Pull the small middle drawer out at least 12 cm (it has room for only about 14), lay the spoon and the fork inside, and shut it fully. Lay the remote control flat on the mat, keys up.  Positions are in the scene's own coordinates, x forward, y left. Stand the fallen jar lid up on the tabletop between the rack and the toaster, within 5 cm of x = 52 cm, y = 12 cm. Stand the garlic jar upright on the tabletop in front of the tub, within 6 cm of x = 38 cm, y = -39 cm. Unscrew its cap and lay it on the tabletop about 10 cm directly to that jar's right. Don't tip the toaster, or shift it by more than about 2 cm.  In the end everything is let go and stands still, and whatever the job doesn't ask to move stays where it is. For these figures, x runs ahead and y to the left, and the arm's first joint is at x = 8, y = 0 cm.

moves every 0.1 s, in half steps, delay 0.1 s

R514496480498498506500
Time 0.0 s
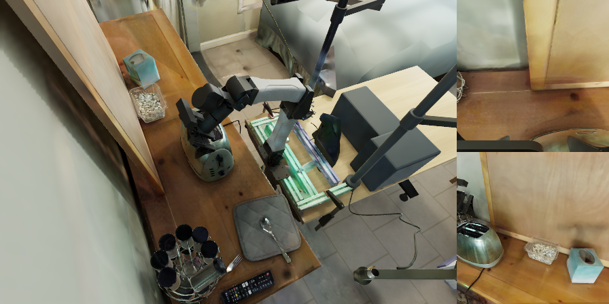C558 R469675365430566472462499592074

R528492461494496510500
R552488426488492521500
R570488402484490528500
R574488384483496533500
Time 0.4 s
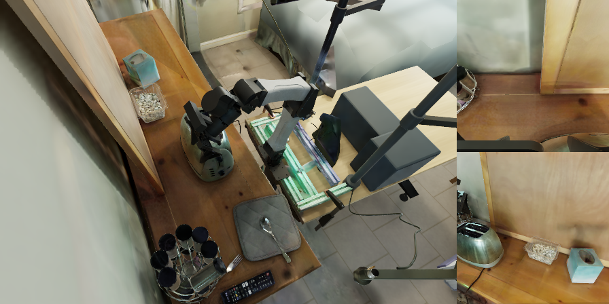C558 R475672357427559465456499590074

R566484381480504536500
R551482378480514536500
R540488382480522536500
R533490376482532537500
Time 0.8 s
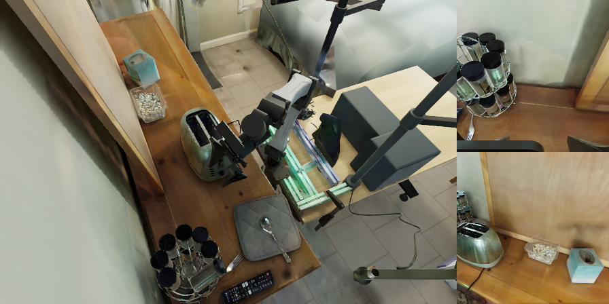C558 R491669335422542453447498585074

R530496368483538536500
R526504360485542537500
R522504359483546536500
R516488372479546534500
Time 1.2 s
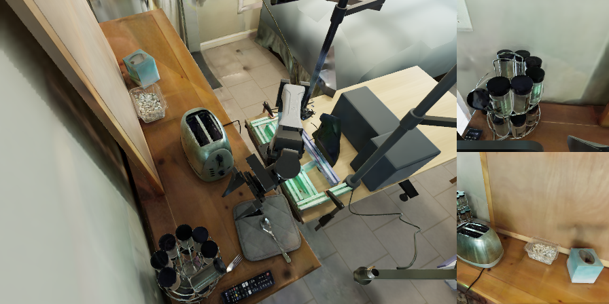C558 R500671310413525458455493589074

R513474383474544533500
R507470417477538528500
R505474441482530521500
R503480469487522515500
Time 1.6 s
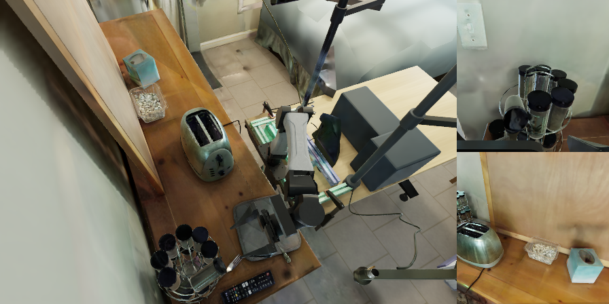C558 R504671289405508470470495595074

R502486479493516512500
R502492488496512507500
R502500491500508503500
R502506494
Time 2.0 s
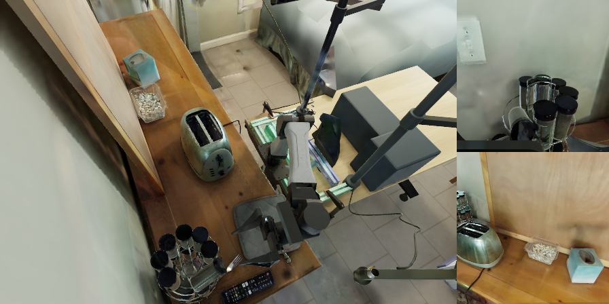C558 R504668286403501477477499597074

R504510495
R504516495507502501500
R505520494507500501500
R504518493507500501500
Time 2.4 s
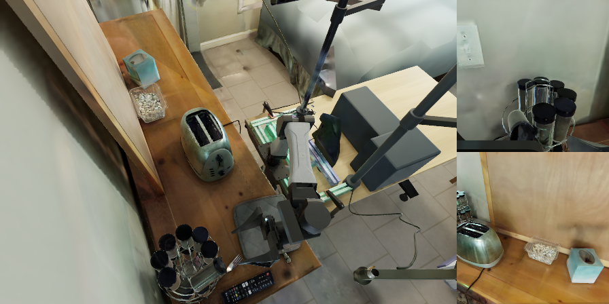C558 R504667286402500479479500598074

R502514494
R501510498
R500504500
hold
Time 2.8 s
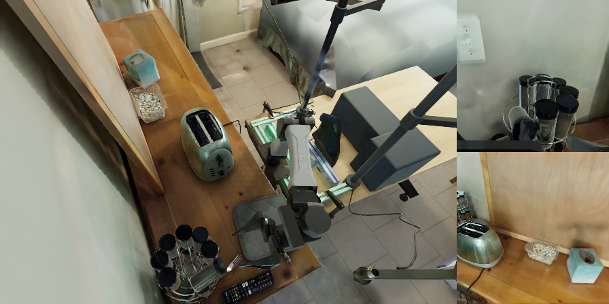C558 R505669285402501479479498598074

hold
R487504500500510500486
R474504499501518498486
R457506498501528498488
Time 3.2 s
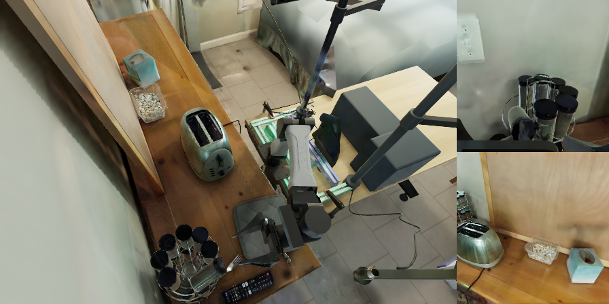C558 R505669285402501480480497598058

R445504500500532500500
R440502509500530500495
R444502513500524500507
R456496512500516500500
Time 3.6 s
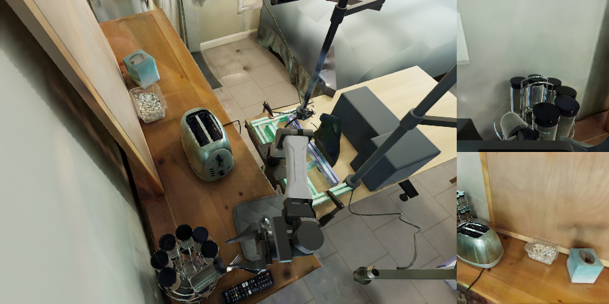C558 R498671284400501493493497600054

R464492509499512502500
R464492506500508500500
R461494503500508500500
R456494502500506500500
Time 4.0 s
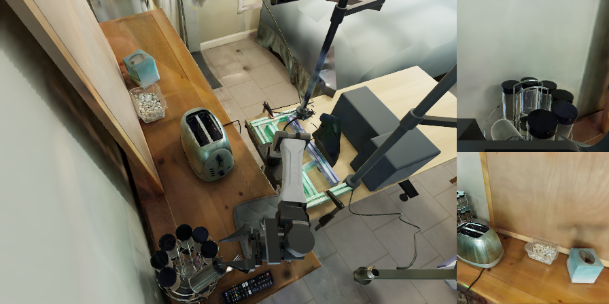C558 R493671285400500499499497600051

R455498504500506500500
R467500501
R481498497
R490496497
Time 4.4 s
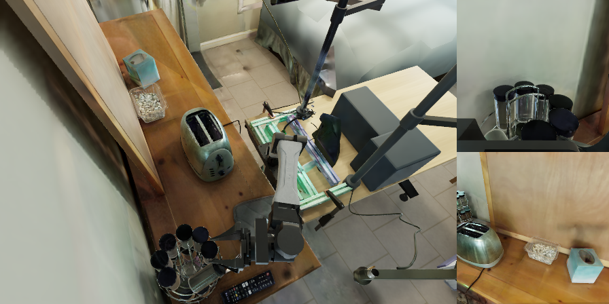C558 R488671286400500503503497600051

R493494496
R493496496
R493496496
R494496498
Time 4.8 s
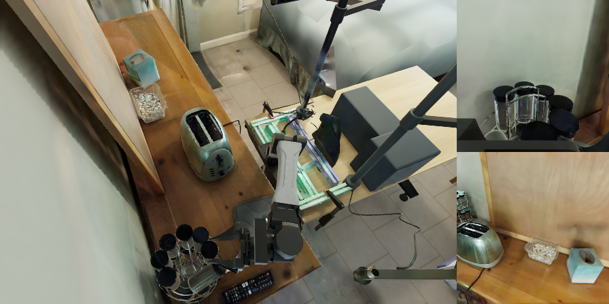C558 R488670286400500504504498600051

R494500498
R496502499
hold
hold
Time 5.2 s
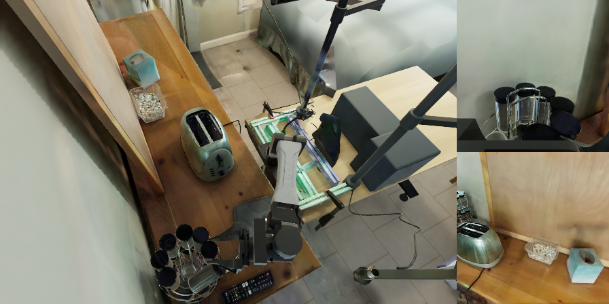C558 R487670285400500503503497600051

hold
hold
R500500500500500500460
R500500500500500500460
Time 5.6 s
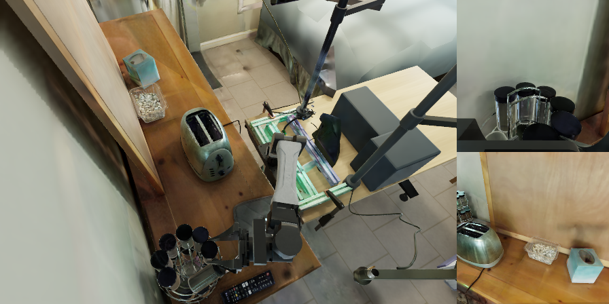C558 R487670285400500502502497600047

R500500500500500500460
R500500500500500500461
R500500500500500500461
R500500500500500500461
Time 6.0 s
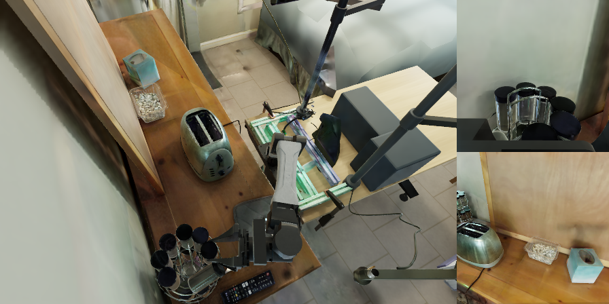C558 R487670285400500502502497600041

R500486500
R500474500
R500462500
R500454503
R500452506
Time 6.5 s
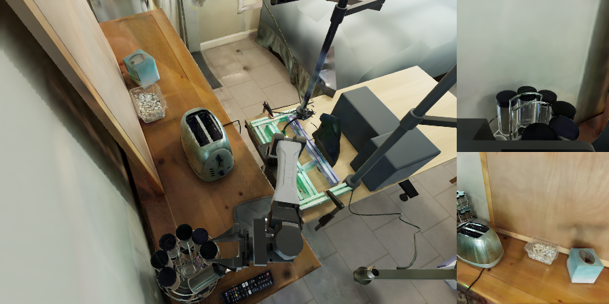C558 R487667285400500502502497600041

R502456504
R502454504
R500452503
R502450504
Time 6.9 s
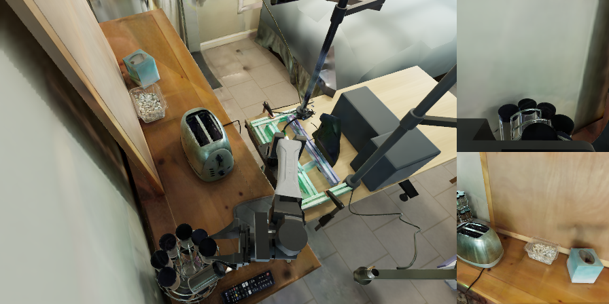C558 R487658285400500502502499600041

R505450507
R517450517506492500490
R531450526507486498490
R535458530508482499490
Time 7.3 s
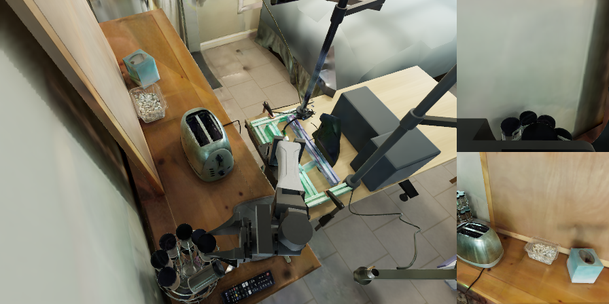C558 R487650285400500502502499600041

R538446535503482500490
R533444533496486502490
R524452528493492502490
R513470519494494500490
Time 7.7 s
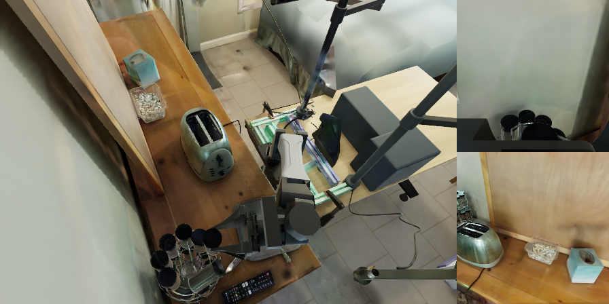C558 R490646287400501495495496600041

R509484511
R509488508
R508486509
R509484511
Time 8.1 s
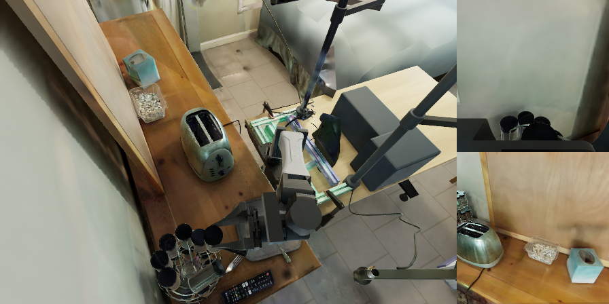C558 R491645288400501494493495600041

R508482509
R506486508
R503494505
hold
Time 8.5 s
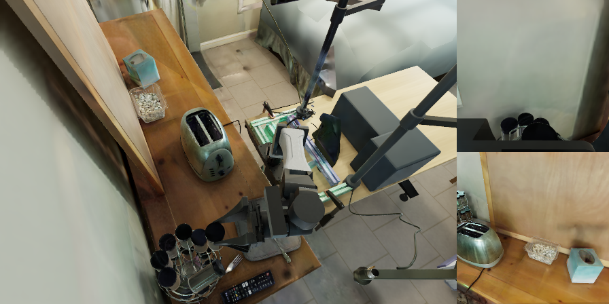C558 R492643289400500492492498600041

R500506497
R498506496
R498504496
R498504496
R498504496
R498504496
R498504496
R498504496
R498504496
R499504504
R497504513503498500490
R495506530501494498490
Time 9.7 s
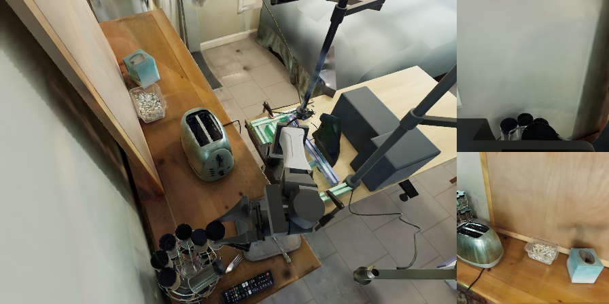C558 R492643290400501492492497600041

R493498552498490499490
R492480584492486501490
R485468608484484500490
R477466627482482500490
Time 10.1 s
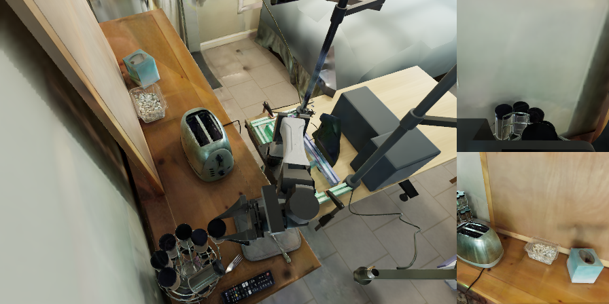C558 R492649296401504486486489598041

R476470631483478501490
R472486639486478501490
R469496639489476504490
R464502642492478504490
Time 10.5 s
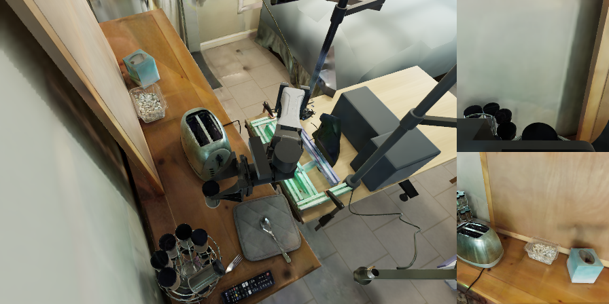C558 R487647320402504479479495598041

R461506642495480503490
R461506637497482503490
R460514631503484503490
R465524617506482500490
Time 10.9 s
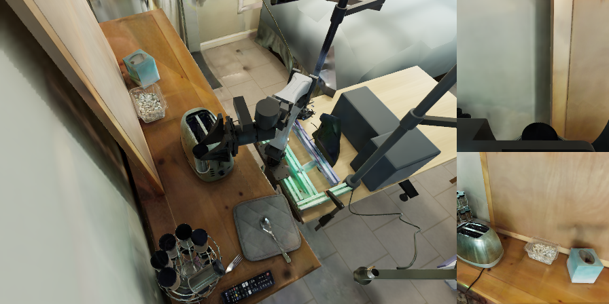C558 R478646349402500478478501598041

R467530601510482498490
R473532587508480496490
R476530579508478496490
R476526579507480495490
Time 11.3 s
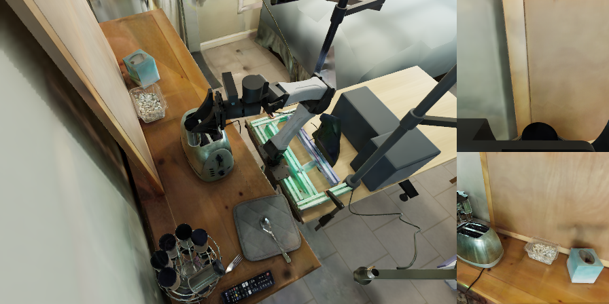C558 R470648373402500481481501598041

R477520580505480497490
R475516586504482498490
R468516594504484498490
R458512606503488500490
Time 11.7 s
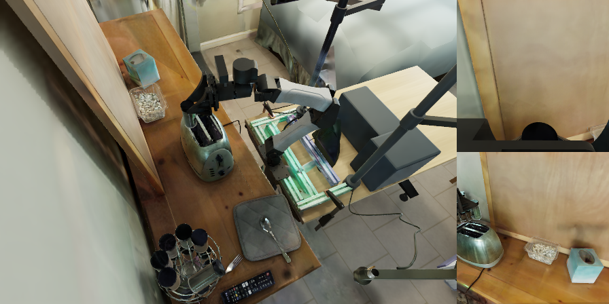C558 R465651393401503483483502599041

R453502615503488503490
R455492622505490507490
R457480626507490514490
R465486625510490516490
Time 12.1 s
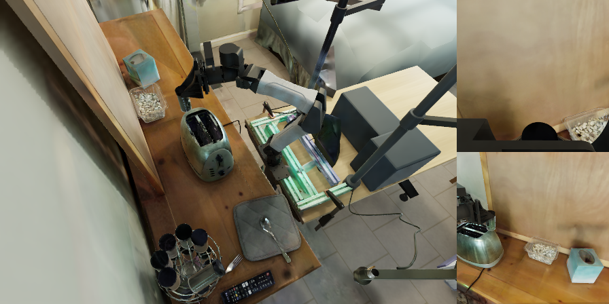C558 R456658418401508487488507599041

R468500628510490516490
R475524626511490515490
R479540624512490513490
R486558601512490513490
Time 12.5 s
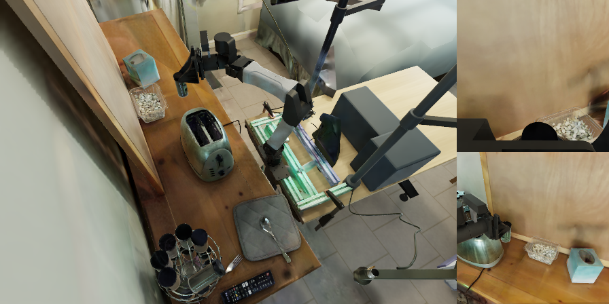C558 R451664443401506488489508599041

R490574580514488512490
R493594549512490510490
R495608530512490510490
R500606516511494509490
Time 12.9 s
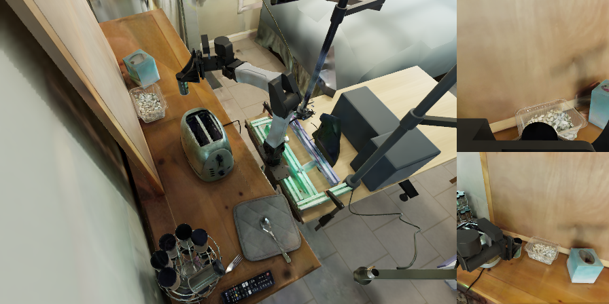C558 R449679456401505486486508599041

R501594511512496510490
R501564508514498512490
R501542508514498512490
R501526508515500510490
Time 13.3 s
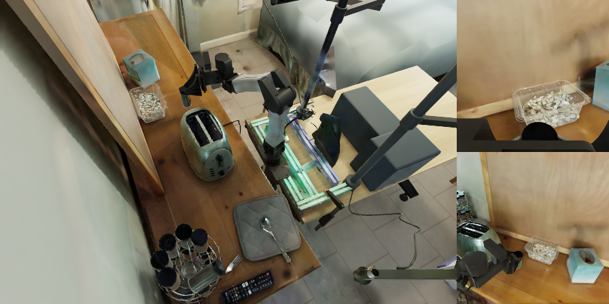C558 R449697457401505484484508598041

R502520507512500507490
R503524505509500505490
R503530505506500505490
R503536505505500504490
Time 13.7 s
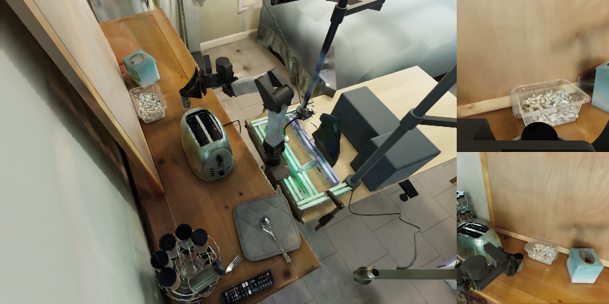C558 R449700457401502483484505599041

R505538507
R506534505
R506530505
R505520504
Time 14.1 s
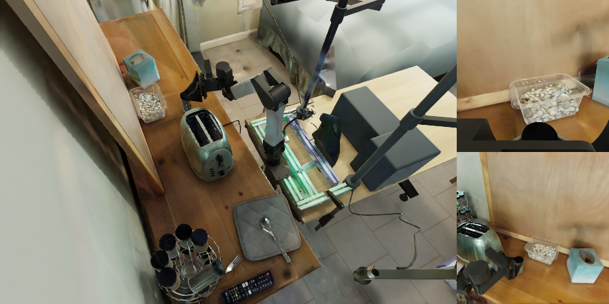C558 R449706457401502483483504599041

R505512504
R506508502
R506508502
R506510502
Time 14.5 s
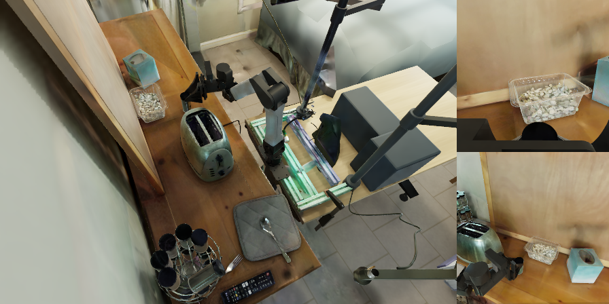C558 R449707457401501483483503599041

R506508502
R504508501
R502508501
R502508501
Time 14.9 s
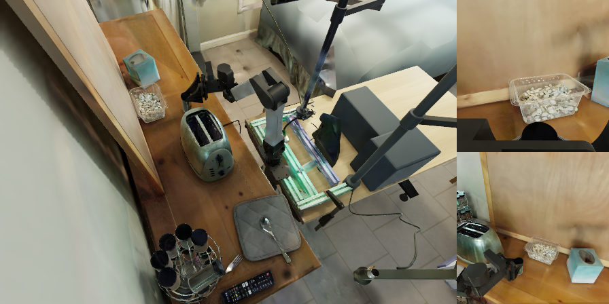C558 R450707458401500483483501599041

R502506501
R502506501
R500506500
R500506500
R500506500
R500506500
R500506500
R500506500
R500506500500500497535
R501506498500500497535
R501506498497500497533
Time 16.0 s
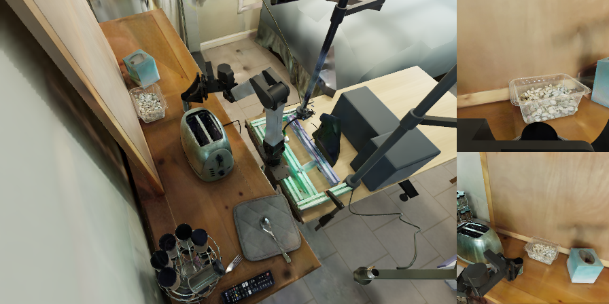C558 R450707457401501483483502599051

R500498500500500500514
R499488502
R497486503505500504500
R497486503505500504500
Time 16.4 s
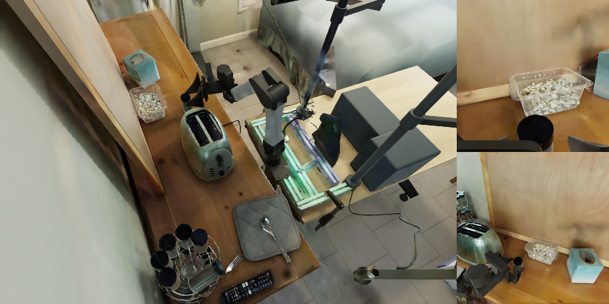C558 R450710457402503483483505598075

R497486503505500504500
R497480503506502502500
R497476503506502500500
R497466503505502497500
R497452503506504492500
R497438500508506491500
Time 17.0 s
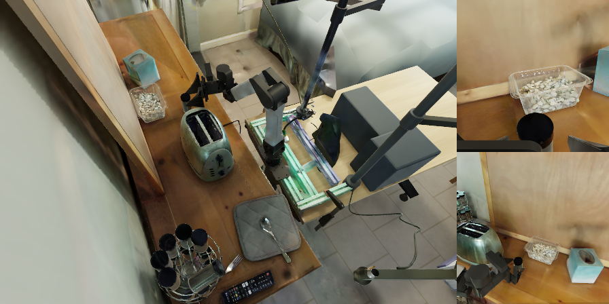C558 R450710458401505484484505599075

R497436500507506488500
R501446498504508483500
R500458494501510477500
R505474491496518471500
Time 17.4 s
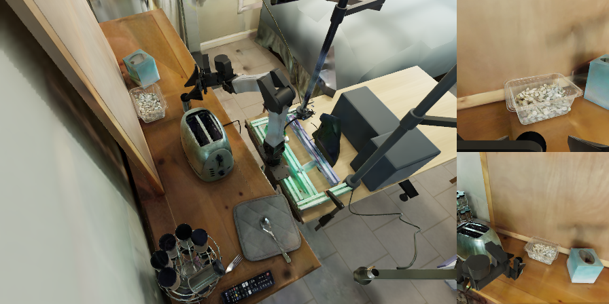C558 R450700460401510488488502599075

R509484489493524462500
R513490490489540454500
R519492493488552448500
R525494495488562448500
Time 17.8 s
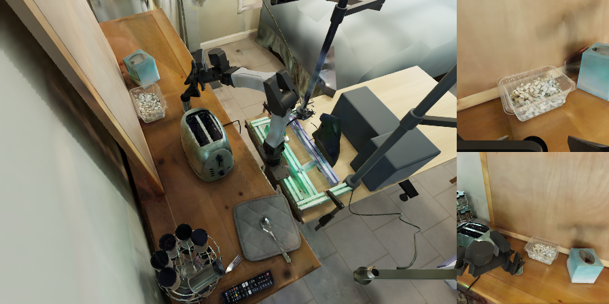C558 R449697459404527499501505600075

R531496500489570451500
R536500504486578454500
R537502505485584459500
R536500501484590463500
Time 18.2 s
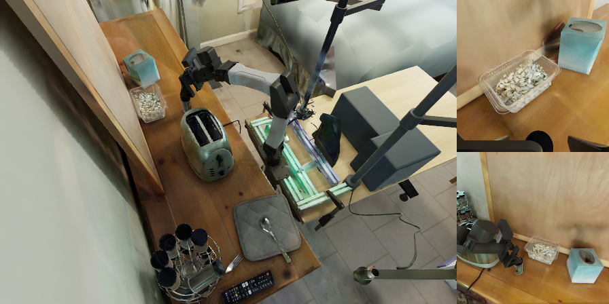C558 R450696457416548525531505595075

R531502500483594467500
R527514499479596469500
R527528496476598469500
R529532493476598472500
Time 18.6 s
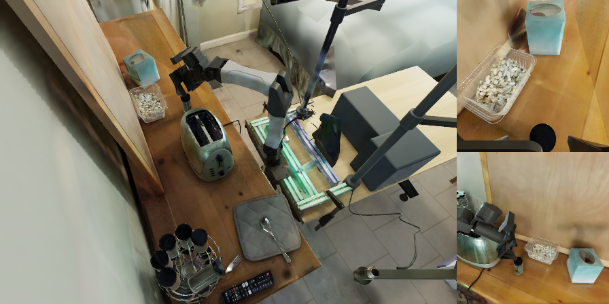C558 R451694455439561550565504575075

R529528488481594476500
R530522486487582481500
R530518486492572485500
R532512490496556489500
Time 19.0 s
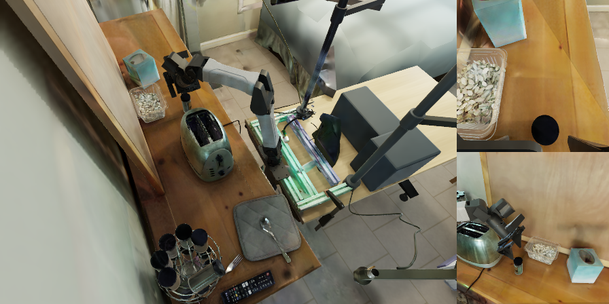C558 R451697453469571563590501543075

R528508492499544492500
R522504492501528493500
R515500494501518496500
R508498494501510498500
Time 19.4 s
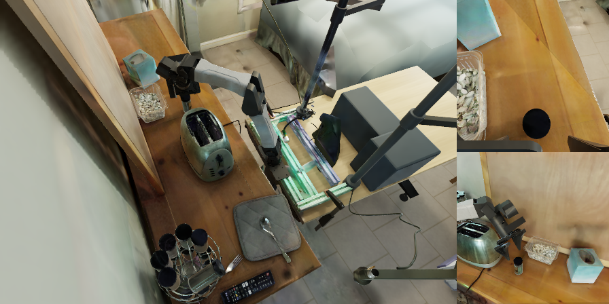C558 R454699453485573566597497525075

R504496495502506501500
R498496496
R497496495
R497496495
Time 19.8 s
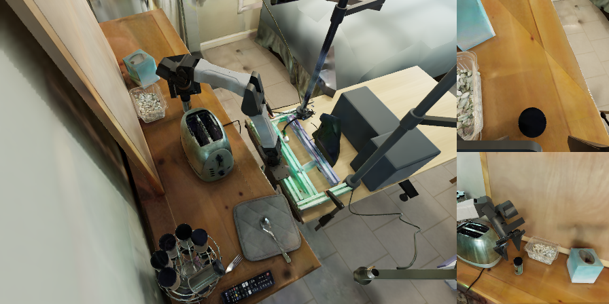C558 R455699453488573567598497522075

R497496497
R497496500
hold
hold
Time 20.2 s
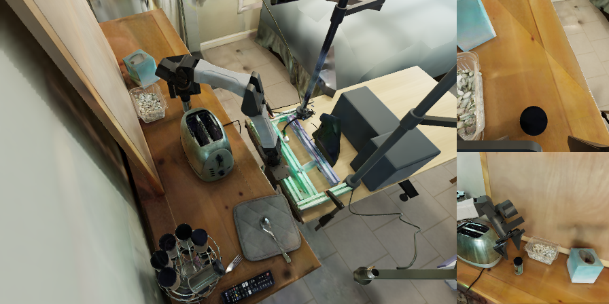C558 R455698452487573567598497521075

hold
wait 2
R496518507493504496494
R493532515484506494494
R490544518478508495493
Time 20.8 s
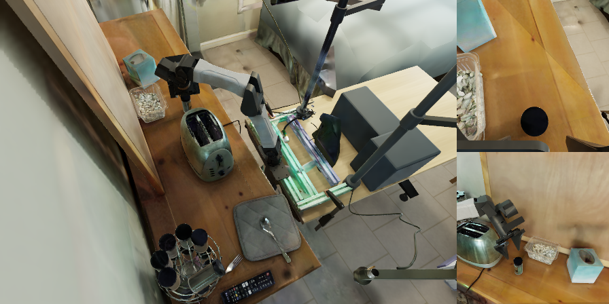C558 R454699452488573567598497521068

R493552518474510494500
R500546513475508495500
R498536506479506498505
R502530501482504500500
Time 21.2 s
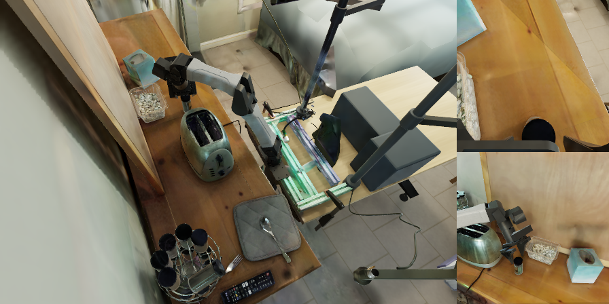C558 R452706457494579561599495516064

R497526503483504501500
R499520502487502502500
R498514499490500502500
R498510496492500501500
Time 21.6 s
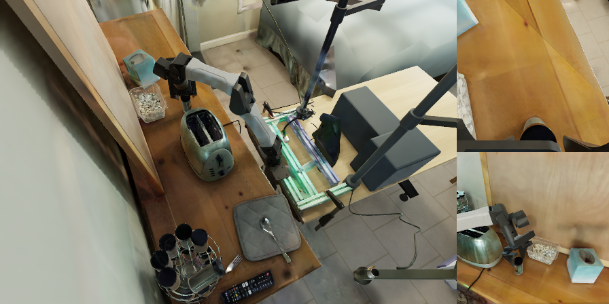C558 R452709458496582557599495514063

R498508493493500502500
R497506495493500502500
R498506496493500502500
R500506497
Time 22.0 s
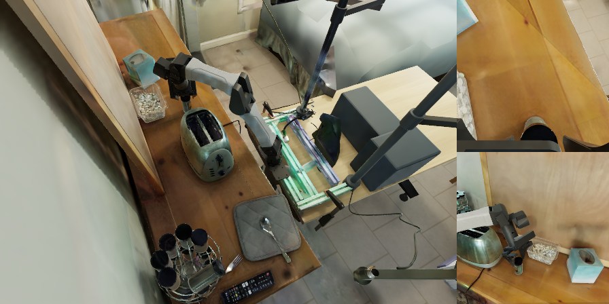C558 R452709458496583556599496514063

R501504498
hold
hold
hold
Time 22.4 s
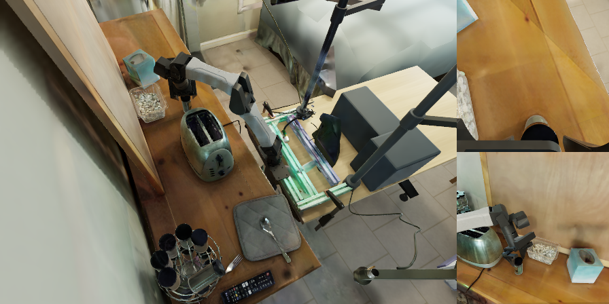C558 R452710457495584555599497514063

hold
R502502501501500498460
R500502500501500498460
R502502501501500498460
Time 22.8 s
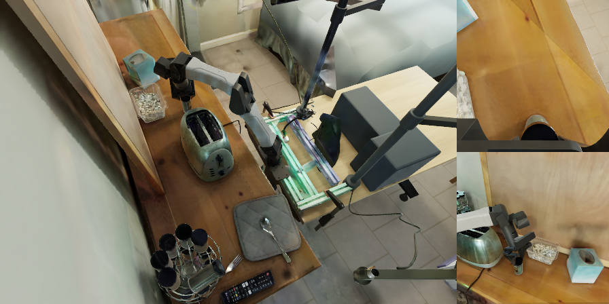C558 R452710457495584554599497514045

R502502501501500498461
R500502500501500498461
R500502500501500498461
R509526492493498489490
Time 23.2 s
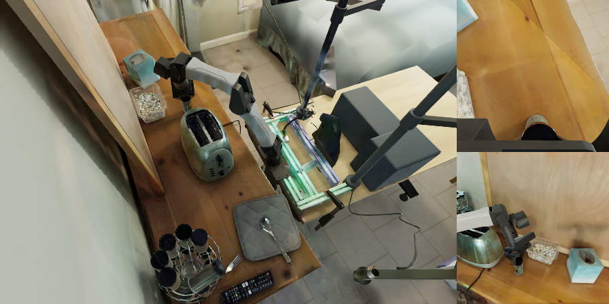C558 R452710457495584554599497514041

R517552483486498480490
R526578472478496471490
R536604460470496461490
R547620453462488455490
R558634447457480448490
R562634445456464450490
R568634445454448449490
R575638443449430446490
R582640443445418444490
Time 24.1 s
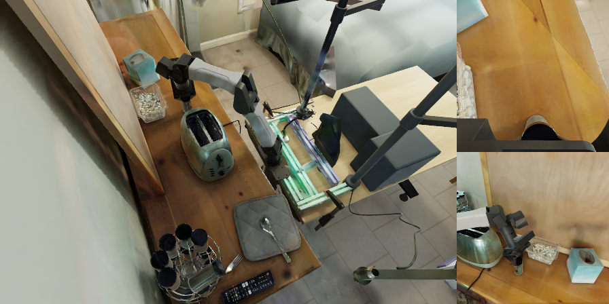C558 R452710457488583554597498525041

R589644441445408441490
R593646440444404440490
R596646439445404438490
R600644440445404438490
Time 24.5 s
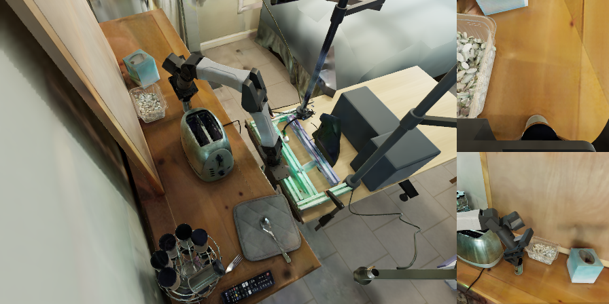C558 R451710457469584545580498559041

R600642440447404439490
R600642443448404441490
R598638446450406442490
R596634448451408443490
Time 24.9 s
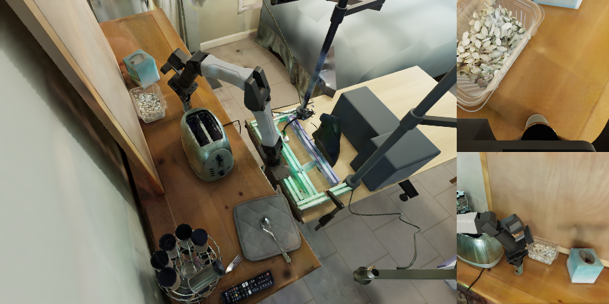C558 R450710457454585526548498588041

R591630451454408446490
R587628456456408447490
R583624460460418448490
R582626462463428448490
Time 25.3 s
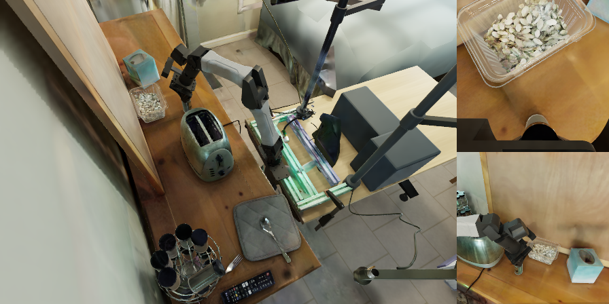C558 R449710457448585504506500600041

R556590471476450464490
R530550480489468483490
R512528486494480492490
R498506490497486503490
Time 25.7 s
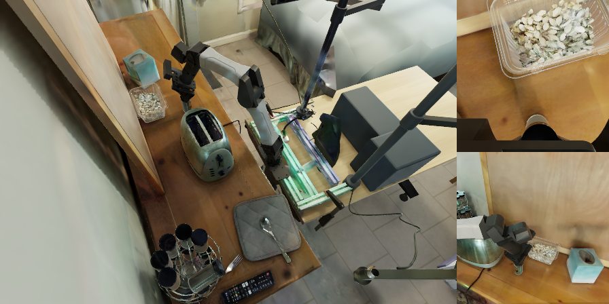C558 R449710456448585491483500598041

R501508493497492500490
R502510491496494499490
R502510491496494499490
R502510491496494499490
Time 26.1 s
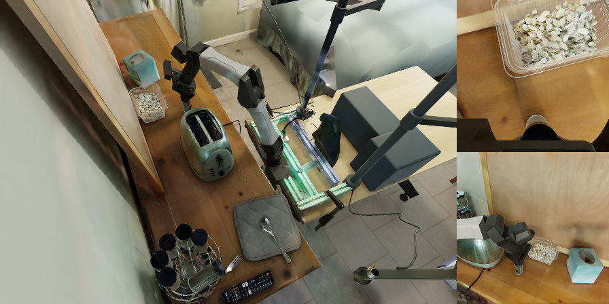C558 R449710456448585490480499598041

R502510491496496499490
R502510491496496499490
R502510491497496497490
R501510493
R502510494
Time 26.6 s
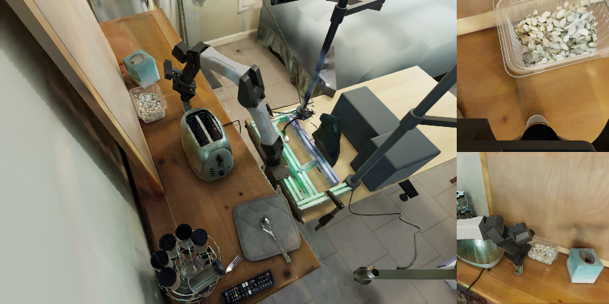C558 R449710456447584489479500598041

R503510497
R503510497
R503510497
R503510497
R503508497
R503510497
R503510497
R503510497
R503510497
R503500497
R503492497
R501484498498500499490
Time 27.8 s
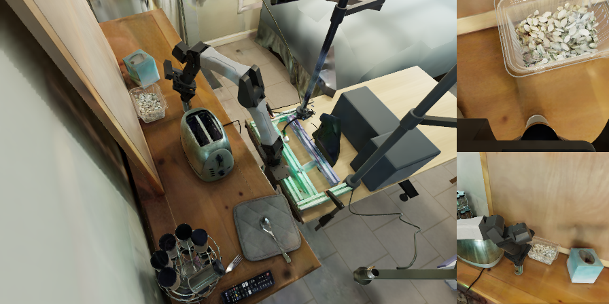C558 R449710456447584489479500598041

R500476500
R500466500500502503490
R499458504500504506490
R497448503501506511490
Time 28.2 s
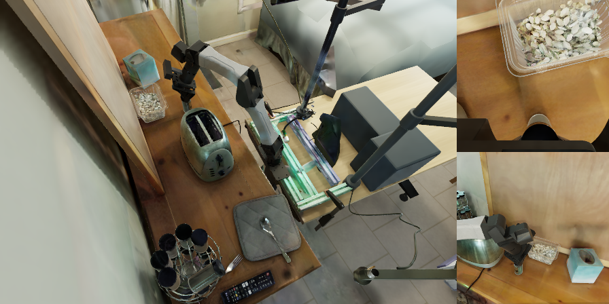C558 R450710456449585487478502598041

R493438505501510517490
R492442504503510518490
R492442506506508518490
R492444509507506516490
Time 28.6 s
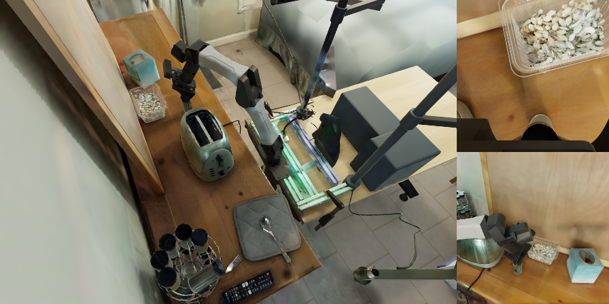C558 R450709455449585485479505598041

R492444509509506518490
R492444509509506518490
R492444509510506516490
R494448508508504515490
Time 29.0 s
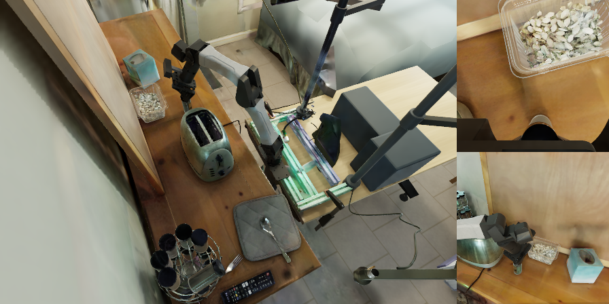C558 R450708455448584485481505598041

R494460508508502512490
R494474508506502508490
R495488506
R497498503
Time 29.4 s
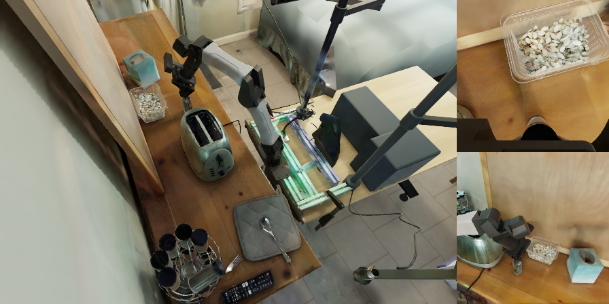C558 R449702455443581489482501598041

hold
R502504501
R502504501
R502504501
R502504501
R502504501
R502504501
R502504501
R502504501
R492504522498496506490
R482504543496492515490
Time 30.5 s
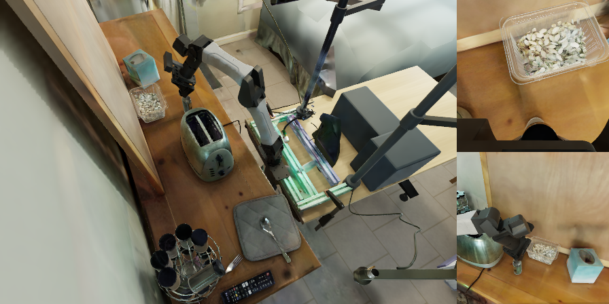C558 R449701456442581490482500598041

R470510569491488524490
R464526580488484527490
R458550572488482521490
R458566556490482515490
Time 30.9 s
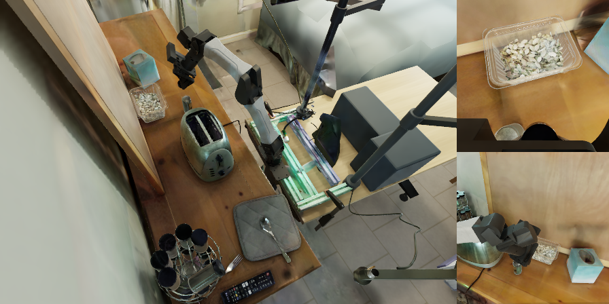C558 R446700469434574489482498598041

R460582535493484505490
R466592521497488495490
R471584512499492492490
R475574511502496491490
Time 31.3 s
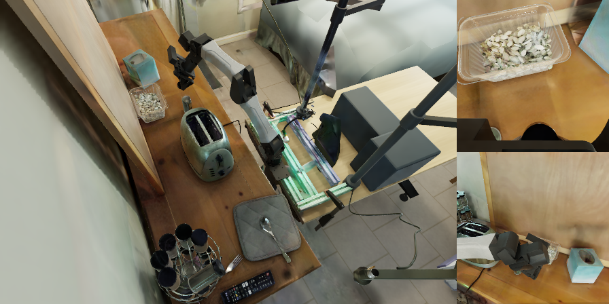C558 R442712477434573484478501598041

R482560506503496490490
R486554504503496490490
R490560502502498488490
R494562500502498486490
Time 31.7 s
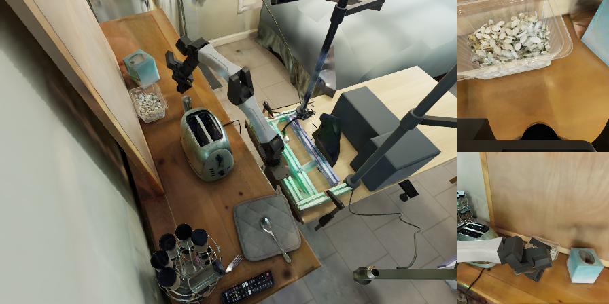C558 R440718478436576485478500598041

R496560499502498486490
R495564496502496486490
R497568495500496484490
R498570496500496484490
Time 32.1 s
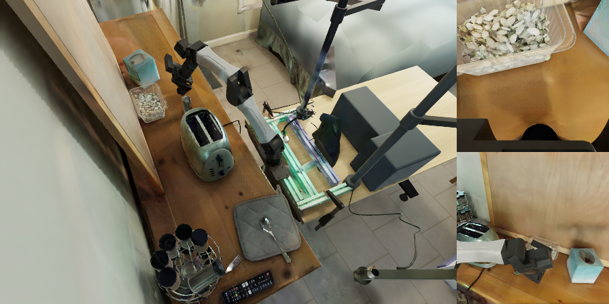C558 R440721478439579487478499598041

R498562496499496486490
R500554494496498489490
R500544494496498492490
R499536492497496495490
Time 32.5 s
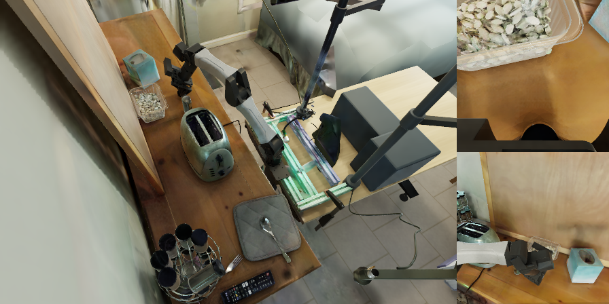C558 R440725479442581488478499598041

R499534492497496495490
R499532492497496495490
R498522493
R497520495
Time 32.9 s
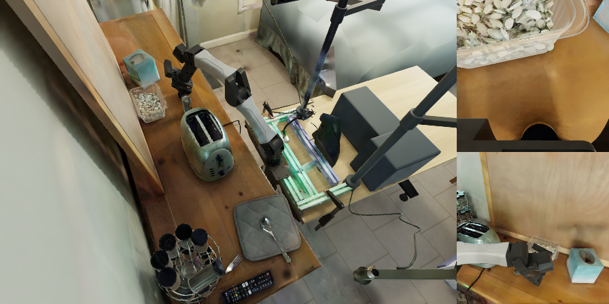C558 R440727478443581487477500597041

R498518496
R500518497
R500518497
R500516497
R500516497
R500516497
R500516497
R500516497
R500516497
R500516497
R500516497497500497517
R500516497497500497517
R500516497498500496517
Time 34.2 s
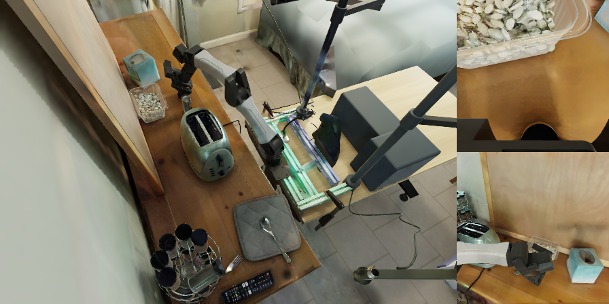C558 R440727478444581486477500597046

R497516500
R496516507
R496516507
R496516507
R498508509499502504500
R499498510499502510500
R502478513496504523500
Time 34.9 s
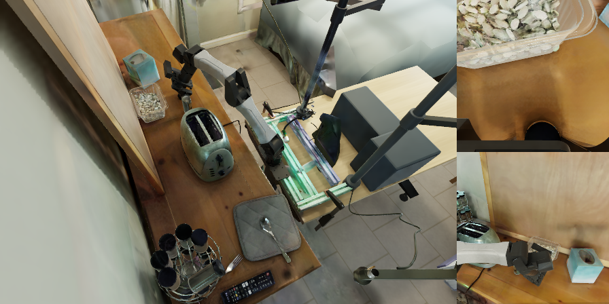C558 R441727477444581485476501597057

R504456514492506535500
R514440520488520537500
R525426529487534534500
R546422544486556522500
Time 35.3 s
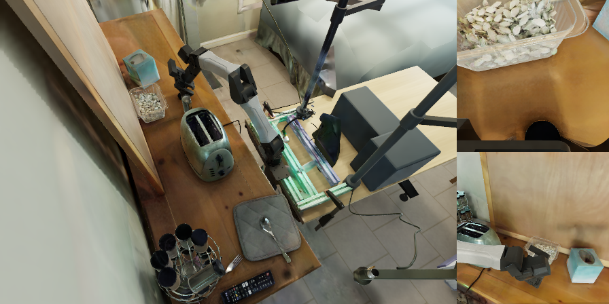C558 R441727477434574484479503598057

R559416557487574515500
R562414566487584512500
R561412567488590514500
R564418564484590516500
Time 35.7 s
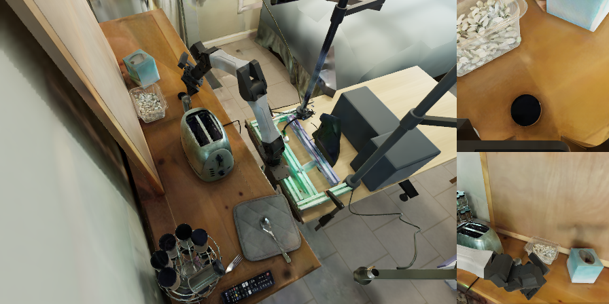C558 R451724484430572499511512599057

R568426560477592518500
R569436555470590517500
R571444549466588516500
R569452540460584513500
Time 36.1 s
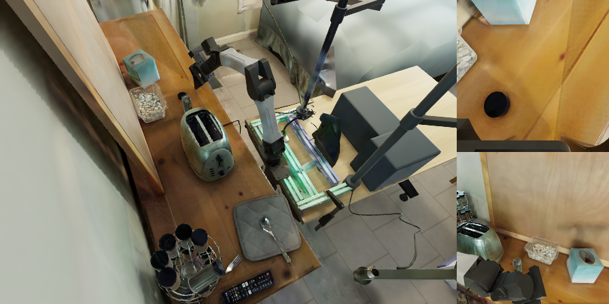C558 R462722492433572519550524583057

R568460528454580511500
R570466520451578508500
R572472511448578506500
R572476508446578505500
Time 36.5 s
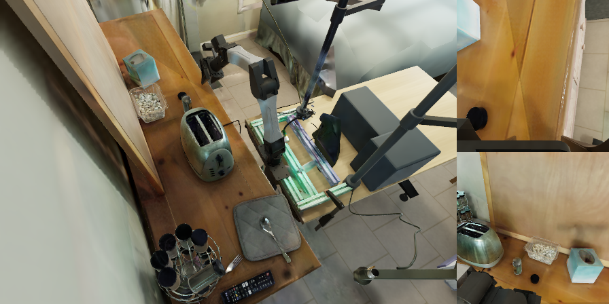C558 R473723497441576527576540551057

R570478510449580504500
R566486509449580504500
R560494509448580503500
R551510504445580503500
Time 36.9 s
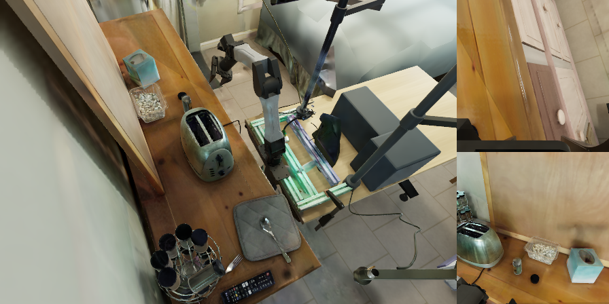C558 R484725498452583527587548510057

R544526500443578502500
R534540494440576499500
R527550489439576498500
R519562484434574497500
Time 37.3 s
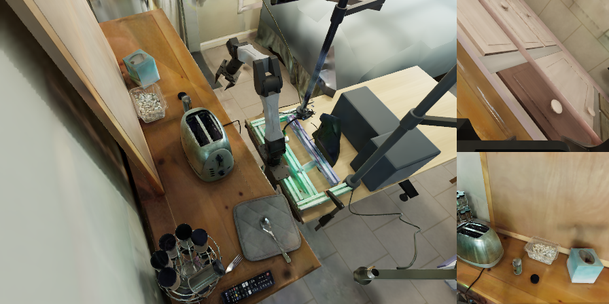C558 R490732498461590519584544467057

R514570480433572496500
R508574478434570494500
R502570479437568491500
R500554482445560493500
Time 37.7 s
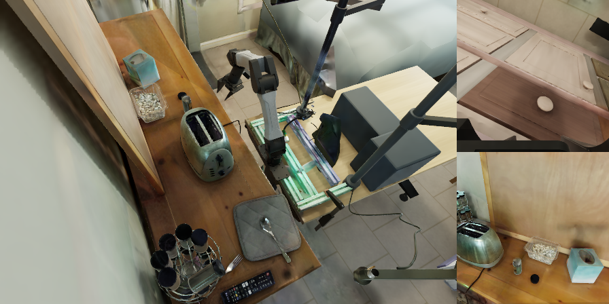C558 R491747493469595500569523431057

R498542487453554494500
R495520496464544496500
R493504502474536497500
R494484510486526501500
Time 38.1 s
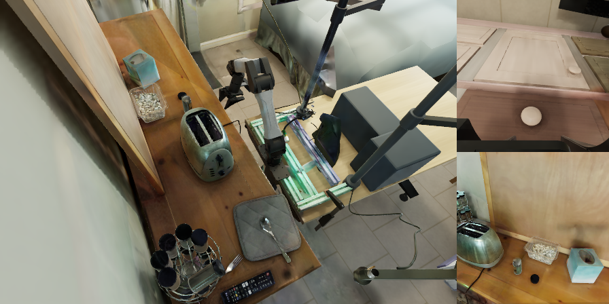C558 R492760488474595483553499415057

R491472516496518505500
R492466519500512506500
R492466519502510507500
R493466520502508507500
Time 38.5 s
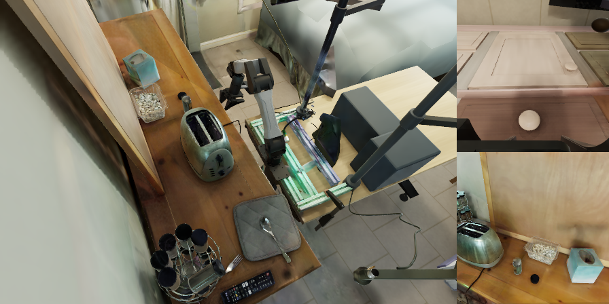C558 R492761488475595480548494412057

R495466519502508507500
R494470516503506505500
R499478510502506504500
R500484506
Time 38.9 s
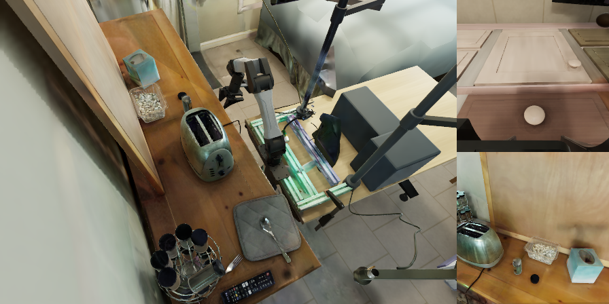C558 R491759489472594481545496411057

R500486506
R500486503
R497488503
R497488503
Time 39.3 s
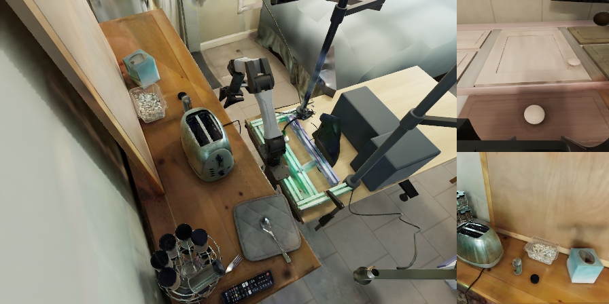C558 R491758489472594481544495410057

R499492502
hold
hold
hold
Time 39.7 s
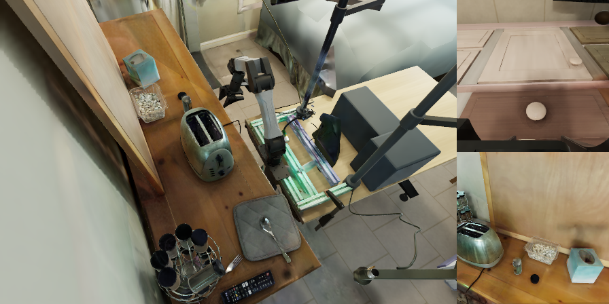C558 R491757490471594482544497410057

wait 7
R490518494499498502500
R478534489
R464554480496500505500
R451572472492500506500
R449576470490500505500
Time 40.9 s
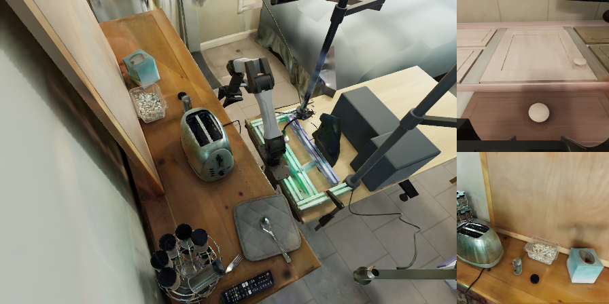C558 R488759490470594484544499410057

R455578475492500504500
R470572480492502504500
R477566483493502502500
R482564485492502501500
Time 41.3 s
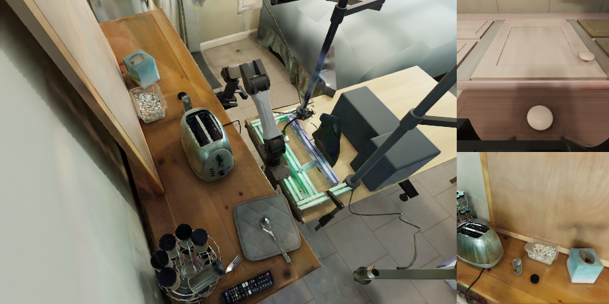C558 R482766487467593483545499411057

R483564483493502499500
R484564479493502499500
R487564478491502498500
R493554481491500498500
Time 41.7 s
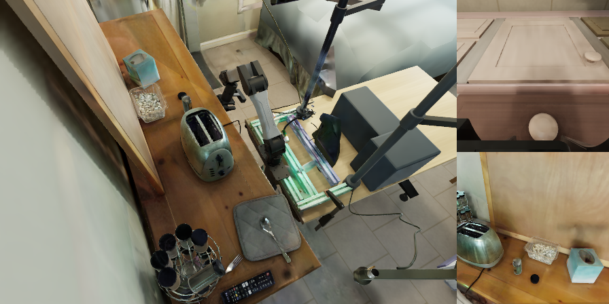C558 R479771486466593483544500410057

R496544483491500498500
R499534486491500498500
R499530486493500499500
R500530484491500498500
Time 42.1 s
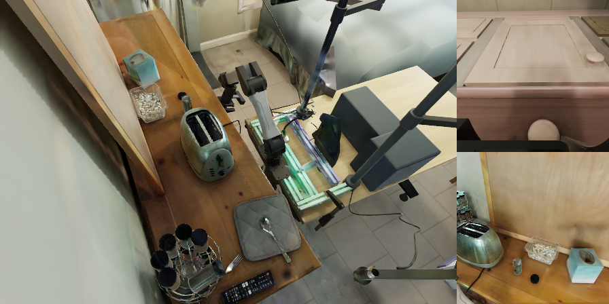C558 R478774486466593483544500410057

R500530484493500496500
R500526484493500496500
R501516490
R501504496
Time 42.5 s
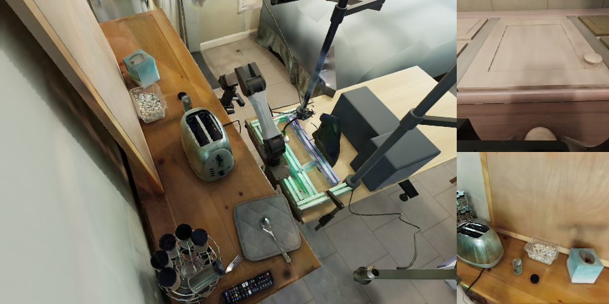C558 R478777484467592480544497410057

hold
hold
R501498498500500500460
R501498498500500500460
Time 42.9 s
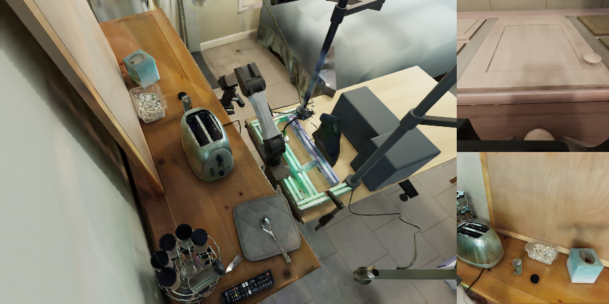C558 R478778484467592480544496410050

R501498498500500500460
R503498500500500500462
R501498498500500500462
R503498500500500500462
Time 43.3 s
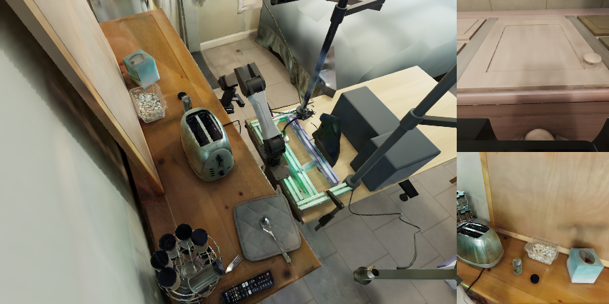C558 R478778484467592480544496410039

R519500508
R537498518
R557498525
R580498536
R596498547
R605498552
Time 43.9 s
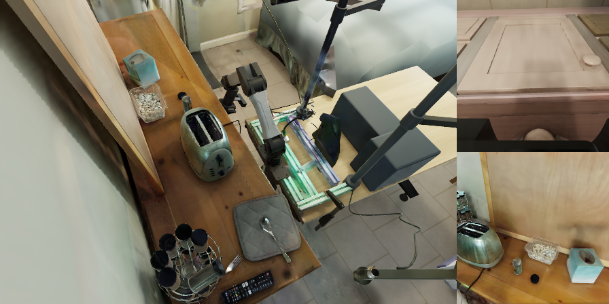C558 R482778486465591479544497410039

R605498552502498494490
R602498549502498494490
R587498542502498494490
R577498536504498493490
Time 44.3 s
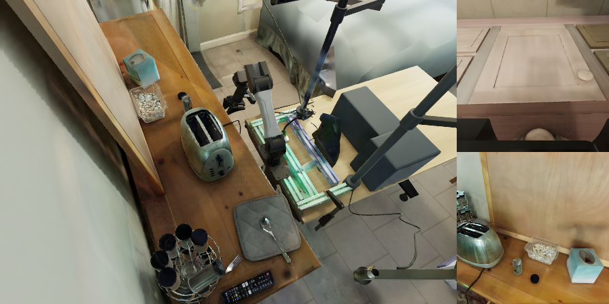C558 R495778492464591479544497410039

R567498533504498493490
R561498530504498493490
R561498530502498494490
R561498530502498494490
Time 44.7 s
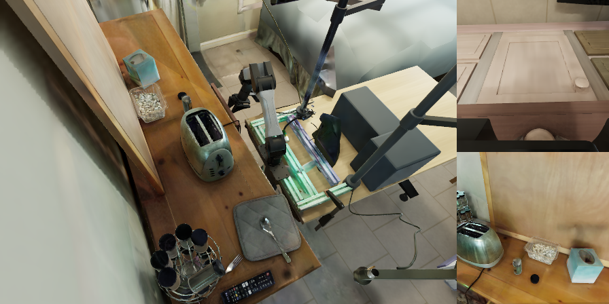C558 R501778495464591479544497410039

R549498526504498493490
R537498518504498493490
R527498515504498493490
R524498512504498493490
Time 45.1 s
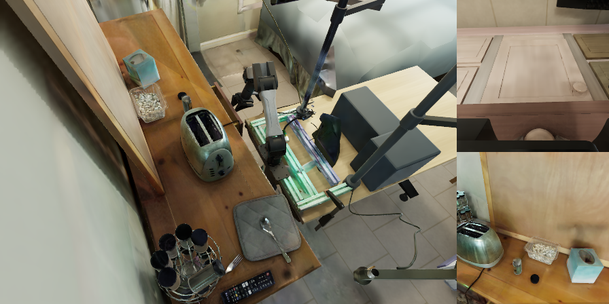C558 R505778497464591479544497410039

R524498512504498493490
R524498512504498493490
R522498511502498494490
R518496510502498494490
R512498507
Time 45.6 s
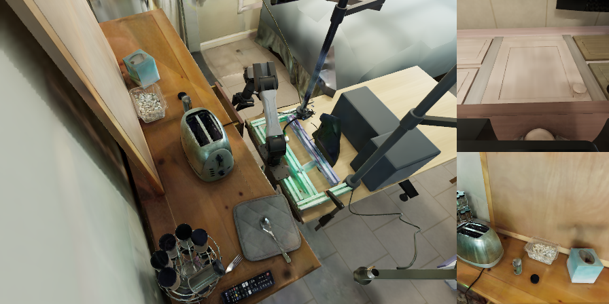C558 R507778498465591479544497410039

R505498504
hold
R493498496
R493498496
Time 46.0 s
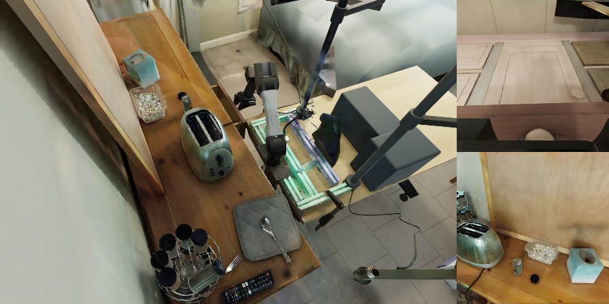C558 R509778499467592480544496410039

R493498496
R493498496
R493498496
R493498496
R494498498
R496498499
hold
R498498499500502503525
R498498499500502503525
R498498499499502502524
R496500502500502503506
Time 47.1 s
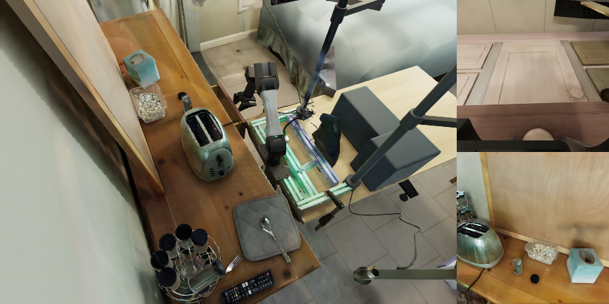C558 R510778499467592479545496411061

R495500503
R496500505
R496500505
R497500503
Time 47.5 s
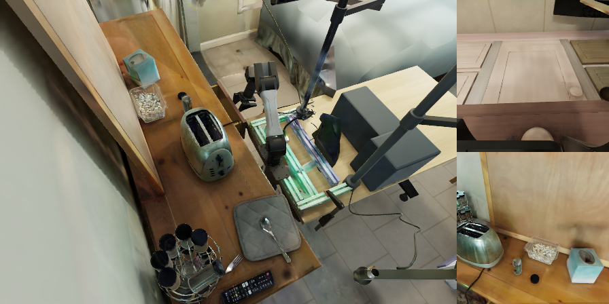C558 R509777499467592479545496411062

R505482507
R512464510
R514440517504498501500
R518418525509498502500
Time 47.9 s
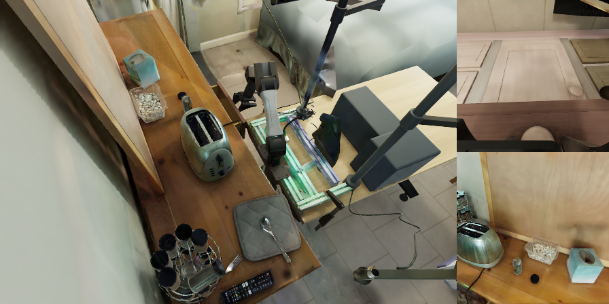C558 R509777499466592478545495411062

R511394530523492507500
R504380529532486509500
R491358526548476512500
R482348519558468515500
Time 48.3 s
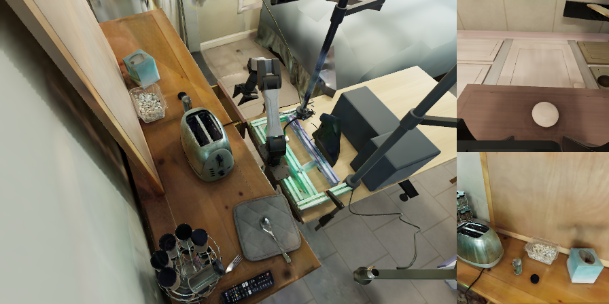C558 R511762503464593487547506412062

R477354499564460514500
R471362491568452513500
R462380473567444507500
R457396461567440501500
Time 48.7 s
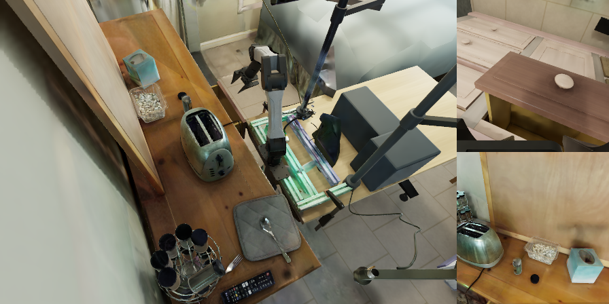C558 R508739504458590509560535428062

R457410448565438497500
R462416442565438494500
R465416442566438490500
R467416443568440487500
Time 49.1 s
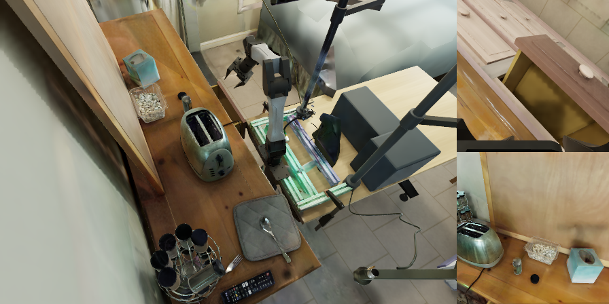C558 R501723495452585523576553464062

R467418443568440484500
R469420440569442480500
R473424436568444479500
R477426428566446477500
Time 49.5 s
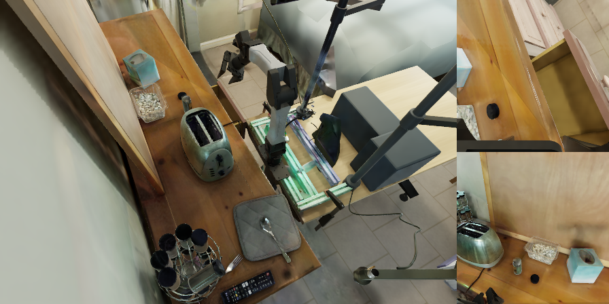C558 R493707485445576534583555508062

R477424418563444475500
R477424410562444473500
R480426394556442474500
R484424382552440476500
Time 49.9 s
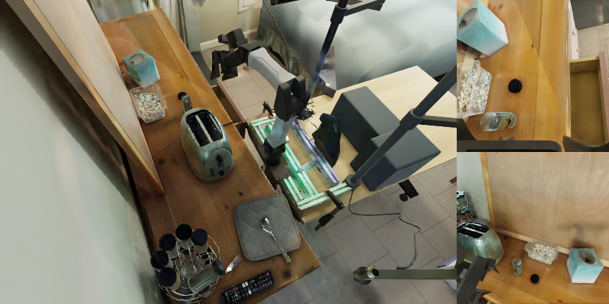C558 R485693469438568539576540551062

R488418375549440479500
R492416370550440482500
R500426364543440484500
R509438359537440484500
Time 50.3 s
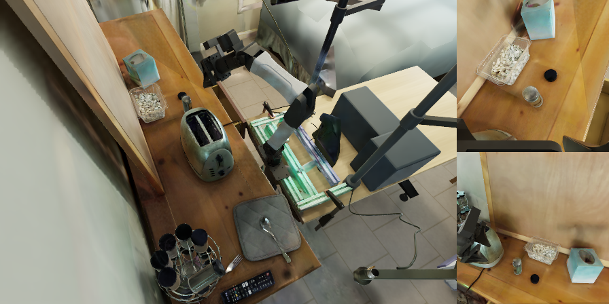C558 R478678446428562531553520582062

R522454356530440486500
R530464353525440489500
R544476351516442493500
R550482351513442498500
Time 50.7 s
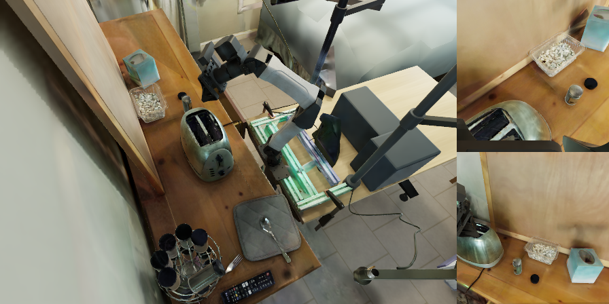C558 R478669419421560511518506598062

R554486352507446504500
R551490355504448508500
R546500368502460510500
R535508383501470511500
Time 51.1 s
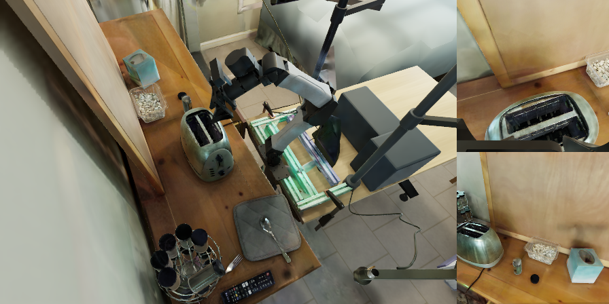C558 R486665391419555482481503598062

R522506396498482514500
R513500404496490517500
R508494407495498522500
R505492405493502523500
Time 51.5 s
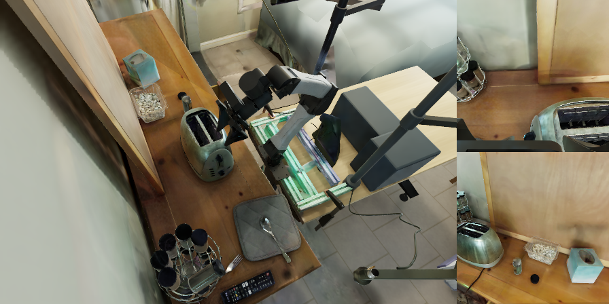C558 R494667369422551463458501591062

R505494397491508524500
R505494389488510524500
R508498373487514525500
R508500363484514526500
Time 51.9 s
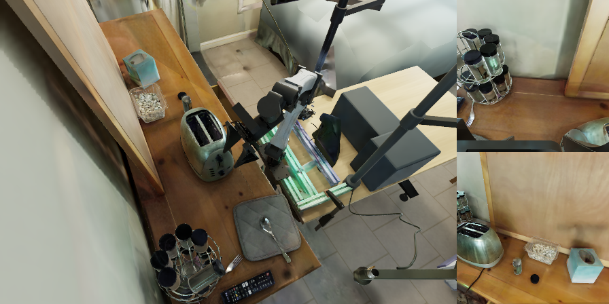C558 R500668348422542453448499585062

R510500354482516527500
R510496354480516527500
R510496349477518530500
R511498347476516529500
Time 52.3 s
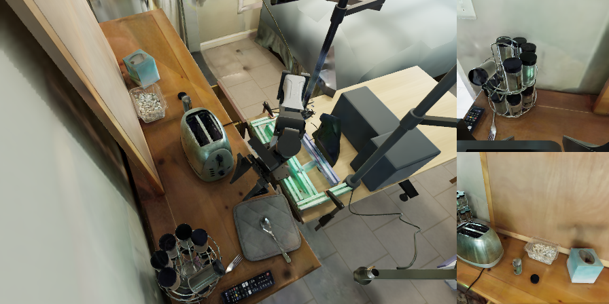C558 R506671322420532449446496584062

R507504352476520529500
R504504359477520528500
R499500384479520524506
R497492404479520522506
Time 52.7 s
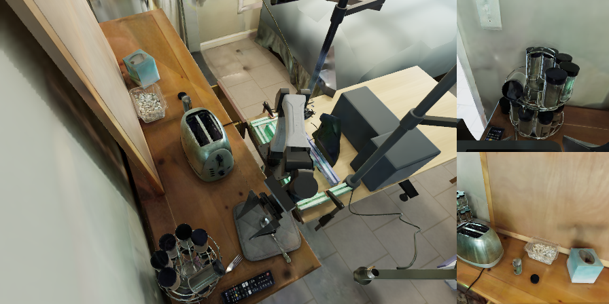C558 R509678297415518450448494585063

R494474432477518518505
R496464449477516515500
R496464473482512509500
R496470486488510505500
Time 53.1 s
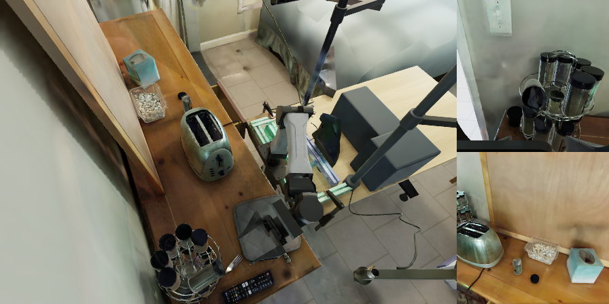C558 R510679286412509453453495588068

R497478495492508504500
R497486497497506503500
R497494497499506502500
R498496499500506503500
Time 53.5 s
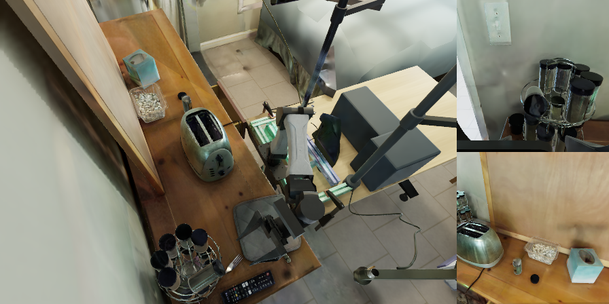C558 R509677285411506454454498589068

R500496497
hold
hold
hold
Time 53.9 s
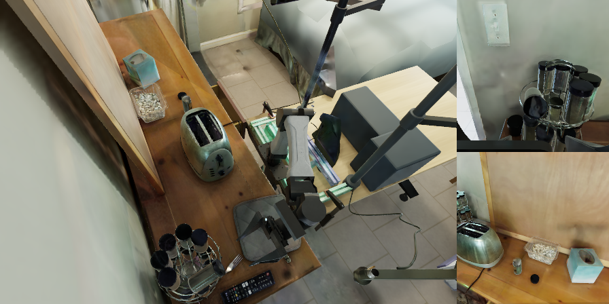C558 R509676285410505456456497590068

hold
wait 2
R485502490500496500500
R469504481499494502500
R452506470499490502495
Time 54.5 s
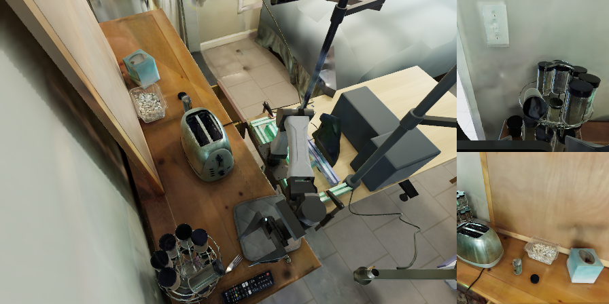C558 R509676285410504457456497590068

R440510465499488502495
R446506465499488502500
R457504467499488502500
R467502467497488500500
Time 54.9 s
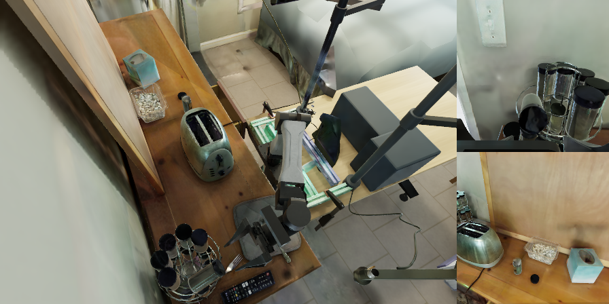C558 R500678281411504456455497589063

R470502470497490500500
R472504471499492502500
R467504474500494500500
R467506477
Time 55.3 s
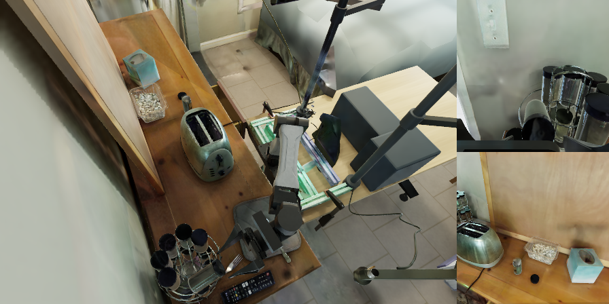C558 R496678277412503453453498588063

R467506477
R479506485
R488508490
R494508495
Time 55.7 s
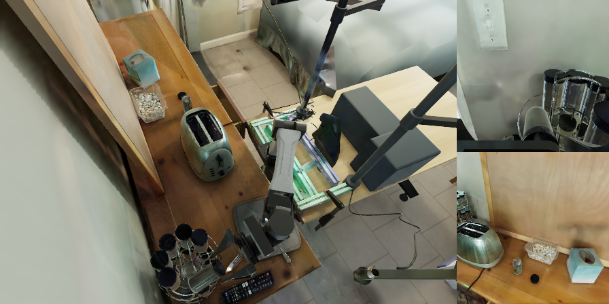C558 R491678274412503453453499588063

R495506496
R495506496
R495506496
R496506499
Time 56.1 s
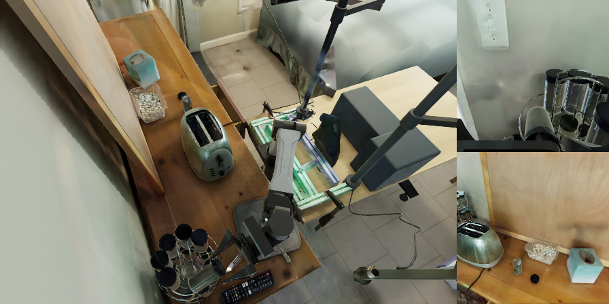C558 R491678274412503452452499588063

R497506500
R500506500
R500506500
R500506500
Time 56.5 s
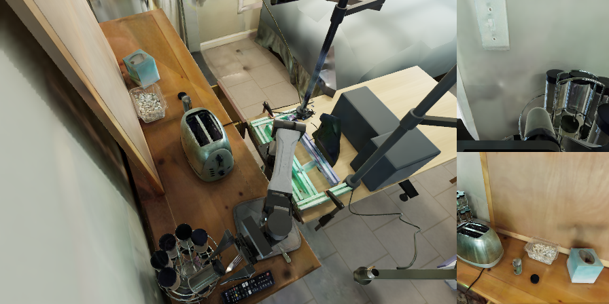C558 R491679274413503451451499587063

R500504500
hold
hold
hold
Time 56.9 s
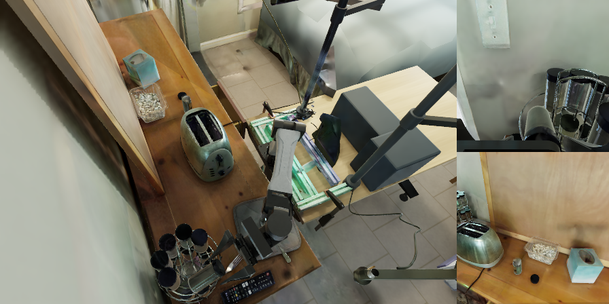C558 R491679274413504451451498587063

hold
hold
R499500502500500500460
R499500502500500500460
R500500500500500500460
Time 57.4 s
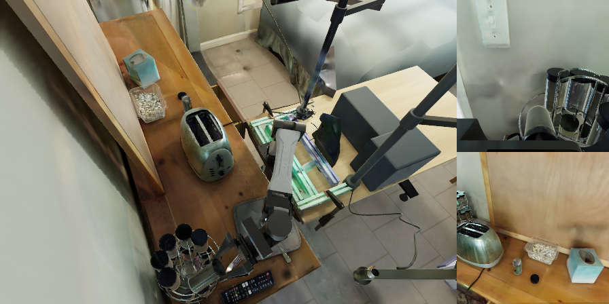C558 R491679273413504451451498587045

R502500501500500500461
R500500503500502500461
R500500503500502500461
hold
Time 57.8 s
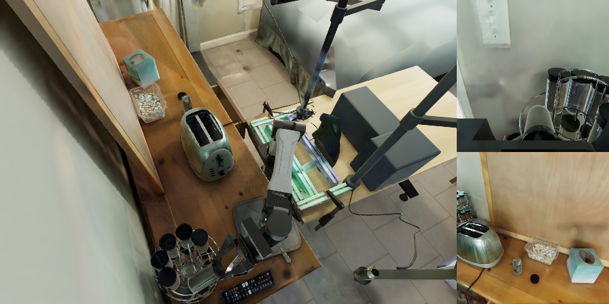C558 R491679273413504450450498587041

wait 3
R500484500
R500470500
R499456502
R500446503
R500436503
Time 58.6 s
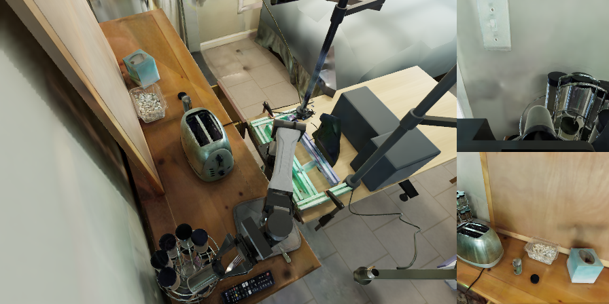C558 R491676273413505451451497587041

R500430503
R514434514
R529444524501498498490
R561468549505496494490
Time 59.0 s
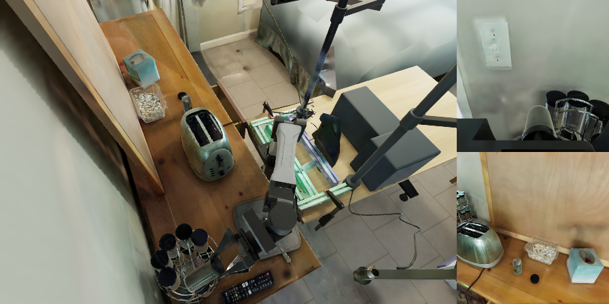C558 R491666273413503451451498587041

R591468572505494494490
R608458596499494492490
R605456612498496487490
R566474624501504483490
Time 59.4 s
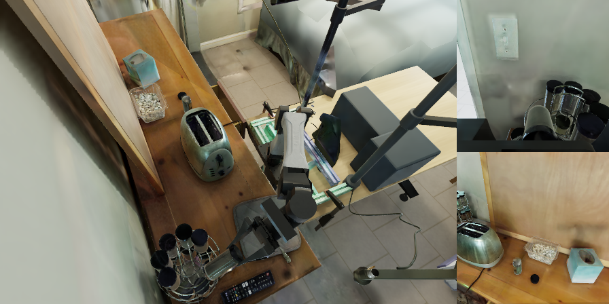C558 R504663282415509447447495585041

R534498633509510476490
R499524641517514470490
R478538647523518467490
R442546647525518461490
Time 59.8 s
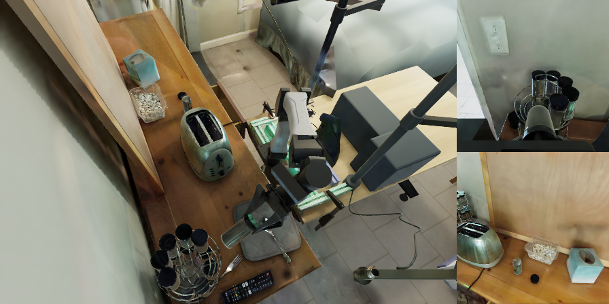C558 R511660300415519450449499586041

R417544645525516455490
R394548620522508453490
R389554592520498449490
R397578554521488441490
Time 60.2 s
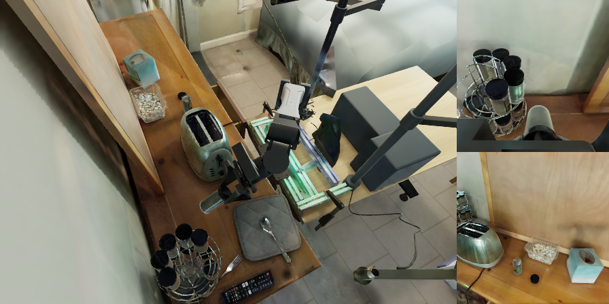C558 R492666323415542468463496593041

R404600524523480436490
R426620501525476433490
R447624495525476433490
R471610494521478441490
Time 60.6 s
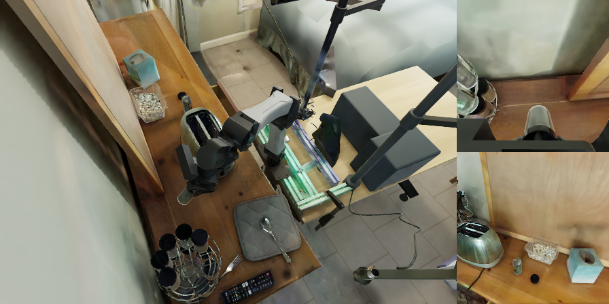C558 R469682331431569478465495594041

R485594496516482450490
R498578499509486461490
R500566497507488467490
R503550497505492475490
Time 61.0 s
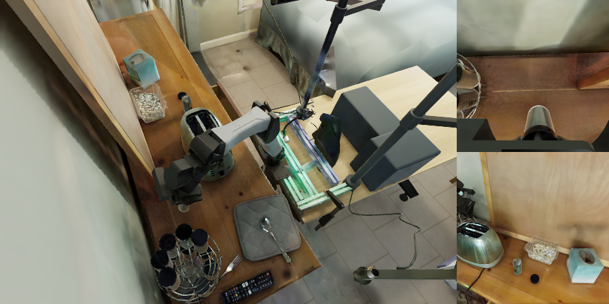C558 R464699331453586483459496591041

R500534497503494481490
R503524497502494486490
R501520496500494487490
R501520496500496487490
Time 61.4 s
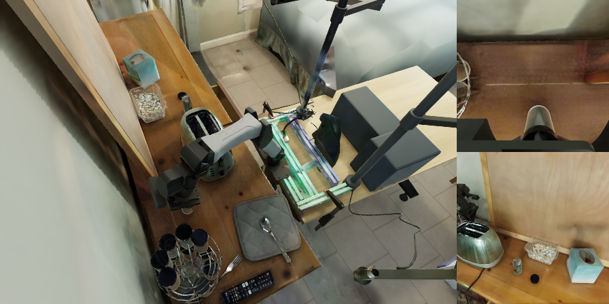C558 R464706331462592486458496591041

R501524496502496486490
R501526496504496485490
R503526497504496485490
R504516498502498488490
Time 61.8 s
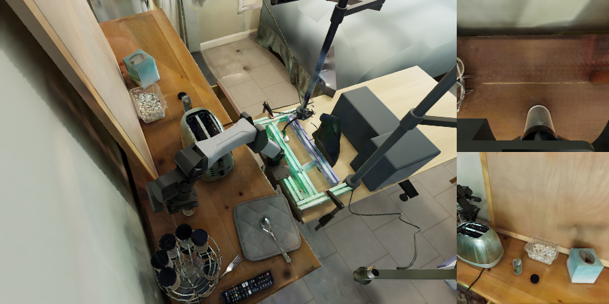C558 R463711330468594489457496590041

R506506500499498492490
R506506500500498494490
R506506500500498494490
R506506500
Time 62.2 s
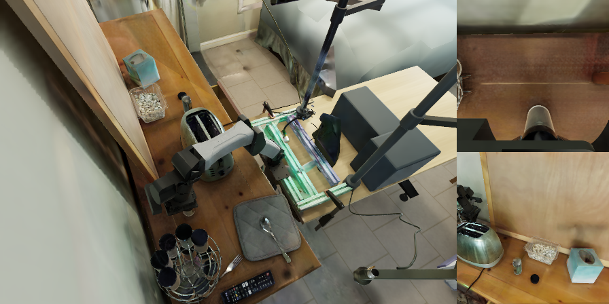C558 R463711330470595489457497590041

R506506500
R506506500
R506506500
R506506500
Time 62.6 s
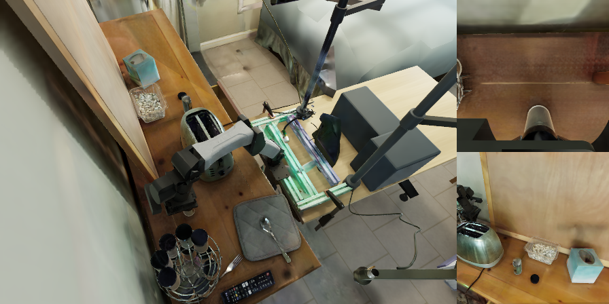C558 R463712330470595489457497590041

R506506500
R506506500
R506506500
R506506500
R506504500500500497521
R504506501500500497521
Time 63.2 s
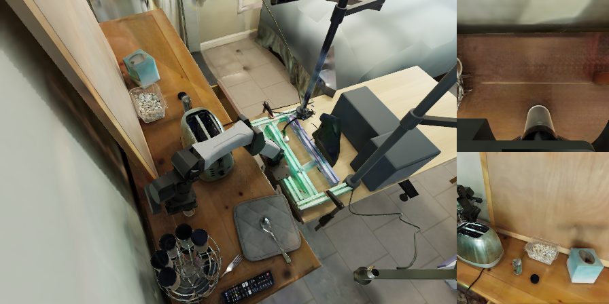C558 R463712330471595488456498590041

R504504501500500497520
hold
R491494498
R488492498499502507500
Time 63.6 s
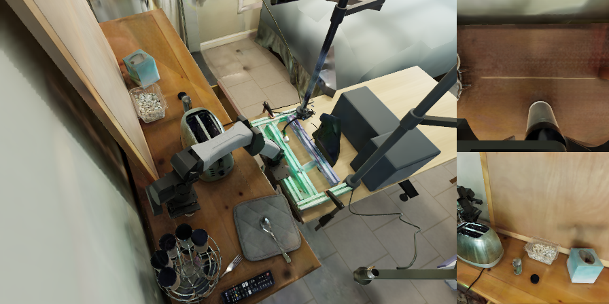C558 R465713331475596489456499590059

R488492498499502507500
R491492498499502507500
R491476498494500513500
R494462498492500519500
R502438501487500528500
R507410501482498537500
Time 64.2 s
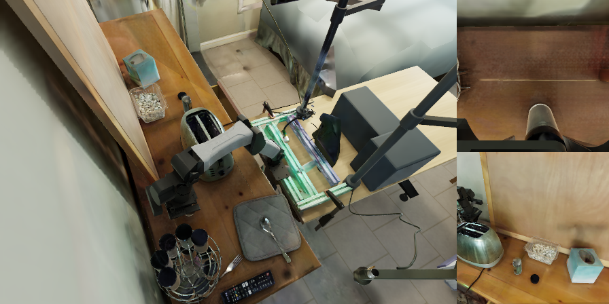C558 R464714331473596488456499590059

R535404496478484539496
R556412490475470536500
R591434485480448530483
R609448479481432526490
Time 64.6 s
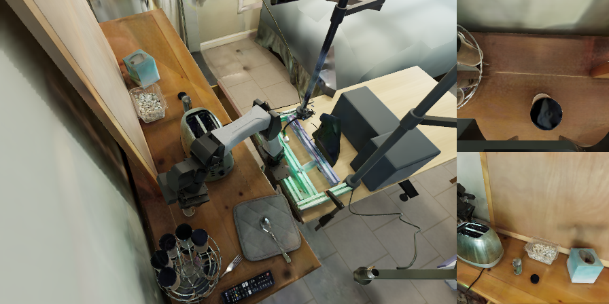C558 R472703332461589478449499586050

R618466469489420519486
R620478463496414515500
R611494458505412507494
R607510462510412501507
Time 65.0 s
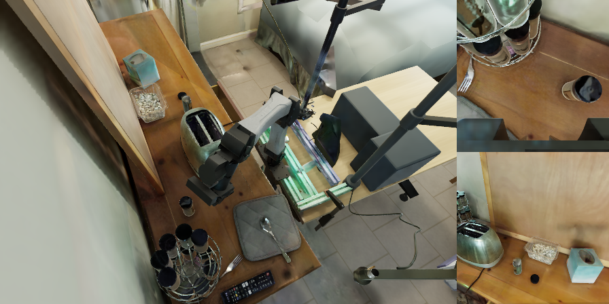C558 R491699328466586461421497561032

R608520468513412498500
R612528476515412494500
R616530480512410492500
R616528480508410491500
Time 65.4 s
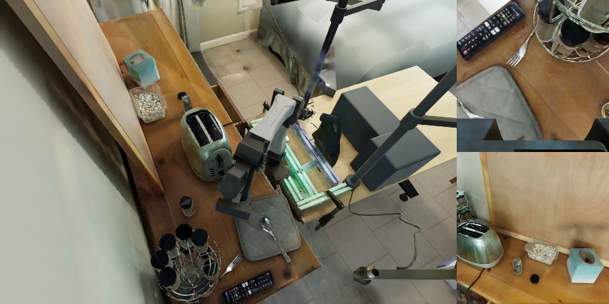C558 R507702320485588454403495522033

R612532479502412491500
R609530479499414492500
R595526481494424492500
R584518481491434492500
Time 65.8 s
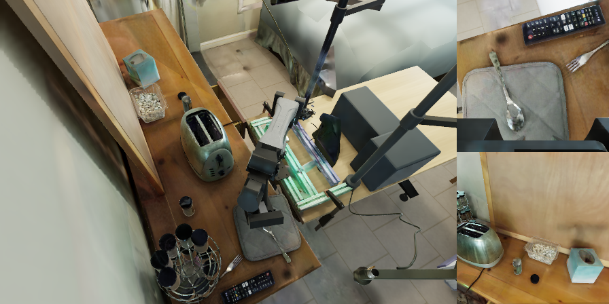C558 R524707316508589455402499480033

R563514485490448494500
R548506486488458495500
R530500489490472497500
R519496493491484498500
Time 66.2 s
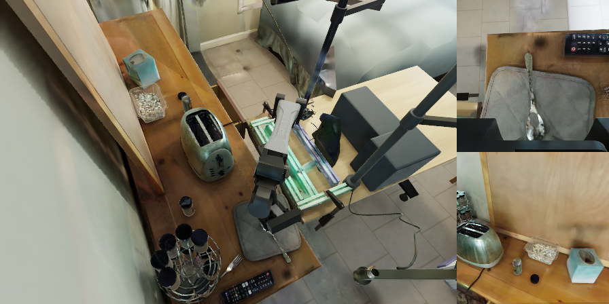C558 R533709314522587456410501456033

R512496495494490498500
R511496496496492499500
R511496499496494499500
R511496499497494497500
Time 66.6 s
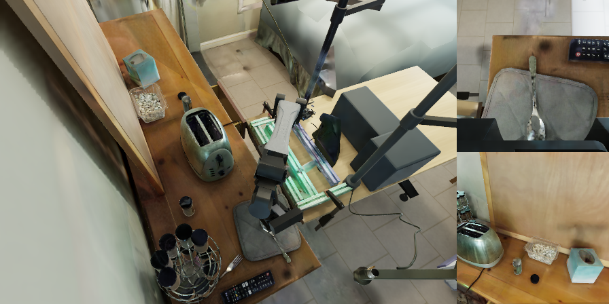C558 R534709313524586456412500453033

R508496499
R506494500
R504494501
R502494501
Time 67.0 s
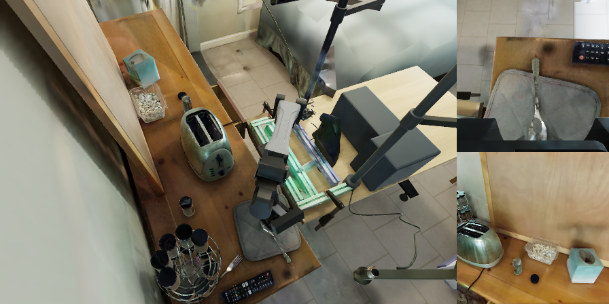C558 R535710313526586456413501451033

R502496501
R499496502
R499496502
R499496502
R499496502
R499496502
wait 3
R506518490
R511536478
R517554467
R519570461
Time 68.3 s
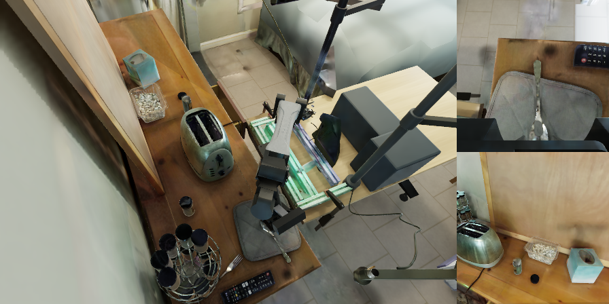C558 R537711312527585455414501450033

R511566462
R504562464503506503500
R500558469502508504500
R500554472502508504500
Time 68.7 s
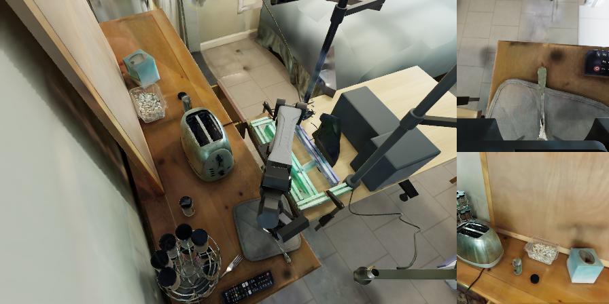C558 R540717308528585455414501448033

R501554474503506503500
R501554474503506503500
R498546480506506502500
R496538489506506502500
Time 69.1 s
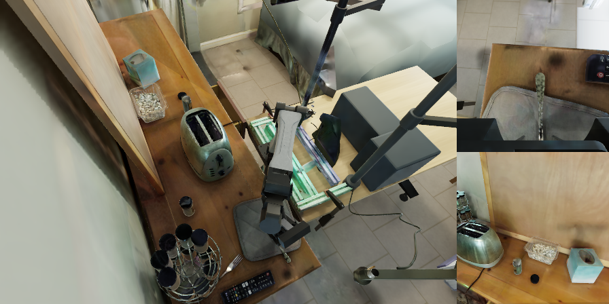C558 R541721305527584454414500449033

R495532493506506502500
R494528495506506502500
R494528498506506502500
R494528498506504502500
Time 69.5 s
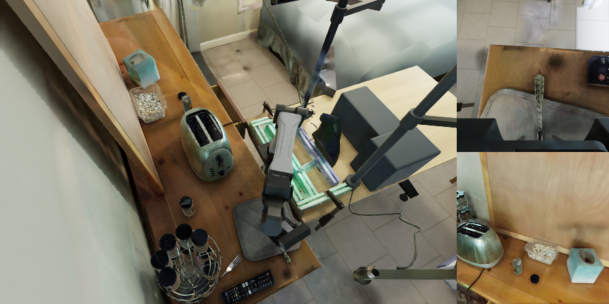C558 R541722304527584454414499449033

R496526499506504502500
R497518500
R499508502
hold
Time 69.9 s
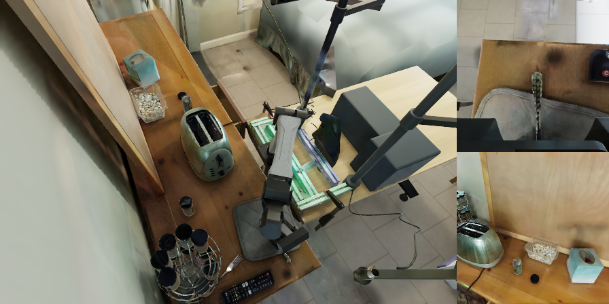C558 R541726304525586456413500451033

hold
hold
hold
R500498500498500499467
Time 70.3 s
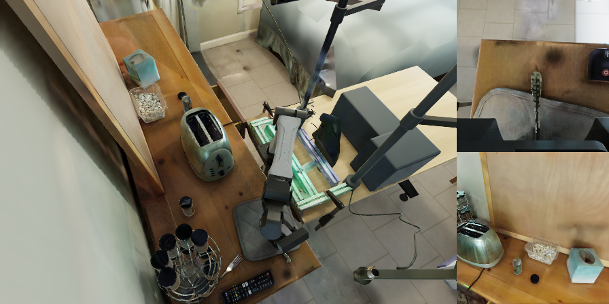C558 R540726304525586455413500451033

R500498500498500499467
R502498501500500500480
R500496500
hold
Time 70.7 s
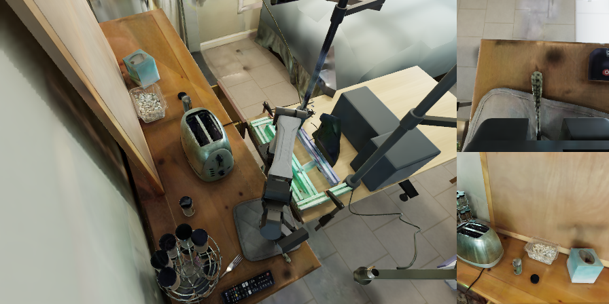C558 R541726304525586456413500451005

hold
hold
R500496500
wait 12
R500480497
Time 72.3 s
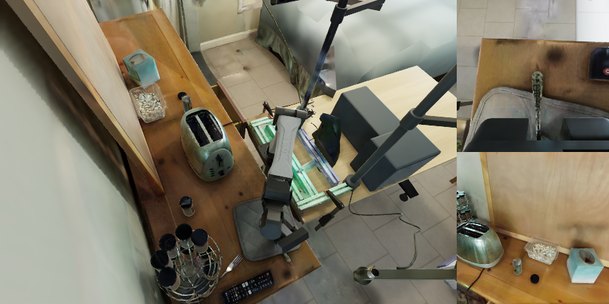C558 R541726304525586456413500451005

R500464497
R496450499497502500496
R495448506498506499496
R486450522500516500496
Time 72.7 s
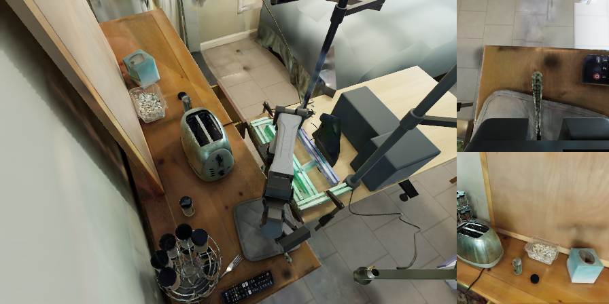C558 R540721303525586455413499451005

R478448536500526500496
R462426554494544500496
R445406566492560501496
R431390578486574501496
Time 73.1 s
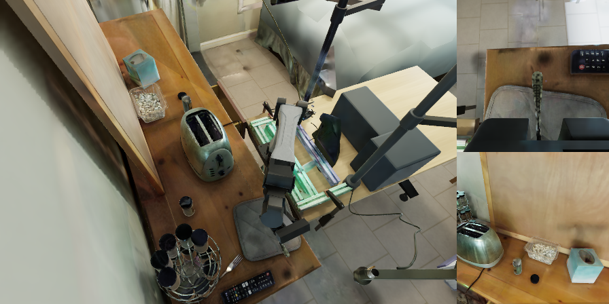C558 R538712308519585451407499463005

R426386584483580499496
R424394593484584497496
R422404599487586497496
R420418608491586498496
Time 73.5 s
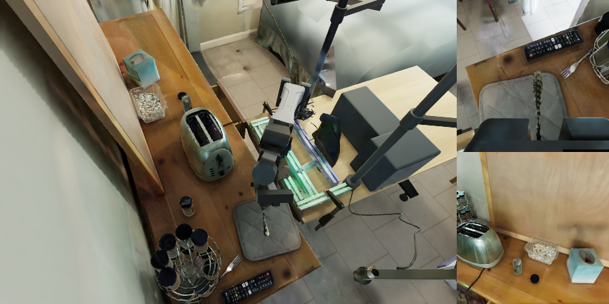C558 R525692321495578438400495502005

R417430614494586500496
R417442621495586503496
R418448625495586506496
R419452630491584508496
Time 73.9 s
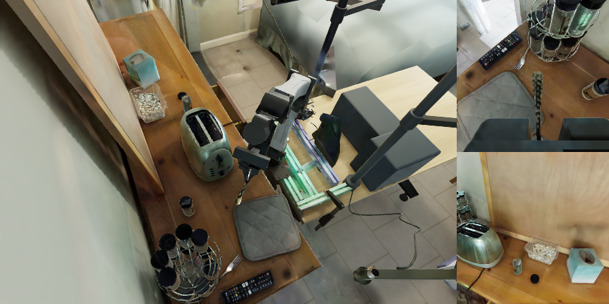C558 R512678339466573441411494544005

R418452632487582510496
R418458638485580508496
R424462640484578507496
R432472639487572502496
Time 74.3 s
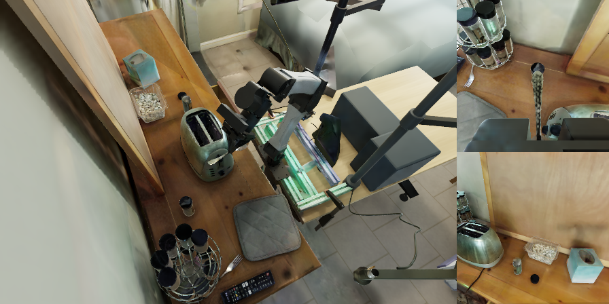C558 R498669362438566458440495580005

R441480636487568500496
R448492636491564495496
R451502639492562494496
R452514640495562490496
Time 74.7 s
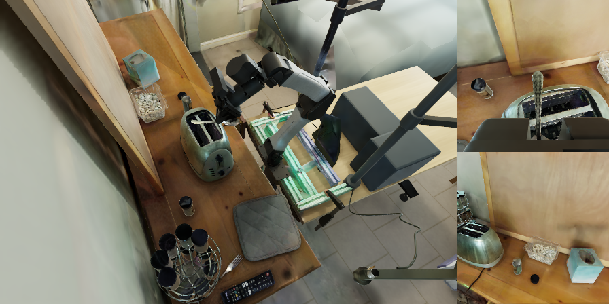C558 R488665389423563487481498598005

R454520644498562490496
R457524647498562496496
R459526654502562501496
R467534658502562507496
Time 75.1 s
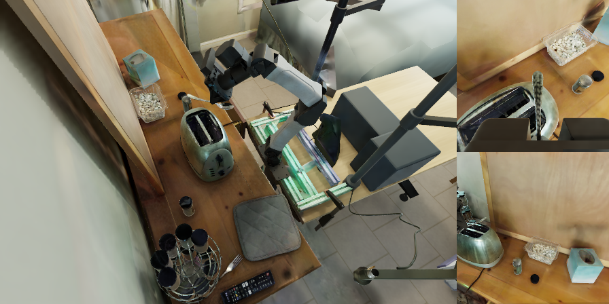C558 R483667415427567515519499598005

R470546663502560507496
R480562664502556504496
R486570663502552504496
R497578659500548503496
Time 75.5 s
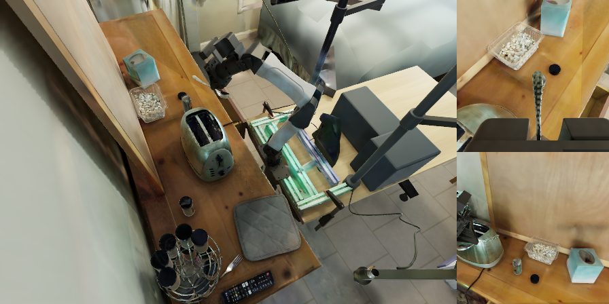C558 R483675440436567538550499586005

R504580657500544503496
R510586655499542504496
R516592649499540507496
R528606634490538515496
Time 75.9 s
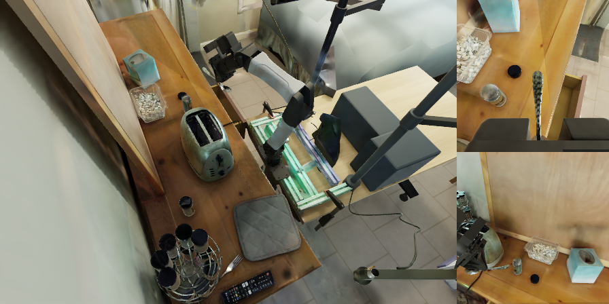C558 R488688463449569552571500570005

R536614622485534524496
R544618597474528533496
R541618576470522542496
R533604551468514544496
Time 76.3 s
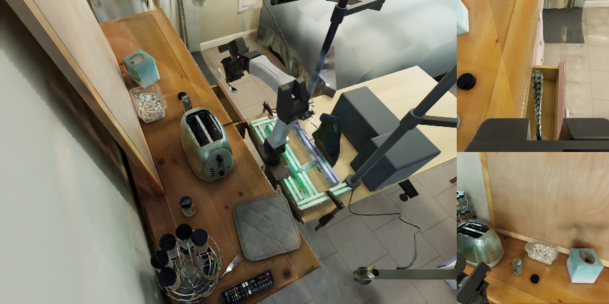C558 R500707481457572555585512551005

R524592536470510542496
R509568523478504536496
R503554515481500531496
R494534508489496522496
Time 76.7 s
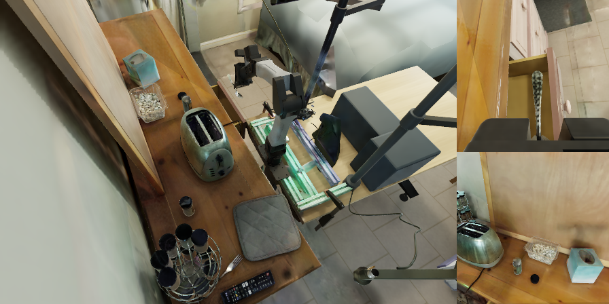C558 R508721487451572549587533538005

R489522501494496516496
R488516498497496510496
R493516496496496507496
R495518496496498505496
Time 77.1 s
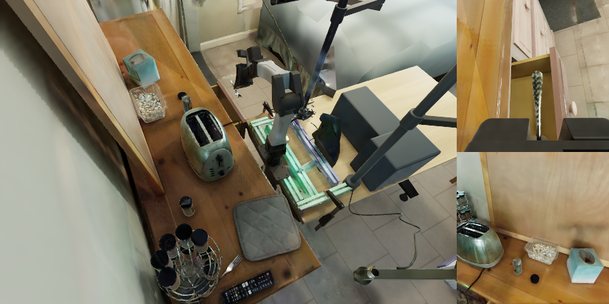C558 R507723488446570547584539538005

R495518496496498505496
R497518497
R498514499
R502506501
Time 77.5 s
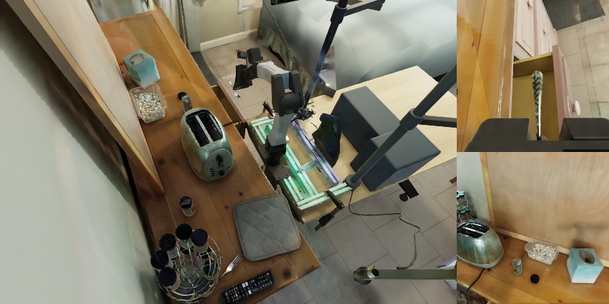C558 R506724488445570545583541538005

hold
hold
hold
hold
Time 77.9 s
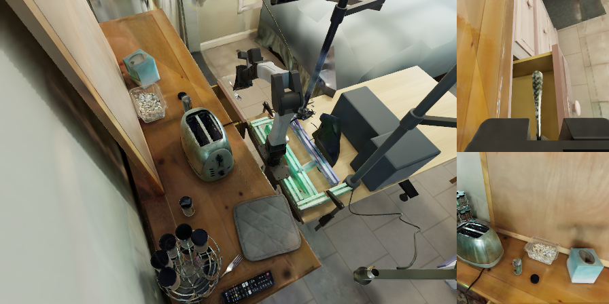C558 R506725488444570545583542538005

hold
R492522494497498497496
R483542489495496496496
R470572483490494494496
R460592479486494491496
R454600480486494491496
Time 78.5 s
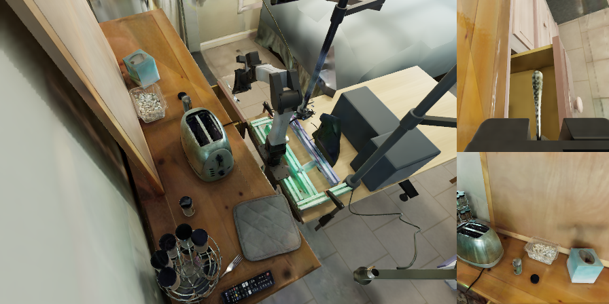C558 R504732486444572541582542538005

R456598484489496491496
R462586492494498492496
R463574498498498493496
R466562500
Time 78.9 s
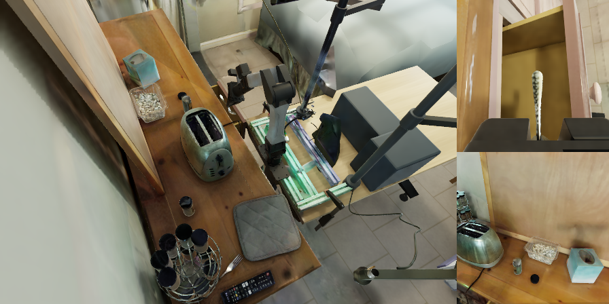C558 R497749480445578530582543537005

R467554501504500495496
R469552500505502497496
R469550500505504497496
R469552500506504500496
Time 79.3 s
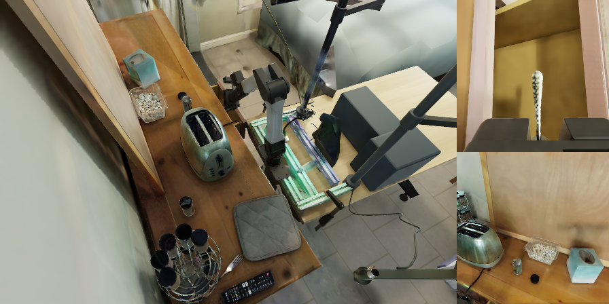C558 R493759478446579528582543538005

R469550500506504500496
R470548501507504501496
R472544502507504501496
R472542502506504502496
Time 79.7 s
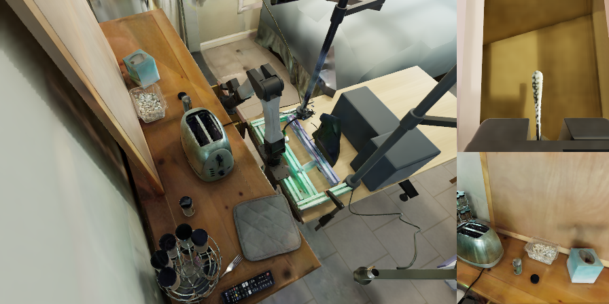C558 R488767476446579528582543538005

R471540504506504502496
R470540501506504502496
R470542501506504502496
R470542501503502503496
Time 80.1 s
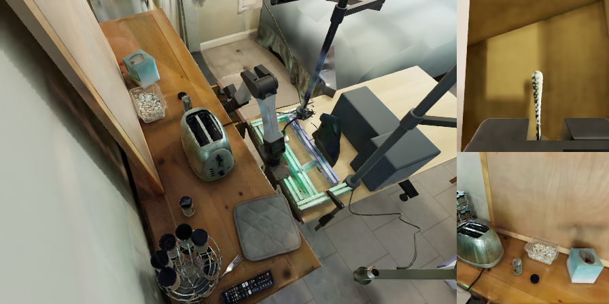C558 R485775474445579528582544537005

R472542502
R473540501504504501496
R471534504507504504496
R474518509507504504496
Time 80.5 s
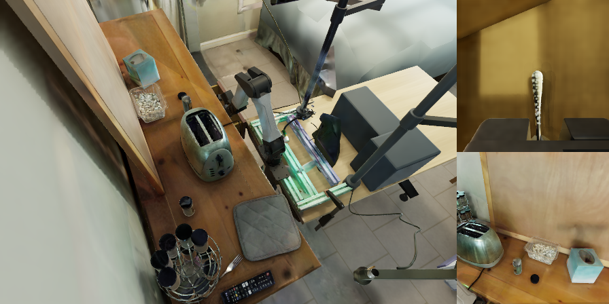C558 R482783472444579526581545536005

R484506513507502504496
R491498514507502501496
R493496512506502500496
R495500509
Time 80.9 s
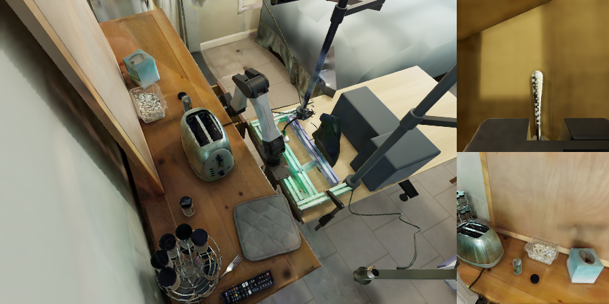C558 R480784472443577528580547537005

R496500507
R496500507
R495500506
R495498506
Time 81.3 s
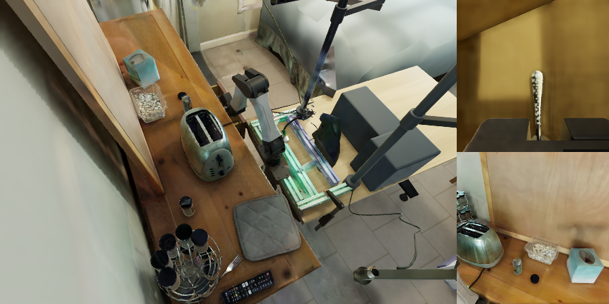C558 R480784472444577529581546537005

R496498505
R496498505
hold
hold
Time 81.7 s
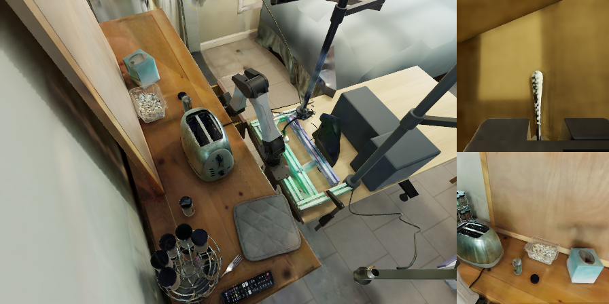C558 R479784473444577530581545537005

hold
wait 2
R501502498500500500514
R501500498500500500513
R501500498500500500513
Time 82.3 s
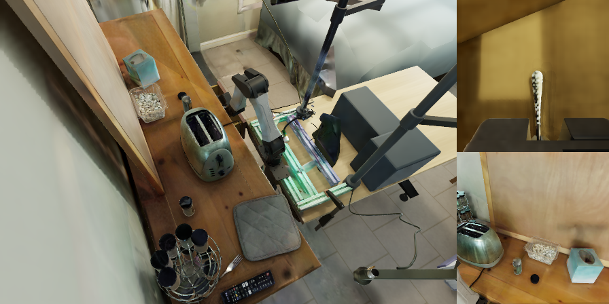C558 R479784473444577530581545537013

hold
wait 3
R510482503
R519464508500500497500
R529446512
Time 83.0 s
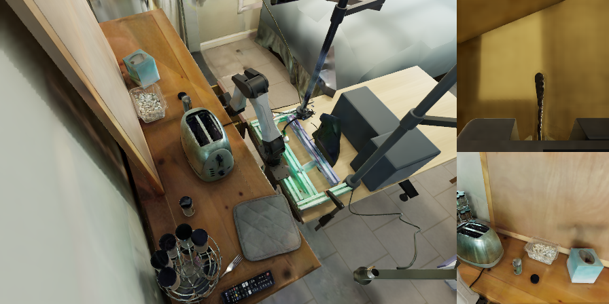C558 R479784473444577529581545537016

R534428516504498495500
R537422518504498495500
R541428511502496494500
R542434506498496493500
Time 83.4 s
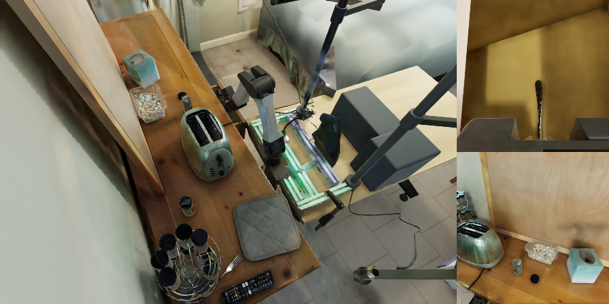C558 R483774477445577532582543537016

R542434506498496493500
R542426509498496496500
R544416513
R544412516
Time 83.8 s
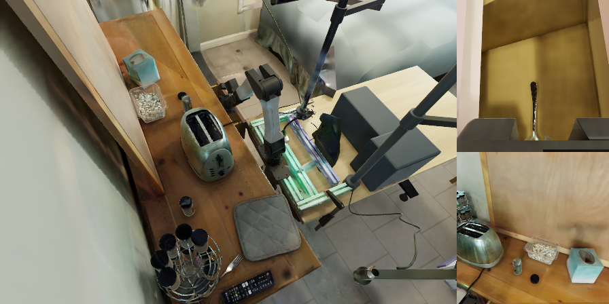C558 R489765479448579533584541536016

R541410519500494500500
R537402531504496501500
R533394541507498504500
R532368555516500506500
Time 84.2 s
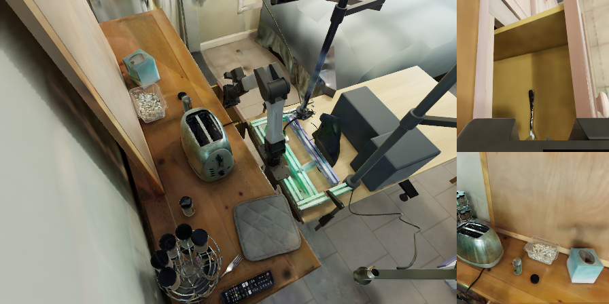C558 R494752485448578535584540536016

R531346563523502507500
R514326527531494497500
R498316487539486488500
R483328433540478474500
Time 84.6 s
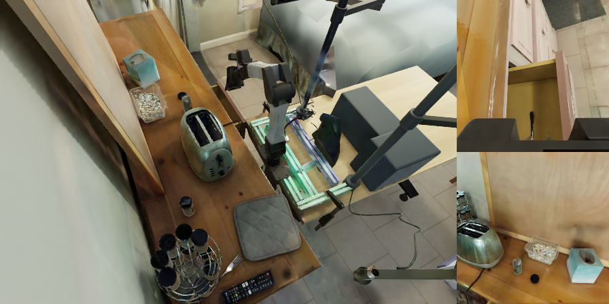C558 R497729496447570547584537540016

R472344400541474464500
R472368377535472459500
R485384372529470459500
R497398367521466466500
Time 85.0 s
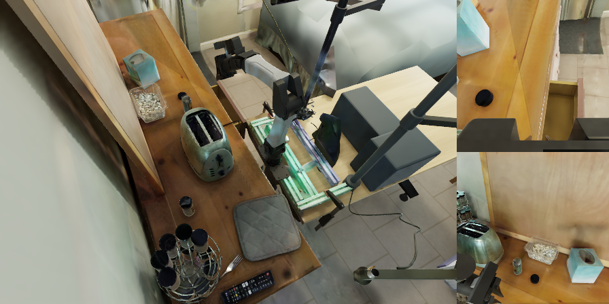C558 R486701482445564554578516561016

R504406359516462472500
R506414350508456481500
R503418341506450487500
R507424333504446493500
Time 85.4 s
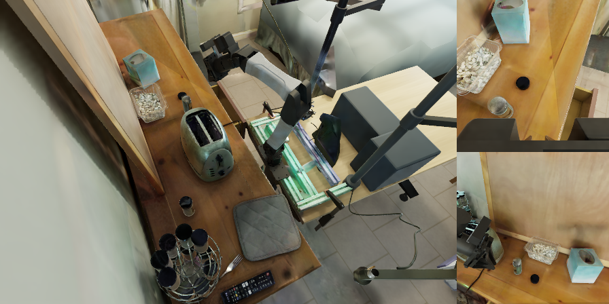C558 R480684460438563547562503578016

R509430327502442494500
R522442322501438496500
R531450317500434497500
R547466314498432499500
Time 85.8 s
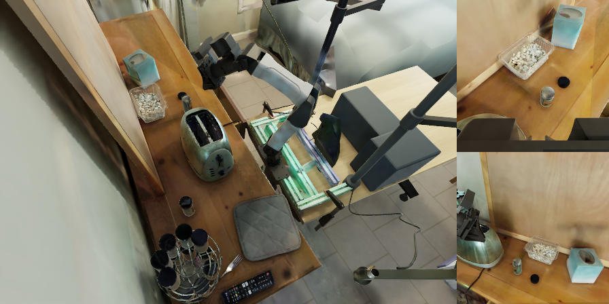C558 R476672433426561528535500594016

R557474315497430500500
R563482320496432505500
R566488325496434507500
R564500340498444509500
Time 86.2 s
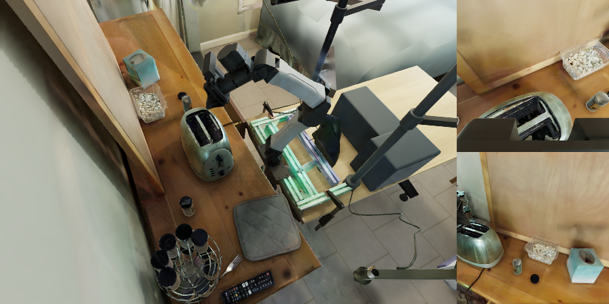C558 R481666402419558497496501600016

R561512356498454509500
R552516379498468509500
R541512396498478512500
R537512403497486513514
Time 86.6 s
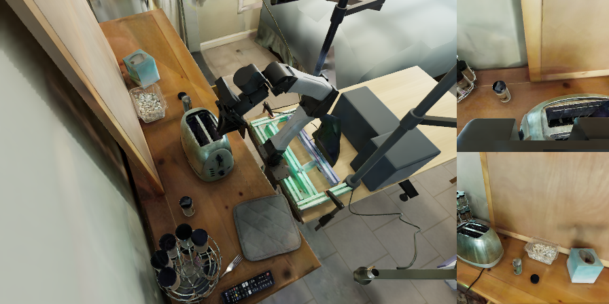C558 R492667373423555468462501592016

R537512403496490515514
R544520395495494512518
R546524390494496510509
R548530381492496509519
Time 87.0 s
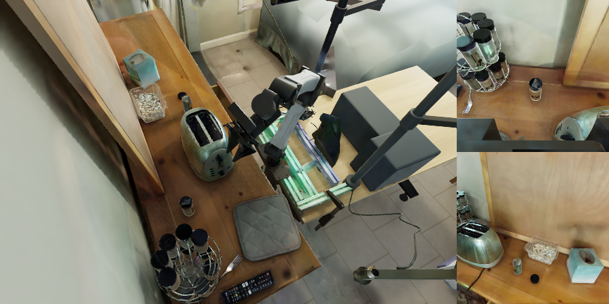C558 R502671352428551454446499584039

R547538372492498509510
R548544365492500506522
R549544361490500505513
R543550359491506498515
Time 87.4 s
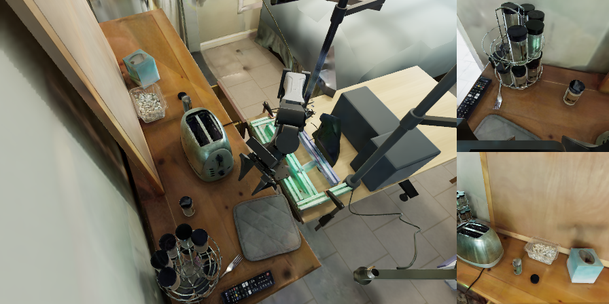C558 R513679329432550447437497577066

R540558359492508494500
R536566361496514486500
R534560361495518481500
R529556370495526475500
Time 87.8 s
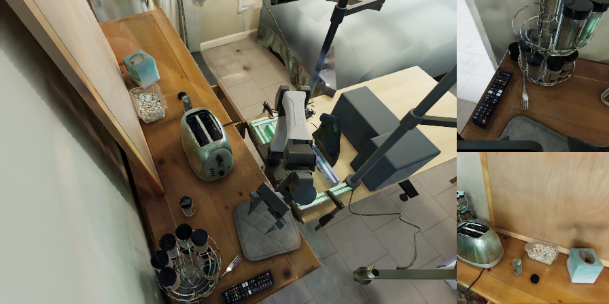C558 R522693305434555450437496578074

R523562383499530473500
R518568410505532473500
R514572431512532473500
R513560456514528478500
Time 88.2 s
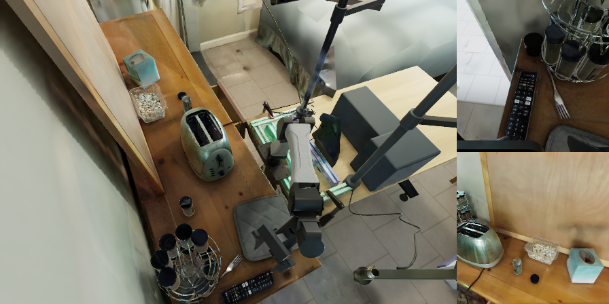C558 R525705282435563458448503585074

R513548472514524480500
R511534493513518485500
R510524503510512488500
R508516512511506491500
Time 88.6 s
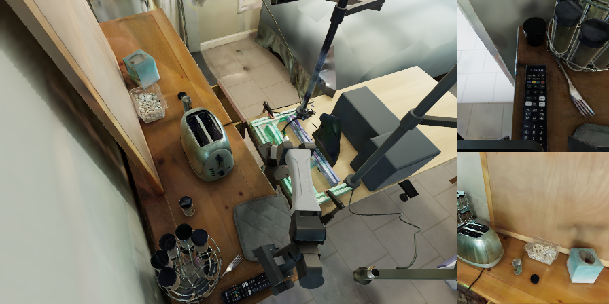C558 R526712274436569468458504591074

R507510514508504494500
R507506511505502494500
R507506511504500495500
R505504510504498495500
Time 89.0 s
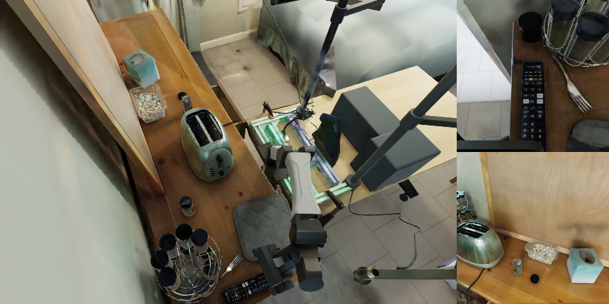C558 R526713275436571471461503592074

R506504508504498495500
R504504508
R502502507
R502500504
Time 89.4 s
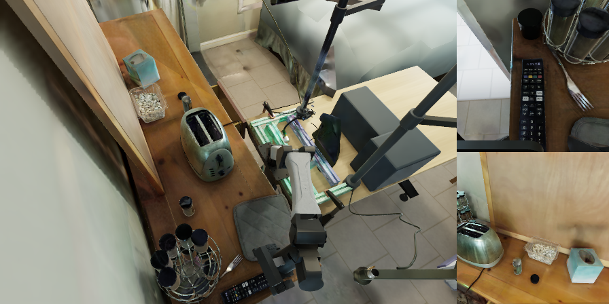C558 R527714276437572471461503592074

R500500503
R499498502
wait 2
R479506488
R464516475
R448526459499502502490
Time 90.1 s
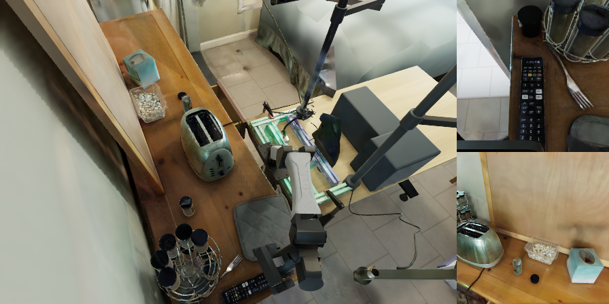C558 R527714276438573471460502592074

R436534446499502502490
R443536452
R458532462
R472526474
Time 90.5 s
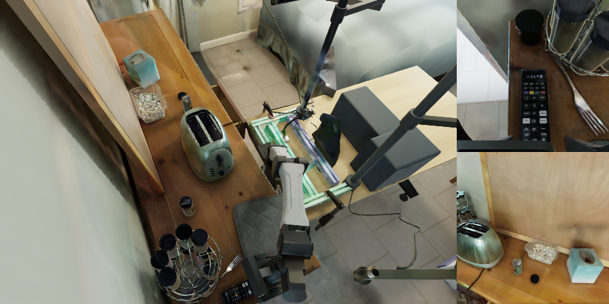C558 R518720271437574474463501593065

R476524472
R479528472
R481540476
R482540485
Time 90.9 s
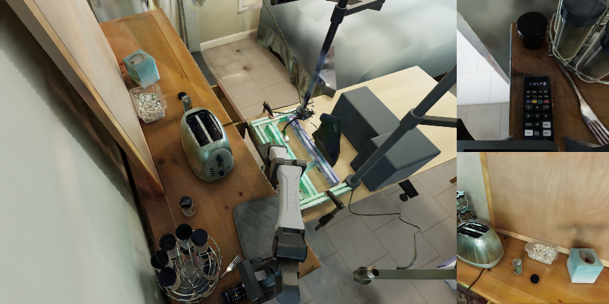C558 R516721268438573471462503592063

R485534490
R488524490
R492518491
R494518492
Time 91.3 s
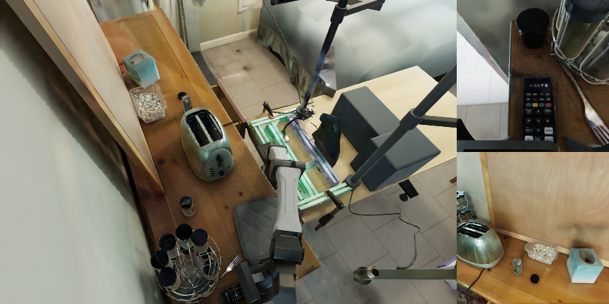C558 R515724267438573471462503592063

R492518494
R494518495
R494514498
R497506500
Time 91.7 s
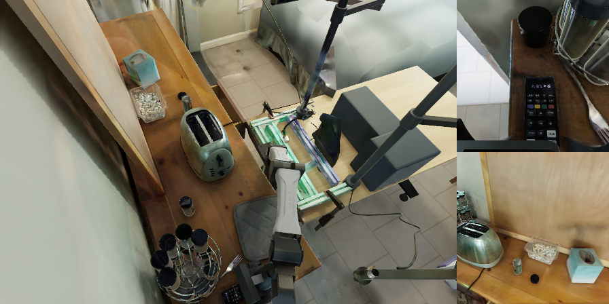C558 R514726266438573471461503592063

hold
hold
hold
R502498501500500500460
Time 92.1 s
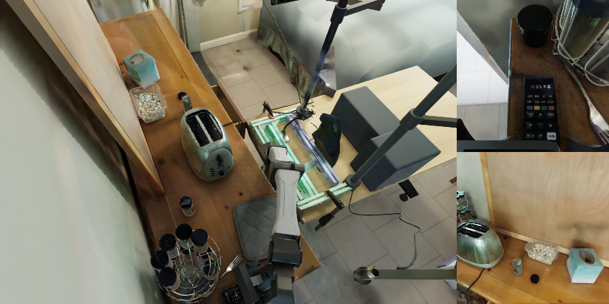C558 R514726266438573472461502592063

R502498501500500500460
R500498500500500500460
R500498503500500500465
R500498503500500500465
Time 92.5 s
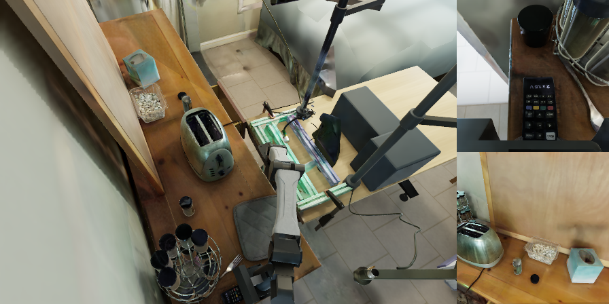C558 R514726266438573472461503592037

R500498503500500500465
hold
hold
hold
hold
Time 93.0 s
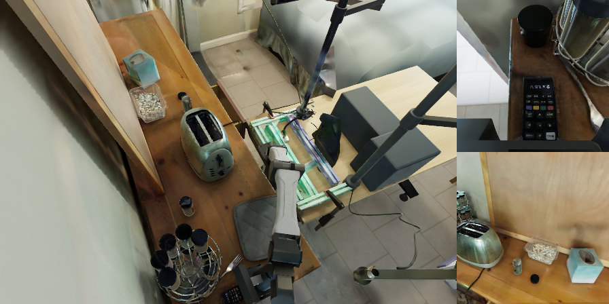C558 R514726266438573471461503592037

R505482504502494501490
R510466506503486500490
R516450509503480500490
R521432510498478499490
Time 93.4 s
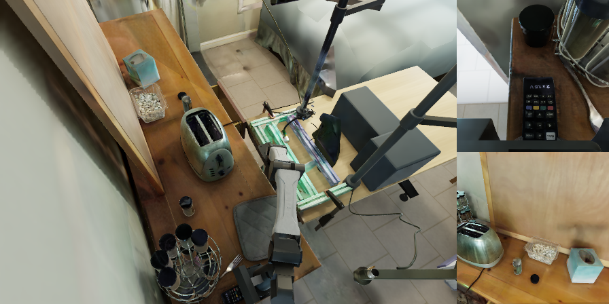C558 R514726267438573471459501591037

R525424526496482499490
R523418541493490499490
R525420573492500501490
R531422591490510502490
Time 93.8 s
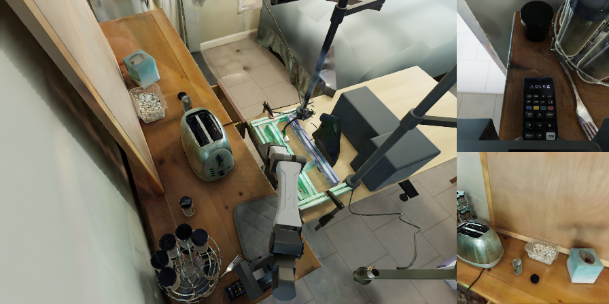C558 R516722273442576471453498588037

R540432617489518504490
R541434626486524504490
R535448629486528507490
R525460623486530507490
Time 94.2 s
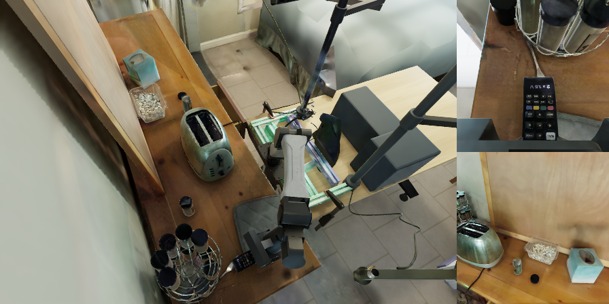C558 R523717293441577475457496590037

R517476614488530508490
R514488608489530509490
R510490587489526509490
R507488569488524508490
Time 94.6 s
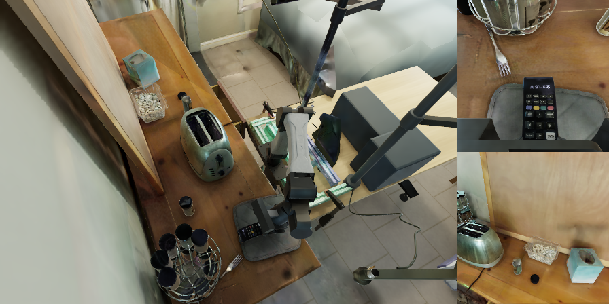C558 R528717314437576482468496595037

R501488543488518508490
R497490529488514508490
R496496517488510508490
R495500509488508508490
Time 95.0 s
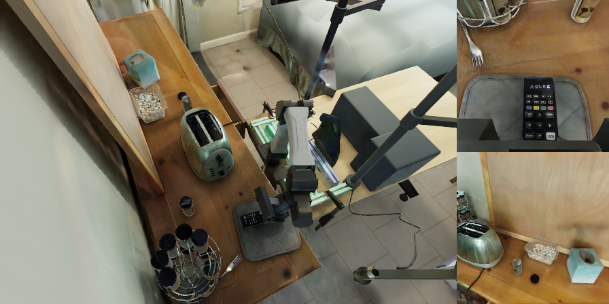C558 R530719323435575487475495597037

R496500499486506507490
R493500489485504506490
R493500486484504507490
R492502485484502507490
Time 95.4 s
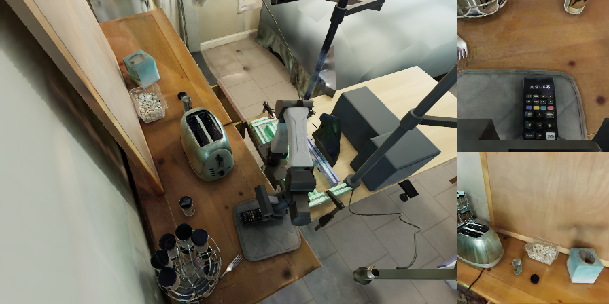C558 R529724326435575489477494597037

R494496485485502506490
R497492485489502504490
R497490485492502504490
R496490486492502504490
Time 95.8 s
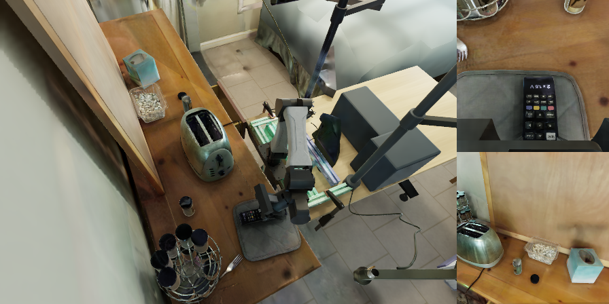C558 R529725326434574487477497597037

R497490485492502504490
R499490486492502504490
R498490487492502504490
R498490487495502503490
R498492490
R498494496
R498494496
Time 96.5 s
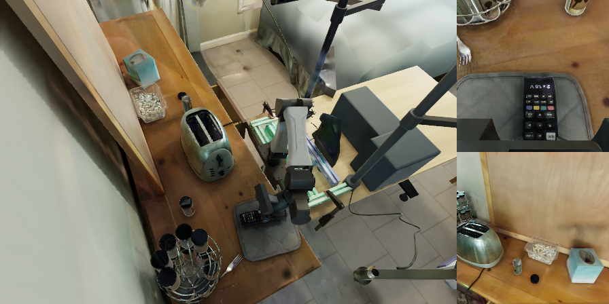C558 R529724325433573485478499598037

R500494497
R500494497
R500496500
hold
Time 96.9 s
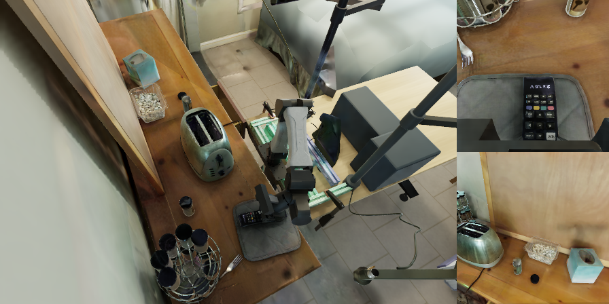C558 R529724324433572485478500598037

hold
hold
hold
hold
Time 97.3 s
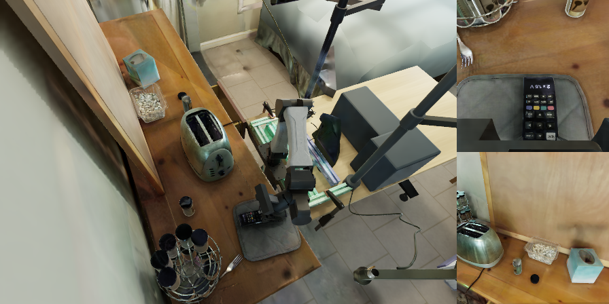C558 R529724325433572485478499598037

hold
hold
R501498498498500499528
R500500500498500499528
R500500500498500499527
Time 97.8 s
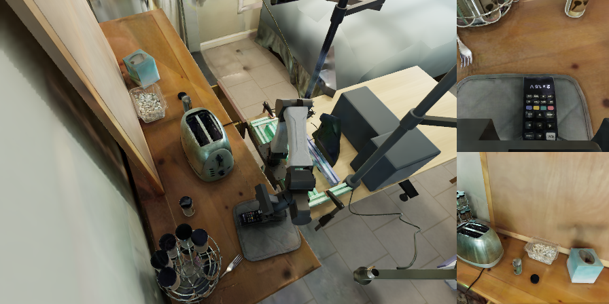C558 R529724325433572485478499598046

R500500500500500500508
hold
hold
hold
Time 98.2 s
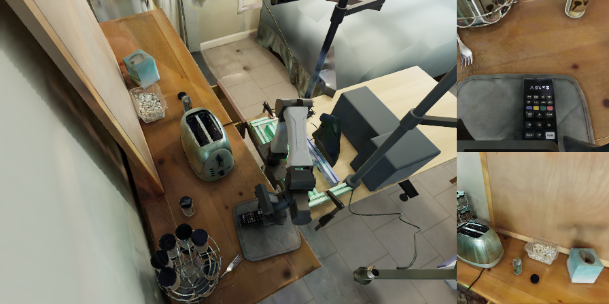C558 R529724325433572485478499598063

hold
R503478500
R504456501
R501438496499496502500
R498432493499492502500
R484456479500480506500
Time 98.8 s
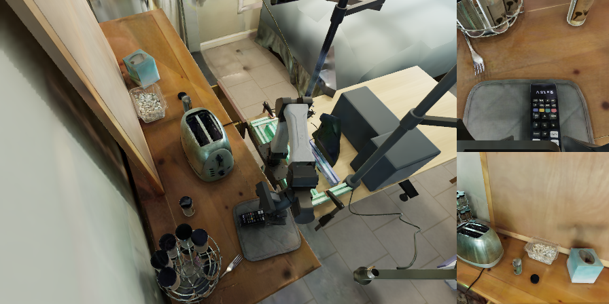C558 R529717322433572483477502597063

R473476464501470508500
R461492438498458514495
R452496415493450518495
R453502403492444522491
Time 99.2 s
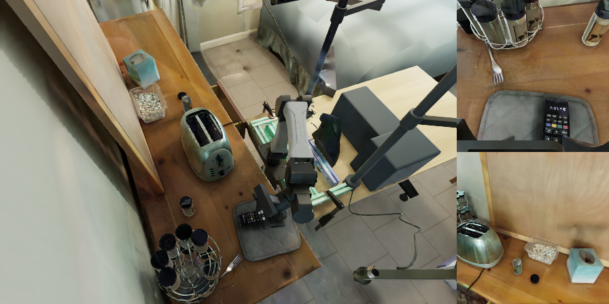C558 R525712316432568473465502594057

R457502396489442525500
R463500401489446525491
R466502406491452524500
R475506424493462520494
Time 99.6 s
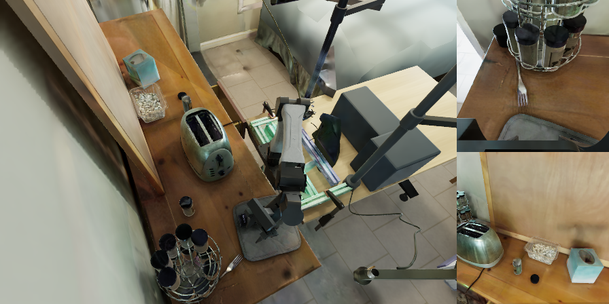C558 R517710303433558454444501583047

R481512442497468516500
R490516465499478510500
R495518481502484504500
R499522492504490501500
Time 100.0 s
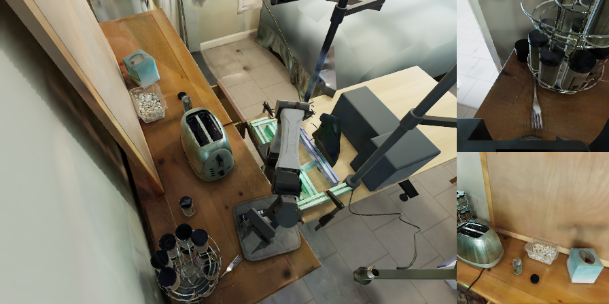C558 R514709294435551443434499575044

R503528497506492500500
R502530501507494498500
R502532501507496498500
R500528503507498498500
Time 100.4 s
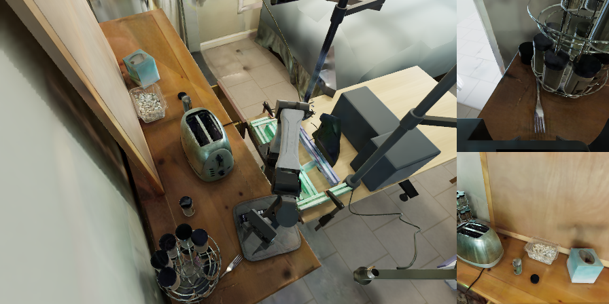C558 R514709293436550441432499573044

R500518503
R500506500
hold
hold
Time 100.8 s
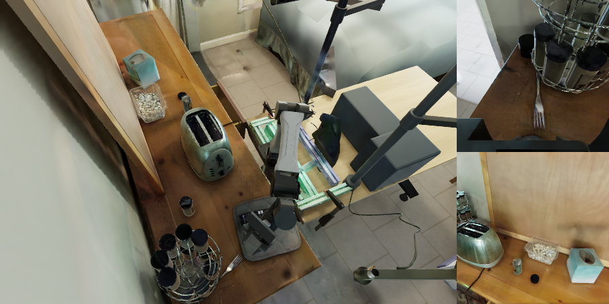C558 R514712293437552442431497572044

hold
R486516491
R474532481
R464552472
R459564468
R469552469
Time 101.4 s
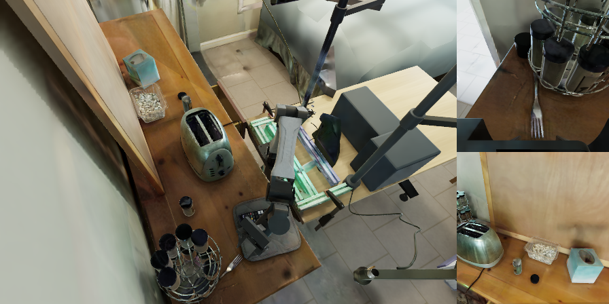C558 R510718291436553444432497574044

R475532468
R482516469493498502500
R482508469493498502500
R479508469494498500500
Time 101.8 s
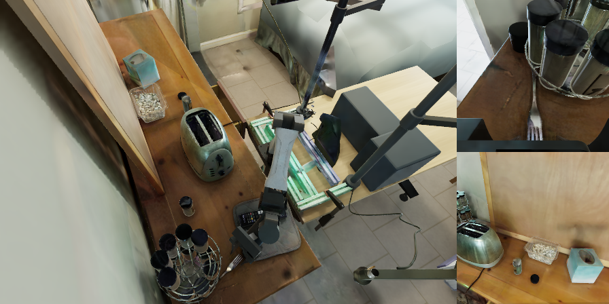C558 R505726288437553444432497573044

R478506471
R482500475
R500500500500500500500
R500500500
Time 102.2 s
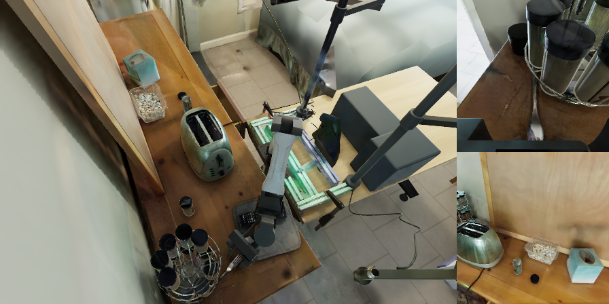C558 R503727285437552443432498573044

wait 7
R498500499
R498500496
R496500492
R496500486
R495500488
R496500489
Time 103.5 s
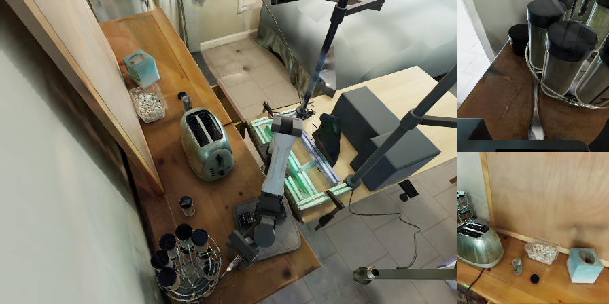C558 R503727285437552443432498573044

R498500493
R498500493
R497500495
R498500493
R498500496
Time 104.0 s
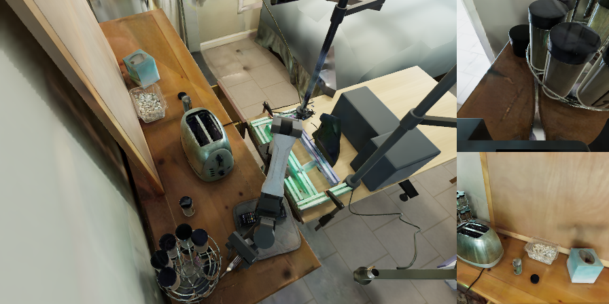C558 R502727284437552443432498573044

hold
hold
hold
R500500500500500500460
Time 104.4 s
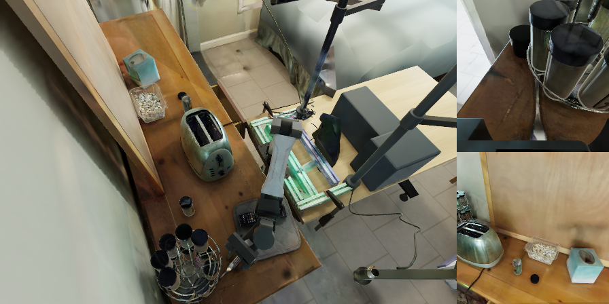C558 R502727284437552443432498573044

R500500500500500500460
R500500500500500500470
R499500502499500502484
R499500502499500502484
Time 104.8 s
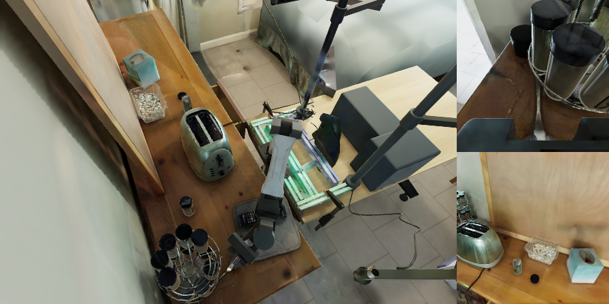C558 R503727283437553443432498573018

R499500502499500502484
hold
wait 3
R508494506501502498490
R519490511504502495490
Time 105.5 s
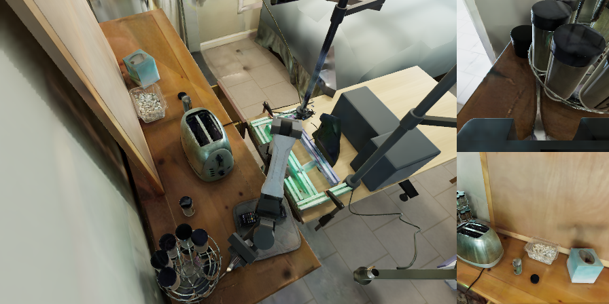C558 R502727283437552442431498573018

R528486516505502494490
R537480521508502491490
R555472528512500489490
R569464530514500486490
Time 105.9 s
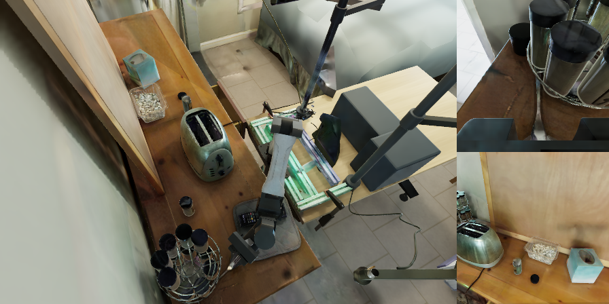C558 R504727285437554444432497573018

R575452532512500486490
R571442534509502486490
R561418546503504490490
R551394554500506494490
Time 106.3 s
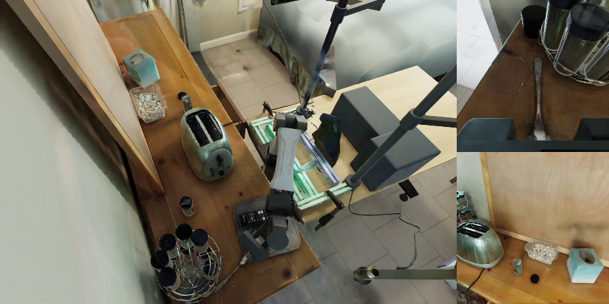C558 R515725289442563448430495571018

R544372569496508499490
R539362578493508502490
R527366601492512504490
R515374622493516505490
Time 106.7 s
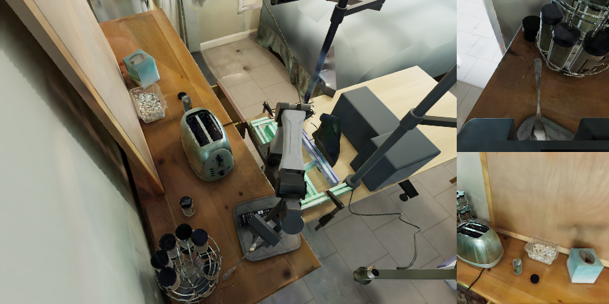C558 R521709298442563448431496572018

R501382645494522508490
R495384655492524509490
R478388659492524509490
R464394661492524509490
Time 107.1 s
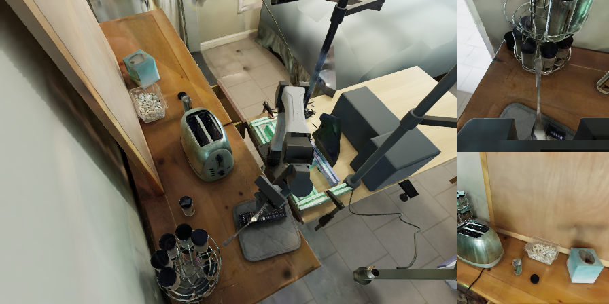C558 R522692318436559450437497577018

R443402658495522506490
R425412657498522506490
R423426641502516504490
R433438624503506500490
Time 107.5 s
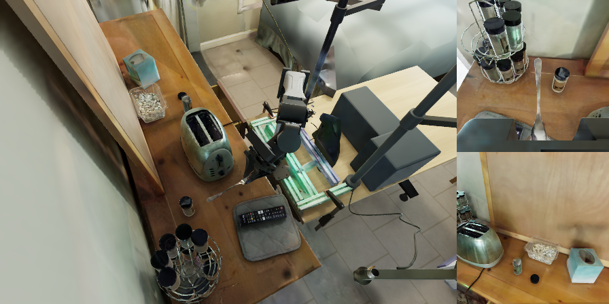C558 R511677342427554459450499587018

R444450604504500495490
R454456592504496495490
R466460587502496491490
R473464585501498490490
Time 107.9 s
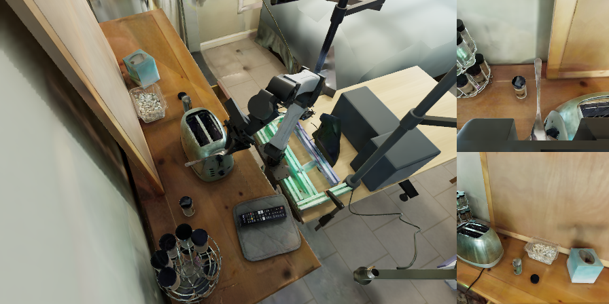C558 R496670363423556470463498593018

R472470592500506487490
R474478596500512487490
R477488611500524484490
R479494624500534484490
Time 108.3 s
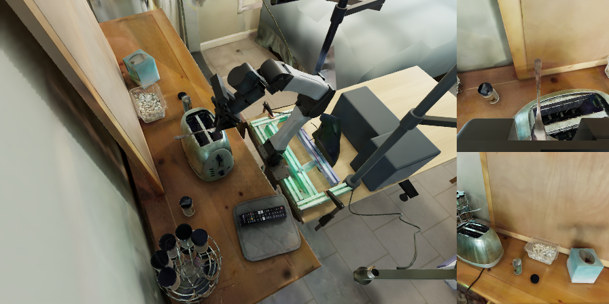C558 R487666383422561484479499598018

R480498635500546487490
R479500639501554493490
R481504644501558498490
R480506648502562504490
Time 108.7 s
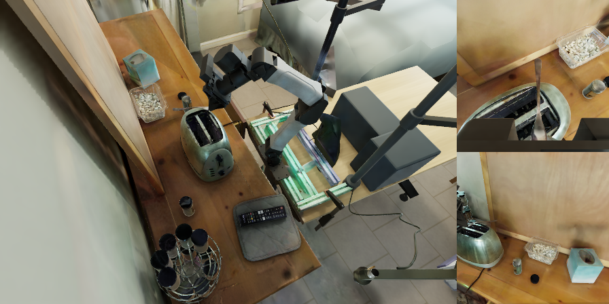C558 R482669409427567508510499599018

R483512653502562510490
R484524656502560513490
R494540657502556510490
R498546655502552510490
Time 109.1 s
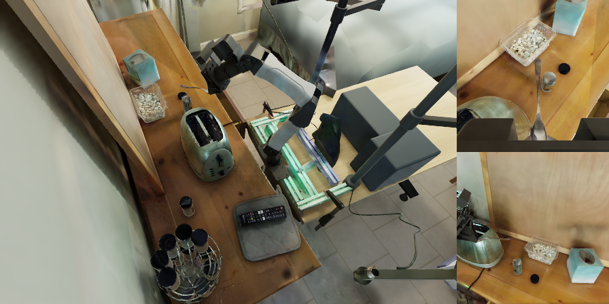C558 R482675435435568533543498590018

R506550651502548510490
R510554650504546508490
R514560645502544513490
R516564642503542515490
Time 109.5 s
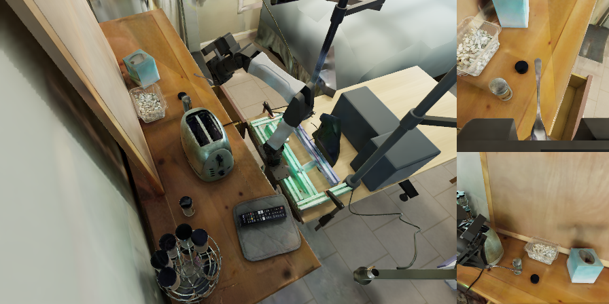C558 R487688460448570549567498574018

R524574633499540526490
R526578627497538534490
R528580613491532545490
R523578600488526555490
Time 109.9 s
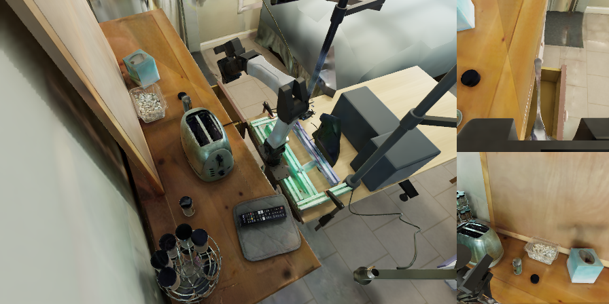C558 R497706480458571557583505555018

R514564583488518558490
R504552566489512556490
R490528549494506547490
R485510540498502540490
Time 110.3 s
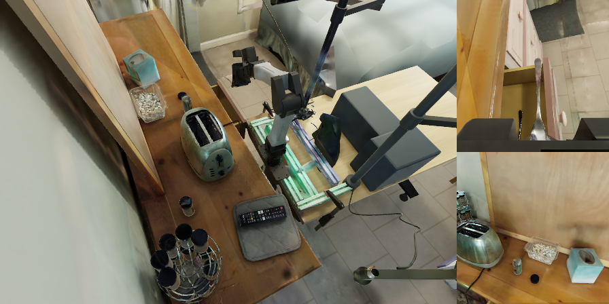C558 R507724492454569556588528538018

R478490523501498530490
R476480513503496521490
R478480505503496515490
R483484501504498511490
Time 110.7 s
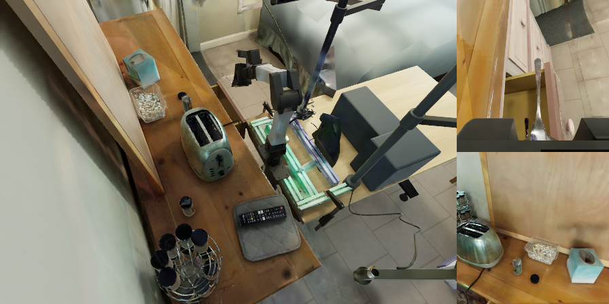C558 R506726496447564556585538537018

R486486501501498508490
R487490500501498508490
R490488499500498506490
R492490501
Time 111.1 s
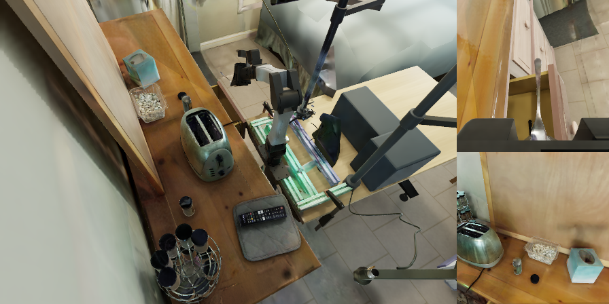C558 R505725496445562556583540537018

R496494502
R497494500
R499494502
R499494502
R500494503
R500494503
R500494503
R500494503
R500496503
R500496503
R500496503
R491516498
R482536493
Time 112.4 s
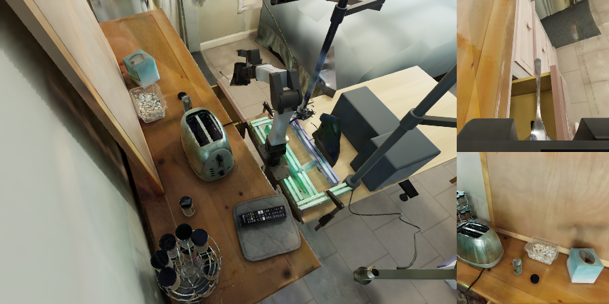C558 R504724496444561556583541538018

R472568487
R464602475
R461624472494504498490
R461626475494506498490
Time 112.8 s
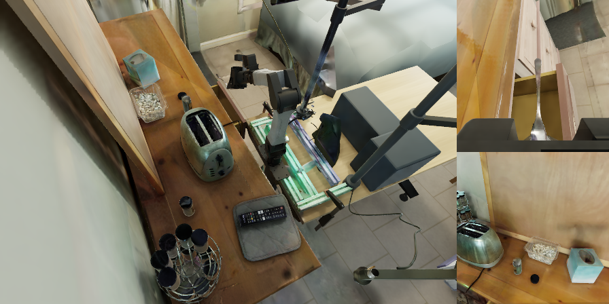C558 R499731494442560556582542540018

R464608483501508498490
R468590491504508501490
R473572495507508501490
R474564497507508501490
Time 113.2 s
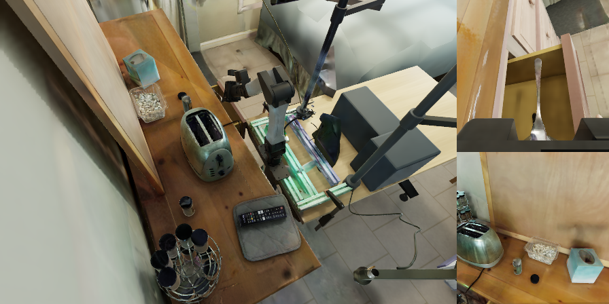C558 R492749490443562554582542539018

R475560492504506501490
R476562488503506500490
R480566486501506498490
R483570483500506497490
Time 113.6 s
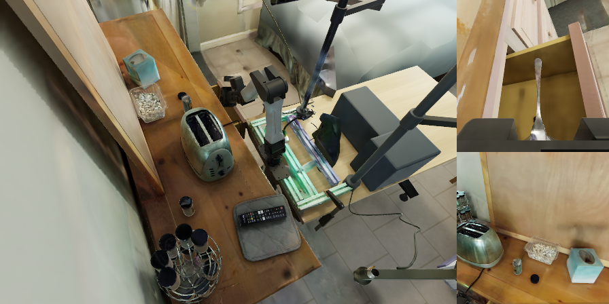C558 R487756489443560556582541540018

R486568483498506499490
R490564484498506499490
R493562484
R494560485
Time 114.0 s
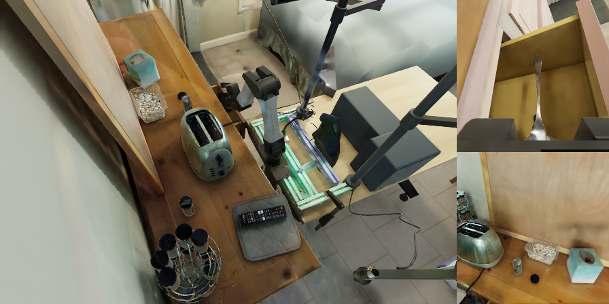C558 R483765488443560556582541539018

R494562482
R494562482
R493562481
R494560482
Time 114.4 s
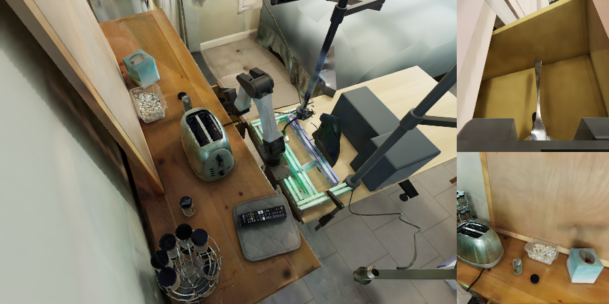C558 R481773486443560556582542539018

R493554484
R493548489
R497532495
R498516499
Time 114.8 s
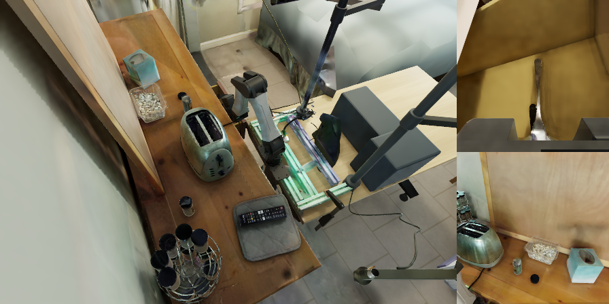C558 R479781483443562555582541539018

R500506503
R502506501
R504508498
R504510495
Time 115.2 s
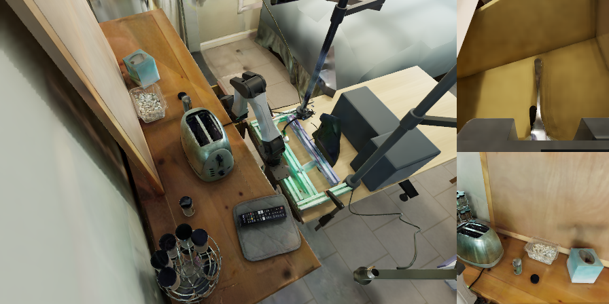C558 R478781484443560556582542539018

R505512494
R506512492
R506510492
R505506494
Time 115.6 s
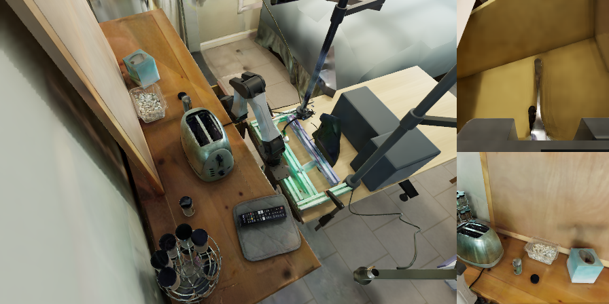C558 R479782484444560557583541538018

R504504495
R505504494
R502504494
R502504494
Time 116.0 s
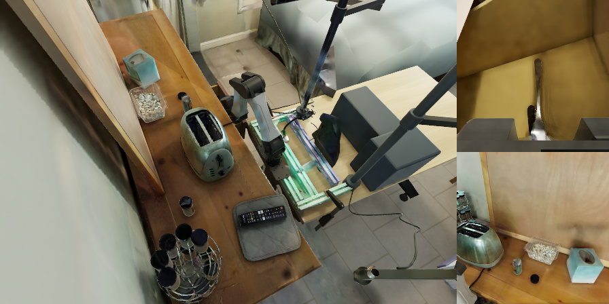C558 R479782484444561557583541538018

R501500498
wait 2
R500500500500500500514
R500500500500500500511
R500500500500500500511
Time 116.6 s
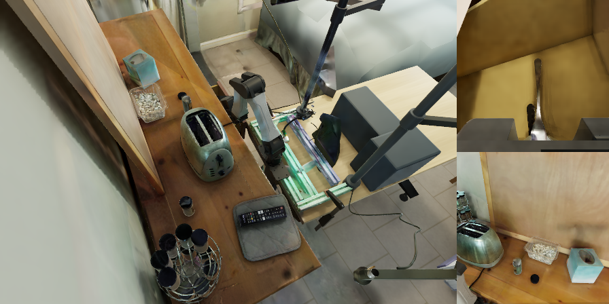C558 R479782484444561557583541538025

hold
hold
hold
hold
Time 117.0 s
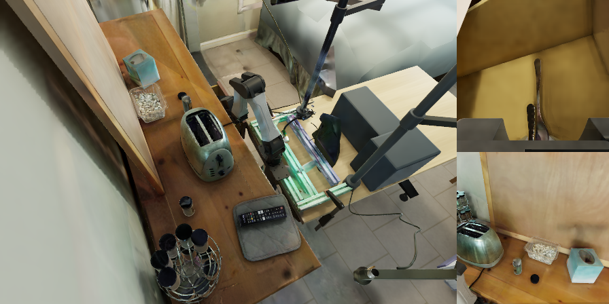C558 R479782484444561557583541538027

hold
R506484502
R512466505
R519446508500500500494
R518428515503498500494
R522420521502498501487
R524426515500498500495
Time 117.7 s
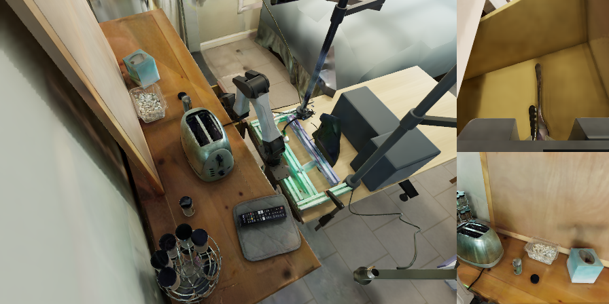C558 R481776485445560558583541537017

R527436505497496497483
R527440499495494496500
R534438500494494495500
R540434502495494496500
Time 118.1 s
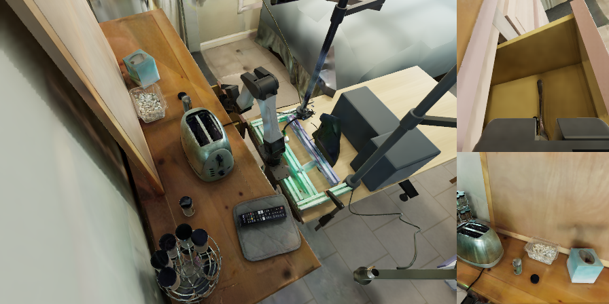C558 R484765488445559559583541537000

R542430512493494496500
R539430519491492498500
R533432538486488498500
R528434550480484499500
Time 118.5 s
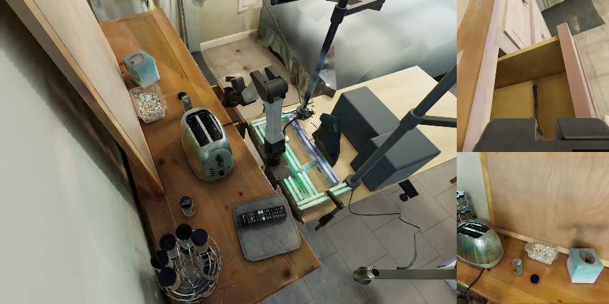C558 R491755491446561558584542535000

R529442561472480500500
R533458560464476499500
R541498550456474500500
R547526534449472502500
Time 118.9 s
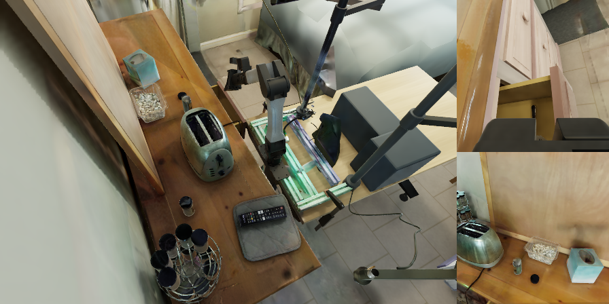C558 R495743509442563552581545537000

R548552524447472507500
R544560522448472512500
R529580506457474514500
R514592493465478517500
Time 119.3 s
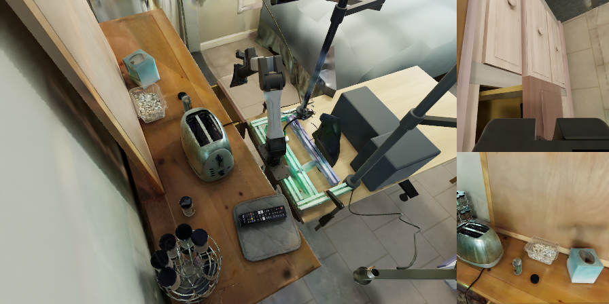C558 R503751520437570533577554533000

R499588476474482515500
R488576477481486513500
R482544485493490512500
R479520498499492510500
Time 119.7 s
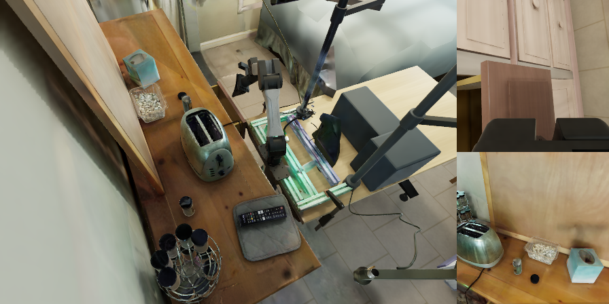C558 R505769517432571518573563527000

R472504502505492510500
R464500499505494510500
R464502493504496508500
R463504488500496506500
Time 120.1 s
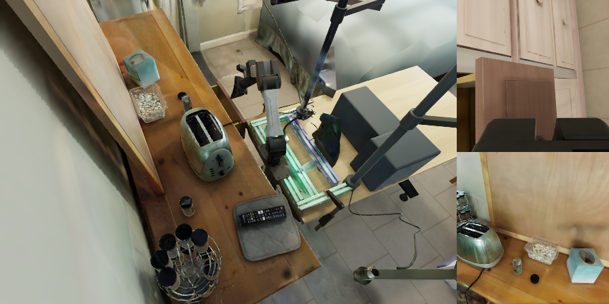C558 R501771517430569517571564530000

R466502482
R465498486
R453496478
R439494470
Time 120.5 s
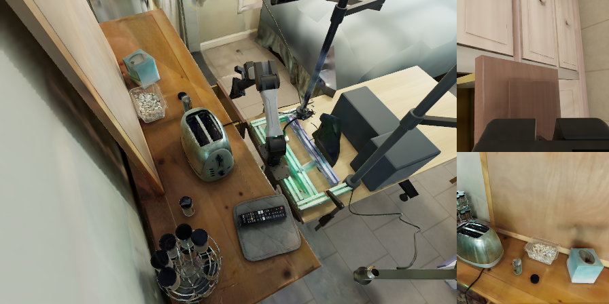C558 R499773516430569517570564530000

R418490457
R402486449497496503500
R390486444497496503500
R389486443496496505500
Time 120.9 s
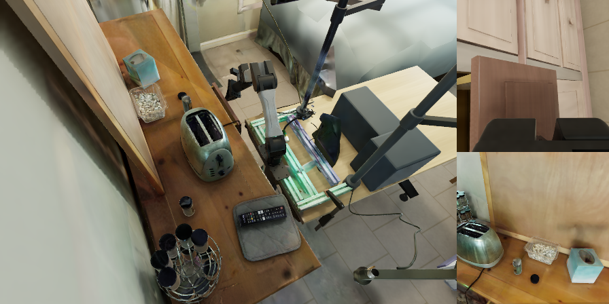C558 R491773513430569518571564530000

R396486446496496505500
R407486453
R427486462
R444484471
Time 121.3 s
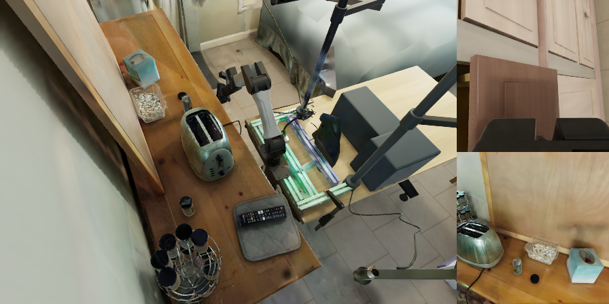C558 R476774505429569516570565531000

R454482477
R458482478
R457482477
R452480476
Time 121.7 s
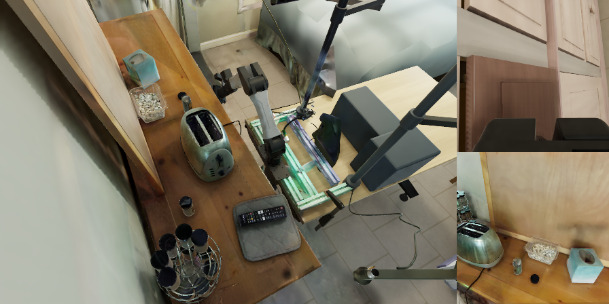C558 R471774503430569516570565529000

R460480479
R467480483
R478480486
R482478490
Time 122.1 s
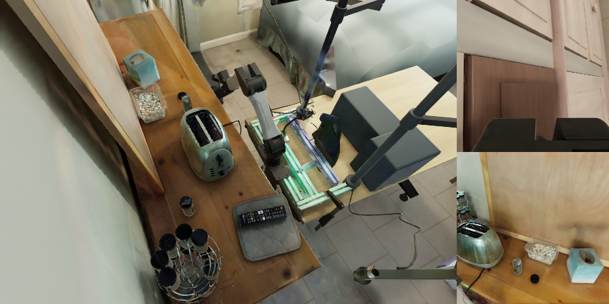C558 R468774501430570517571564529000

R481478489
R482480490
R482480490502496504500
R482480490500496506500
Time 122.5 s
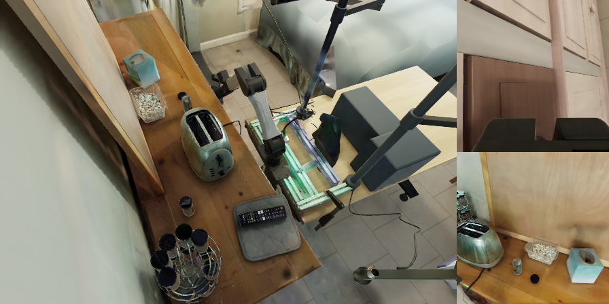C558 R468774501431570518572563529000

R484480491499494507500
R484482491499494507500
R484482491499494507500
R486482491499494507500
R485482493499494507500
R486482491499494507500
R486484491499496507500
R486484491499496507500
R488484493499496507500
R488484493499496507500
R488484493499496507500
R488484493499496507500
R488484493499496507500
R488484493499496507500
R488484493499496507500
R504478501499496507500
R524472509499496507500
R549462523499496507500
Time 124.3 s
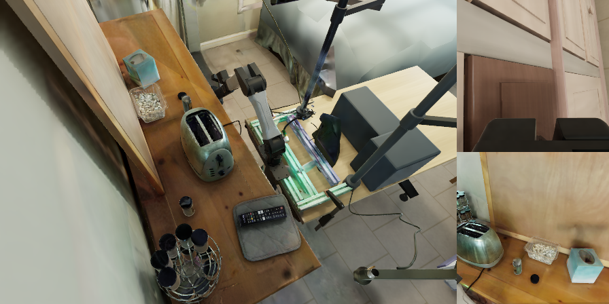C558 R468774501432571518572562529000

R574456533498496506500
R594448540501500498514
R613454548507506485513
R630452539514510468540
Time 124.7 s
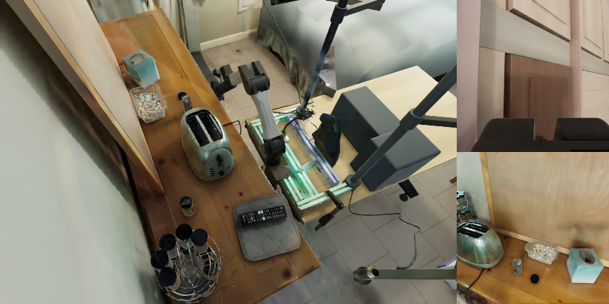C558 R469763500424564511563570533009

R639446531519514456527
R638454522518516450540
R633462516515516448521
R619482514512516452522
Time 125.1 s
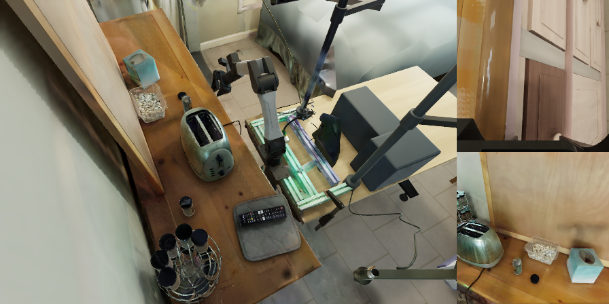C558 R480746502429568517568562539059

R600496508505514460510
R585510514503512469508
R572514514501512474500
R567528523501512477500
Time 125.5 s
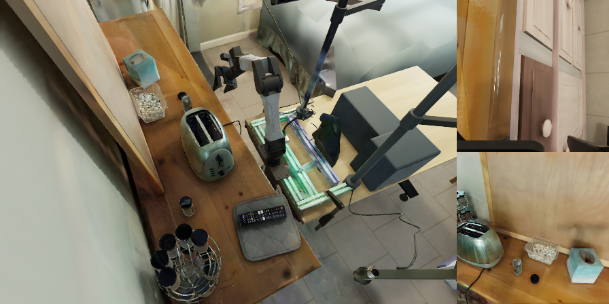C558 R486740500436574520574553541073

R565538526499512476500
R565542526499512476500
R565542526498514477500
R559540526500512479500
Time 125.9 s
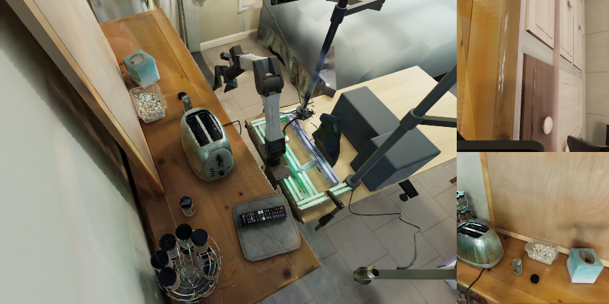C558 R487739499436575519574553541073

R551538530503512481500
R539534528503512481500
R526532519503508484500
R512522510502506488500
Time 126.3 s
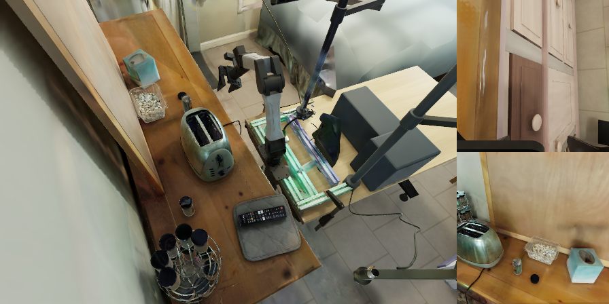C558 R493742501441578521578549538073

R508512506502504494500
R502504504
hold
hold
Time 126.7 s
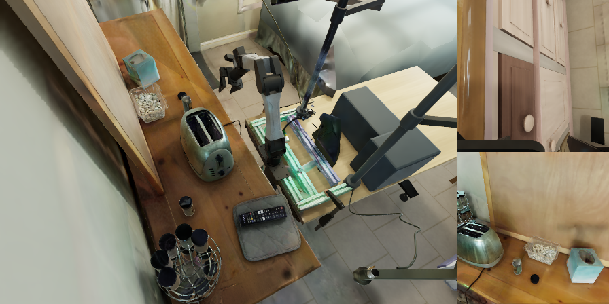C558 R494744502445580523581546537073

hold
hold
hold
hold
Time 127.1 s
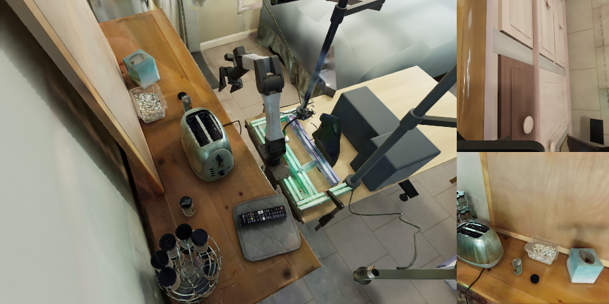C558 R494744503445580524581545537073

R500502494
R500502494
R500500494
R498498496
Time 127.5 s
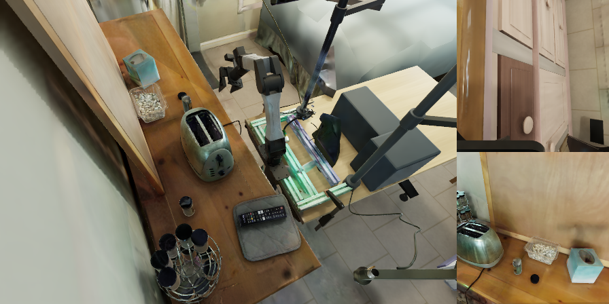C558 R494744503445580524581545537073

hold
hold
hold
hold
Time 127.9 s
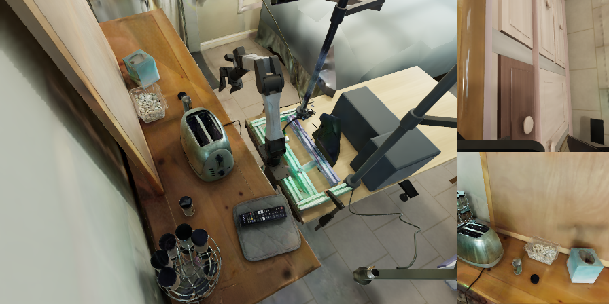C558 R494744503445580524581545537073

hold
hold
hold
hold
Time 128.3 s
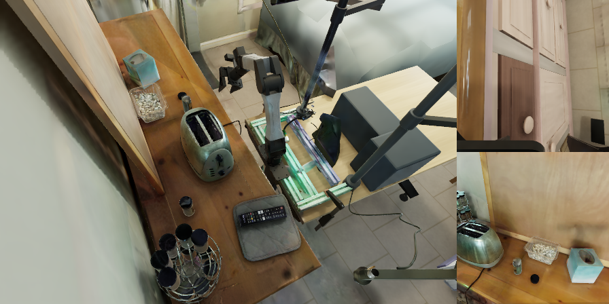C558 R494744503444580524581546537073

hold
hold
hold
hold
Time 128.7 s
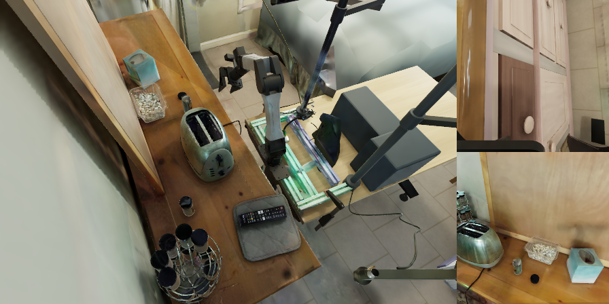C558 R494744503444580523581546537073

done
